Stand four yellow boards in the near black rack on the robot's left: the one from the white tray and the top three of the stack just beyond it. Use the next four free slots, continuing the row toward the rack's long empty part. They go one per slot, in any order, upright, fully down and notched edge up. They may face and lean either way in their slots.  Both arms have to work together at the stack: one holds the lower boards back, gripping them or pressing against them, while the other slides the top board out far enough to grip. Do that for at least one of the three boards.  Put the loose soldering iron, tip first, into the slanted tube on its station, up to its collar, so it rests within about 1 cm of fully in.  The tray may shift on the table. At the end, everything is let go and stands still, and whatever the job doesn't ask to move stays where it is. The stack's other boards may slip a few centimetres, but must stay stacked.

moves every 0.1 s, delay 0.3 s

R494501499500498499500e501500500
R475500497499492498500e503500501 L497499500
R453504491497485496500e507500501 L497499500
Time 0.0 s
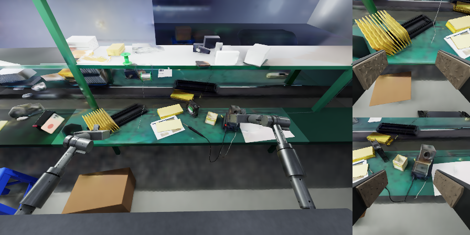C544 R601664417499567574600501501078e608625270 L388676394497569573600499504078e388627248 E500543

R435510482496478493500e510500501
R421518470495472491500e513500499
R414526455493468490500e515499499
R414534439492464488500e517499500
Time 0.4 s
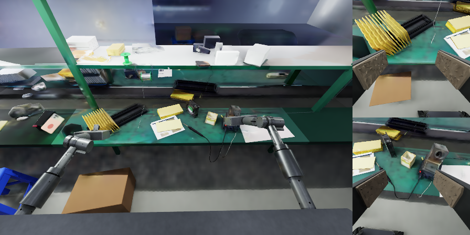C544 R586666413491569572598495517078e609625270 L388676394497569573600499504078e388627248 E500543

R419542423491461487500e520498499
R432548409490461487500e521497499
R447550399489462488500e521497499
R464550395488463489500e521496499
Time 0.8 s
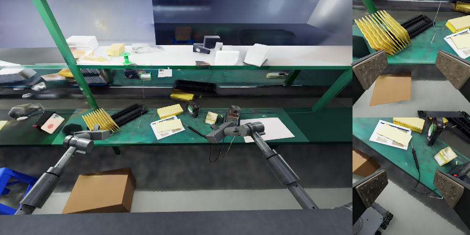C544 R551680390471579554576484564078e616625269 L388676394497569573600499504078e388627248 E500543

R480547396488466490500e520496500
R493540404489471491500e518496500
R502532419490476493500e515496501
R506522440492482495500e512496502
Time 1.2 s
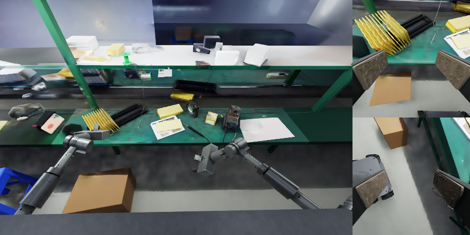C544 R531701347464591522526488596078e624624268 L388676394497569573600499504078e388627248 E500543

R506512465495490497500e507497502
R503503488498496499500e503499501
hold
R500498501
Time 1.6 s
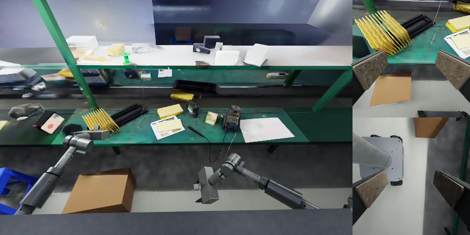C544 R532714315470595499494499600078e630623268 L388676394497569573600499504078e388627248 E500543

R500498501
R501499501
R501499501
hold
hold
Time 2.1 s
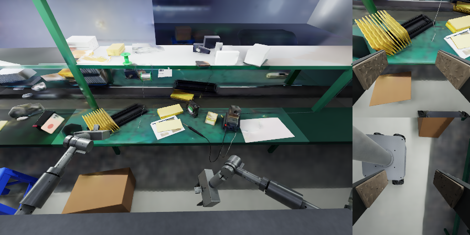C544 R533715313470595497492500600078e630623267 L388676394497569573600499504078e388627248 E500543

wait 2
L502500501500501501500e499500500
L508498504502505503500e497499500
L515496507504510506500e493498500
L523495509506514508500e489497500
L531495510508519511500e486497500
L539496508510522514500e484496501
L545498503511525515500e481495500
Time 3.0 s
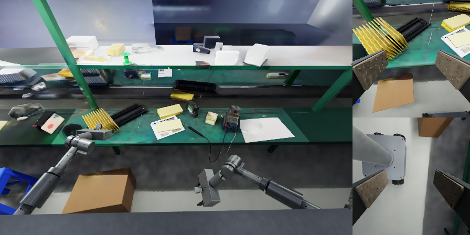C544 R533715313470595497492500600078e630623268 L393675397501565576600506494078e386626248 E500543

L551502496512528516500e479493500
L555506489513530517500e477492501
L558511479514531518500e476491501
L558515468515532517500e476490500
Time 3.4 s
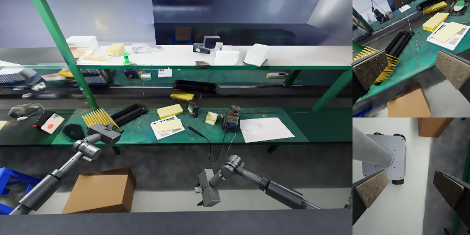C544 R533715313470595497492500600078e630623268 L411673400516555582588530463078e379624248 E500543

L556521456516533517500e476489499
L552525445516532515500e475488499
L546529434516532514500e476488498
L538531424517532513500e477487497
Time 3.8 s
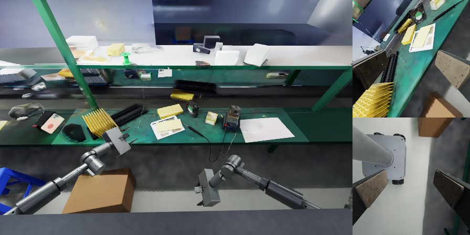C544 R533715313470595497492500600078e630623268 L436678390542545579551561439078e369621248 E500543

L528531418516529510500e477486497
L518530413515527508500e478486498
L510527410514526506500e479486497
L501524411513524504500e481487497
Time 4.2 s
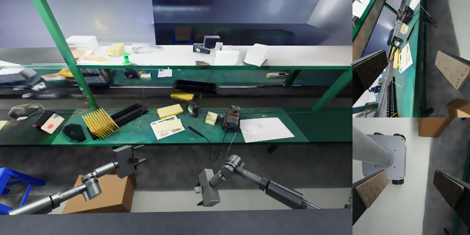C544 R533715313470595497492500600078e630623268 L456690361568537563507583444078e360616247 E500543

L494519414512521502500e483487497
L488515418510518501500e484488497
L485510427509516500500e486489497
L483506437508513499500e489490498
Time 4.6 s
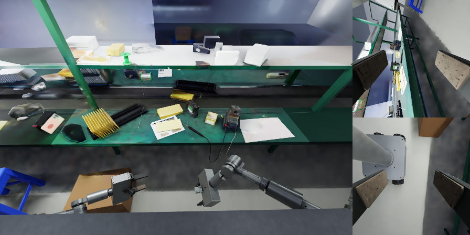C544 R533715313470595497492500600078e630623268 L461700323585532542482592466078e351610246 E500543

L483504445507510499500e490491498
L485502456505508499500e492493498
L488501468503506499500e495495498
L493500482502503499500e497497499
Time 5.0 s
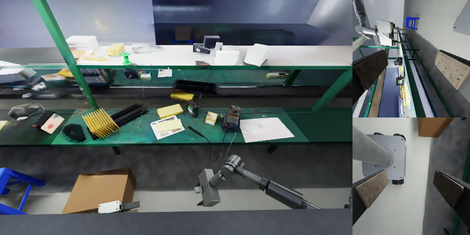C544 R533715313470595497492500600078e630623268 L456704293593527526476596484078e346606245 E500543

L498500494e499499500
hold
hold
hold
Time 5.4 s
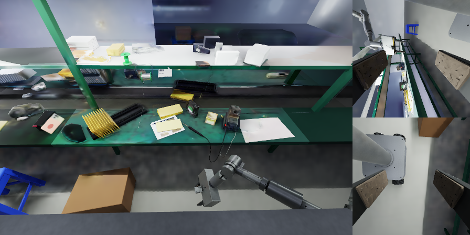C544 R533715313470595497492500600078e630623268 L452704282595525521477597490078e344604244 E500543

hold
B505499500
B510499501
B515499502
B518498502
B519498503
B519498503
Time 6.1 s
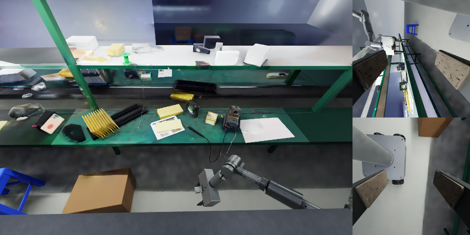C544 R533715314470595497492500600078e630623268 L452704282595525521477597490078e344604245 E500543

B519498503
B519498503
B518498503
B518498503
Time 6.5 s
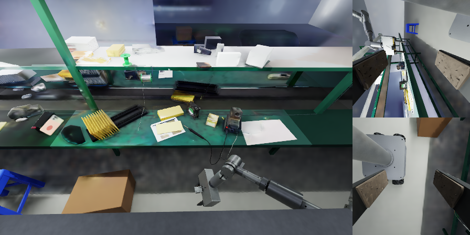C545 R531716314470595497493500600078e628624267 L449706283595525520477597490078e341606247 E500543

B518498503
B519498503
B519498503
B519498503
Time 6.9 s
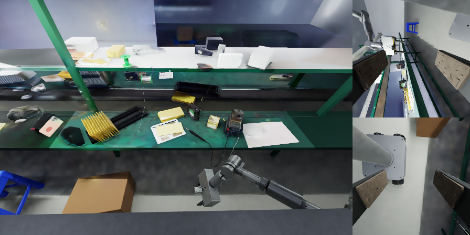C546 R535717311470595497493500600078e632625264 L453707281595525520477597490078e345607245 E500543

B519498503
B519498503
B519498503
B518498503
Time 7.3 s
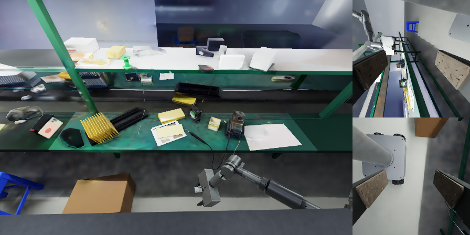C545 R530716314470595497492500600078e628624268 L449706283595525520477597490078e341605246 E500543

B518498503
B518498503
B518498503
B519498503
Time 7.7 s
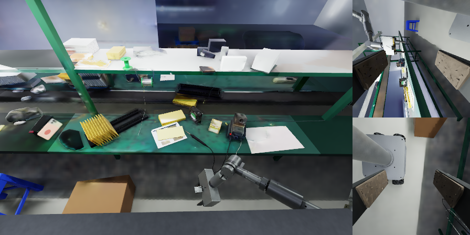C545 R530718313470595498493500600078e627626266 L449707282595525519477597490078e340607246 E500543

B519498502
B519498502
B519498503
B519498503
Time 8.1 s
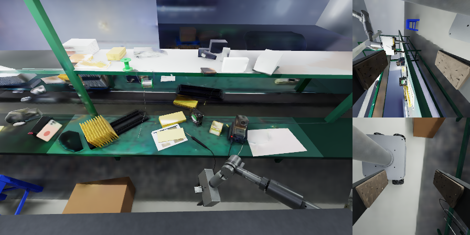C544 R531715315470595497492500600078e628623269 L449705285595525520477597490078e341604248 E500543

B519498503
B518498503
B518498503
B518498503
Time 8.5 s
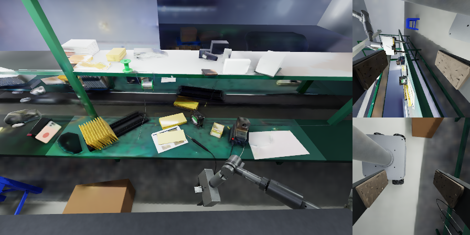C545 R533712315470595498493500600078e630620267 L451702284595525519477597490078e343602249 E500543

B519498503
B519498503
B519498503
B519498503
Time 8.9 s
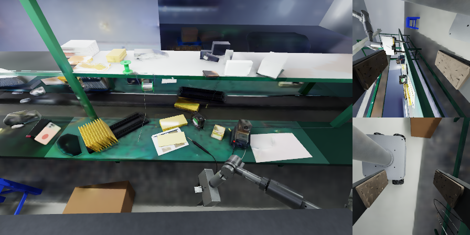C545 R528714312470595497492500600078e625622266 L447704280595525521477597490078e339604243 E500543

B518498503
B518498503
B518498503
B519498503
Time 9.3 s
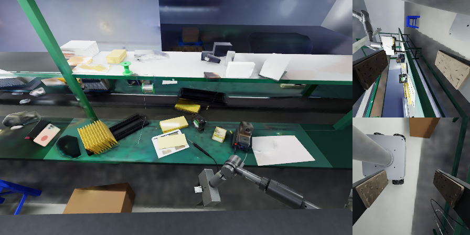C545 R533716312470595497492500600078e630624266 L452706281595525520477597490078e344605244 E500543

B519498503
B519498503
B519498503
B519498503
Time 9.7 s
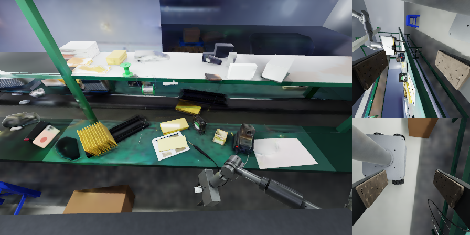C545 R531717312470595497493500600078e628625265 L449707281595525520477597490078e341607244 E500543

B519498503
B518498503
B518498503
B518498503
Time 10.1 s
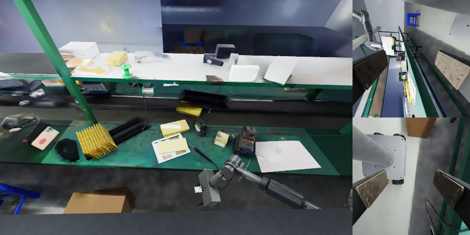C545 R532714316470595497492500600078e629622270 L451704285595525521477597490078e343604247 E500543

B519498503
B519498503
B519498503
B519498503
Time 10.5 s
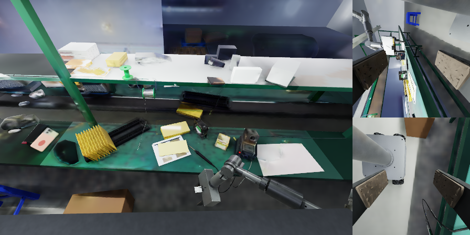C546 R531718311470595497492500600078e628626265 L450708280595525521477597490078e342608243 E500543

B518498503
B518498503
B518498503
B519498503
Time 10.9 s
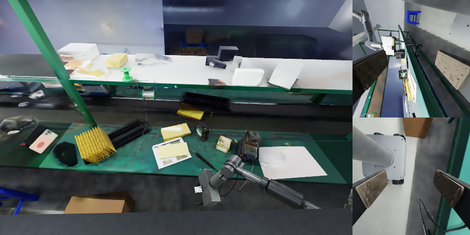C545 R530716312470595497492500600078e628624266 L449706281595525521477597490078e341606243 E500543

B519498503
B519498503
B519498503
B518498503
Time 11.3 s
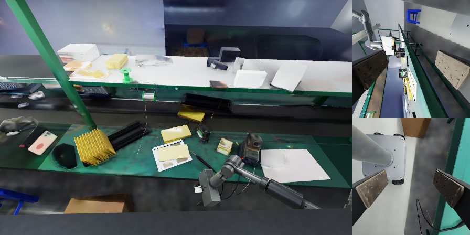C546 R528718315470595497492500600078e626626269 L447708283595525520477597490078e339608246 E500543

B518498503
B518498503
B519498503
B519498503
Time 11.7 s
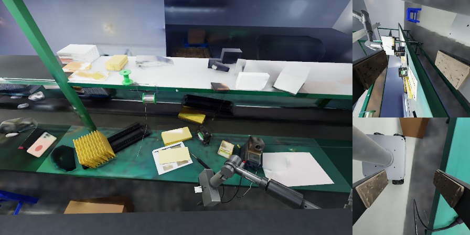C544 R529715314470595497492500600078e627623268 L448705283595525520477597490078e340605247 E500543

B519498503
B519498503
B519498503
B519498503
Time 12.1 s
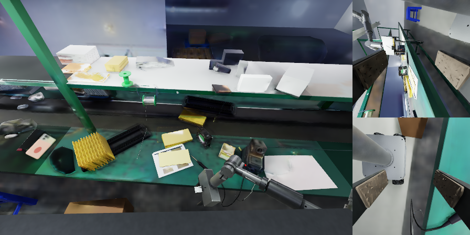C545 R533717314470595497491500600078e630625268 L452707282595525521477597490078e344607244 E500543

B518498503
B518498503
B518498503
B519498503
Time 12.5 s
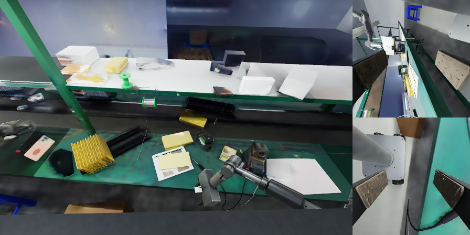C545 R528716313470595498493500600078e625624266 L446706283595525519477597490078e338606247 E500543

B519498503
B519498503
B519499503
B518499503
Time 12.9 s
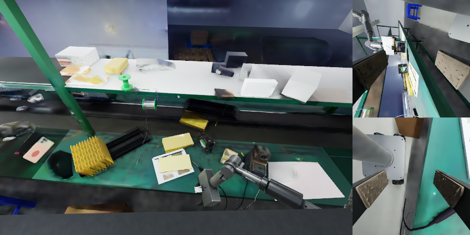C545 R531717312470595497493500600078e629625265 L450706281595525520477597490078e342606244 E500543

B518499503
B518499503
B519499503
B519499503
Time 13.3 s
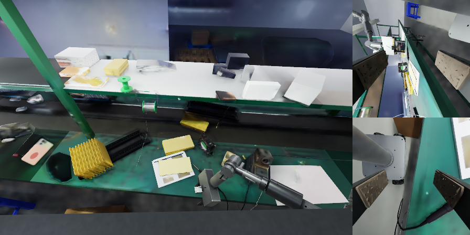C545 R532716313470595497492500600078e630624266 L451706281595525520477597490078e343606245 E500543

B519499503
B519499503
B519500503
B519500503
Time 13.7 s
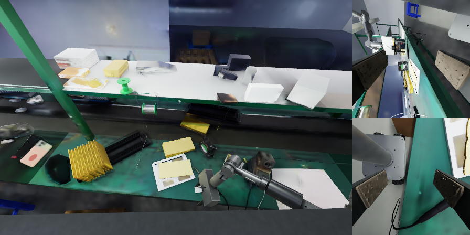C546 R531721314470595498493500600078e628629266 L450711283595525519477597490078e342611247 E500543

B519500503
B519499503
B519499503
B519499503
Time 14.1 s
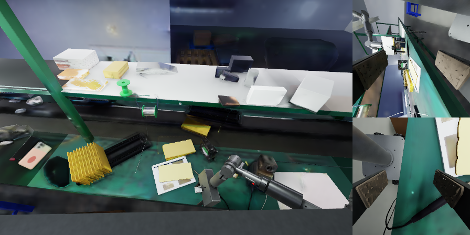C545 R530716312470595497492500600078e627624265 L449706281595525520477597490078e341605244 E500543

B518499503
B518500502
B518500503
B519500503
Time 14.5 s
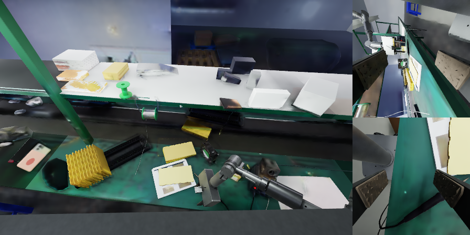C544 R534714317470595497492500600078e631622271 L453704286595525521477597490078e345604248 E500543

B519499503
B519499503
B519499503
B519499503
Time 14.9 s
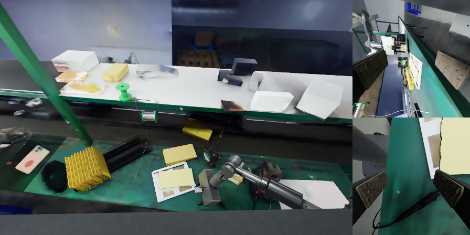C545 R532715314470595498493500600078e629623267 L450705284595525519477597490078e342605248 E500543

B519499503
B519500503
B519500503
B519500503
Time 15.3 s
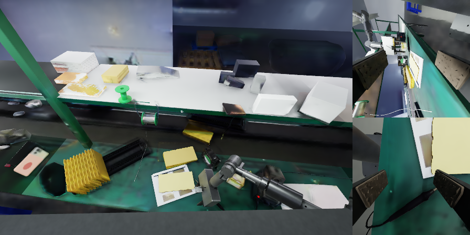C546 R531716313470595497492500600078e629624267 L450706282595525520477597490078e342606245 E500543

B518499503
B518499503
B518499503
B519499503
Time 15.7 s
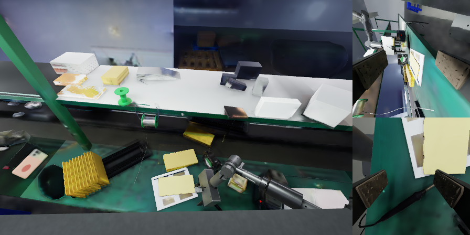C545 R535717314470595497492500600078e632625268 L454707283595525520477597490078e346607246 E500543

B519500503
B519500503
B519500503
B519499503
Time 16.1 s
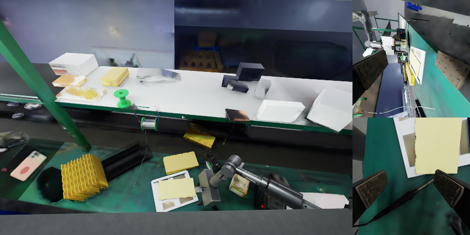C545 R536717314470595497491500600078e634625269 L455707282594525521477597490078e347607244 E500543

B519499503
B519499503
B519499503
B519499503
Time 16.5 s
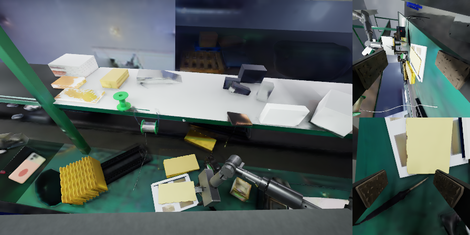C545 R532721316470595497492500600078e629629270 L451710285595525521477597490078e343610248 E500543

B518499503
B518500503
B518500503
B519500503
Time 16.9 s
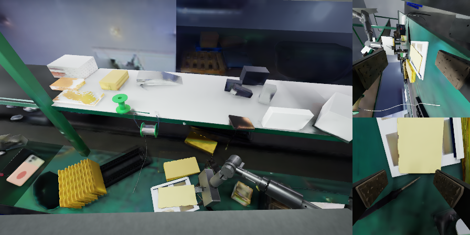C545 R531715314470595497492500600078e629623268 L450705283595525520477597490078e342605246 E500543

B519499503
B519499503
B514499502
B509500501
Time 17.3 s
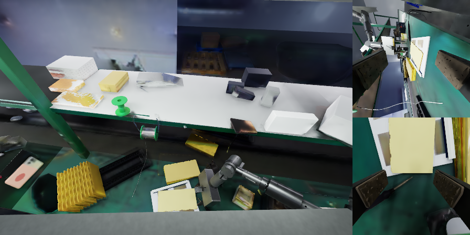C545 R534718314470595497492500600078e631626268 L453708283595525521477597490078e345607245 E500543

hold
hold
hold
hold
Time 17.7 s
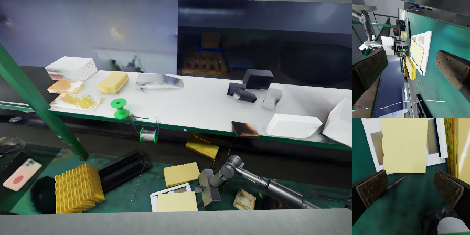C545 R532716312470595497492500600078e629624266 L451706280595525521477597490078e343606243 E500543

R499502500501501498489 L500500499500500500486
R499503501501501497489 L501501497500500500486
R499503501500500497500 L502502497500500500495
R499503501500500497500 L502503497
R499502501 L501502498
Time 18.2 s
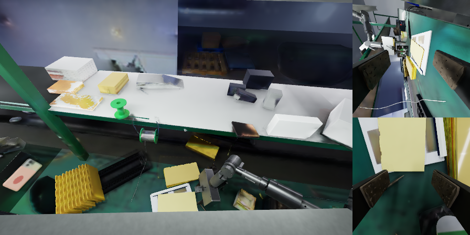C545 R532717312472596498492500600070e629624266 L451706280595525521477597490068e343606243 E500543

R499502501500499498488 L501501498500501500485
R499503501500500497488 L501502497500501501485
R498503501500500497500 L501502497500500501494
R499504501500500497500 L501502497
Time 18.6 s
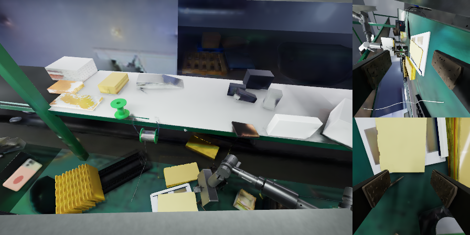C545 R532718313476597498492500600064e626625267 L451707279595525520476597490061e344607243 E500543

R500502501 L501501498
R499502501500500498488 L502501498500500500485
R499503501500500497489 L502502497500500500485
R499503501501500497500 L502503496499500500494
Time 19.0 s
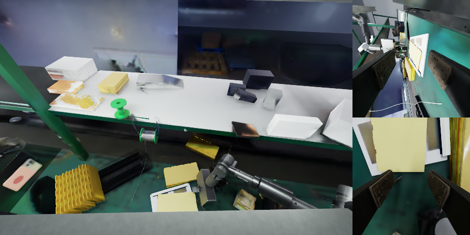C545 R531719313480598498492500600057e623625269 L451708278594526520476596490052e344607242 E500543

R499503501501500497500 L501503497
R499502501 L501501498
R499502501500500498488
R499503501500500497488
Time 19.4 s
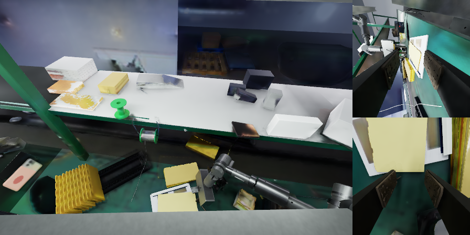C545 R531721313484599499492500600046e621626270 L452709277594526520475596490038e345607242 E500543

R499503501500500496495
R499504501500500496500
R498504501500500497488
R499503502500500497489
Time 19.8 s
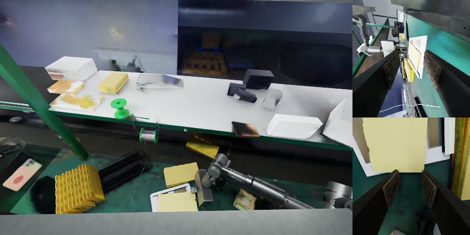C545 R531722314488599499493500600036e618626272 L452709277594526520475596490037e345608242 E500543

R499503502500500497500
R499503501501500497500
R499502500
R499502501500500498488
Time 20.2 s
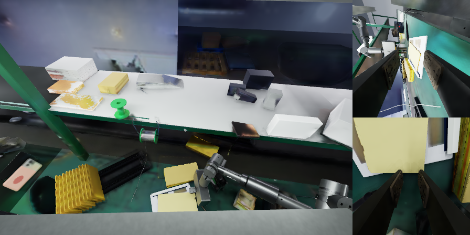C545 R531724315493600499493500600025e615626274 L452709277594526520475596490037e345608242 E500543

R500503501500500497488
R499503501500500497495
R499504501500500497500
R499502501
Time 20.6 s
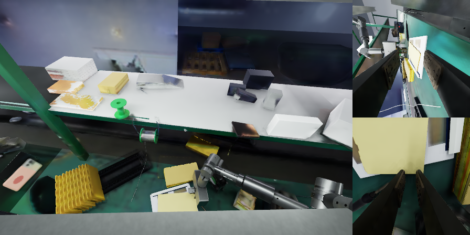C545 R531725315496600500493500600016e612626275 L452709277594526520475596490037e345608242 E500543

R499502500
R500503500
R500504500
R500504500
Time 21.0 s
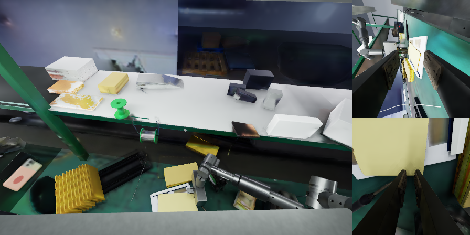C545 R530726315500600500493500600013e609626276 L452709277594526520475596490037e345608242 E500543

R500503500
R500500500
R500500500
R501500500
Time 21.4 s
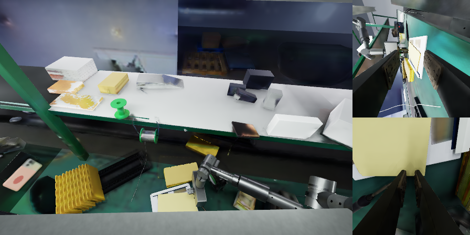C545 R531728315500600500493500600013e609627276 L452709277594526520475596490037e345608242 E500543

R500498500
R500498500
hold
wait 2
R500501500
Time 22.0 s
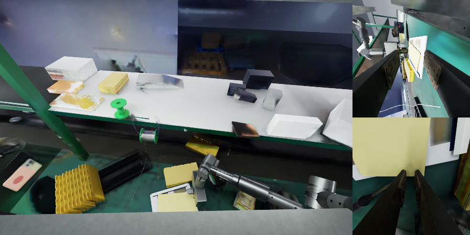C545 R530727315500600500492500600013e609626276 L452709277594526520475596490037e345608242 E500543

R500502500
R500502500
R500502500
R500502500
R500500500
R500500500
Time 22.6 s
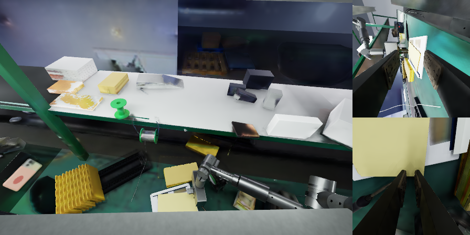C545 R530728315500600500492500600013e609626276 L452709277594526520475596490037e345608242 E500543

R501500500
R500498500
R501498500
hold
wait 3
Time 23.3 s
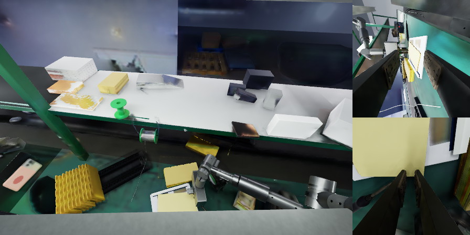C545 R530728315500600501492499600013e609626276 L452709277594526520475596490037e345608242 E500543

R505499500 L502501501
R509497501 L505502501
R512498501 L506502501500501499500
R513500501 L505502501
R508503500 L503500501
R502505500
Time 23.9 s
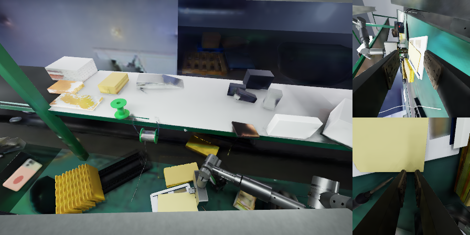C545 R533727316500600501493499600013e611626276 L453710277595526520476596490037e346608242 E500543

R496503499
R492500498
R490499497
R491500498
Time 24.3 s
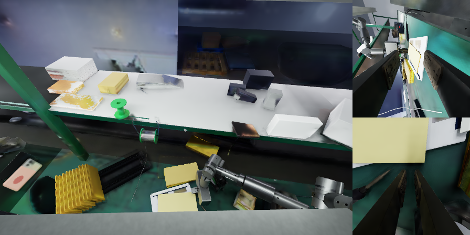C545 R536728316500600501493500600013e613626275 L454710277595526519476597490037e347609243 E500543

R490500498
R491500498
R490499497
R490499497
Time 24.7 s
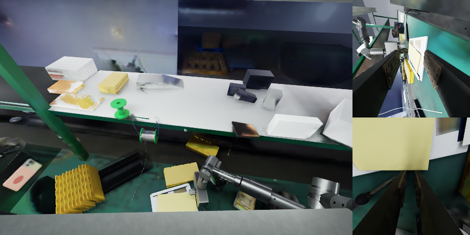C545 R533729314501600500493500600013e610627275 L454710277595526519476597490037e347609243 E500543

R490500498
R491500498
R491499498
R490500497
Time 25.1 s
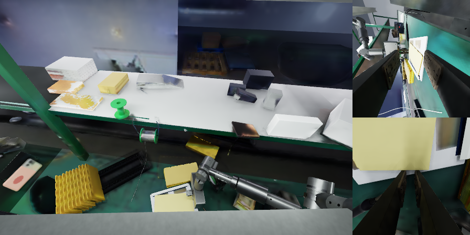C545 R529728313500600500493500600013e607627275 L454710277595526519476597490037e347609243 E500543

R491500497
R490499498
R490499498
R490500497
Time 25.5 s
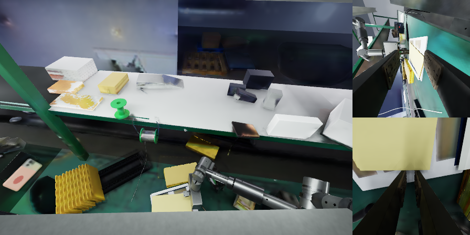C545 R525729312501600500493500600013e604627275 L454710277595526519476597490037e347609243 E500543

R491500497
R490500497
R491500498
R490499498
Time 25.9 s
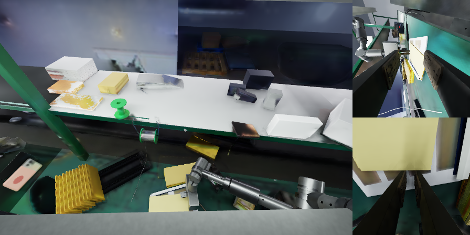C545 R521729311501600500493500600013e601627275 L454710277595526519476597490037e347609243 E500543

R490499498
R491500497
R491500497
R490499498
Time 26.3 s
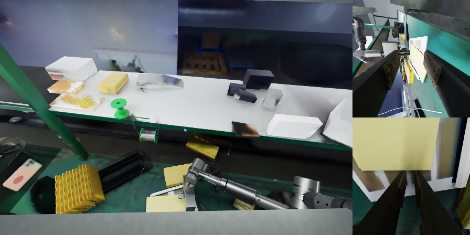C545 R517729310501600500493500600013e597627275 L454710277595526519476597490037e347609243 E500543

R490499498
R491500498
R490500498
R490500497
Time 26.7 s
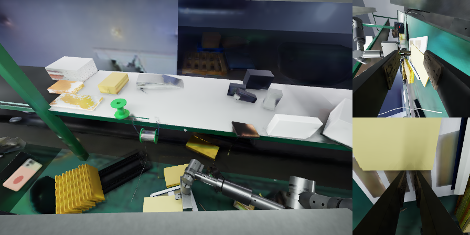C545 R514729309501600500492500600013e594627275 L454710277595526519476597490037e347609243 E500543

R494493500
R497488502
R497487503500499501500
R493492505500498502500
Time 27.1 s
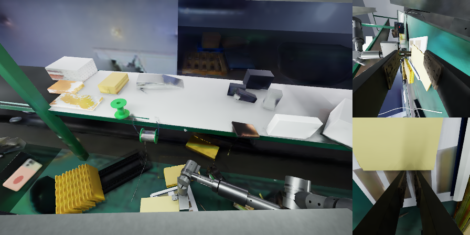C545 R510728308500600500492500600013e591626276 L454710277595526519476597490037e347609243 E500543

R489497506500497502500
R490499505501498502500
R489499505501498502505
R488499506501497502505
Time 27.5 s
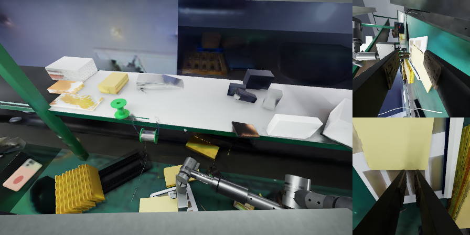C545 R507724309499600500491500600013e591626277 L454710277595526519476597490037e347609243 E500543

R490499504500497502500
R490499504500497502500
R488499506501497502500
R490499505
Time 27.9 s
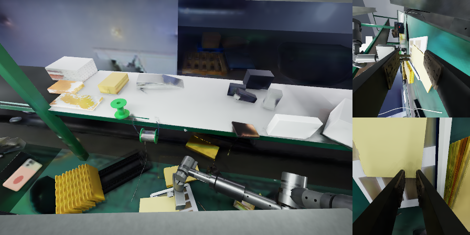C545 R503724311496600501487498599017e588625278 L454710277595526519476597490037e347609243 E500543

R490499504501498502500
R488500505501497502500
R490500505500498502500
R490499505500498502506
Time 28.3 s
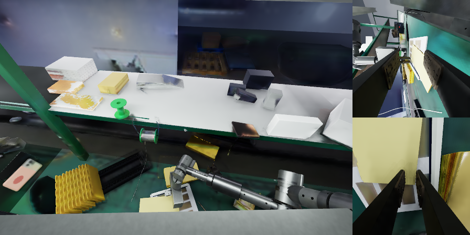C545 R499724313493600502484497599017e586624280 L454710277595526519476597490037e347609243 E500543

R488499505501497502506
R490499504501497502500
R490499504500497502500
R488499506500497502500
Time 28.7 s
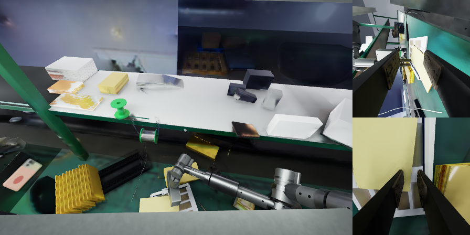C545 R494724315490599502480496598022e583623281 L454710277595526519476597490037e347609243 E500543

R490499505
R490499505501498501505
R488499505501497502505
R489499504501497502500
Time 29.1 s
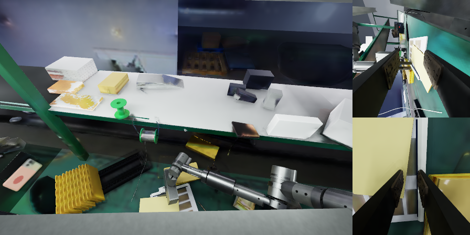C545 R490724317487599502476495597023e580622282 L454710277595526519476597490037e347609243 E500543

R491503504501498502500
R490506505500498502500
R493504503
R497505501
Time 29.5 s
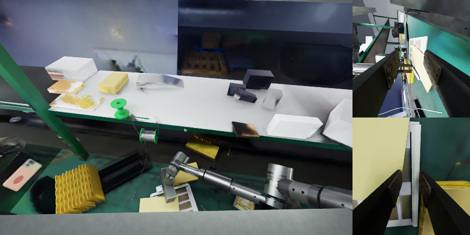C545 R485724319485599503473493596028e577621284 L454710277595526519476597490037e347609243 E500543

R500510500
R500506500500500500472
R499501499500500500472
R500500499500499500488
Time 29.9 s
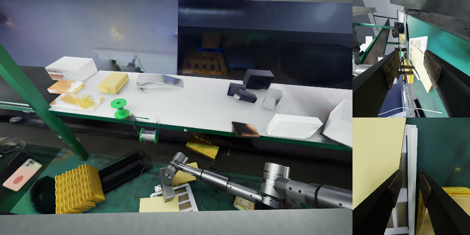C545 R483727320483599502471493596028e575620284 L454710277595526519476597490037e347609243 E500543

R500500500500500500488
R500500500500500500488
R500496500500500502490
R500492499499499505490
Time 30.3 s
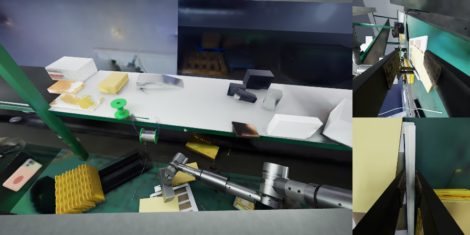C545 R483728320483598503471492595013e574620284 L454710277595526519476597490037e347609243 E500543

R501492497498498506490
R502493496498498505490
R501493495499499504490
R501495497499499503490
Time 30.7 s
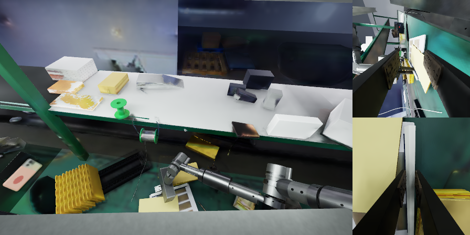C545 R482726319479598501469492595013e577621283 L454710277595526519476597490037e347609243 E500543

R501496497499498503490e510501503
R500496496499498503490e510501503
R501496496499498503490
R501496496
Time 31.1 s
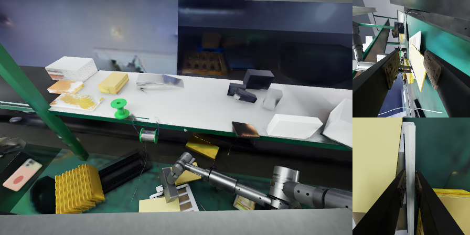C545 R483723317473596499467492594013e583623282 L454710277595526519476597490037e347609243 E500543

R501497496499499502490
R500497497499498502490
R500497497
R501497497499499502490
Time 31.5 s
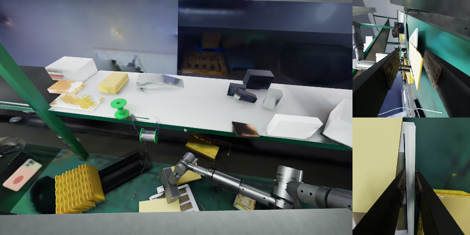C545 R483722316470595497465492593013e586623283 L454710277595526519476597490037e347609243 E500543

R500498497
R500498496499498501490
R500498496
R500498496500498502490
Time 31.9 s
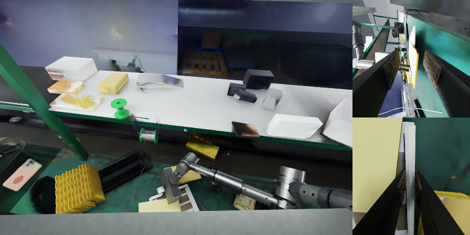C545 R483721315467594495463492593013e588624282 L454710277595526519476597490037e347609243 E500543

R500498496
R501498496499499501490
R501498496499498501490
R500498498
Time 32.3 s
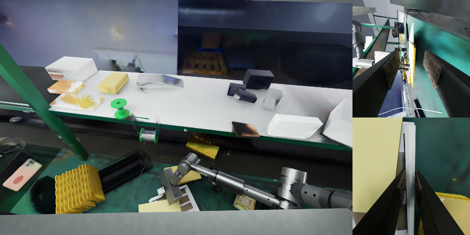C545 R483720313466594493460492591013e589624282 L454710277595526519476597490037e347609243 E500543

hold
hold
hold
hold
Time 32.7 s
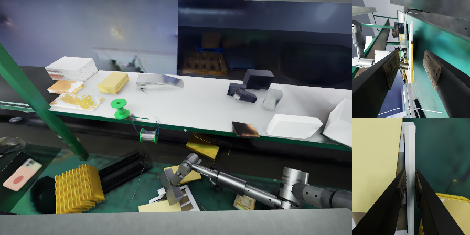C545 R483719312465593492459492591013e590624282 L454710277595526519476597490037e347609243 E500543

L506503501501498500500
L511505502501496500500
L508503500500497500500
L508502501
L511503502500499500500
L513503503
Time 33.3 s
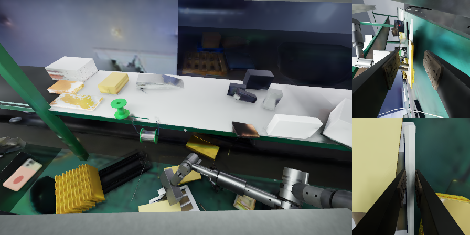C545 R483719312465593492459492591013e590624282 L457711277594525522477597490037e349611241 E500543

L514502503
L513501503
L513502503
L508501502500500500477
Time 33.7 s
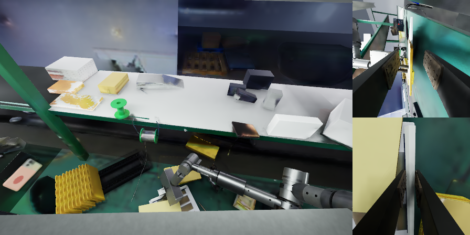C545 R483719312465593492459492591013e590624282 L461713278594525523477597489037e352613241 E500543

L502500501501500500477
L500500500501500500492
hold
hold
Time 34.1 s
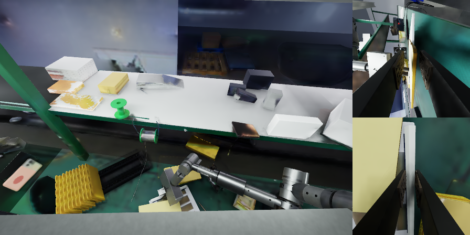C545 R483719312465593492459492591013e590624282 L466713279594525523477597489020e354614241 E500543

hold
R499506500502500497490 L500500500500500500484
R499512499503500493490 L500500500500500500485
R498509498502500494490
R498509499503499494490
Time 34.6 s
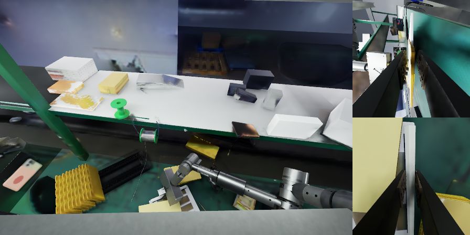C545 R484720312465594493459492591013e590624282 L465713279594525523477597490010e354614241 E500543

R498512499504500492490
R497508499503500494490
R498507499502500495490 L500497495
R498508500502500495490 L500495490
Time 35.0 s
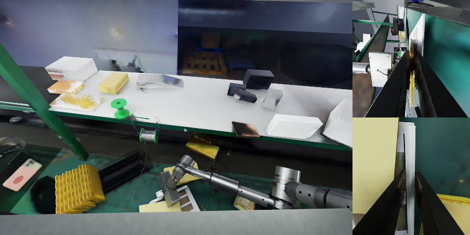C545 R483724312475597497459492591013e584623282 L466713279594525523477597490004e354614241 E500543

R499505499501499497515 L497493490501500495497
R500501500501499499515 L493491492502500490497
R500500501500500500506 L495493495502500492497
R500494500500500500494 L496494496499499495497
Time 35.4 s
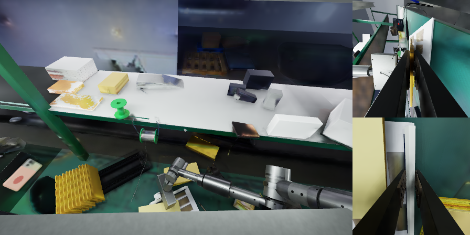C545 R482727312482598500458492591017e577622282 L465712277594524524478597490004e354614240 E500543

R500488500500500500494 L495494495496499495497
R500486500 L494494494496500495497
R500486501 L495494494496500496497
R500486501 L494494494496499496497
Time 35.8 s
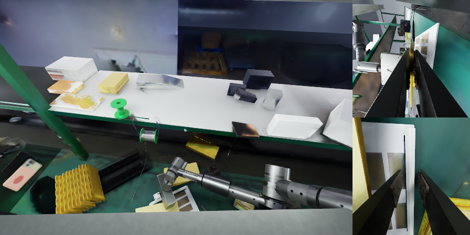C545 R482726311482598500458492590024e577621283 L462710275596514525488599490004e356615240 E500543

R500488501 L494495495496499496497
R505491504501501500500 L496496496498498497497
R510493506501503501500e515501505 L496496496499496499497
R512494506501505501500 L495495496499495500497
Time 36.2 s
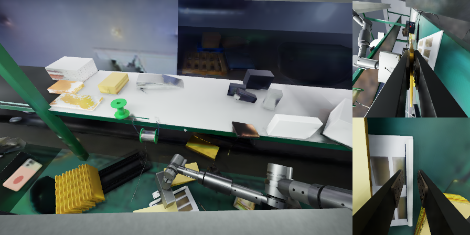C545 R481720311482598500458492590023e579622284 L460707272597509525495598483004e356615239 E500543

R513494506501505501500 L495495496499495500497
R512494506501504501500 L495496496498495499497
R513494506501504501500 L496496496498496499497
R512494506501504501500 L496496496499496500497
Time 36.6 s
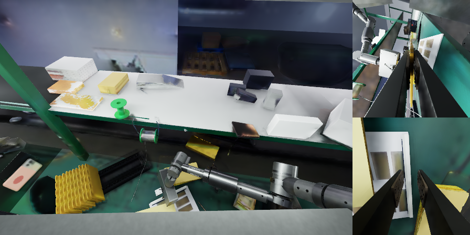C545 R485717314481598502463491593023e585622285 L459706270595508529498598481004e356615235 E500543

R512494506501504501500 L496496496499495500497
R512494506500504501500 L495496495499495499497
R512494506500505501500 L495496495499495499497
R511494506501505502500 L495496496499496499497
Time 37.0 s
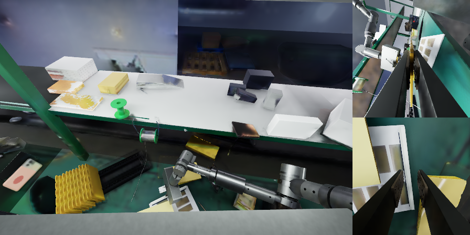C545 R490714316479598505469489594023e591623285 L457704269593508536500598478004e355613231 E500543

R512494506501504502500 L496495496499496499497
R513494506501504501500 L496496496499495500497
R512493506501504501500 L495496495498495500497
R512493506501504501500 L495495496498495499497
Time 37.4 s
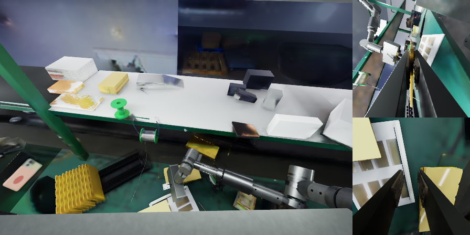C545 R494711318477597507476488596023e597624284 L454703267591508541502597477004e354612226 E500543

R511494506501504501500 L495496496499496499497
R512494506501505501500 L496496496499496499497
R512494506501505501500 L496496496499495499497
R512494506501504501500 L496495495499495499497
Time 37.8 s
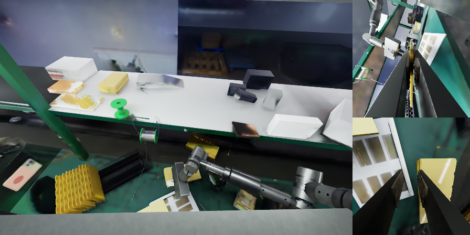C545 R499708321476597509483486597023e602625282 L452701266588508548505597474004e354610221 E500543

R512494506501504501500 L495495495499495499497
R512494506501504501500 L495496496499495500497
R512494506500504501500 L496496496499495500497
R512494506500505501500 L496495496499496499497
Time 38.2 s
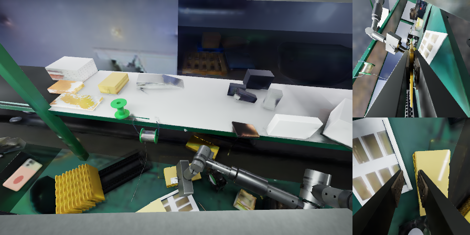C545 R504706324475596512490485598023e607625281 L451699264584508553508596473004e354608217 E500543

R512494506501505501500 L496496496499496499497
R512494506501504501500 L495496496499495499497
R512493506501504502500 L495495496499495499497
R511493506501504502500 L496496496499496499497
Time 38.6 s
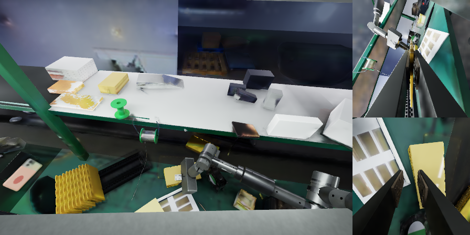C545 R508703326474595515497484599023e612625279 L449698262581508559511595472004e355607212 E500543

R512494506501504501500 L496496496499496499497
R512494506501505501500 L496495496499495499497
R512494506501505501500 L495495495499495499497
R512494506501504501500 L495496495499495499497
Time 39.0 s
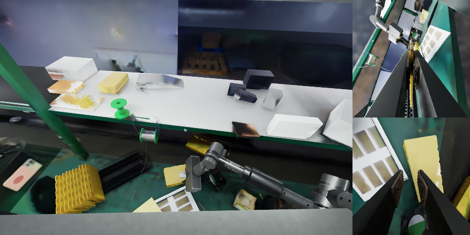C545 R513700328473595517504483598023e616625277 L447696261576508564514595471004e356605208 E500543

R511494505501504501500 L496496496499496499497
R507496503 L498497498
R507497503500502501500 L497498498499497499497
R508496504500503501500 L497497498499496499497
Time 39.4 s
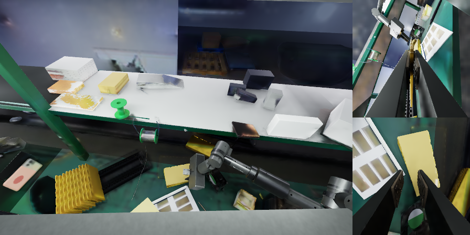C545 R518698331473594520511482598023e620625275 L445694259572508569518594471004e357604204 E500543

R508496504501503500500 L497497497499497500497
R507496504501503500500 L497497497500497499497
R507496504 L497497497
R507496504500502501500 L499497498499498499497
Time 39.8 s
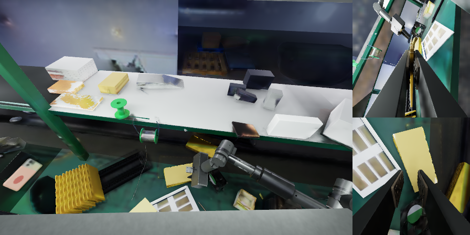C545 R521696333472594522515482597023e623624274 L444693258569508572520593470004e358603202 E500543

R506497503 L498498498499498500497
R505498502501502501500 L498498499500498500497
R504498502 L498498499500498500497
R504498502500501500500 L499498498
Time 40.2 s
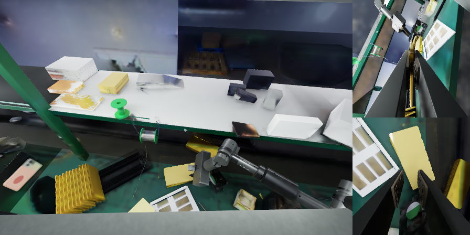C545 R524694334472593524519481596023e625624273 L443692257567507574523593470004e359602200 E500543

R504498502 L499498498500498499497
R504498502500502500500 L499498499
R504498502 L499499499
R503498502501501500500 L498499499499499500497
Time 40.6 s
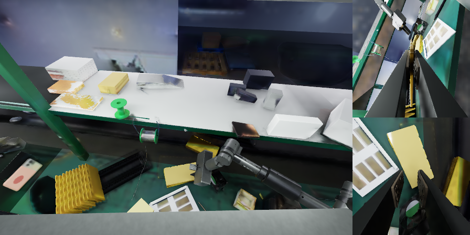C545 R525693335472593525521481596023e626624272 L442692257565508576524593471004e359601199 E500543

R503498502 L498498499499498500497
R504498502500501501500 L499498498
R504498502 L499498499500499499497
R504498501500502500500 L499498499500498499497
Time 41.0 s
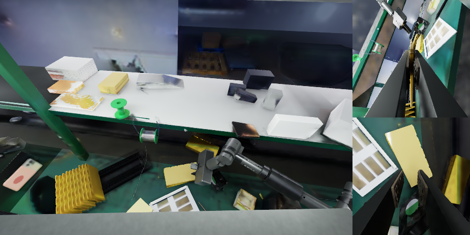C545 R526693336472593526523481595023e627624271 L442691256563508577525592470004e360601198 E500543

R503498502 L499498499
R503498502
hold
hold
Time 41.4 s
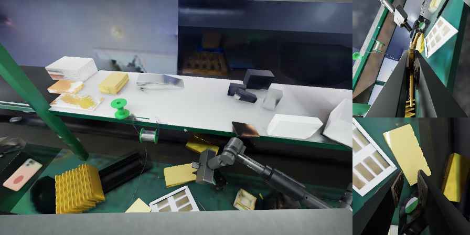C545 R528692337472592526526481595023e628624271 L441691256562507578526592471004e360601197 E500543

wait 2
L498500505500498499497e502501500
L493501521498493495497e505506503
L487501540497487489497e510512508
L481500557497481484497e515518513
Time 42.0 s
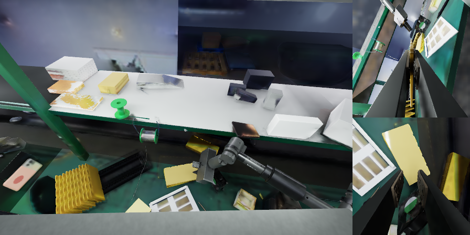C545 R528691337472592527526481595023e628624271 L441691256561507579527592471004e361601197 E500543

L475500568497477480497e519522517
L470499570497475475497e523524520
L466498570498472471497e527525523
L463499564500471468497e530525526
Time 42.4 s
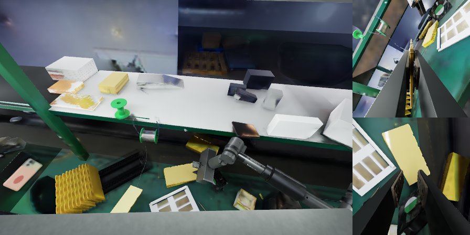C545 R528691337472592527526481595023e628624271 L433691274542502591550583475004e366607201 E500543

L464500555502471467497e532524527
L468502544504472467497e533521527
L473506531504474469497e532517526
L480507522505475471497e530514524
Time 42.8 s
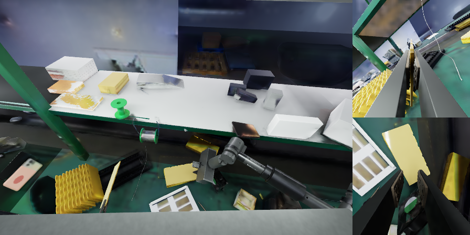C545 R528691337472592527526481595023e628624271 L417691302500493600586551504004e377616211 E500543

L486507513505478475497e528511522
L492507507505483480500e522508518
L496506503504487485500e517505513
L499503502502492491500e511503508
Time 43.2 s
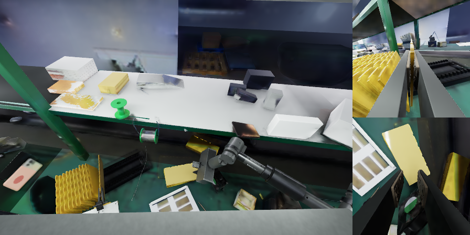C545 R528691337472592527526481595023e628624271 L405694314459496591591508541003e389623221 E500543

L500501501501497497497e504501503
hold
hold
hold
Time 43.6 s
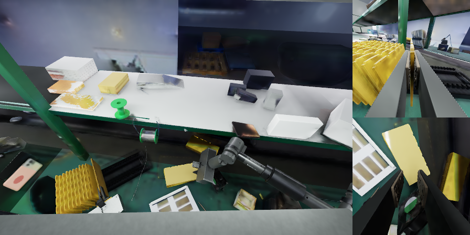C545 R528691337472592527526481595023e628624271 L403696315444501583583490555004e395625226 E500543

hold
L499501500500501500497
L498502499500502500497
L497502498500503500497
L497502498
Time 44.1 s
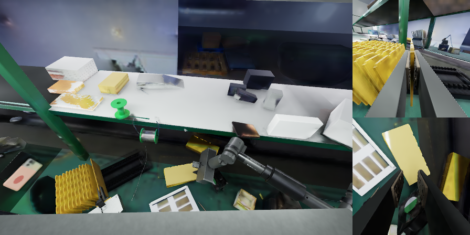C545 R528691337472592527526481595023e628624271 L403697315444500583583490555004e395626226 E500543

L497502498500502500497
L498502498
L498502499
hold
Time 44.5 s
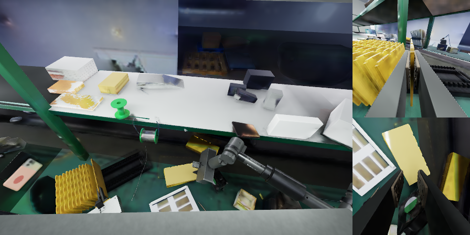C545 R528691337472592527526481595023e628624271 L402697314447500585584489553004e394625225 E500543

hold
hold
hold
L499499499
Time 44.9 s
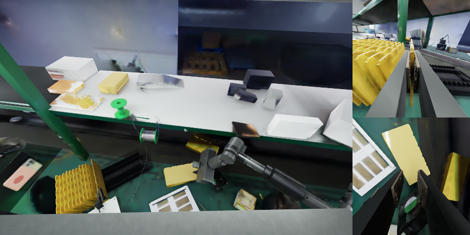C545 R528691337472592527526481595023e628624271 L402698314448500585585489552004e393625225 E500543

L497499498
L496500498
L497500498
L499502499
L500504500
L501504500
L501503501
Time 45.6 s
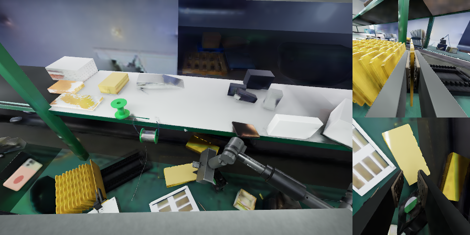C545 R528691337472592527526481595023e628624271 L400698313448500585585489552004e392625225 E500543

L501503501
L501504500
L500504500
L501504501
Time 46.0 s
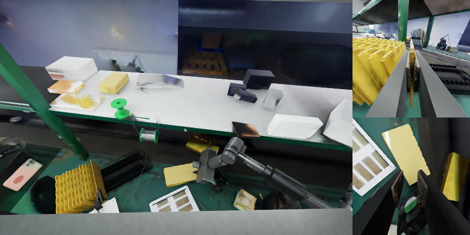C545 R528691337472592527526481595023e628624271 L400699313448500585585489552004e393625226 E500543

L501504500
L501503500
L500503500
L500504501
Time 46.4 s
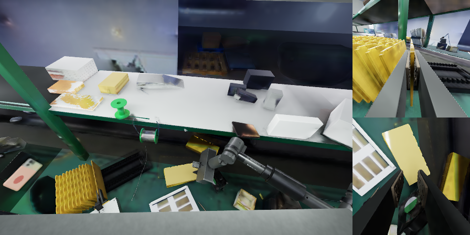C545 R528691337472592527526481595023e628624271 L401701313448500585585489552004e395626227 E500543

L501502501
L501502500
L500504500
L501505501
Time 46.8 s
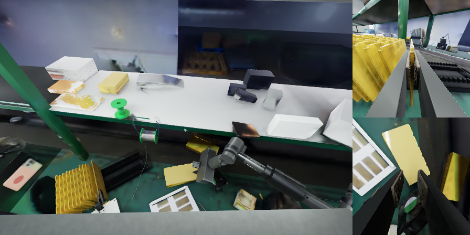C545 R528691337472592527526481595023e628624271 L401702313448500585585489552004e397626228 E500543

L500500500
L500500500
L499502500
L500501500
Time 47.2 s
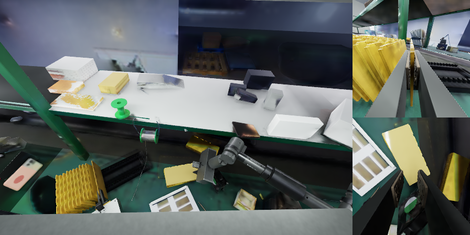C545 R528691337472592527526481595023e628624271 L401702313447499585585489552004e398626229 E500543

hold
hold
hold
R500500500496515505500 L501501500500500500514
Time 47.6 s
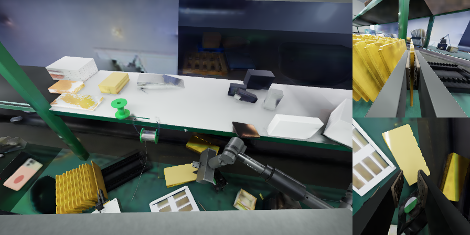C545 R528691337472592527526481595023e628624270 L401702314447499585585489552004e398626229 E500543

R500500500492530509500 L501501500500500500510
R499501498493524507500 L501496495
R499500499495515505500 L501491492
R499500500496512504500 L500490490
R500500500496512503500 L500490489
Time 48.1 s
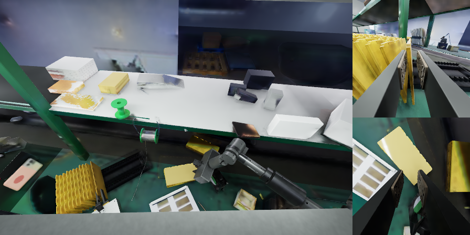C545 R529691337472592527550490586023e625626265 L401703313447500585585489552015e397626229 E500543

R500500499496512504500 L501490489
R500500499497510503500 L500492491
R500500499497510503500 L501492492
R499499500497512504500 L503490491
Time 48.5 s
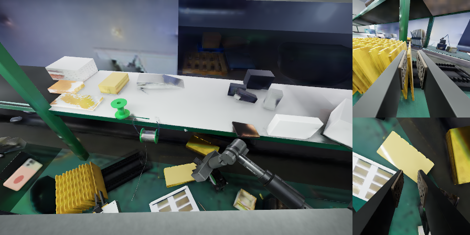C545 R529691337472592527567499575023e621627260 L402699309447500585585489552014e394625224 E500543

R500500500497513504500 L504490490
R500500500496512504500 L503490490
R500500500496512504500 L503490491
R499499500497509502500 L502493493
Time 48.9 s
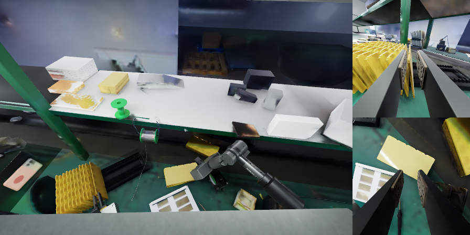C545 R529691337472592527578506562023e618628256 L403695306448500585585489552014e392623220 E500543

R499500499497511503500 L503492496502500497513
R500499500496515505500 L505489499504500494513
R500500499495515505500 L505489499505500493500
R499500500495514504500 L504490499504500493500
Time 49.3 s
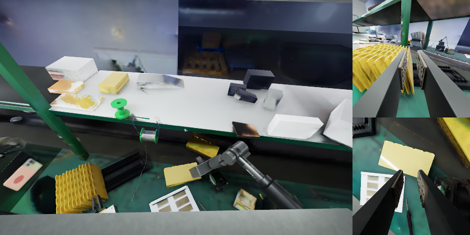C545 R529691337472592527587513548023e614629252 L404691303448500585584488552019e390622216 E500543

R499500500497510503500 L503493499503500495500
R500499500498507502500 L504495499502500497513
R500500499498507502500 L506496499502500498513
R500500499498506502500 L506496499502500498500
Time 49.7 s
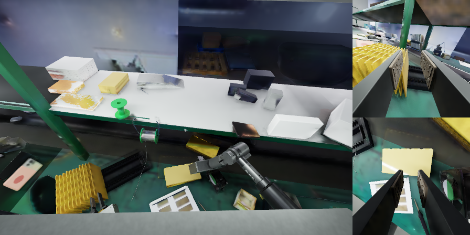C545 R529691337472592527594521527023e609629248 L406687303447500585583476551027e389621214 E500543

R500500500499505501500 L506496499501500497500
R500499501499505501500 L506497499
R500500500499505502500 L504497499501500498500
R500500500499504502500 L504497499
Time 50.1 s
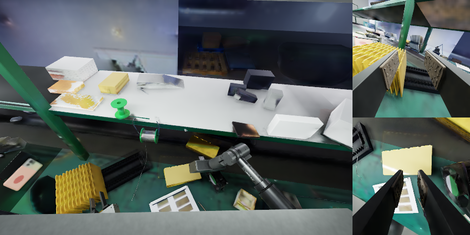C545 R529692337472592527595524518023e606629245 L408685303448499585582472550040e389621214 E500543

R500500500499503501500 L504498499501500499500e501501504
R500499500499503501500 L504498500502499498500e501502504
R500499500499503501500 L504497501
R500500500499503501500 L504497500501500499500
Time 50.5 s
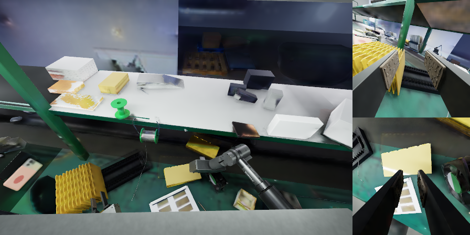C545 R529692337472592527596526511023e605629244 L410684302448500585581469550040e390621213 E500543

R499500500499504501500 L503498499
R500500500499504501500 L503498499501500498500
R500499500499503501500 L504498499
R500499500499503501500 L504498499501500499500
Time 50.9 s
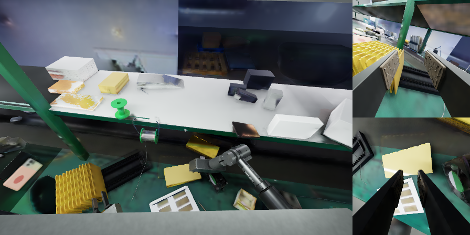C545 R529691337472592527596528506023e604629243 L411683302447499585580467549040e390621214 E500543

R500500500499503501500 L503498500501500499500
R500500500499503501500 L503497500501500498500
L502498499
R500500500495515504500 L501500499512500480500
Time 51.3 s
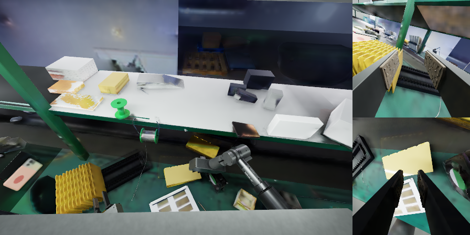C545 R529691337472592527596529501023e602629242 L413682302448499585580464549040e391621214 E500543

R500500500491530509500 L500500500524500460500
R498499499490534510500 L500500500527500455500
R499500499490533510500 L501500500527500455500
R499500499495518506500 L500500500515500475500
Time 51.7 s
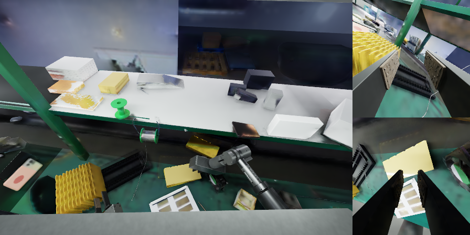C545 R529691337472592527592534482023e598629240 L414681302447500585568440542040e391621214 E500543

R499500499499504501500e500500499 L500500500502500496500
Re505501503
hold
hold
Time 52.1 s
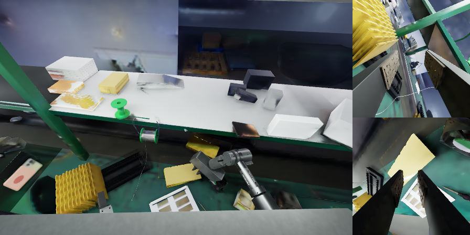C545 R529692337472592527576538447023e587627233 L414681302447500585530406518040e391622215 E500543

hold
L506499507502503498500e497501505
L521497527505511493500e490504518
L543493549508522488500e481507535
L564487562510531483500e474508553
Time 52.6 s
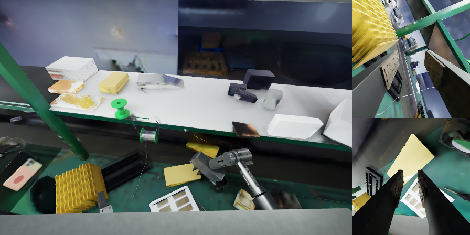C545 R529692337472592527576538447023e588627234 L414681302448500585530406518040e390622217 E500543

L581483565510539480500e470505569
L591481557507545481500e468498581
L592485542502548485500e470489588
L583492527497548490500e472478593
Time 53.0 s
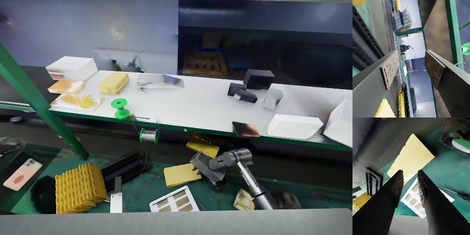C545 R529692337472592527576538447023e588627234 L435678323482496598512401499040e381624233 E500543

L564503514492545496500e476468591
L541513506488539501500e481460583
L518521504486533507500e484454575
L499524506487525511500e488453562
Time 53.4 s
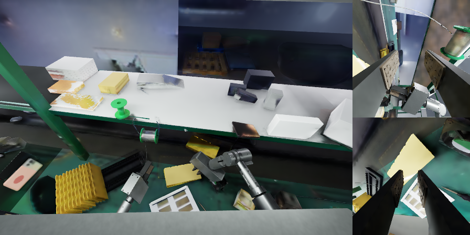C545 R529692337472592527576538447023e588627234 L472675338548495587487401502040e368618268 E500543

L486522510488518511500e491457548
L483516510491511509500e494465534
L487509508495506506500e497478519
L494503504498502503500e498491507
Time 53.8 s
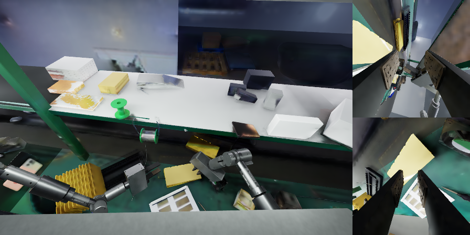C545 R529692337472592527576538447023e588627234 L478685339581517557502404527040e361601296 E500543

hold
hold
hold
hold
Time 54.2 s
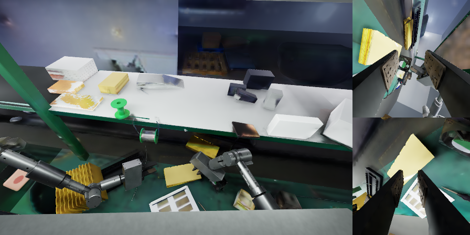C545 R529692337472592527576538447023e588627234 L474688341583527549511406533040e359593304 E500543

L510516496501508505500e513500509
L524552493503525518500e542498526
L524574503507535530500e564493537
L512557517510527526500e556491529
L504522513506511511500e526496512
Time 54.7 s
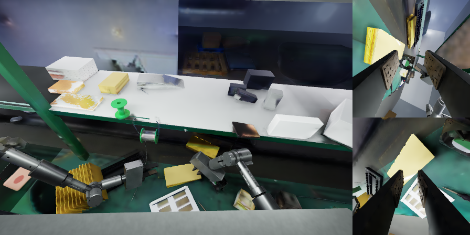C545 R529692337472592527576538447023e588627234 L476695340585533540522407531040e363592307 E500543

L502502503501503502500
L500500499
hold
hold
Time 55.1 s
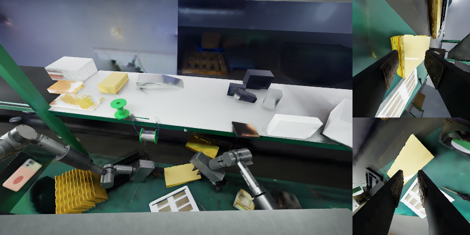C545 R529692337472592527576538447023e588627234 L480714344582555519553416512040e380590317 E500543

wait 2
R497501499e500500502
R489506496498500499500e502502508
R480511493497499496500e503503517
R475517492497498493500e504504525
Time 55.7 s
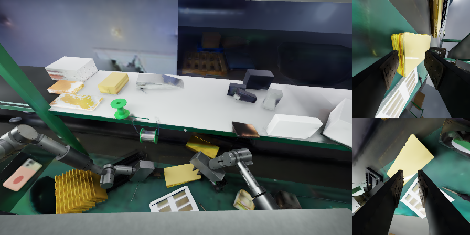C545 R529692336472592527576538447023e588627234 L480714343582555518553416513040e380590317 E500543

R476523491498498491500e505504531
R483527494500498488500e506504536
R494529499502499484500e506502541
R506529507506501482500e505500544
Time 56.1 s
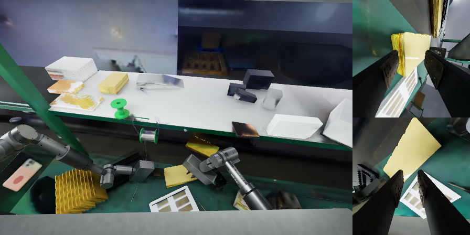C545 R520698333478595523578531446023e589628242 L480714343582555518553416513040e380590317 E500543

R518527518509503481500e505498545
R529522529512504481500e504495545
R535513539515504482500e503493542
R537506543515504485500e503492537
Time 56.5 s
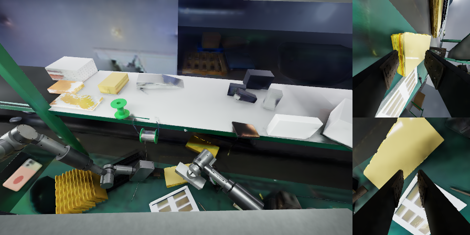C545 R519711333501596528583515446023e592629258 L480714343582555518553416513040e380590317 E500543

R534499542514504488500e502492531
R527496535512503491500e501493524
R516496522508501494500e500495514
R506498509503500497500e499498506
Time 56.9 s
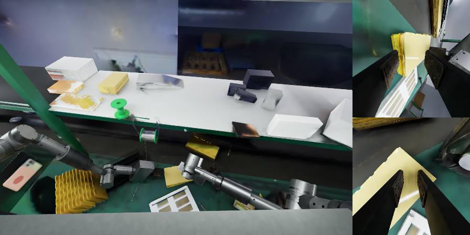C545 R533716348525585546581507442023e592627274 L480714343582555518553416513040e380590317 E500543

R501499502
hold
hold
hold
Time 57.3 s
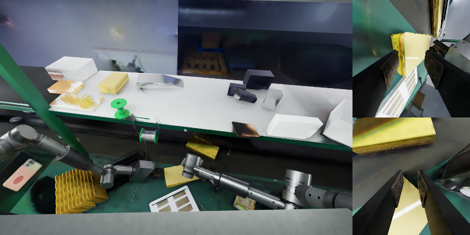C545 R539715356532579553580507441023e593625280 L480714343582555518553416513040e381590317 E500543

L501501502
L502502503
L502502502
L502502501
R499501500 L502502502
R499503501 L502502503
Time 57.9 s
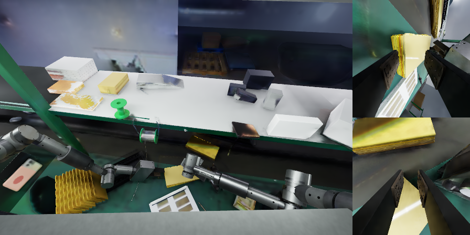C545 R539715356532579553580507441023e593625280 L480715344582555518553416513040e381591317 E500543

R499503502 L502502502
R498502501 L501502501
R498503501 L501502502
R498504501 L502502503
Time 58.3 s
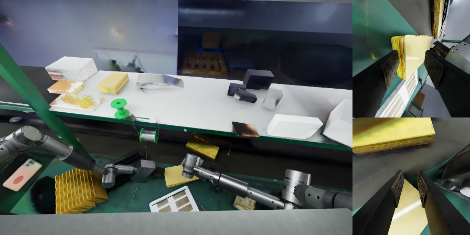C545 R539716356533578553580506441023e592625281 L481715345582555518553416513040e383591316 E500543

R498503502 L502503502500501500500
R498503502 L502502502
R499502501 L502502502
R500502500 L502502502
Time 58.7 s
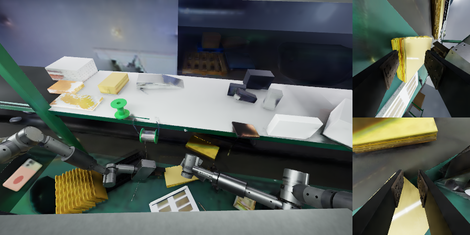C545 R539717357533579553580506441023e591625281 L482717346582555518553416513040e385592316 E500543

R500502500 L502503502
R500502500 L502502502
R499503500
R499504500
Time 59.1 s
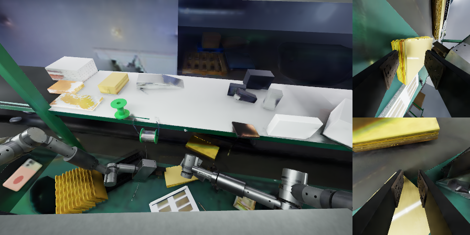C545 R538718357533579553580506441023e590625281 L482718347582555517553416513040e387593316 E500543

R500504500
R500503500
R500500500
R500500500
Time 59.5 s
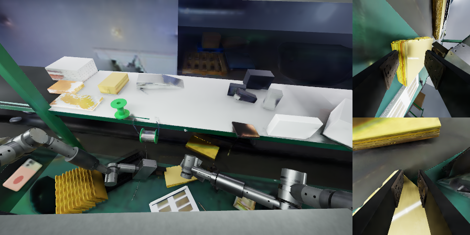C545 R538720357533578553580507441022e589625281 L483718347582555517553416512040e387593316 E500543

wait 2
R499500501 L502500501
L503501501
R499500501 L503501502
R499500501500501500500 L504500502
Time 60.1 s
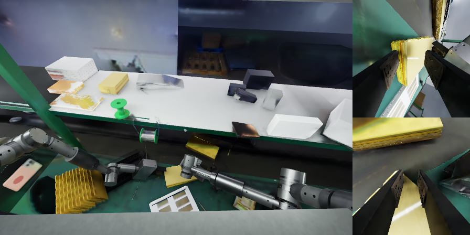C545 R538720358532578553581507441022e589624281 L483718348582555517553416512040e388593316 E500543

L503500501
R497500500 L502500500
R496500500 L502500500
R495500499 L503500501
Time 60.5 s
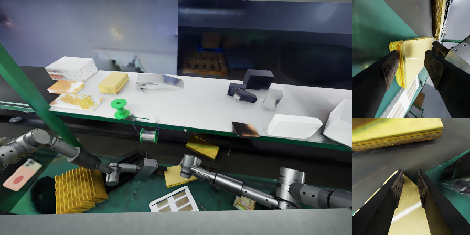C545 R538720358533578553580507441022e588624282 L484718348582555517553416512040e389594316 E500543

R494500499500500501500 L503500501
R497500500 L502499500
R496500499502500503500
R495499498503500504500 L501500500
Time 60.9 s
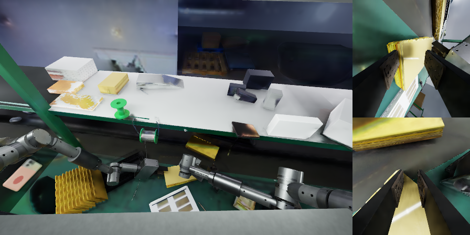C545 R536719358533578553580507441022e587624282 L485718348582555517553416512040e390594316 E500543

R496499499503500504500
R495499499502500504500 L501500500
R498500499
R497500499501500501500
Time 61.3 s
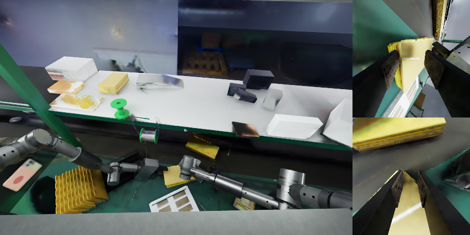C545 R535719358530578555580512441022e588625281 L485719349582555517554417512040e390594316 E500543

R495499499
R495499499501500502500
R495499499 L501499500
R496500499501500502500
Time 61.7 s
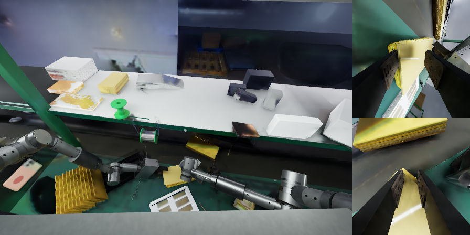C545 R534719357528577557579515441022e589625280 L485719349582555517554417512040e390594316 E500543

R495500499 L501500500
R495500499501500501500
R495499499502500501500
R494499499
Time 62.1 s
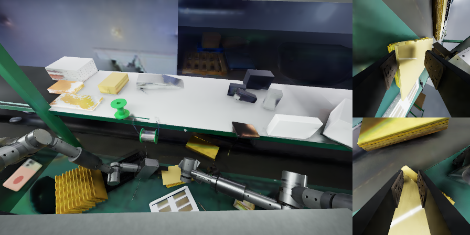C545 R533719357526577558579517441022e589625279 L485719349581555517554417512040e390594316 E500543

R494500499501500502500 L501499500
R497500500
R496500499
R495500499
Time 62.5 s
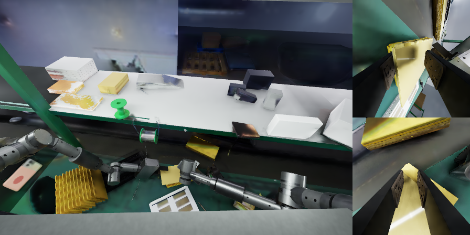C545 R531719357525576559579519441022e589625279 L485719349581555517554417512040e390594316 E500543

R494500499
R494500499
R494499499 L501500500
R495500499
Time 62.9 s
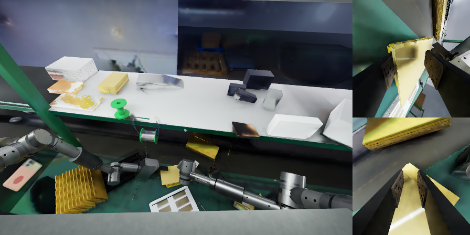C545 R530719357525576560579520442022e588625278 L485719349581555517554417512040e390594316 E500543

R497500499
R500500500
hold
hold
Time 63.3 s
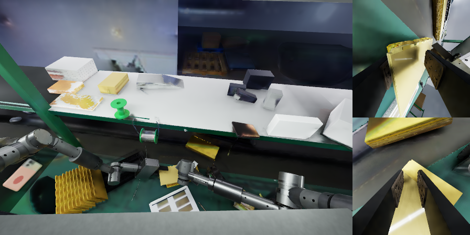C545 R529719356525576560579520442022e587625278 L485719349581555517554417512040e391594316 E500543

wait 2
R501497500500500499500 L495497499
R503494501 L490493498
R503495501 L490493499
R506497501498500498500 L493494500501500499488
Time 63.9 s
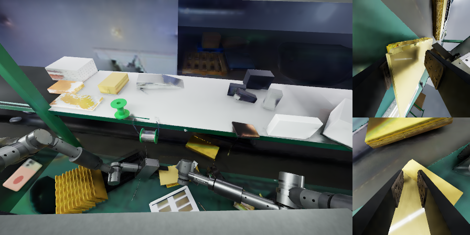C545 R528719356524576560578521441022e587625278 L486719349582555517554417512040e390594316 E500543

R510498502497500497500 L495494500501500497488
R507499502 L497496500501500498495
R506499502499500498500 L498495500501500497486
R507499502498500497500 L498493500501500495487
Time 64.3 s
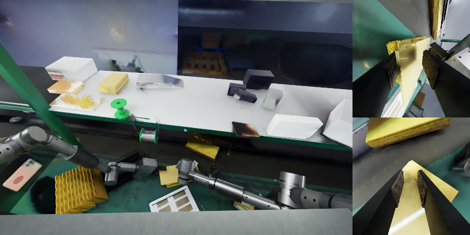C545 R529717356525577558579518441022e588625279 L484715348583553517552415512032e387592317 E500543

R507498502 L499493499501500495495
R506499502 L498495499501500497500
R504499502499500499500 L499495500500500497489
R504499501 L500495501500500497490
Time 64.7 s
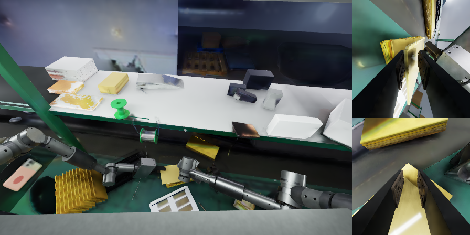C545 R532717356527578556579515441022e589625279 L484712348586548518547412510018e385593316 E500543

R504499501499500498500 L500495500
R504499501 L500496500501500498500
R503499501 L499496500
R503499501 L499497499500500498500
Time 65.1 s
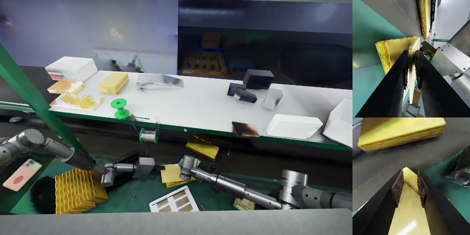C545 R534717357529578556579513441022e590625280 L483710348588543518542410510009e384593315 E500543

R503500501499500499500 L500496500
R503500501 L500496500501500498500
R502499501 L500498500
R503499501499500499500 L499498500500500499494
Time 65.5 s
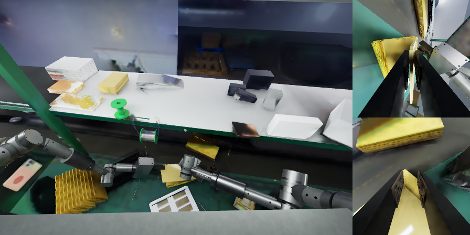C545 R535717357529578555580512441022e590625280 L484708348589541519540409509007e384594315 E500543

R504499501 L500497500500500499494
R505499501499500498500 L500497500500500499495
R505499501 L499497500
R504499502 L499497500501500499500
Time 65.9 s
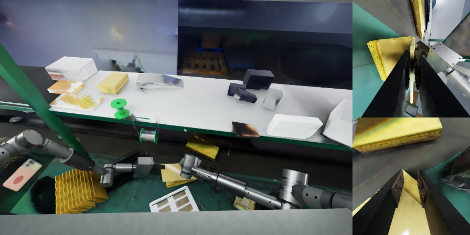C545 R536717357530579554580510440022e590625281 L484706348591538519537407509005e383594315 E500543

R504499501499500499500 L499497500
R503499500
hold
hold
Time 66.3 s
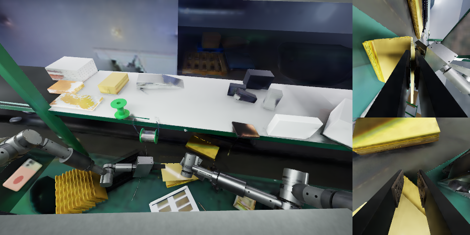C545 R538717358532579553580508440022e591625281 L484704348591536519535407508004e383594315 E500543

hold
L495498498
L490495496
L487494496
L487494496
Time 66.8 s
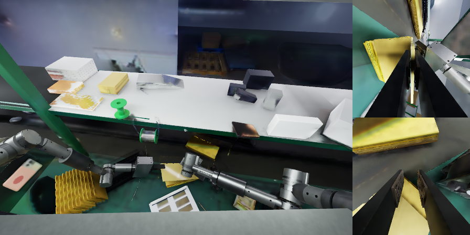C545 R538717358532579553580507440022e591625281 L484704348591536519535407508004e382593315 E500543

L488494495
L492495497
L492495498
L489494496
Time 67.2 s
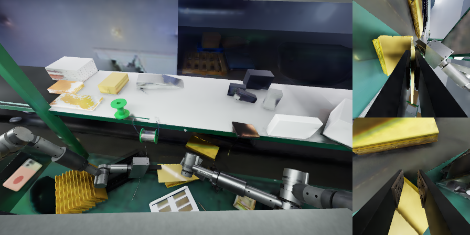C545 R538717358532579553580507440022e591625281 L478702346591537519536407508004e377591315 E500543

L488494496
L488494495
L488494495
L488493495
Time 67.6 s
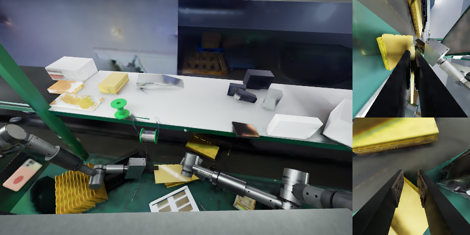C545 R538717358532579553580507440022e591625281 L474700344591537519536407508004e373588315 E500543

L488493496
L493496498
L490488488501493494497
L484479477502487490497
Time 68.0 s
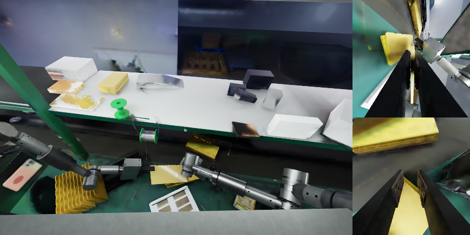C545 R538717358532579553580507440022e591625281 L469698341591537519536407508004e367586315 E500543

L477477469503484490497
L476475468505484492497
L475476467505484494497
L475476468505484495497
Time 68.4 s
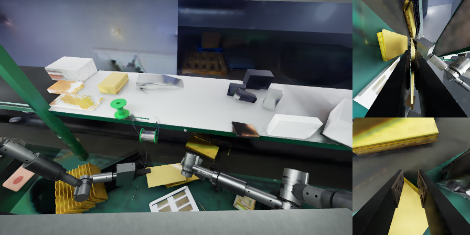C545 R538717358532579553580507440022e591625281 L465691335591528531527404507004e358587308 E500543

L475475467505483496497
L476475467506483498497
L476475467505482499497
L475475467504482500497
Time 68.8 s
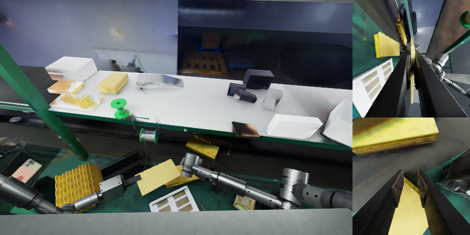C545 R538717358532579553580507440022e591625281 L455680321583516554517402503004e345591292 E500543

L476476466504483501497
L476477467504483503497
L476475466503482503497
L476475466503482503497
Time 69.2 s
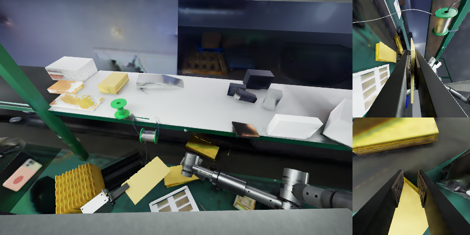C545 R538717358532579553580507440022e591625281 L446669307566510574517402498004e338595274 E500543

L486486480501490502497
L497497494
hold
hold
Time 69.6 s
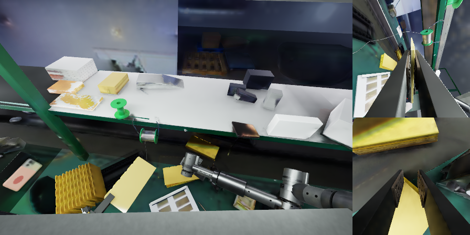C545 R538717358532579553580507440022e591625281 L437659294546508588523403497004e336598259 E500543

hold
L499503502501499501497e503503499
L496513510504496506497e508509499
L492524520506492512497e517516499
L488533529508488518497e524523499
L484538534509484522497e531527499
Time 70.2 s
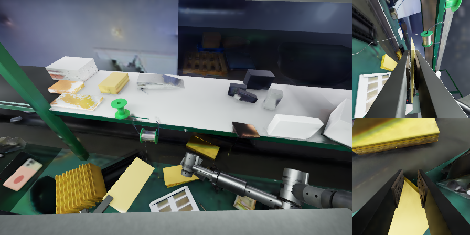C545 R538717358532579553580507440022e591625281 L436660295544508590526403496004e337600257 E500543

L479540538509481526497e538530498
L475539538508478529497e543529497
L472536534505475530497e547528497
L471531525502474530497e550525496
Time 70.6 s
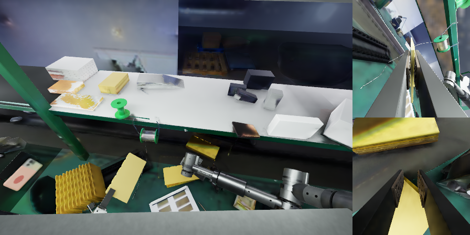C545 R538717358532579553580507440022e591625281 L428675307523508597555417494004e348609257 E500543

L470526515499473529497e549521495
L472521505497474527497e547517495
L475516497494477524497e541513495
L482511491493481519497e533508496
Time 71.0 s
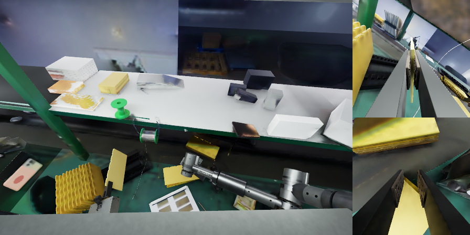C545 R538717358532579553580507440022e591625281 L415690320483504599586451516004e367620256 E500543

L487507490494486514497e527506497
L493504493496492508497e515503498
L498501498499497503497e508501499
hold
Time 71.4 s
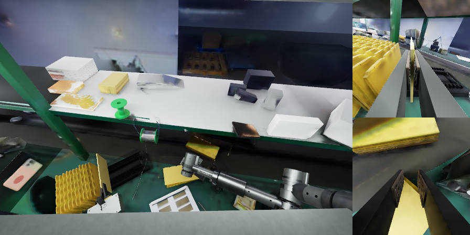C545 R538717358532579553580507440022e591625281 L405696318453501588587484547004e383626254 E500543

hold
hold
hold
L500501499
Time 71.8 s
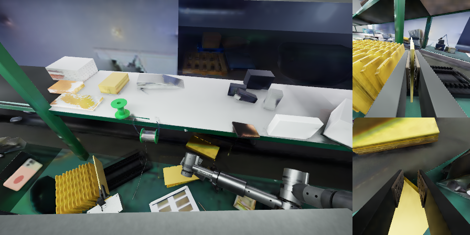C545 R538717358532579553580507440022e591625281 L404697317449501586585489551004e387626254 E500543

L499503499
L499504499
L499502500
L499502500
L499503499
L499504499
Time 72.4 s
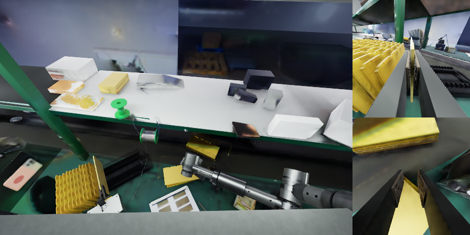C545 R538717358532579553580507440022e591625281 L404698317449500586585489551004e388626253 E500543

L500502499
L500502500
L500504500
L500504500
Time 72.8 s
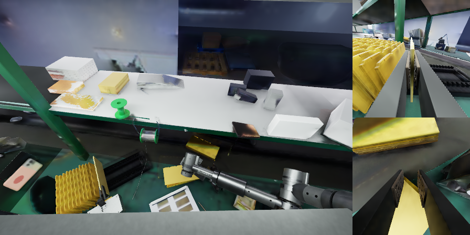C545 R538717358532579553580507440022e591625281 L403699317449500586585489551004e389627253 E500543

L501502500
L501502500
L501504500
L500504500
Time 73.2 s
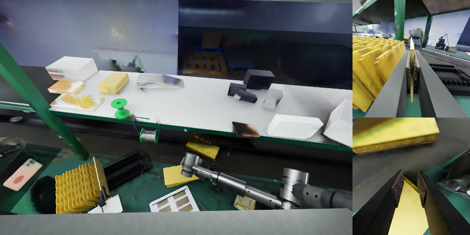C545 R538717358532579553580507440022e591625281 L403700317449500586585489551004e390627253 E500543

L500504500
L500504500
L501504500
L501504500
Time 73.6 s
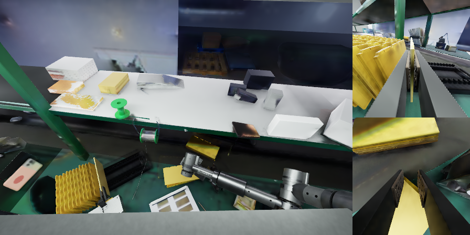C545 R538717358532579553580507440022e591625281 L403702317449500586585490551004e392627252 E500543

L501504500
L501504500
L501502500
L500500500
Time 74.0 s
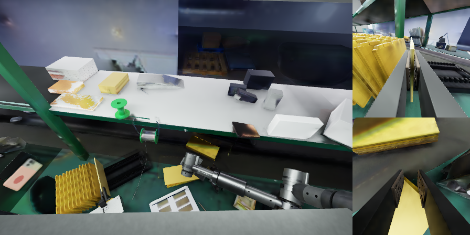C545 R538717358532579553580507440022e591625281 L403703317448500586585490551004e394627252 E500543

hold
hold
hold
hold
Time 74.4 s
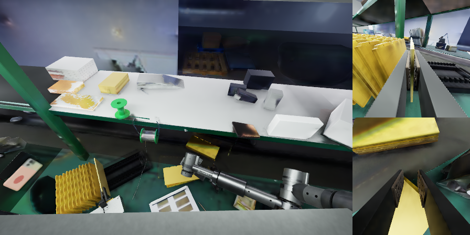C545 R538717358532579553580507440022e591625281 L403703317448499586585490551004e395627252 E500543

L501502500
L501504500
L501504500
L500500500
L500500500500500500497
hold
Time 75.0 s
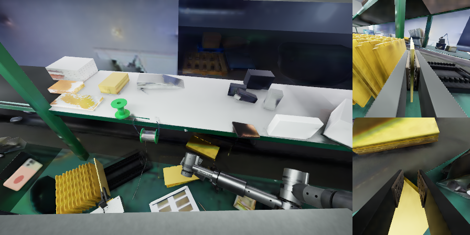C545 R538717358532579553580507440022e591625281 L404703317448499586585490551004e396628251 E500543

L501500500
hold
hold
hold
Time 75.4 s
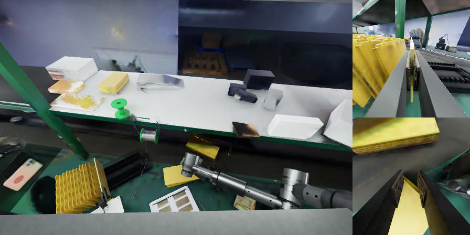C545 R538717358532579553580507440022e591625281 L404703317448498586585490551004e396628251 E500543

hold
L500501500500500500514
L500501500500500500510
hold
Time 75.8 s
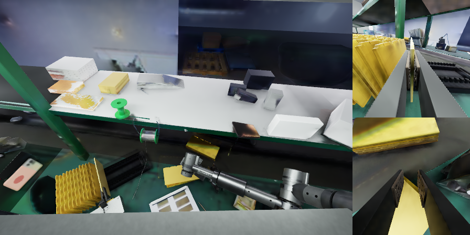C545 R538717358532579553580507440022e591625281 L404703317448498586585490551004e396628251 E500543

hold
hold
hold
hold
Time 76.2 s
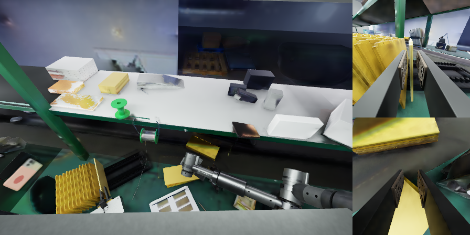C545 R538717358532579553580507440022e591625281 L403704317448499586585490551014e396627251 E500543

L501488489
L503477478
L504474475
L506473476
L508475486504500493513
L509477496508500486513
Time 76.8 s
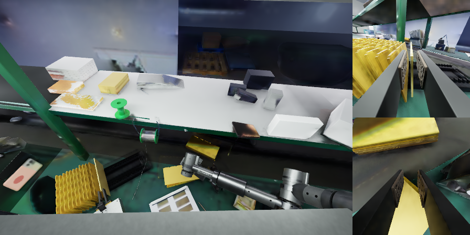C545 R538717358532579553580507440022e591625281 L405698311448499585585489552014e391627250 E500543

L521476499509501484517
L532476497509501484513
L521487498505500491500
L506497500
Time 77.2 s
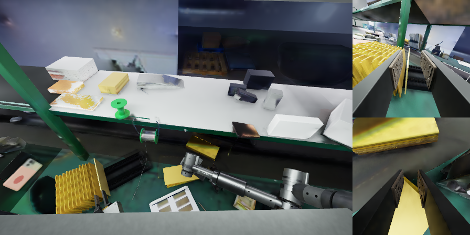C545 R538717358532579553580507440022e591625281 L410687306448499586583475550032e385626249 E500543

hold
hold
hold
L502500504501502498500e499499503
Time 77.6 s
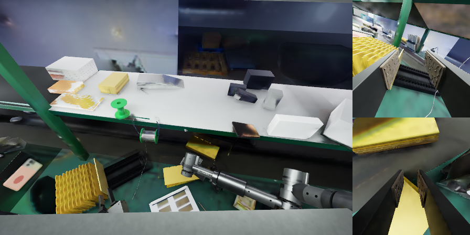C545 R538717358532579553580507440022e591625281 L417682306449500586579462547040e387627250 E500543

L511501515502506494500e496499511
L522502530503512490500e493497521
L533501541504519485500e490494532
L542500548504524482500e487491541
L550500550502527480500e487487547
L555499546499529479500e487482552
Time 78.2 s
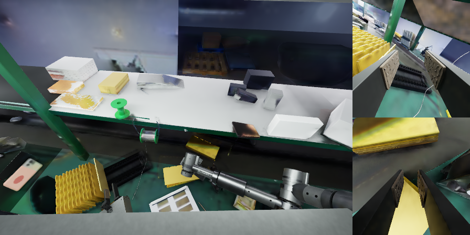C545 R538717358532579553580507440022e591625281 L423683314460502592580451535040e384625256 E500543

L556499539496530479500e487477555
L555500531493531481500e488472557
L548502522489529484500e488467555
L539504514486527487500e489463552
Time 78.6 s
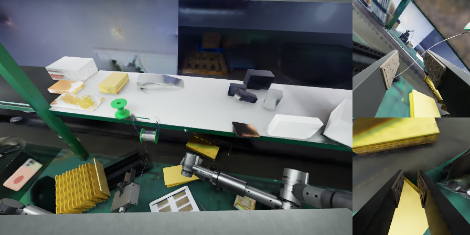C545 R538717358532579553580507440022e591625281 L445684334502507600568427504040e378619276 E500543

L528507507483524490500e490460549
L517508501482520493500e492461542
L508508499483516496500e493461536
L501507498484512498500e495465529
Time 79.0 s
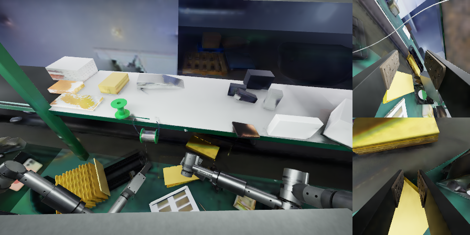C545 R538717358532579553580507440022e591625281 L464687341545520587547412496040e373606297 E500543

L496506497486509500500e496470523
L494504498490506501500e497477516
L496502500494503500500e498487509
Le500495503
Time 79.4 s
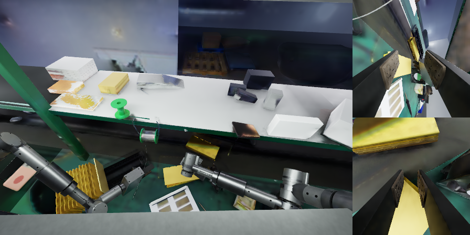C545 R538717358532579553580507440022e591625281 L467691339564536568541409510040e370591311 E500543

hold
hold
hold
hold
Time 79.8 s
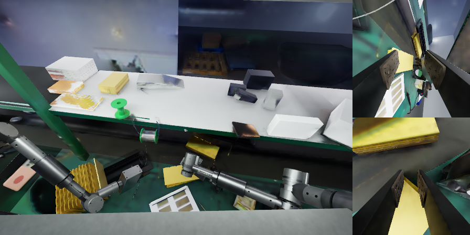C545 R538717358532579553580507440022e591625281 L466692339566541562541410515040e369586315 E500543

L502500500e501501500
L508500502500503498500e503501500
L515502504499506495500e505502501
L520504505499509494500e507503501
L524507504498512495500e509504501
L524511503496513496500e510504501
L522515502496514498500e512505501
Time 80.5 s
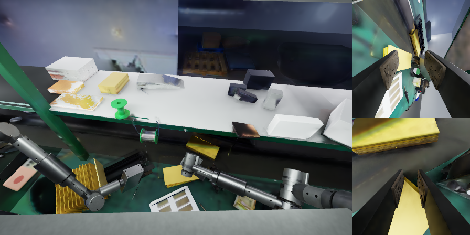C545 R538717358532579553580507440022e591625281 L470692340572539558538408514040e370586315 E500543

L518519502496514501500e513505501
L513523503495513503500e512504501
L507526505495512506500e512504501
L501526507496510508500e511503501
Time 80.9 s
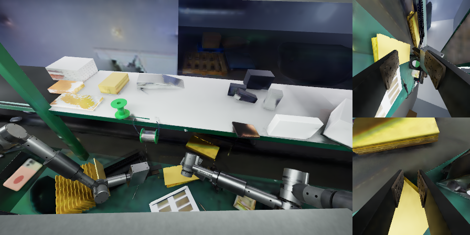C545 R538717358532579553580507440022e591625281 L479698342584538540536407513040e374588316 E500543

L498524510498508508500e510503501
L496521510499506508500e508503500
L496516507499504507500e506502500
L497509505499502504500e503500500
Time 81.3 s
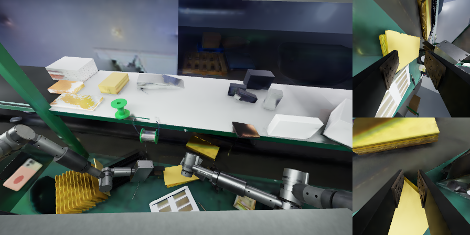C545 R538717358532579553580507440022e591625281 L481709344585548523546412513040e379590316 E500543

L499503502e502500500
hold
hold
hold
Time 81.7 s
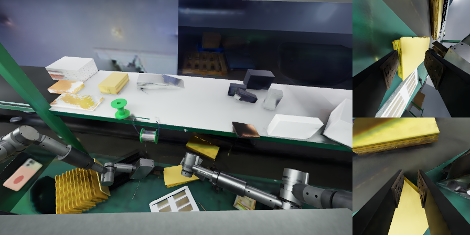C545 R538717358532579553580507440022e591625281 L479715347582555518553416513040e382591316 E500543

hold
R499501500 L500501501
R497503500 L501502501
R497503500 L502503501500501500500
R497502499500501500500 L502504501
R498502499 L501503501
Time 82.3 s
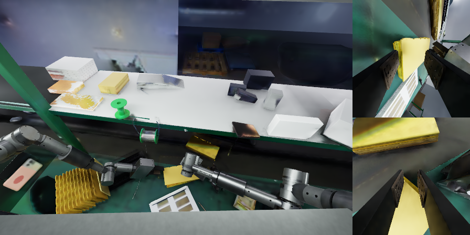C545 R538717358533579553580507440022e590625281 L480715347582555518553416513040e382591316 E500543

R497502499 L501503501
R498502500 L501503501500501500500
R497502500 L501504500
R497503499 L501504500
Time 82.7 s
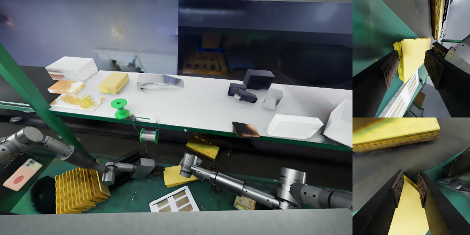C545 R538718357533579552579506439022e588624282 L480716348582555517554416512040e384592316 E500543

R498502499 L501502501
R499501500 L501503501500501500500
R499501500 L502504501
R500502500 L502504500
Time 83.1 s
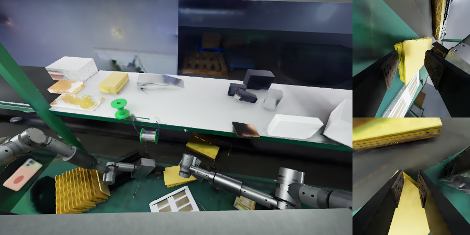C545 R537719357533579552579506439022e587624282 L481718348582555517554416511040e386593316 E500543

L502503501
L501503501
R499502500
R500504500
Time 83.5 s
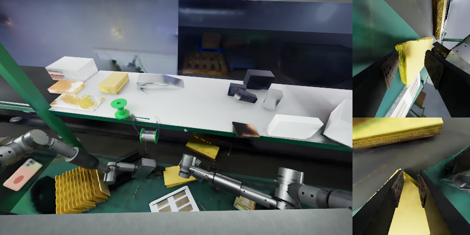C545 R536720357533579552579506439022e587624282 L481719349582555516554416511040e388594315 E500543

R500504500
R500504500
R500504500
R500504500
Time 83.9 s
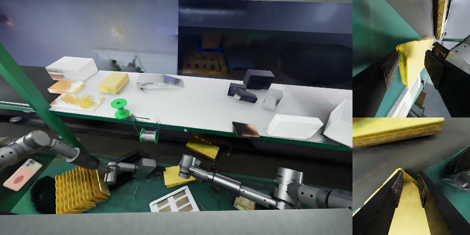C545 R536721357533579552579507439022e586624282 L481720349582555516554416511040e389595315 E500543

R500500500
R500500500
R500500500
R500499499
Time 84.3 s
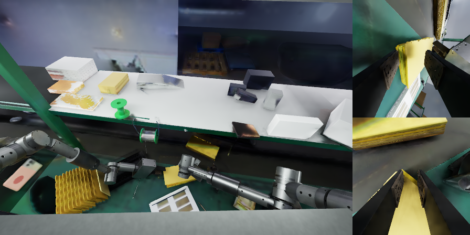C545 R536721358533578553579508439022e585624282 L481720349582555516554416511040e389595315 E500543

R501499499
hold
hold
hold
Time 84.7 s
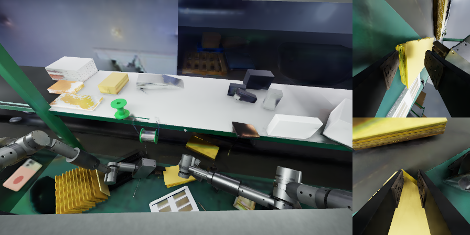C545 R536721358533578553579508440022e585624282 L481720349582555516554416511040e389595315 E500543

R498500501500499500500 L501499500
R497499502500498500500 L502499500
R497499502500497500500 L503499500500499500500
R497499502 L504499500
R496499500 L504499500
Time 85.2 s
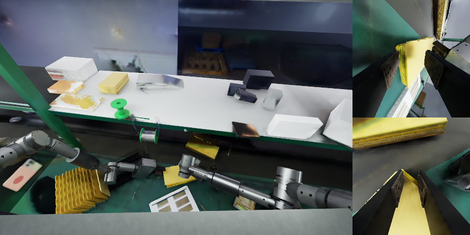C545 R536721358533578553580507440022e585624282 L481720349582555516554416511040e389595315 E500543

R495499499 L504500500
R496500499 L504500501
R497500500 L503499501
R497499500502501502500
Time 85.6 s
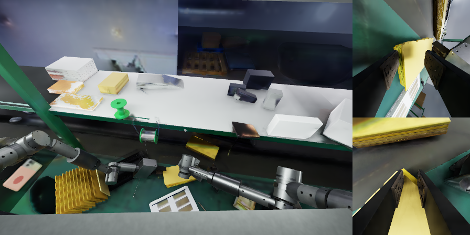C545 R535721358532578554581507442022e585624282 L483720349582555516554416511040e389595315 E500543

R496499499503500504500
R496499499502500504500 L501500500
R497499499502500503500
R496499499 L501499500
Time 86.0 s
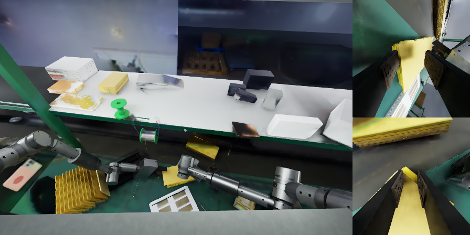C545 R533721358530578555581509442022e585624282 L483720349582555516554417511040e390595315 E500543

R496500499502500502500 L501500500
R495499499502500502500 L502500501
R496499499501500502500
R497499499
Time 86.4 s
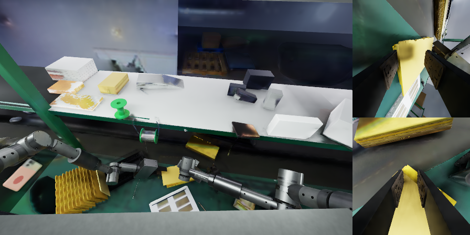C545 R532720358527578557581514442022e587624280 L484720349582555516554417511040e390595315 E500543

R497500499
R496500499501500501500 L501500500
R495499499
R496499500
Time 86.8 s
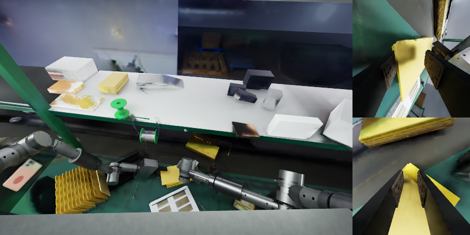C545 R530720357526577558580516443022e587625280 L484720349582555516554417511040e390595315 E500543

R497499500501500501500
R496499499 L501499500
R496500499 L502499500
R496500500501500501500
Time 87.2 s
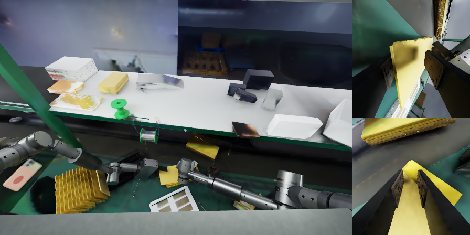C545 R529720357525577559580518443022e586625279 L484720349582555516554417511040e390595315 E500543

R497500500
hold
hold
hold
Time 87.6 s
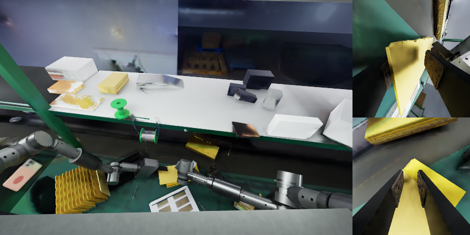C545 R527720357524577560580519443022e586625279 L485720349582555516554417511040e390595315 E500543

R501497500 L495497499
R503495500499500499500 L491494499
R503494501 L491493498
R506496502499500498500 L492493500501500498488
R510498503498500497500 L495493500501500496488
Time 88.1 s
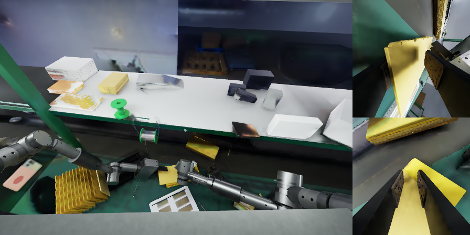C545 R527719356523577560580520443022e586625279 L484719348582555516554416512040e390595315 E500543

R507499502 L497496499500500498495
R505499502499500499500 L498495499500500497486
R506499502499500498500 L499493500501500495487
R506498502499501498500 L499493499501500495495
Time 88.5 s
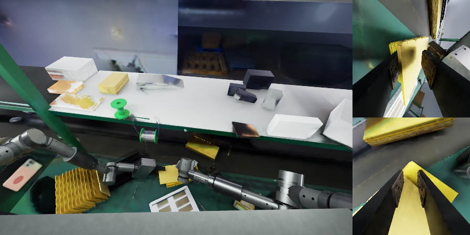C545 R529719357526578558580516443022e587625280 L482716348584552517551415511030e386594315 E500543

R504498501 L499495500501500497500
R504499501499500499500 L500495500500500497489
R504500501 L501495499500500497490
R503499501 L501495499501500497500
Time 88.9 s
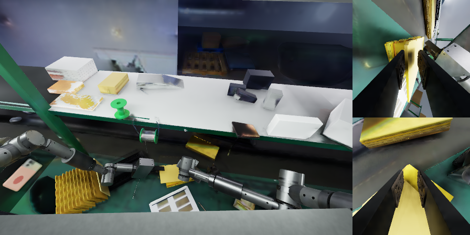C545 R531718357527578556580514442022e588625280 L482713348587547517546412510018e385594315 E500543

R503499501499500499500 L500495500
R503499501 L500496500500500498500
R503499501 L499496501
R503500501500500499500 L500496500500500498500
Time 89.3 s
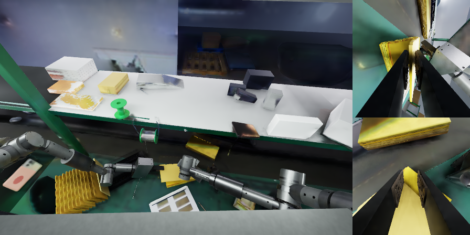C545 R532718358528578556581512442022e588625281 L482711348589542518542409509009e384595314 E500543

R502500501 L500496500
R501499501 L500498499
R502499500499500499500 L500497500501500499493
R504499501 L501496500501500498493
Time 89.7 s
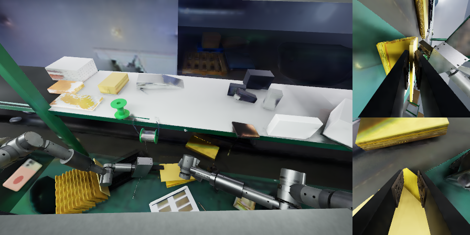C545 R534718358529578555581511442022e588624281 L482709348590540518539408508007e384595314 E500543

R504499501499500498500 L500496500500500498495
R504499501 L500497499
R504498502 L500497499500500499500
R504499501499500499500 L500497500
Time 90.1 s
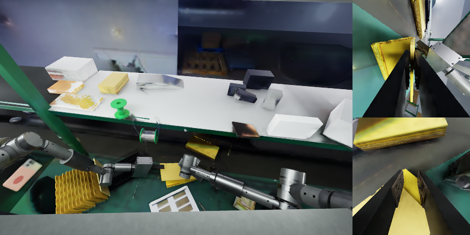C545 R535718358530578554581509442022e588624281 L483707349591537518536407508005e383595314 E500543

R502499501
hold
hold
hold
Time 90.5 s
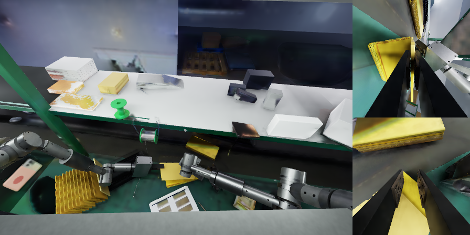C545 R536718359531579553581508442022e589624282 L483705349592536518535407508004e383595314 E500543

hold
L494498498
L490495496
L487494496
L488494495
L488493495
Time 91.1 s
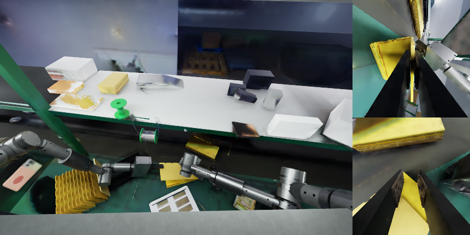C545 R536717359531579553581507442022e589624282 L481705348591536518536407508004e381594314 E500543

L492495497
L492495498
L490494496
L488493496
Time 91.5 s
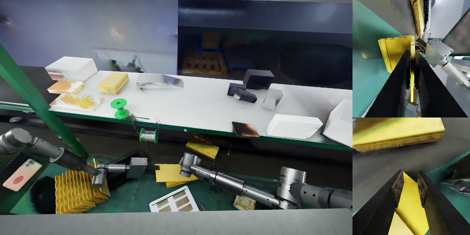C545 R536717359531579553581507442022e589624282 L476704346591537518537407508004e376591314 E500543

L488493496
L488493496
L488493496
L488493496
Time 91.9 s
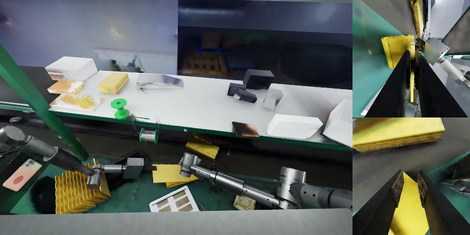C545 R536717359531579553581507442022e589624282 L472701344591537518537407508004e372589315 E500543

L493495498
L491488489501493494497
L486478479503487489497
L479476472505486491497
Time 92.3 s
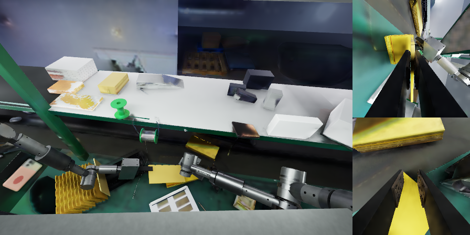C545 R536717359531579553581507442022e589624282 L467699342591537518537407508004e366586313 E500543

L478475471508487494497
L478474471510486496497
L477475470510486497497
L478474470509486499497
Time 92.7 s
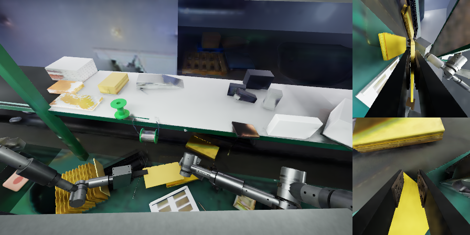C545 R536717359531579553581507442022e589624282 L461690333591525535525403505004e355589303 E500543

L478474470509485500497
L477475471509485501497
L477475470509485503497
L478474470508485504497
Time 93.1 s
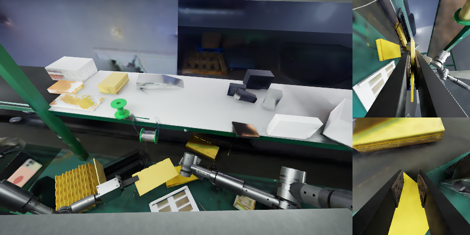C545 R536717359531579553581507442022e589624282 L453679320582515555523403493004e342591288 E500543

L478475469508485505497
L478475469507485506497
L478475469506485506497
L487486482503491503497
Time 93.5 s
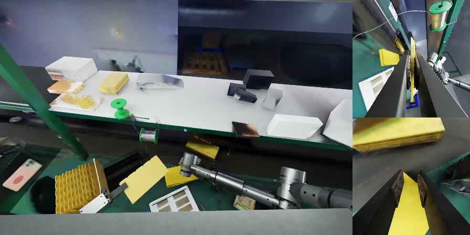C545 R536717359531579553581507442022e589624282 L444668308567510573531406485004e336593273 E500543

L497497495
hold
hold
hold
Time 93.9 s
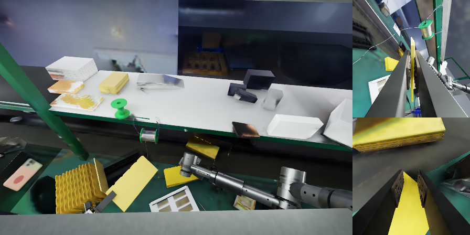C545 R536717359531579553581507442022e589624282 L438660298554509584540410484004e333594261 E500543

hold
L499502503501499501497e502502500
L496511510503496504497e507508500
L492522520506492509497e515517499
L489530529508488512497e523524499
L486535535508484515497e531529498
L482538539509480518497e538533498
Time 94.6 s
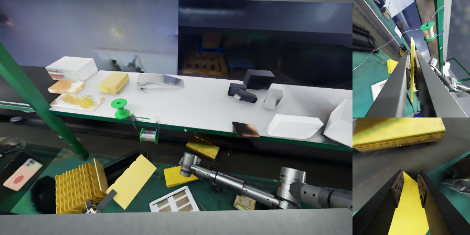C545 R536717359531579553581507442022e589624282 L436664301550509586545412483004e336597261 E500543

L479537538508477520497e545534497
L476535533507474522497e549533495
L475531525505473523497e553530494
L474527516502473523497e553526494
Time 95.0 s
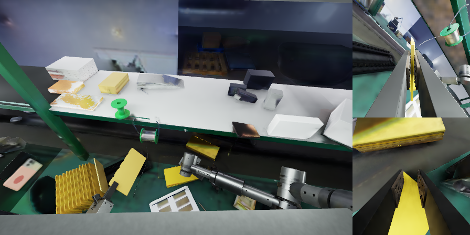C545 R536717359531579553581507442022e589624282 L428679317524507597570429488004e349609260 E500543

L476522506499473523497e552521494
L479517497497474521497e550517493
L482513489495477518497e545512493
L487508485495481515497e536508494
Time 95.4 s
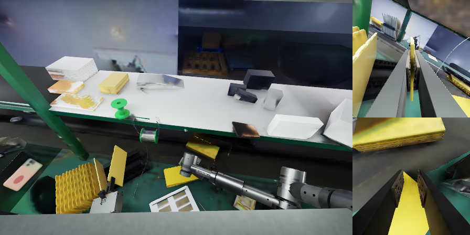C545 R536717359531579553581507442022e589624282 L416692326482503598590459517004e370621258 E500543

L491505486495486511500e528505495
L496502491497492507500e516502498
L499500496499497502500e507501499
hold
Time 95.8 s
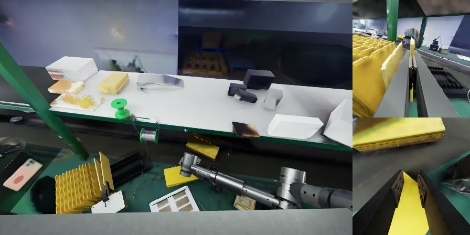C545 R536717359531579553581507442022e589624282 L408697321453501588587485547000e387626256 E500543

hold
hold
hold
L498501499
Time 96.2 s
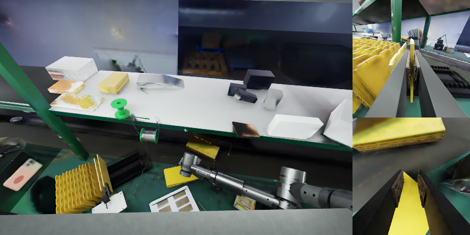C545 R536717359531579553581507442022e589624282 L408697320448501586585489551004e391627255 E500543

L497501499
L498501499
L498501498
L497501498
L497501498
L499503499
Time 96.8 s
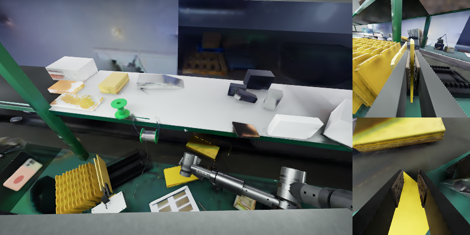C545 R536717359531579553581507442022e589624282 L407698320448501586585489551004e391627255 E500543

L500504500
L500504500
L501504500
L501504500
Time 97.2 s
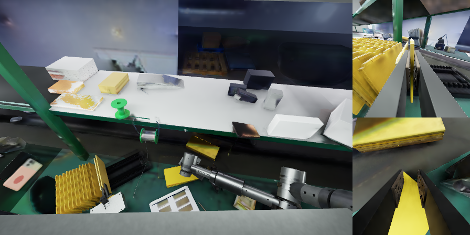C545 R536717359531579553581507442022e589624282 L406699319448500586585489551004e391627255 E500543

L501504500
L500502500
L500502500
L501503500
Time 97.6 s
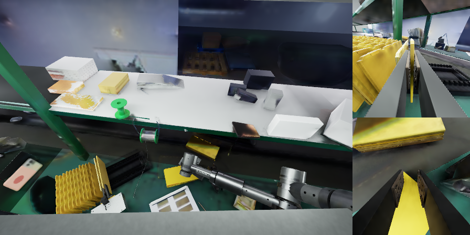C545 R536717359531579553581507442022e589624282 L406700319448501586585489551004e393627254 E500543

L501504500
L501505500
L500500500
L500500500500500500497
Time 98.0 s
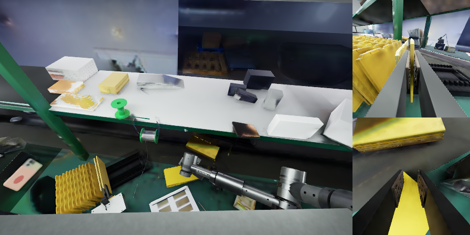C545 R536717359531579553581507442022e589624282 L406701319448499586585489551004e394627254 E500543

hold
hold
hold
hold
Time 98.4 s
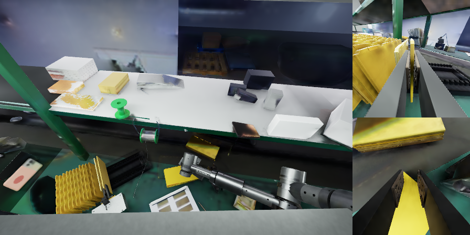C545 R536717359531579553581507442022e589624282 L406702319448500586585489551004e395627254 E500543

L500502500
L500503500
L501503500
L501503500
L500503501
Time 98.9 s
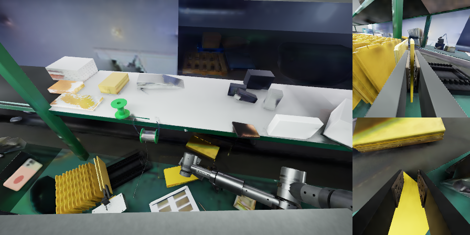C545 R536717359531579553581507442022e589624282 L406702319449500586585489551004e396627254 E500543

L501503501
L501503500
L501504500
L501504500
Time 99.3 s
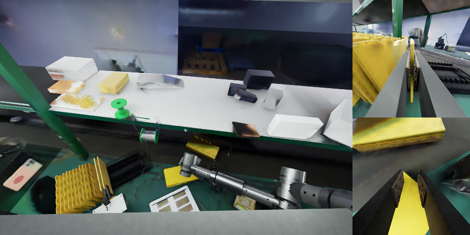C545 R536717359531579553581507442022e589624282 L406703319448499586585489551004e398628253 E500543

L501502500
hold
hold
hold
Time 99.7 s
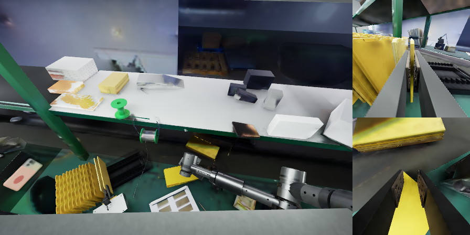C545 R536717359531579553581507442022e589624282 L406704320448498586585489551004e401628253 E500543

L500501500500500500514
L500501500500500500510
hold
hold
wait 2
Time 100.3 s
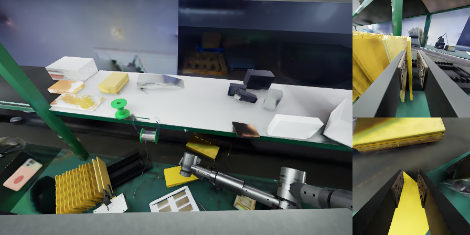C545 R536717359531579553581507442022e589624282 L407705320448499586585489551015e401628253 E500543

L502488489
L503476477
L503473474
L506473476
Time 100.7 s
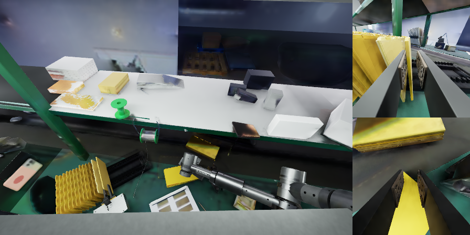C545 R536717359531579553581507442022e589624282 L407704319448499586585489551014e400628253 E500543

L509474487504500493513
L510476496508500486513
L520476499509500484517
L532477498509500484513
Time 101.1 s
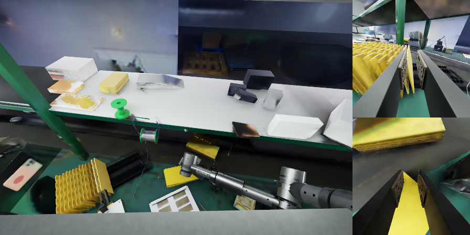C545 R536717359531579553581507442022e589624282 L410693309448500585585486551019e390627251 E500543

L521487499505501491500
L506496500
hold
hold
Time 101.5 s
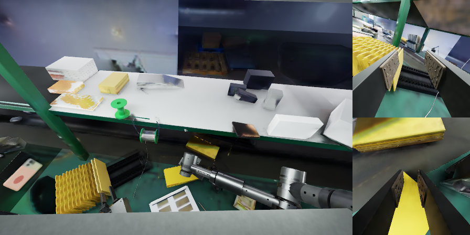C545 R536717359531579553581507442022e589624282 L419684308448500586580463548040e389627251 E500543

hold
L503500504501501498500e501500503
L514500517503507494500e499499512
L528500534505515489500e495497524
L542499546505522485500e492494536
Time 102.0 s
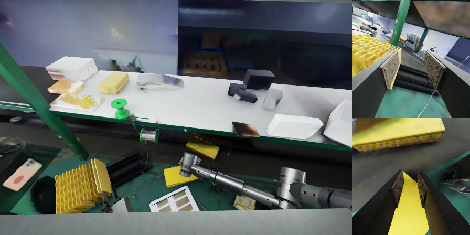C545 R536717359531579553581507442022e589624282 L420683309449500586579461547040e389627253 E500543

L554498551504527482500e491490546
L563496553503532479500e491485555
L568496548500535479500e491478560
L568497539496536481500e492472563
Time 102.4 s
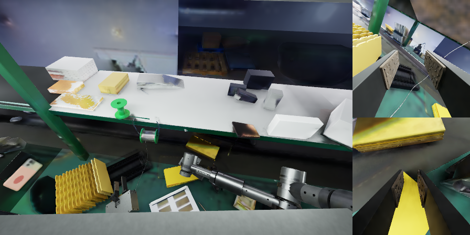C545 R536717359531579553581507442022e589624282 L434683324472502596579444524040e387625264 E500543

L562500529491536484500e493466563
L550506519487534489500e493460561
L537509512484530493500e496456557
L522513507482526496500e497453552
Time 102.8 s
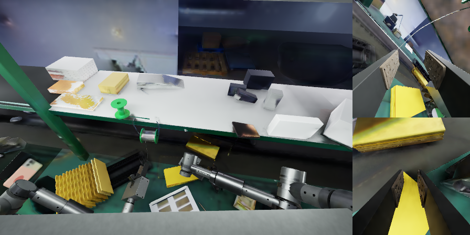C545 R536717359531579553581507442022e589624282 L462684341524506597560421490040e383615288 E500543

L507515504481521500500e498452545
L494514504481516503500e498453538
L487512504483511505500e498457531
L483509505486507505500e498464523
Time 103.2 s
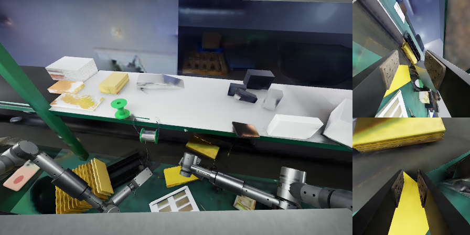C545 R536717359531579553581507442022e589624282 L476689345563524574545411490040e380597310 E500543

L485506505489504504500e498473515
L490503503494502503500e499483509
L496500502e500494503
hold
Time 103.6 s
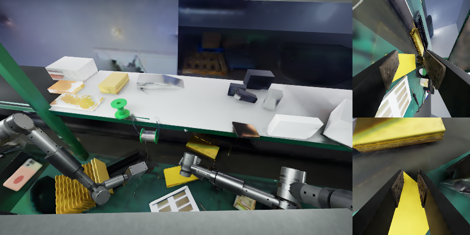C545 R536717359531579553581507442022e589624282 L470695345571544555550413506040e379582322 E500543

hold
hold
hold
L502500500500501499500e501501500
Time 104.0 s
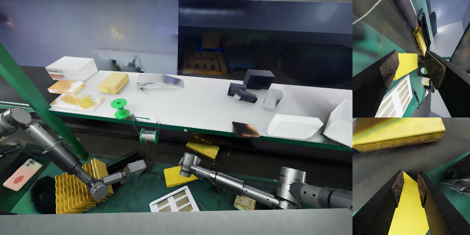C545 R536717359531579553581507442022e589624282 L469695346571547553551415508040e379578324 E500543

L506503501499503498500e502503499
L511506502498505496500e504505498
L515509502496507495500e507508497
L516514501495509496500e509509497
L515518501495510497500e510511496
L512520499494511499500e510511495
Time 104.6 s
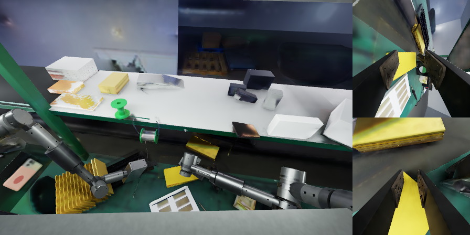C545 R536717359531579553581507442022e589624282 L472697347575545548547412508040e380580323 E500543

L509523498493511501500e510511495
L505525499494510503500e510511495
L502524499495508505500e509510495
L500521500495507505500e508508496
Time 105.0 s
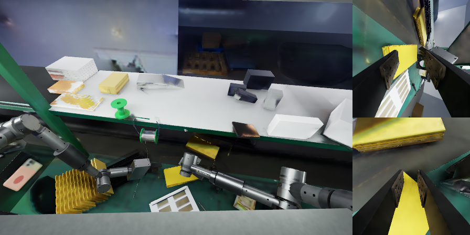C545 R536717359531579553581507442022e589624282 L477705348583546532545411509040e384584322 E500543

L498516501497505504500e506506497
L498510500499503503500e504504498
L499504500e501501499
hold
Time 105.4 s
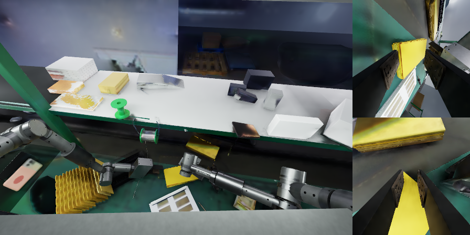C545 R536717359531579553581507442022e589624282 L478714348583553519552415511040e387588320 E500543

hold
hold
hold
L502501500
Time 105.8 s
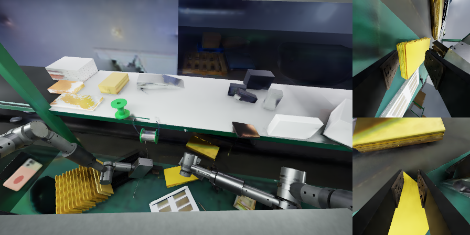C545 R536717359531579553581507442022e589624282 L477716348582554517553416511040e388589320 E500543

L503502499
L503503499
L503503500
L503502500
R501501499 L503502500
R501503499 L503502499
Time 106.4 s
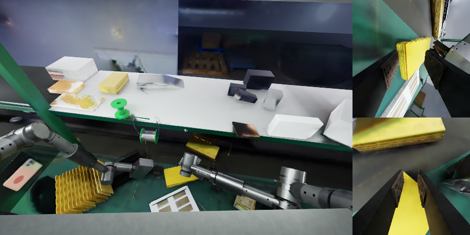C545 R536717359531579553581507442022e589624282 L479717348582555517553416511040e389590319 E500543

R501503499 L503502499
R502502499 L504502500
R502502499 L503502500
R501502499 L503502499
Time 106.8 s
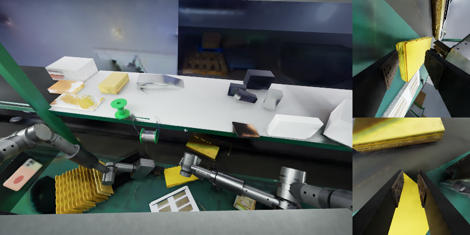C545 R537718359532579553581507442022e589624282 L480718348582555516553416511040e390591319 E500543

R501503499 L503503499
R501503499 L503503500500499500500
R502503499 L503502500
R501502499 L502502499
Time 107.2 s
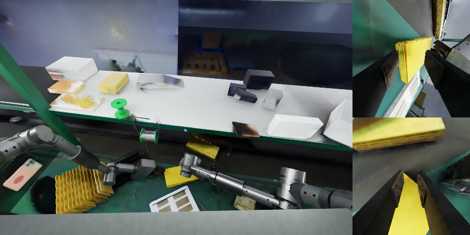C545 R537719358532579553581507442022e589624282 L481719348582555517553416511040e392592318 E500543

R501501500 L503502499
R500501500 L503503499
R500502500 L503503500
L503502500
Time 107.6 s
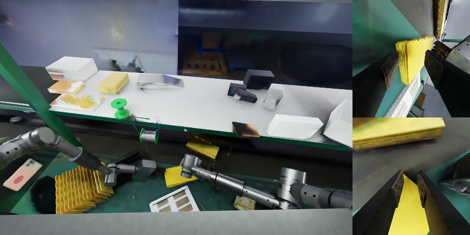C545 R537720358532579553581507442022e589624282 L482720347582555517553416511040e393593317 E500543

R500501500 L503502499
R500502500
R500504500
R500504500
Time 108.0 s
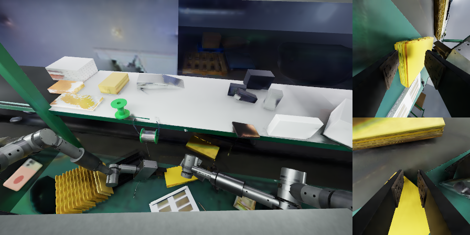C545 R538720358532579553581507442022e589624282 L483721348582555517553416511040e394594317 E500543

R500504500
R500500500
R500500500
hold
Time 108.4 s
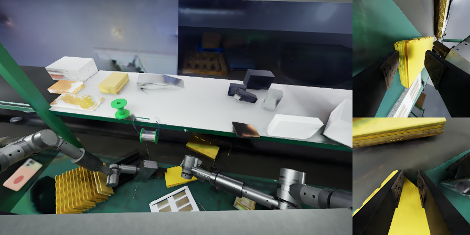C545 R538722358532578553581507442022e588624281 L484721347582555517553416511040e394594316 E500543

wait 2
R499500500 L502500500
R499499500 L504500501
R498499500500499500500 L504499501
R498499501 L504499500
R497499500500499501500 L503500501
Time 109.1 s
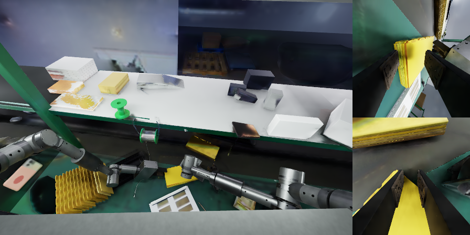C545 R538722359532578554581507442022e588624282 L484721348582554517553416511040e395595316 E500543

R496500499 L503500501
R496500498 L503499501
R495499499 L503499500
R496500499 L502500500
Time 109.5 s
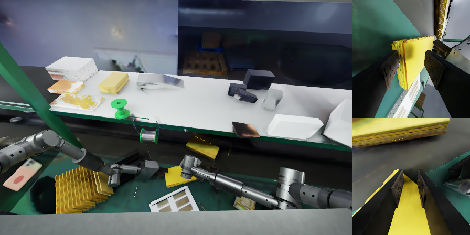C545 R537722359531578554581508442022e588624282 L485721348582555517553416512040e396595316 E500543

R497500499501500502500
R496499499503500503500 L501499500
R496499498503500503500
R496499498502500503500
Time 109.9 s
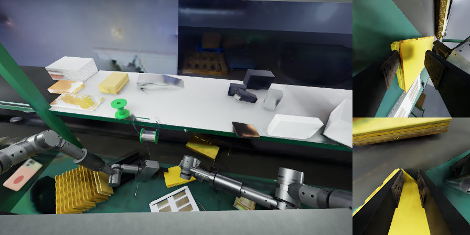C545 R536722358530578554582508443022e587624281 L486722348582555517554416512040e396595316 E500543

R495499499502500503500 L501500501
R495499499
R496499499501500502500
R495499498
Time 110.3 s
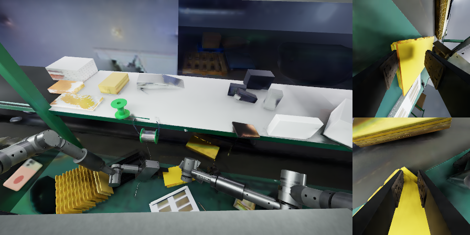C545 R534722358527578557581513443022e589625280 L486722348582555517554417512040e396595316 E500543

R497500499501500501500
R496499499
R496499499501500501500
R495500499 L501500500
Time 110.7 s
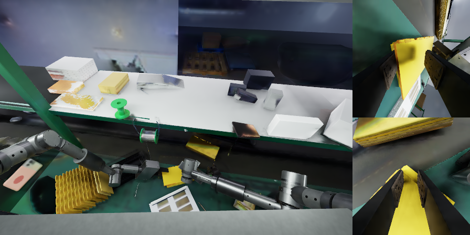C545 R533721357525577558581516443022e589625279 L486722348582555517554417512040e397595316 E500543

R495500499501500501500
R496499499
R497499499
R496499499
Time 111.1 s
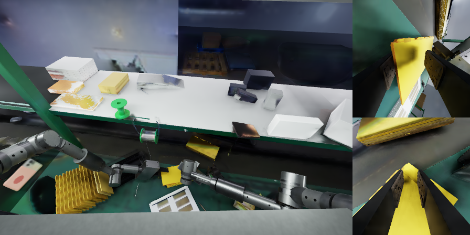C545 R531721357524577559581518444022e589625279 L486722348582555517554417512040e397595316 E500543

R495500498500500501500
R495500498
R496500499
hold
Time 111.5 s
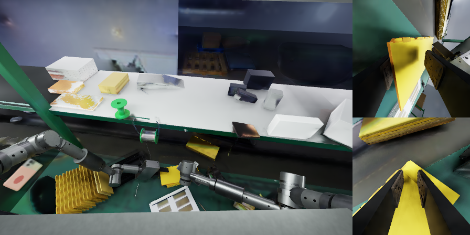C545 R530721356524577559580519444022e588625278 L486722348582555517554417512040e397595316 E500543

hold
hold
hold
R501496500 L496496499
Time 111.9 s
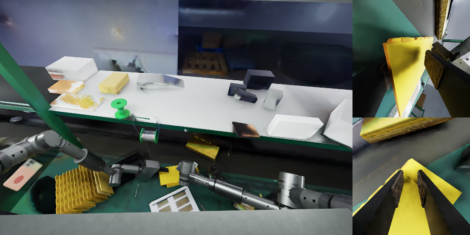C545 R529721356523577559580519444022e588625278 L486722348582555517554417512040e396595316 E500543

R503494501 L491493498
R503495501500500499500 L491494499
R507497502499500498500 L493494500500499498488
R510498503498500497500 L495493500500500497488
R507499502 L497496500501500498495
R505499502499500498500 L499495500501500497486
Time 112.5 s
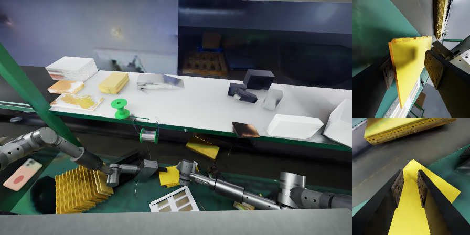C545 R529720356523577559580519444022e588625278 L484719347582554517553416512037e394593317 E500543

R507499502 L499493499501500495487
R506499502498500498500 L499492500501500495495
R505499501 L498495499500500496500
R504498501 L499495500500500497489
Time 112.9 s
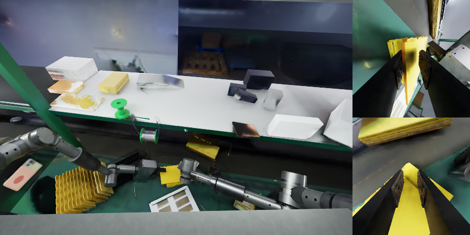C545 R532720356525578558581516443022e589625279 L484717347585550518549413511020e392593317 E500543

R505499501499500499500 L500495500501500498490
R504500501 L500495500501500498500
R503499501 L500495500500500498500
R503499501500500499500 L500496500500500498500
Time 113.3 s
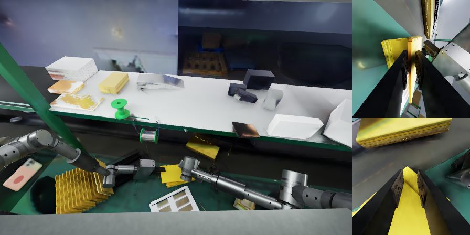C545 R533719357527578556581513443022e590625280 L484713347588544518543410509010e391594316 E500543

R503499501 L500496500500500498500
R503499501499500499500 L500496500500500498500
R503500501 L500496500501500498500
R502500501 L500498500
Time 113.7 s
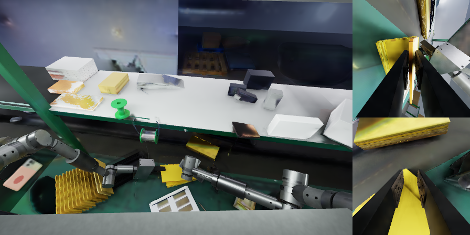C545 R535719358527578556581512443022e591625280 L484711347589541519540409509008e390594316 E500543

R503499501500499499500 L500498500500500499493
R504499501499499498500 L500496500500500498493
R504499501 L500496500500500499495
R504499501499500499500 L500497499500500499500
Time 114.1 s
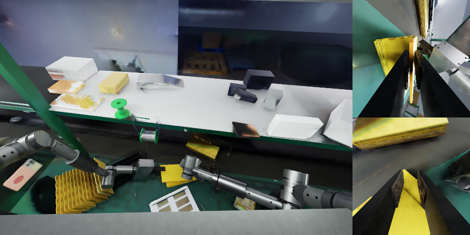C545 R536719358528579555581511443022e591625280 L484710347590539519538408508007e390595315 E500543

R504499501 L500497500
R504499501500500498500 L499497500500499499496
R502499501
hold
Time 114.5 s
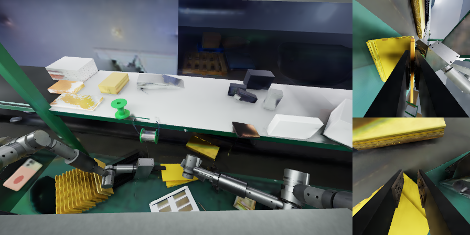C545 R537719358529579554582509443022e591625281 L485708347591536519535407508004e389595315 E500543

hold
hold
hold
R501494500 L496499498
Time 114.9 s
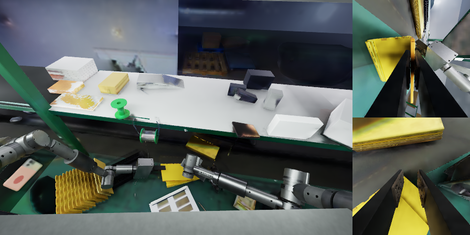C545 R538719358530579554582508443022e592625281 L485707347591536519535407508004e388594315 E500543

R500488500 L492496497
R500486500 L490495496
R501486500 L490495497
R500486501 L491495497
R500485501 L490494497
R500488500 L492495497
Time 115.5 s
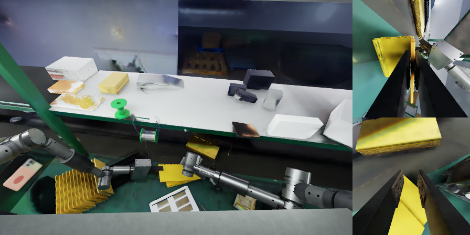C545 R538714359530578554582508444022e593625282 L481707346591536520535407508004e385593316 E500543

R500492498 L492495497
R500492497 L490493496
R500491496500499500500 L489493496
R500491496501498500500 L488493496
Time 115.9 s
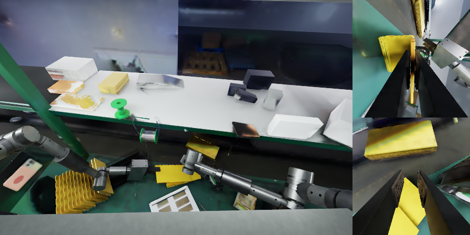C545 R538708359530578555582508443022e595625282 L477705344591537520536407509004e381591317 E500543

R500492496 L488493496
R500492496 L489493497
R499491496500499500500 L489493496
R499495498 L493495498
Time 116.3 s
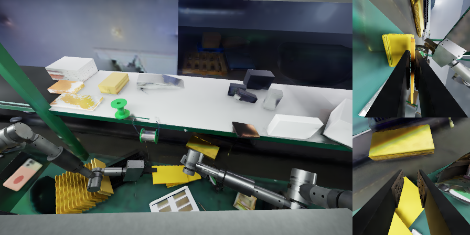C545 R538705357529578555583508445022e597625281 L472703342591537520536407509004e377588317 E500543

R499490491502496500508 L494489490501494495497
R498483482504492500508 L492482481503488490497
R499488483503493500508 L492486481502489492497
R500494490502496499505 L493493486501493496497
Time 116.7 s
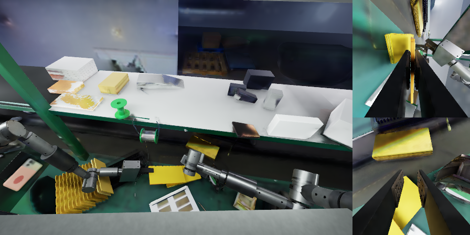C545 R537701355528578557584509446025e599625280 L469699340591535521534406508004e372586317 E500543

R500495492502497499500 L495491490502494497497
R499495491502497500500 L495491490503494497497
R499495491501497500500 L495491489502494497497
R500497494 L497494492501496498497
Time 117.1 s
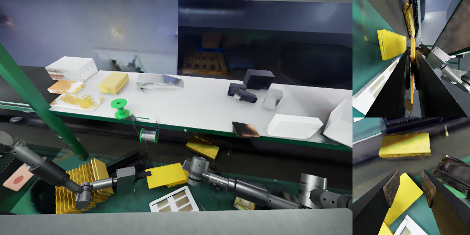C545 R537697349523575562588510454035e605626277 L466694333590526534524403508004e365590310 E500543

R500497494501497500505 L497494493502496498497
R499497492502496500505 L496492491503494498497
R499497491502497500500 L496492489502493498497
R499497490502497500500 L495492489502494498497
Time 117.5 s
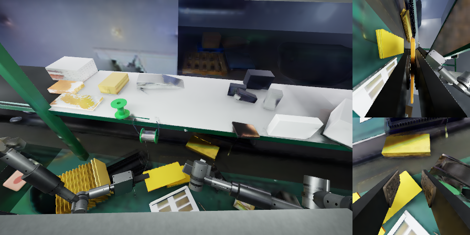C545 R536695346521574564590511458037e608627276 L465691329588522542521402507004e361592306 E500543

R499497490501497500500 L495491489502494498497
R500498493501498500500 L497493493501495499497
R499498494501498500505 L497494493501495499497
R499498491501497499505 L496492491503494499497
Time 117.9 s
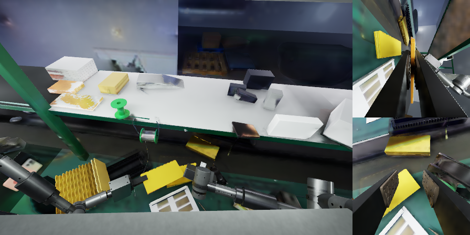C545 R536694342518572567592511463040e611627274 L463688325585517550518402504004e358595301 E500543

R499497490502496499500 L495492489503494499500
R499498490502496500500 L495492489502494499500
R499498491501497500500 L496491490502493499500
R500498494e503502489 L497493493501495499500
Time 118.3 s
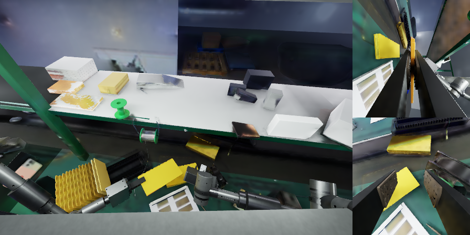C545 R536693339515571569594512467045e613627273 L461685322580515558517401502004e356597297 E500543

R499499493501498500500e503502486 L497494492501496500497
R499499490502497500500 L496493490502494501497
R499499489502496500500 L495492489502493500497
R498498490502496500500 L495491490502493500497
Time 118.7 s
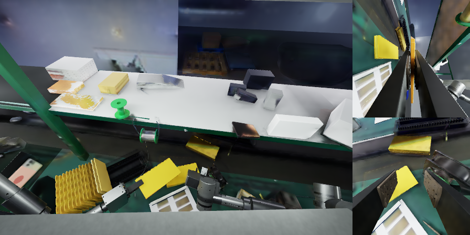C545 R536692336513569571595512470045e615627270 L460682318576513564516401501004e354599292 E500543

R499499490502497500500e504501485 L495492490502493500497
R499499493e502502483 L497494492501495500497
R500500492500498500500 L497494492501496500497
R499499490501497500500 L496492491502494501497
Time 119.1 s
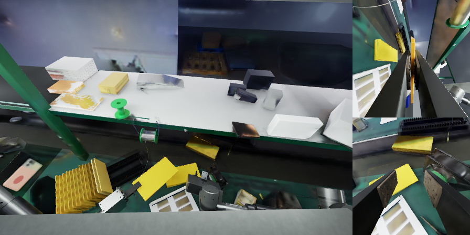C545 R535692331509567573596513476045e617628267 L458679314569511572517401499004e353602287 E500543

R498499490502496499500 L496491489502493501497
R499499490502496499500e504501482 L496491489501493500497
R499499490501497500500e504501478 L495492489501493501497
R500500492 L497495492501496501497
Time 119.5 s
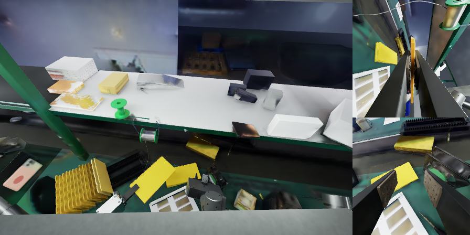C545 R535691328507566575597513480045e619628262 L456676310563510577519402498004e352604282 E500543

R499499492501498500500 L497494492501496500497
R498499491502496500500 L496492491502494501497
R498499491502496500500e504499481 L496492491501494501497
R500500491e502500475 L496493491501494501497
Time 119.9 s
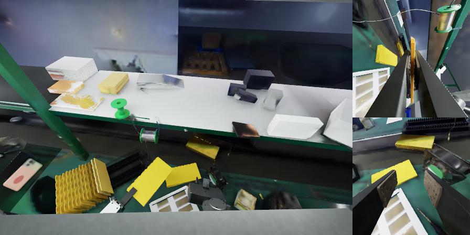C545 R535691324504565576598513484045e621628256 L455673306556509582520402497004e352607277 E500543

R500500490501498500500 L496494492501495501497
R499499492 L497494492501495501497
R499499494501498500500 L497495494501496501497
R499500495e501499481 L498495495500497500497
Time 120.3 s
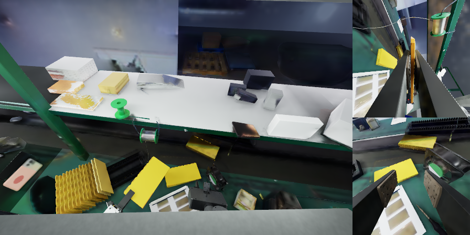C545 R534691320501563577599513489045e623628250 L453670302549509587522403497004e353609272 E500543

R500500495501498500500e500498477 L498495495501497501497
R500500494 L498496495501497501497
R500500495 L498496496500497501497
R499500496500499500500 L498496496500497501497
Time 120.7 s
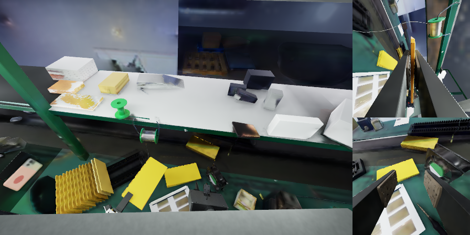C545 R534691317498562578599513492045e624628246 L452668299544508589524403497004e354611269 E500543

R499499496501498500500e500498485 L498497496
R499499497e499498481 L499497497501498500497
R500500496 L499497497
R500500496500499500500 L499497497500498500497
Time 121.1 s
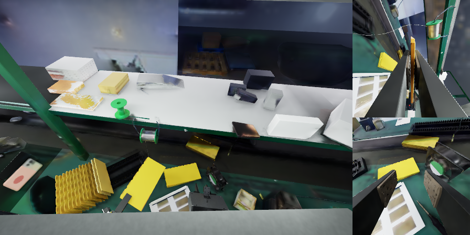C545 R533691316497561579599513494045e624627243 L452667298541509591526403498004e354612266 E500543

R500500497 L498497497500497501497
R499500497501499500500e499498486 L498497497
R500500497e498497483 L499497497501498500497
R500500496500499500500 L499497497501498500497
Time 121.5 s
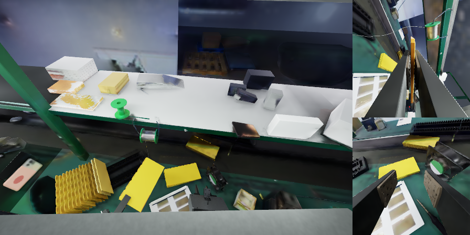C545 R533691314496561579599513495045e624626238 L451666296538508592526404498004e355613264 E500543

R500499497 L499497497500498501497
R499499497500499500500 L498497497500498501497
R499500497e499497488 L498497498
Re498498488 L499498499
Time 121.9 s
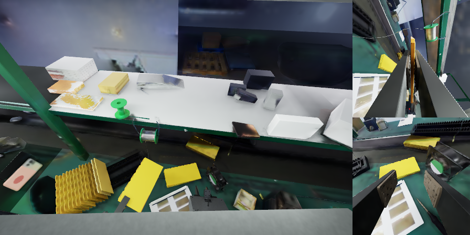C545 R533691313495560580599513496045e624626234 L451665295535508593527404498004e356614263 E500543

hold
hold
hold
hold
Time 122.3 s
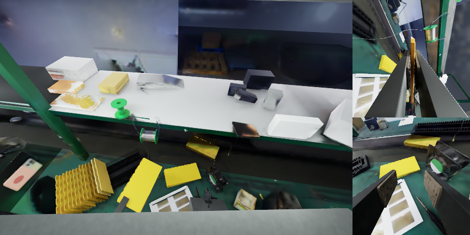C545 R533691312494560579599513497045e624625231 L450664294534508594528404498004e356614262 E500543

hold
L499503503501498502497e503502498
L497510510503496506497e509505498
L494520519505493512497e515508499
L489528529506490519497e521511498
L484532536507487523497e525512498
L478534539506483526497e531514497
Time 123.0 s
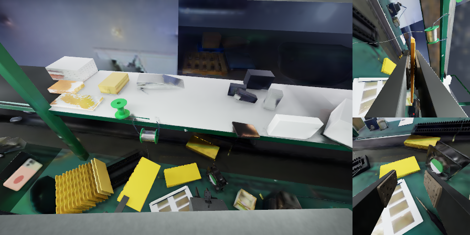C545 R533691312494560579599513497045e624625231 L449667297529508595535406497004e358616261 E500543

L472534539505480528497e534514496
L466532536502479530497e536513495
L463528529499477530497e536511495
L461524521498477528497e537510495
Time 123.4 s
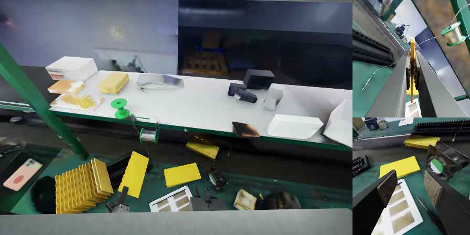C545 R533691312494560579599513497045e624625231 L440681312505506600567426501004e369621260 E500543

L462520511496478526497e534508494
L464516503494480523497e530505495
L470512497493482519497e524504496
L478508496494487514497e519502496
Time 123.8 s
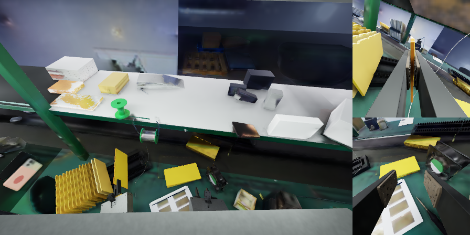C545 R533691312494560579599513497045e624625231 L423693323471502596588462528004e384625258 E500543

L488504496496493507497e510501498
L495501498499497502497e504500499
hold
hold
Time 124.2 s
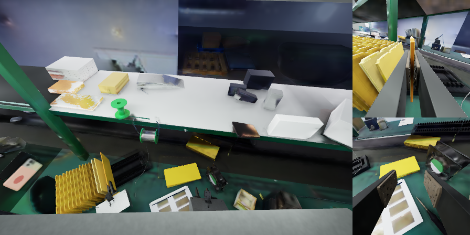C545 R533691312494560579599513497045e624625231 L411698322450501586586488550004e393627257 E500543

hold
hold
L500502500
L500503500
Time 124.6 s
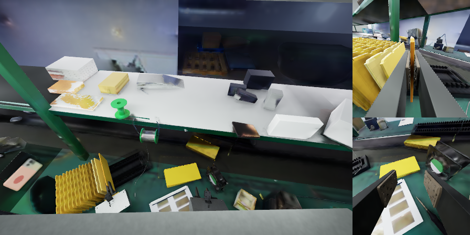C545 R533691312494560579599513497045e624625231 L411698322448501586585489551004e394627257 E500543

L499503499
L499504499
L500504500
L500504500
L500504500
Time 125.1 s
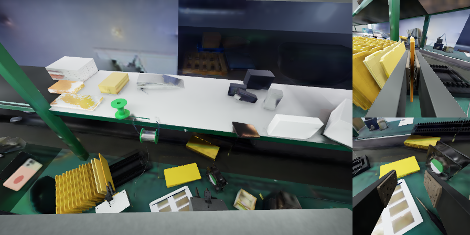C545 R533691312494560579599513497045e624625231 L410699322448501586585489551004e395627256 E500543

L501504500
L501504500
L500504500
hold
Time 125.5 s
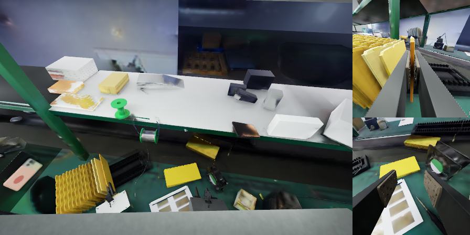C545 R533691312494560579599513497045e624625231 L410701322448501586585489551004e398627256 E500543

L501502500
L501503500
L501503500
L500504500
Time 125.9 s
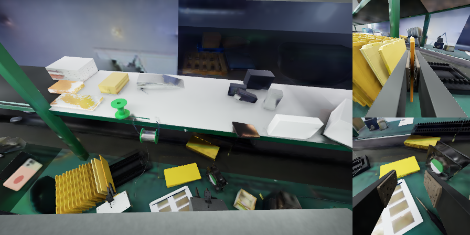C545 R533691312494560579599513497045e624625231 L410702322448501586585489551004e400627255 E500543

L500504500
L501504500
L501504501
L501504501
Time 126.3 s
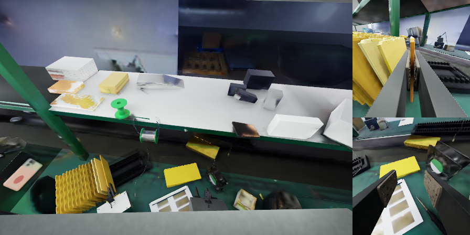C545 R533691312494560579599513497045e624625231 L410704322448500586585489552004e402627255 E500543

L501504500
L501503500
L500500500
hold
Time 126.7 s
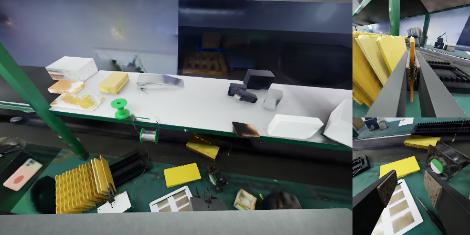C545 R533691312494560579599513497045e624625231 L410705322448499585585489552004e405627254 E500543

hold
hold
hold
L501501500500500500514e505500499
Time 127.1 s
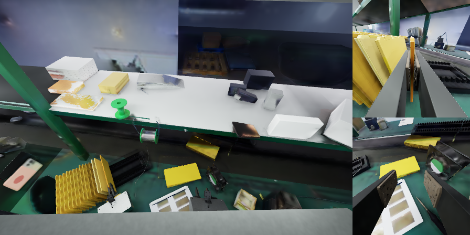C545 R533691312494560579599513497045e624625231 L410705322448499585585489552004e405627254 E500543

L501501500500500500510e506500499
hold
hold
hold
hold
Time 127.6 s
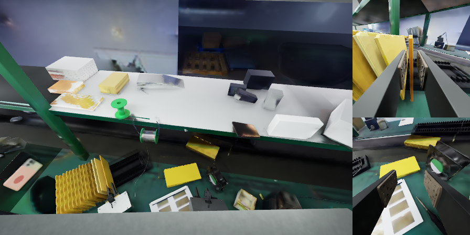C545 R533691312494560579599513497045e624625231 L410705322448500585585489552015e406627254 E500543

hold
L501488489
L503476478
L503472475
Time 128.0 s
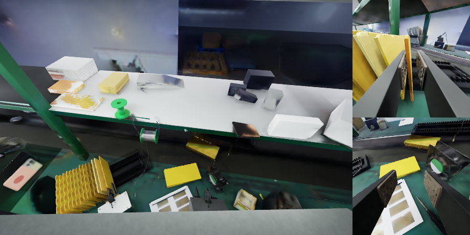C545 R533691312494560579599513497045e624625231 L410705322448500585585489552014e404627254 E500543

L506472476
L510475482500500500513
L512477488500500500513
L514477490500500500518
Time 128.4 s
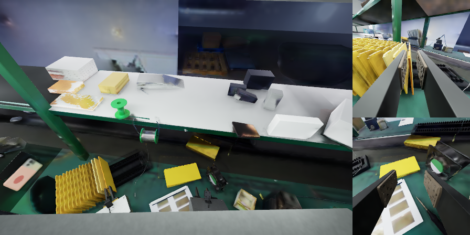C545 R533691312494560579599513497045e624625231 L413696314448500585585489552014e395627253 E500543

L513478490500500500514
L508487494
L502496498
hold
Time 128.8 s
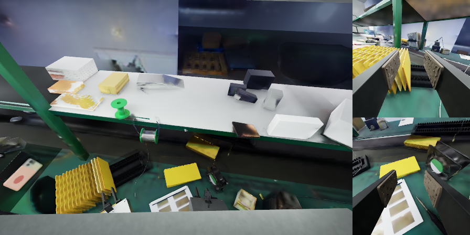C545 R533691312494560579599513497045e624625231 L419686308448500585585489552039e391627253 E500543

hold
R502500501501499499500e502499500
R507502503504500499500e504499499
R512504505506500499500e505498497
R517506505508499498500e508496495
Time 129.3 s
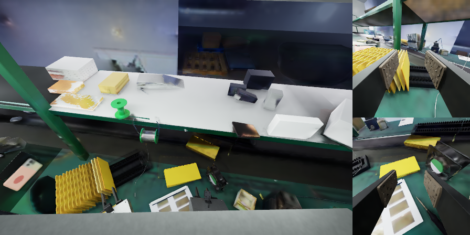C545 R533691312494560580599513498045e624625231 L420684307448500585585489552041e391627253 E500543

R520507505510498497500e510495494
R521508503512496497500e511494493
R520509500512493497500e513493492
R518511495512490497500e514492491
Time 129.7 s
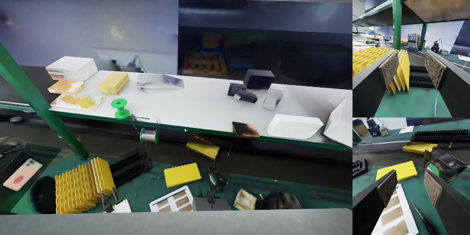C545 R538692315494551586599512500045e627624229 L420684307448500585585489552041e391627253 E500543

R515512489511489497500e514492491
R511514483509486497500e514491490
R508518476506483497500e515490490
R507521469504482496500e515490490
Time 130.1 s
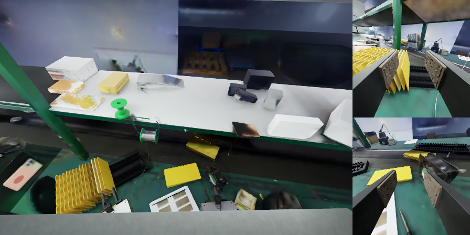C545 R546696314485535592599508513045e632621226 L420684307448500585585489552041e391627253 E500543

R506524464502482497500e513490491
R506525461500482497500e512491492
R506525461498484496500e511491493
R507524462497485496500e510492494
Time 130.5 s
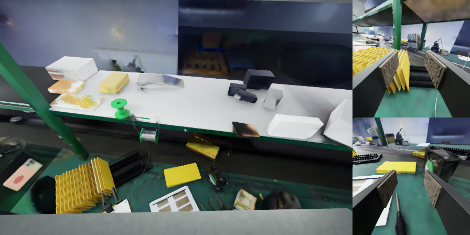C545 R549704303464528589593503537045e638617222 L420684307448500585585489552041e391627253 E500543

R507520467497488497500e508493495
R506515475497491497500e506495496
R503509484498495498500e503497497
R502503494e501499499
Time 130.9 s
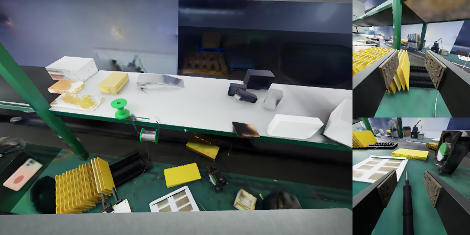C545 R552714287446533577582500557045e643614219 L420684307448500585585489552041e391627253 E500543

hold
hold
hold
hold
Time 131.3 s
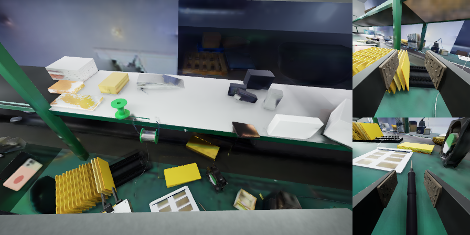C545 R554718281442536573578499562045e644613219 L420684307448500585585489552041e391627253 E500543

R499501501
R498503502
R499504502
R498503502500499501500e492500491
R498503502e491500489
R498503501
R498504501
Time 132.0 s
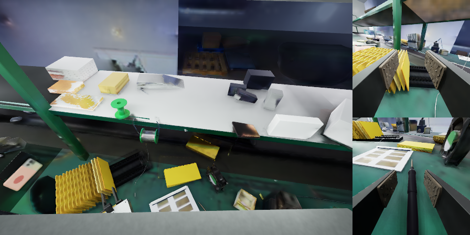C545 R553719282442536573578500563045e643613218 L420684307448500585585489552041e391627253 E500543

R499503502
R498503501500499499500
R497503502
R498503502
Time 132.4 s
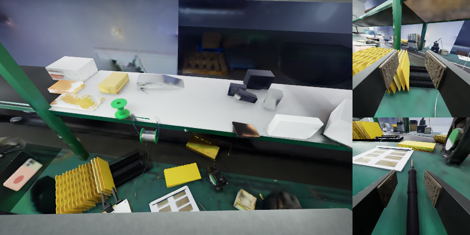C545 R553721282441536572578500563045e640614217 L420684307448500585585489552041e391627253 E500543

R498503502e494501497
R499503501e493501497
R499504501
R498504501500499500500
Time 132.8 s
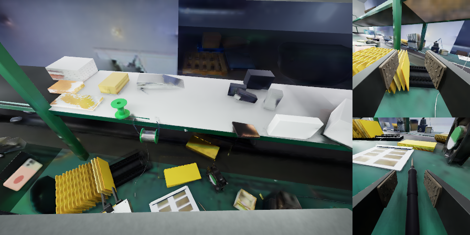C545 R552722283441536572577500563045e639615217 L420684307448500585585489552041e391627253 E500543

R498503501
R499503501
R500504501
R500504501
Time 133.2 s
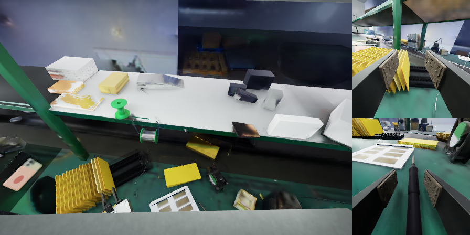C545 R551724283441537571577500564045e638616217 L420684307448500585585489552041e391627253 E500543

R500504500
R500503500
R500504500
R500504500e493502498
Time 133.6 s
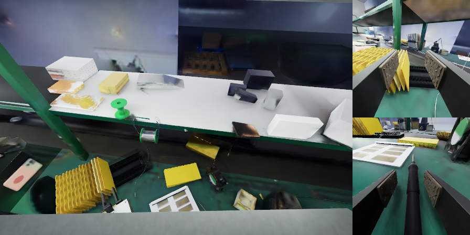C545 R551726283440537571577500564045e636617218 L420684307448500585585489552041e391627253 E500543

R500504500e493502497
R500504500
R499504500
R500500500
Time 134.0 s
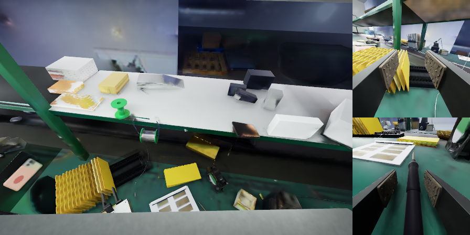C545 R551727284440536571577500564045e635618219 L420684307448500585585489552041e391627253 E500543

R500500500
R500500500
R501499500
R501499499
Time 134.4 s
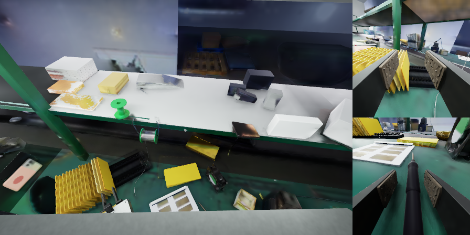C545 R551727284440536572577500564045e633618218 L420684307448500585585489552041e391627253 E500543

hold
hold
R500500500500500500460
R500500500500500500460
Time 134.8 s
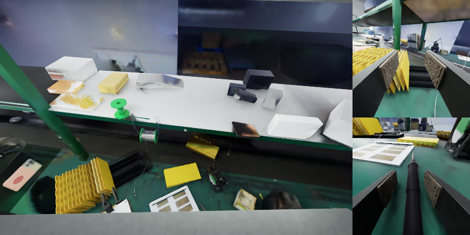C545 R551727284440536571577500564045e634618218 L420684307448500585585489552041e391627253 E500543

R500499500500500500474
R500499500500500500482
R500500500500500500482
R500500500500500500482
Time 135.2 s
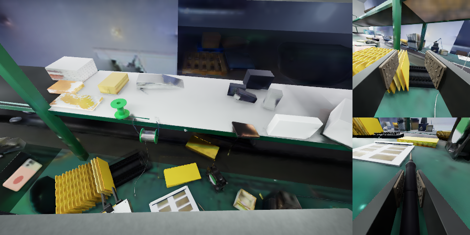C545 R551727284440536572577500564019e634618218 L420684307448500585585489552041e391627253 E500543

R500495500
R500491500
R516481494
R531474488
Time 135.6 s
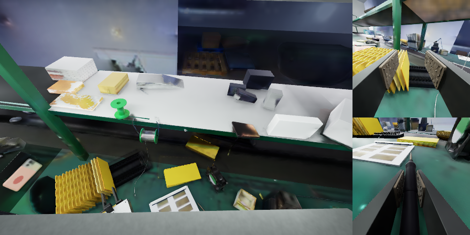C545 R551727284440536571577500564019e635617218 L420684307448500585585489552041e391627253 E500543

R538473485496506499490
R537472486492511498490
R538473486491513498490
R538473484491513498490
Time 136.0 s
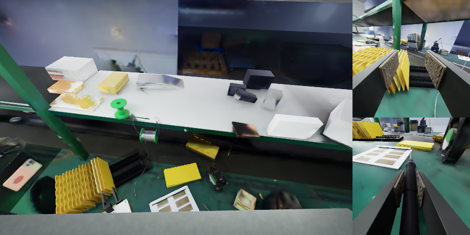C545 R559719281441537572578501563019e643610212 L420684307448500585585489552041e391627253 E500543

R537473484490513498490e510456465
R538472484490513498490e506454466
R537473485491513498490
R537472484491513497490
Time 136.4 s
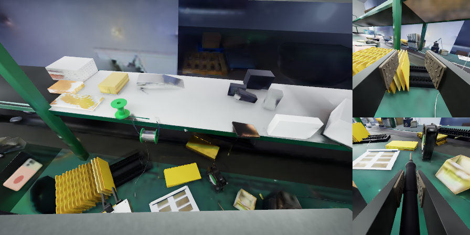C545 R574707276456548576588505547019e649593196 L420684307448500585585489552041e391627253 E500543

R536472484490513498490
R537472483490514498490
R537472484490514498490
R536472484490513498490
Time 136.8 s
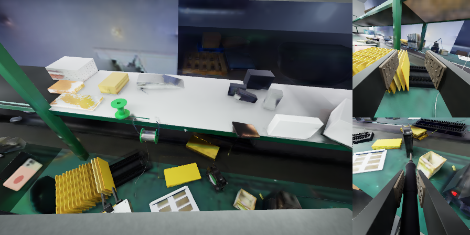C545 R590695271473560576595507529019e648573181 L420684307448500585585489552041e391627253 E500543

R536473484491513498490
R537472483491514498490
R537472483491513498490
R535473483490513498490
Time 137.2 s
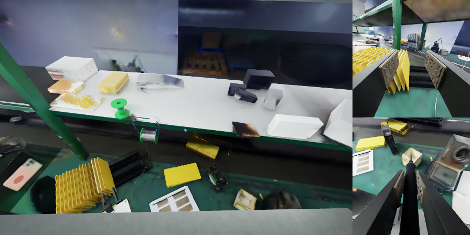C545 R605683265489571570599506509019e634553168 L420684307448500585585489552041e391627253 E500543

R537471484490514497490e394481497
R538471484491514497490
R523483490495508498490
R507495496e484500503
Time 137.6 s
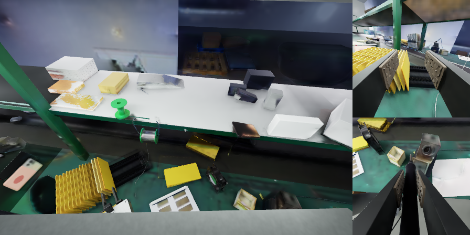C545 R620671259504580560599503489019e605538161 L420684307448500585585489552041e391627253 E500543

R500500500500500500483
R500500500500500500484
R500500500500500500484
hold
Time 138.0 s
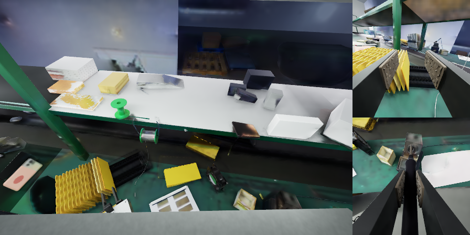C545 R628666255511583554598500480017e585536162 L420684307448500585585489552041e391627253 E500543

hold
hold
hold
hold
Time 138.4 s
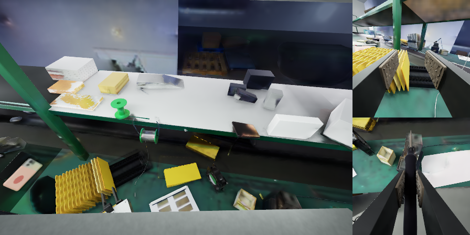C545 R628666255511583554598500479017e585536162 L420684307448500585585489552041e391627253 E500543

hold
R500500500500500500483
R500500500500500500482
R500500500500500500482
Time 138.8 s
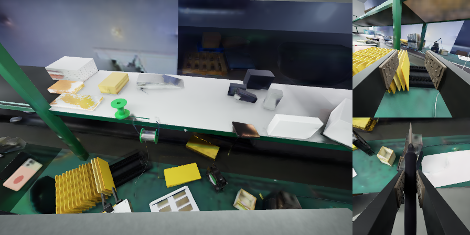C545 R628666255511583554598500479018e585536162 L420684307448500585585489552041e391627253 E500543

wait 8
R498504500500499500490e501504500
R491517503500496501490e504516499
R482534508500492501490e510533499
R471549515500488502490e515548501
R459560522500484502490e517559505
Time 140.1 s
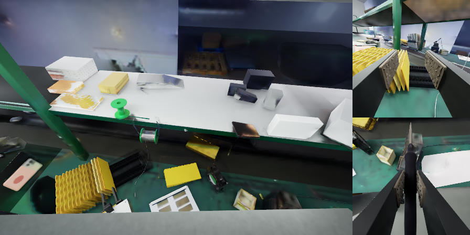C545 R627667255511583554598500481019e585539162 L420684307448500585585489552041e391627253 E500543

R447565529501481502490e518566511
R438565535502478502490e517568518
R431561539502476502490e515568524
R431552539502476501490e512562528
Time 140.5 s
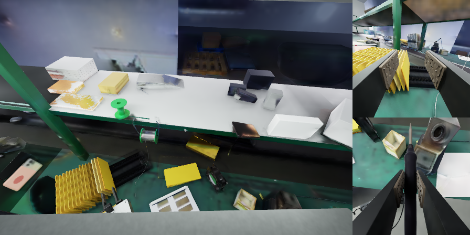C545 R613690261498584554600502501019e591559164 L420684307448500585585489552041e391627253 E500543

R432544538503476500490e509555531
R441534533504479499490e506545529
R454524525503484499490e504533524
R472513515502490499490e502519515
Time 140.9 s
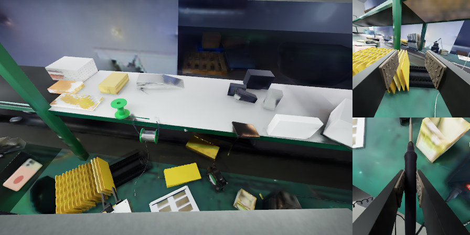C545 R585715275478583552593503536017e597585173 L420684307448500585585489552041e391627253 E500543

R489504506501496500490e501507506
R498501501
hold
hold
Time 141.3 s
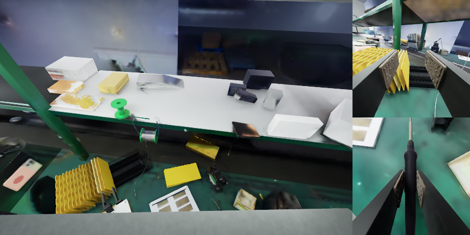C545 R569723284468581549584500554019e598597182 L420684307448500585585489552041e391627253 E500543

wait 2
R500501500
R500503500
R500505500
R500505500
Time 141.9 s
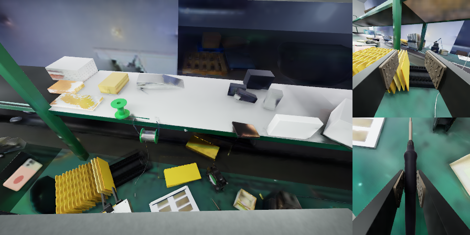C545 R568724284468581549584501554019e598598182 L420684307448500585585489552041e391627253 E500543

R500504500
R500504500
R500504500
R500504501
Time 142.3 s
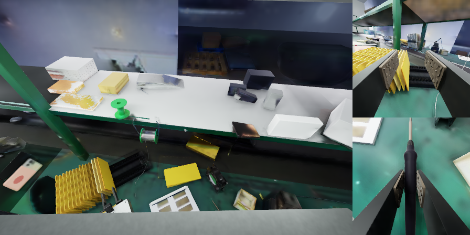C545 R568726283468581549584501554019e599599183 L420684307448500585585489552041e391627253 E500543

R500504500
R500500500
R500500500
hold
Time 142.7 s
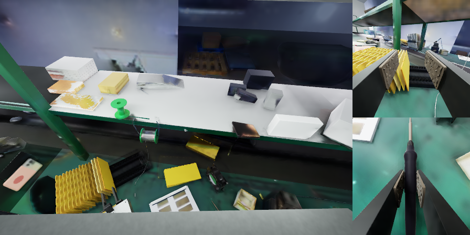C545 R568727283468581549584501554019e599599183 L420684307448500585585489552041e391627253 E500543

R500499500
R500499499
R500500499500500500526
R500500500500500500526
R500500500500500500516
hold
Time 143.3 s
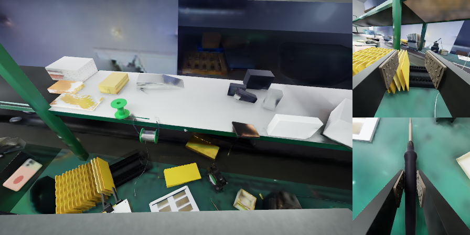C545 R568727283468581549584501554024e600600184 L420684307448500585585489552041e391627253 E500543

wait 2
R500497501506500504500
R499494502511500507500
R502496499512499507500e612506537
R502497500513499507500
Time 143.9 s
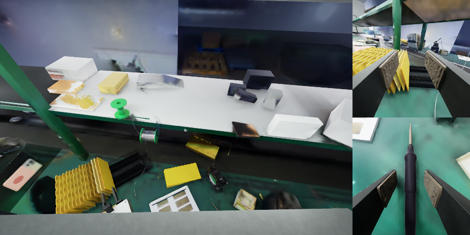C545 R567727283466580550584501554045e605600185 L420684307448500585585489552041e391627253 E500543

R505498501513499506500
R502497503513498507500
R500498503514498507500e515516541
R499499503514499507500
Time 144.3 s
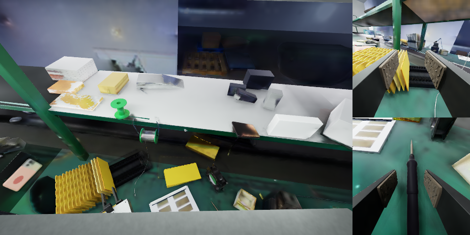C545 R568725283459565564585501553045e641603201 L420684307448500585585489552041e391627253 E500543

R498500502513499507500
R497500502513499507500
R497500501508499504500e481511500
R497499501e490503493
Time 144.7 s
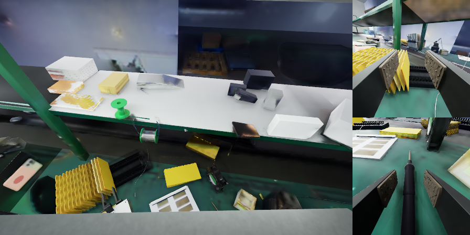C545 R568725284452546575584501554045e648610217 L420684307448500585585489552041e391627253 E500543

hold
hold
hold
hold
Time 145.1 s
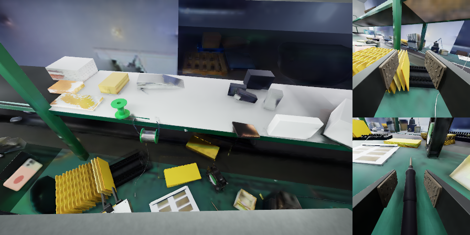C545 R567724285449536578584500555045e642614219 L420684307448500585585489552041e391627253 E500543

R500502500
R500504499
R500503499
R500502499500501500500e491501491
R500503500e488501490
R499503499
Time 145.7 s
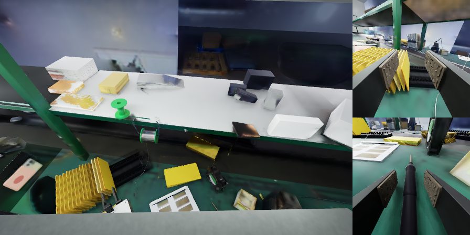C545 R567726284449537578584500555045e642614219 L420684307448500585585489552041e391627253 E500543

R500503500
R501503500
R500503500
R499503500
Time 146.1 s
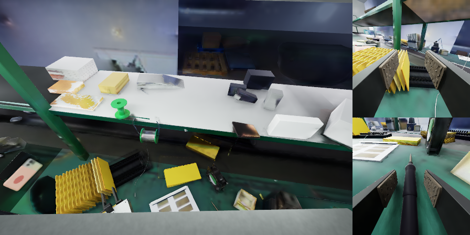C545 R567727285450537578584500554045e639615217 L420684307448500585585489552041e391627253 E500543

R500500500
R500500500
R501500499
R500499499
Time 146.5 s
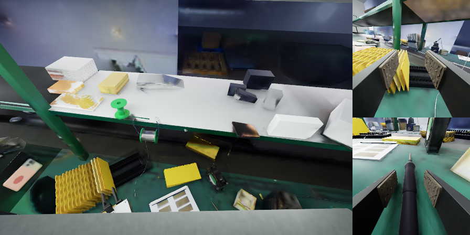C545 R568727284450536579584500554045e638616217 L420684307448500585585489552041e391627253 E500543

hold
R500500500500500500460
R500500500500500500460
R500499500500500500475
R500499500500500500482
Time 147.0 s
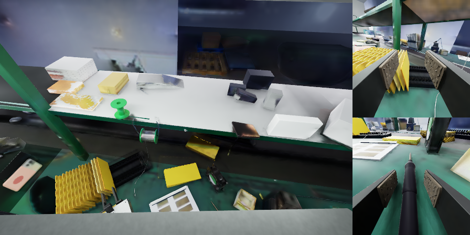C545 R567727284450536579584500554035e638615217 L420684307448500585585489552041e391627253 E500543

R500500500500500500482
R501500500500500500482
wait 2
R500496500
R500492500
R509484496
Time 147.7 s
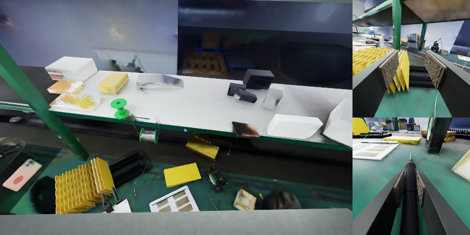C545 R567727284450536578584500554019e638615217 L420684307448500585585489552041e391627253 E500543

R519479491
R529474487496504499490
R534469485493509499490
R521483490495506499490e511475476
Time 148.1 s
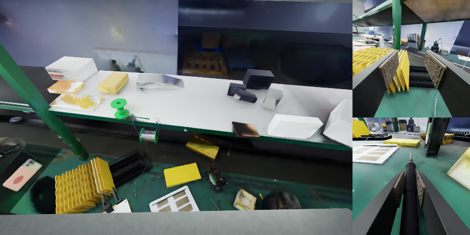C545 R569723283450536579584501554019e642612214 L420684307448500585585489552041e391627253 E500543

R507495496
hold
hold
hold
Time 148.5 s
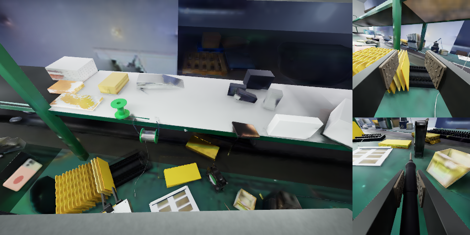C545 R580714279457543579588502547019e651600205 L420684307448500585585489552041e391627253 E500543

hold
hold
hold
hold
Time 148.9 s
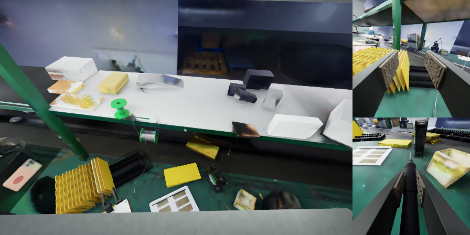C545 R580714279457543579588502547019e651600205 L420684307448500585585489552041e391627253 E500543

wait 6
R503488499497503500490
R505476498494507499490
R511470494493510499490
R515467491492511499490
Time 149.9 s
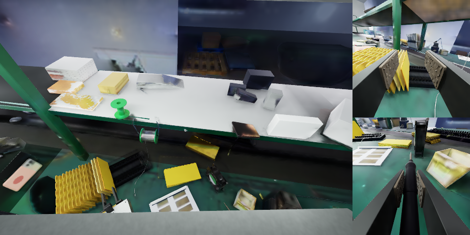C545 R580713279457543579589502546019e651599203 L420684307448500585585489552041e391627253 E500543

R519467490491510499490
R521468489491510499490
R523470487491511499490
R524470486491511499490
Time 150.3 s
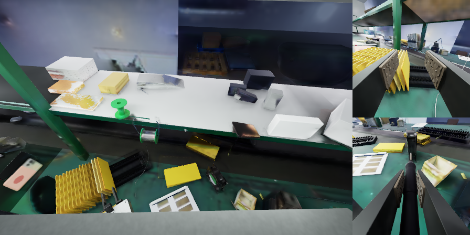C545 R584700278469551580594505534019e650585190 L420684307448500585585489552041e391627253 E500543

R526471485491511499490
R527473485491511499490
R528474484491511499490
R529475483491511499490
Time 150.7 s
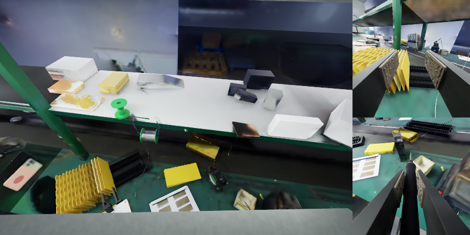C545 R594687273482562576598506519019e642566175 L420684307448500585585489552041e391627253 E500543

R532477482491511498490
R533478482491511498490
R524485486493508499490
R516491491496505499490
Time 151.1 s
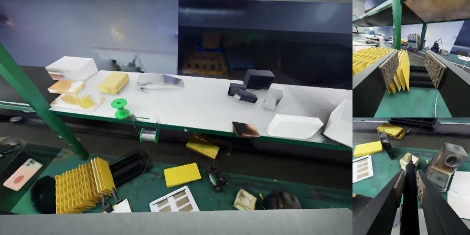C545 R606676267495572569600505503019e623548164 L420684307448500585585489552041e391627253 E500543

R512494494497504500490
R512494494497504500490
R510495494498503499490
R509495495498503499490
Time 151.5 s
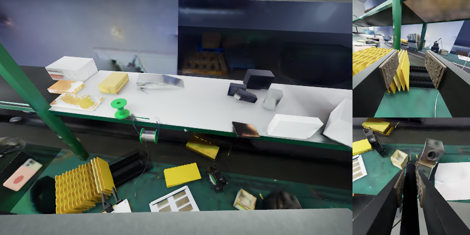C545 R615671262502578563600503492019e600540160 L420684307448500585585489552041e391627253 E500543

R508496496498503500490e483498502
R507497496
R507498496498502500490
R506498496e483501503
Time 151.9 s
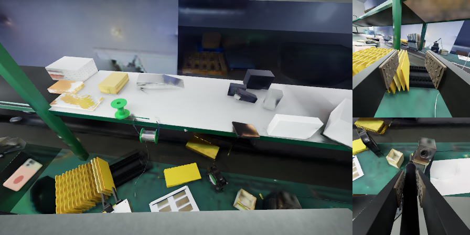C545 R619669261506580560599502487019e592538161 L420684307448500585585489552041e391627253 E500543

R506498497499502499490
R506498497
R505498497499501500490e497499501
R504499497498501500490
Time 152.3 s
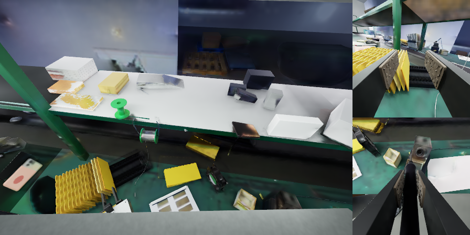C545 R622668259508581558599502485019e587538161 L420684307448500585585489552041e391627253 E500543

R503499498
R504499498499501500490e499499500
R504499498499502500490
R504498498
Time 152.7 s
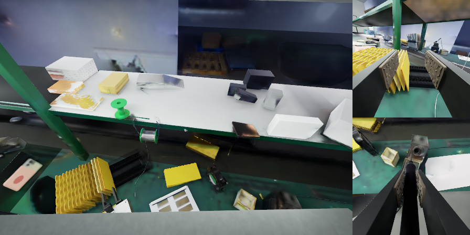C545 R624667258509582557599501483019e584539162 L420684307448500585585489552041e391627253 E500543

R504498498499501500490
R504499497
R504499498499501500490
R504499498
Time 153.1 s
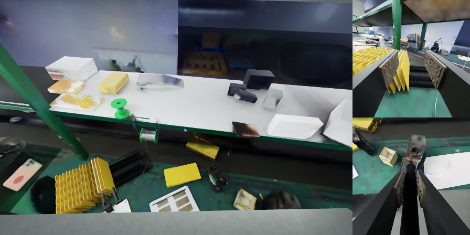C545 R626667257510583555598500481019e582539162 L420684307448500585585489552041e391627253 E500543

R503499498499501500490
R502499499
hold
hold
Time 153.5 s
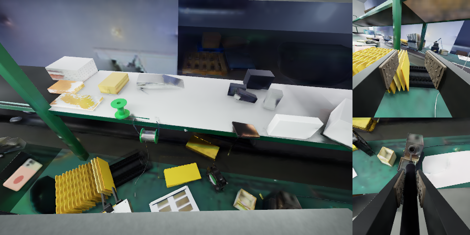C545 R628666256511583554598500480019e581539163 L420684307448500585585489552041e391627253 E500543

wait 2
R500501501
R500503502
R501503503501500499490
R501503503
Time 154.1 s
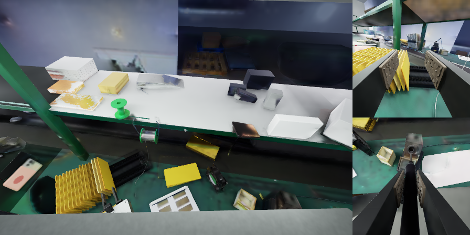C545 R628666256511584554598500479019e581539163 L420684307448500585585489552041e391627253 E500543

R500504502
R500504503
R501503503
R501503503
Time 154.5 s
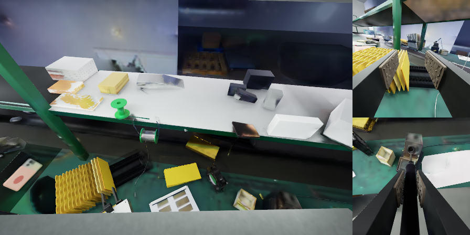C545 R628667257512583554598500479019e580541163 L420684307448500585585489552041e391627253 E500543

R500503503501500500490
R501503503
R501504503
R500504503
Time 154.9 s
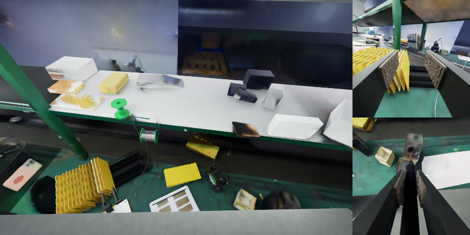C545 R629669258512583554598499479019e579544163 L420684307448500585585489552041e391627253 E500543

R500503503501501500490
R501503503
R501504503
R500503503
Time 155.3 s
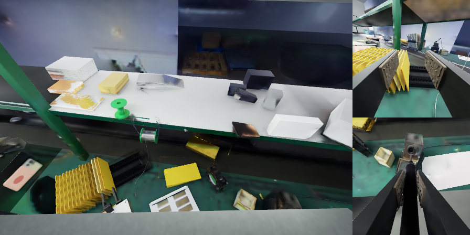C545 R629670259512583555598500479019e579546163 L420684307448500585585489552041e391627253 E500543

R501503503
R501503503501500499490
R500503503
R500502503
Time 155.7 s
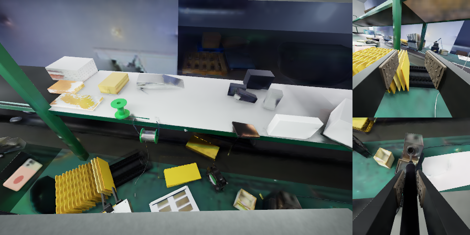C545 R629671261513582555598500478019e579548164 L420684307448500585585489552041e391627253 E500543

R501502504
R501503504
R500503504
R500502503
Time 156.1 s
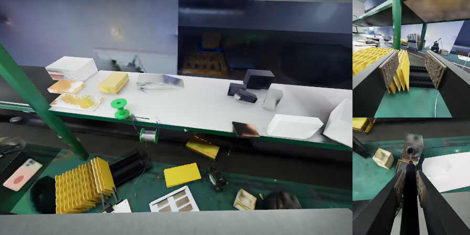C545 R629672262513582556598499478019e578550164 L420684307448500585585489552041e391627253 E500543

hold
hold
hold
hold
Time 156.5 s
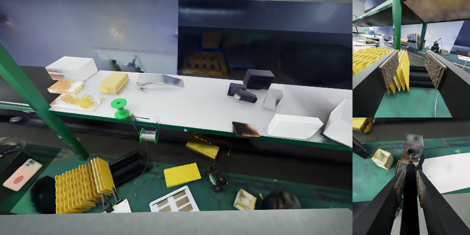C545 R630673263513582556598499478019e577553165 L420684307448500585585489552041e391627253 E500543

R500501501
R501502502499500501490
R501502503
R501502504
R501502503
R501502503
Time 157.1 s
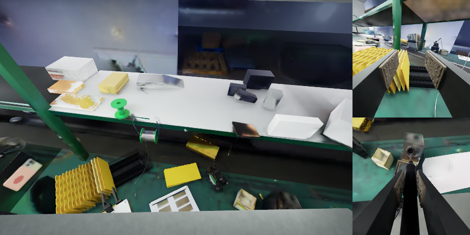C545 R630674263513582555598500478019e577554165 L420684307448500585585489552041e391627253 E500543

R501503504
R500502503e506502499
R500502503e507501498
R501502503
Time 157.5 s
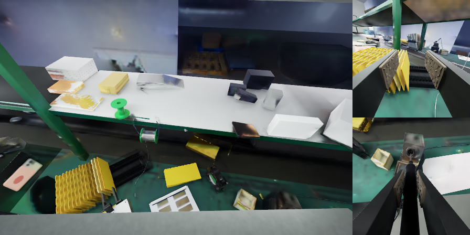C545 R630675265513582555598500478019e577556166 L420684307448500585585489552041e391627253 E500543

R501502504
R501502504
R501503504
R501503504
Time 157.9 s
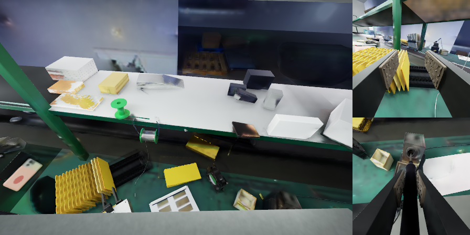C545 R630676266512582555598500478019e578558166 L420684307448500585585489552041e391627253 E500543

R501502504e505503499
R501502504e506503499
R500503504
R501503504
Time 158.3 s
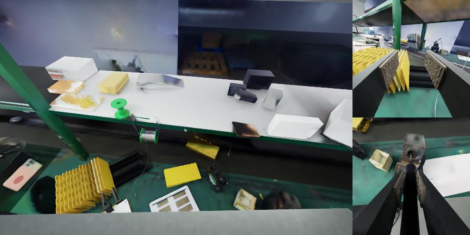C545 R631677268513582555598500478019e578561166 L420684307448500585585489552041e391627253 E500543

R501502504
R501501502
R500502503
R500503503
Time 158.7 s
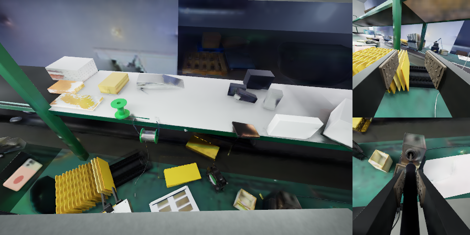C545 R631678269513582556598500478019e579562167 L420684307448500585585489552041e391627253 E500543

R501502504e504504500
R501502504e504504500
R500501503
R501502502
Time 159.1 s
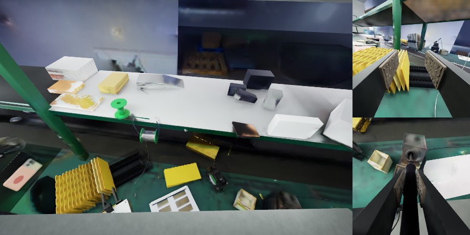C545 R631679270513582555598500478019e579564167 L420684307448500585585489552041e391627253 E500543

R501503503
R501503504
R501502504
R501501502
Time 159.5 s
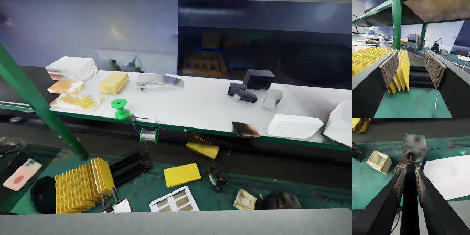C545 R632680272513582556598500478019e580566167 L420684307448500585585489552041e391627253 E500543

R500501503
R500502503
R501503504
R501503504
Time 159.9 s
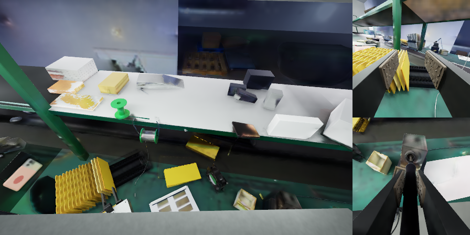C545 R632681273513582556598500478019e580568168 L420684307448500585585489552041e391627253 E500543

R500501503
R500501503
R501502503
R501503504
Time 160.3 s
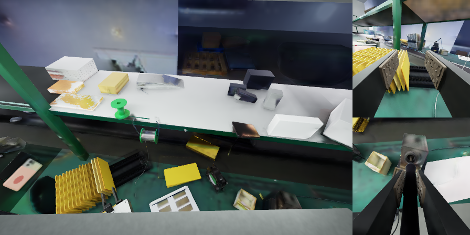C545 R632682274513582556598500478019e579570169 L420684307448500585585489552041e391627253 E500543

R501503504
R500502502
R501501502
R501502503
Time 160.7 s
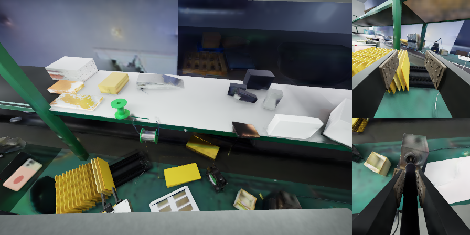C545 R632683275513582556598500478019e579572170 L420684307448500585585489552041e391627253 E500543

R501503504
R500503505
R500501503
R500501502
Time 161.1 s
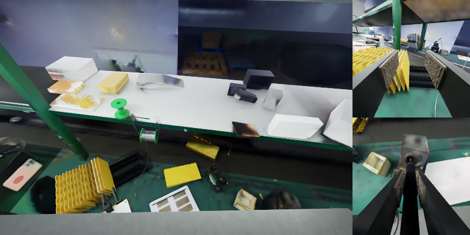C545 R633684277513582556598500478019e579573170 L420684307448500585585489552041e391627253 E500543

R501502503
R501502504
R501502504
R501502503
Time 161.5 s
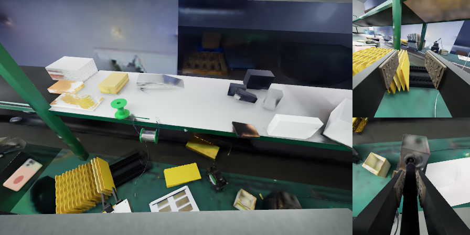C545 R633684278513582556598500478019e579575171 L420684307448500585585489552041e391627253 E500543

R500502503
R500502503
R501502504
R501502504
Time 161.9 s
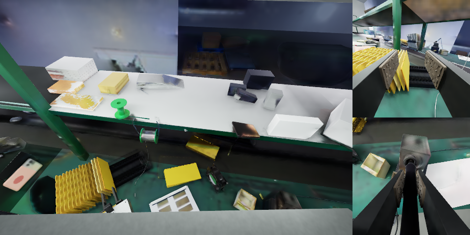C545 R633685279513582556598500478019e580577172 L420684307448500585585489552041e391627253 E500543

R500502503
R500502503
R501503504
R501502503
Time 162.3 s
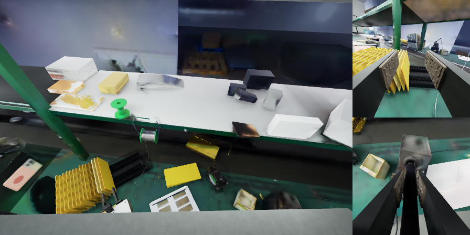C545 R633686280513582556598500478019e580579173 L420684307448500585585489552041e391627253 E500543

R500501503
R501502503
R501502503
R500500500
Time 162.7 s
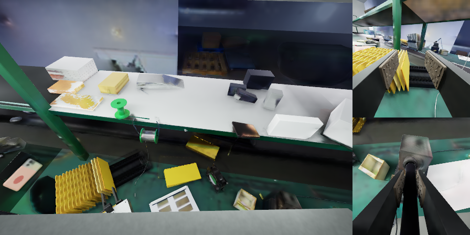C545 R634687282513582556598500478019e580580174 L420684307448500585585489552041e391627253 E500543

R500500500
R500500500
R499499499
R499498499
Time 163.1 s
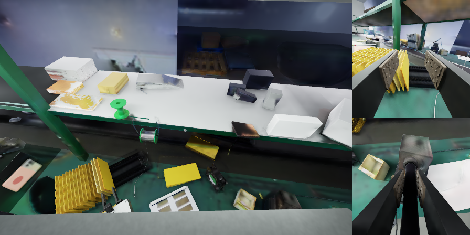C545 R634687282512582555598500479019e580581174 L420684307448500585585489552041e391627253 E500543

hold
R500500500500500500522
R500500500500500500522
R500500500500500500513
hold
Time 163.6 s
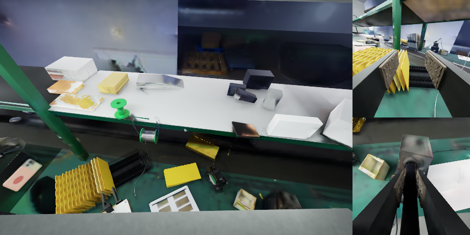C545 R634687282512582555598500478023e580581174 L420684307448500585585489552041e391627253 E500543

hold
hold
R498486492
R496473485
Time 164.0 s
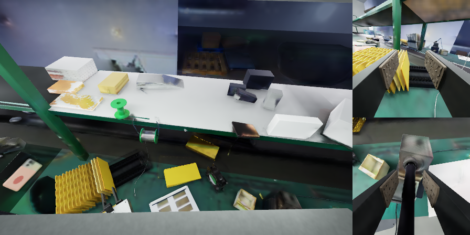C545 R634687282512582555598500478040e579580174 L420684307448500585585489552041e391627253 E500543

R496464479
R496460477
R497477484
R499495494
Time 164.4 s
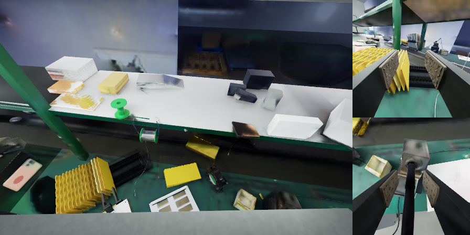C545 R632680278512582556598500478040e578574171 L420684307448500585585489552041e391627253 E500543

hold
hold
hold
hold
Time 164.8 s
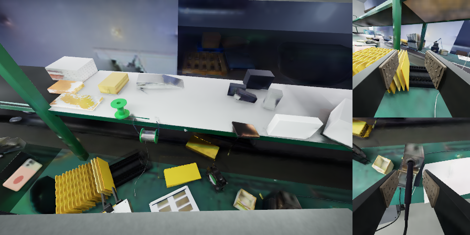C545 R632671273513582555598500478041e577562167 L420684307448500585585489552041e391627253 E500543

hold
hold
hold
hold
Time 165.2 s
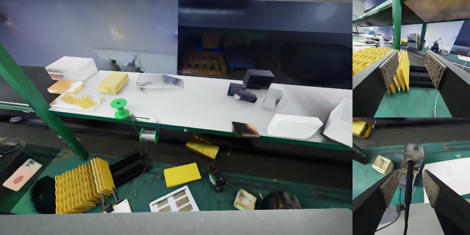C545 R632671273513582555598500478041e577562167 L420684307448500585585489552041e391627253 E500543

hold
hold
hold
hold
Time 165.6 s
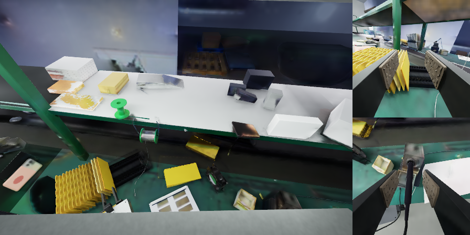C545 R632671273513582555598500478041e577562167 L420684307448500585585489552041e391627253 E500543

hold
hold
hold
hold
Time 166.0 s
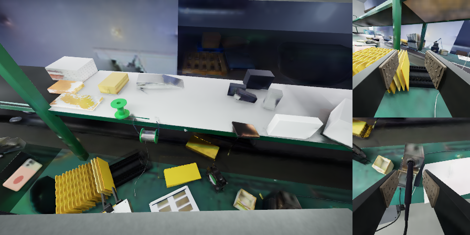C545 R632671273513582555598500478041e577562167 L420684307448500585585489552041e391627253 E500543

done
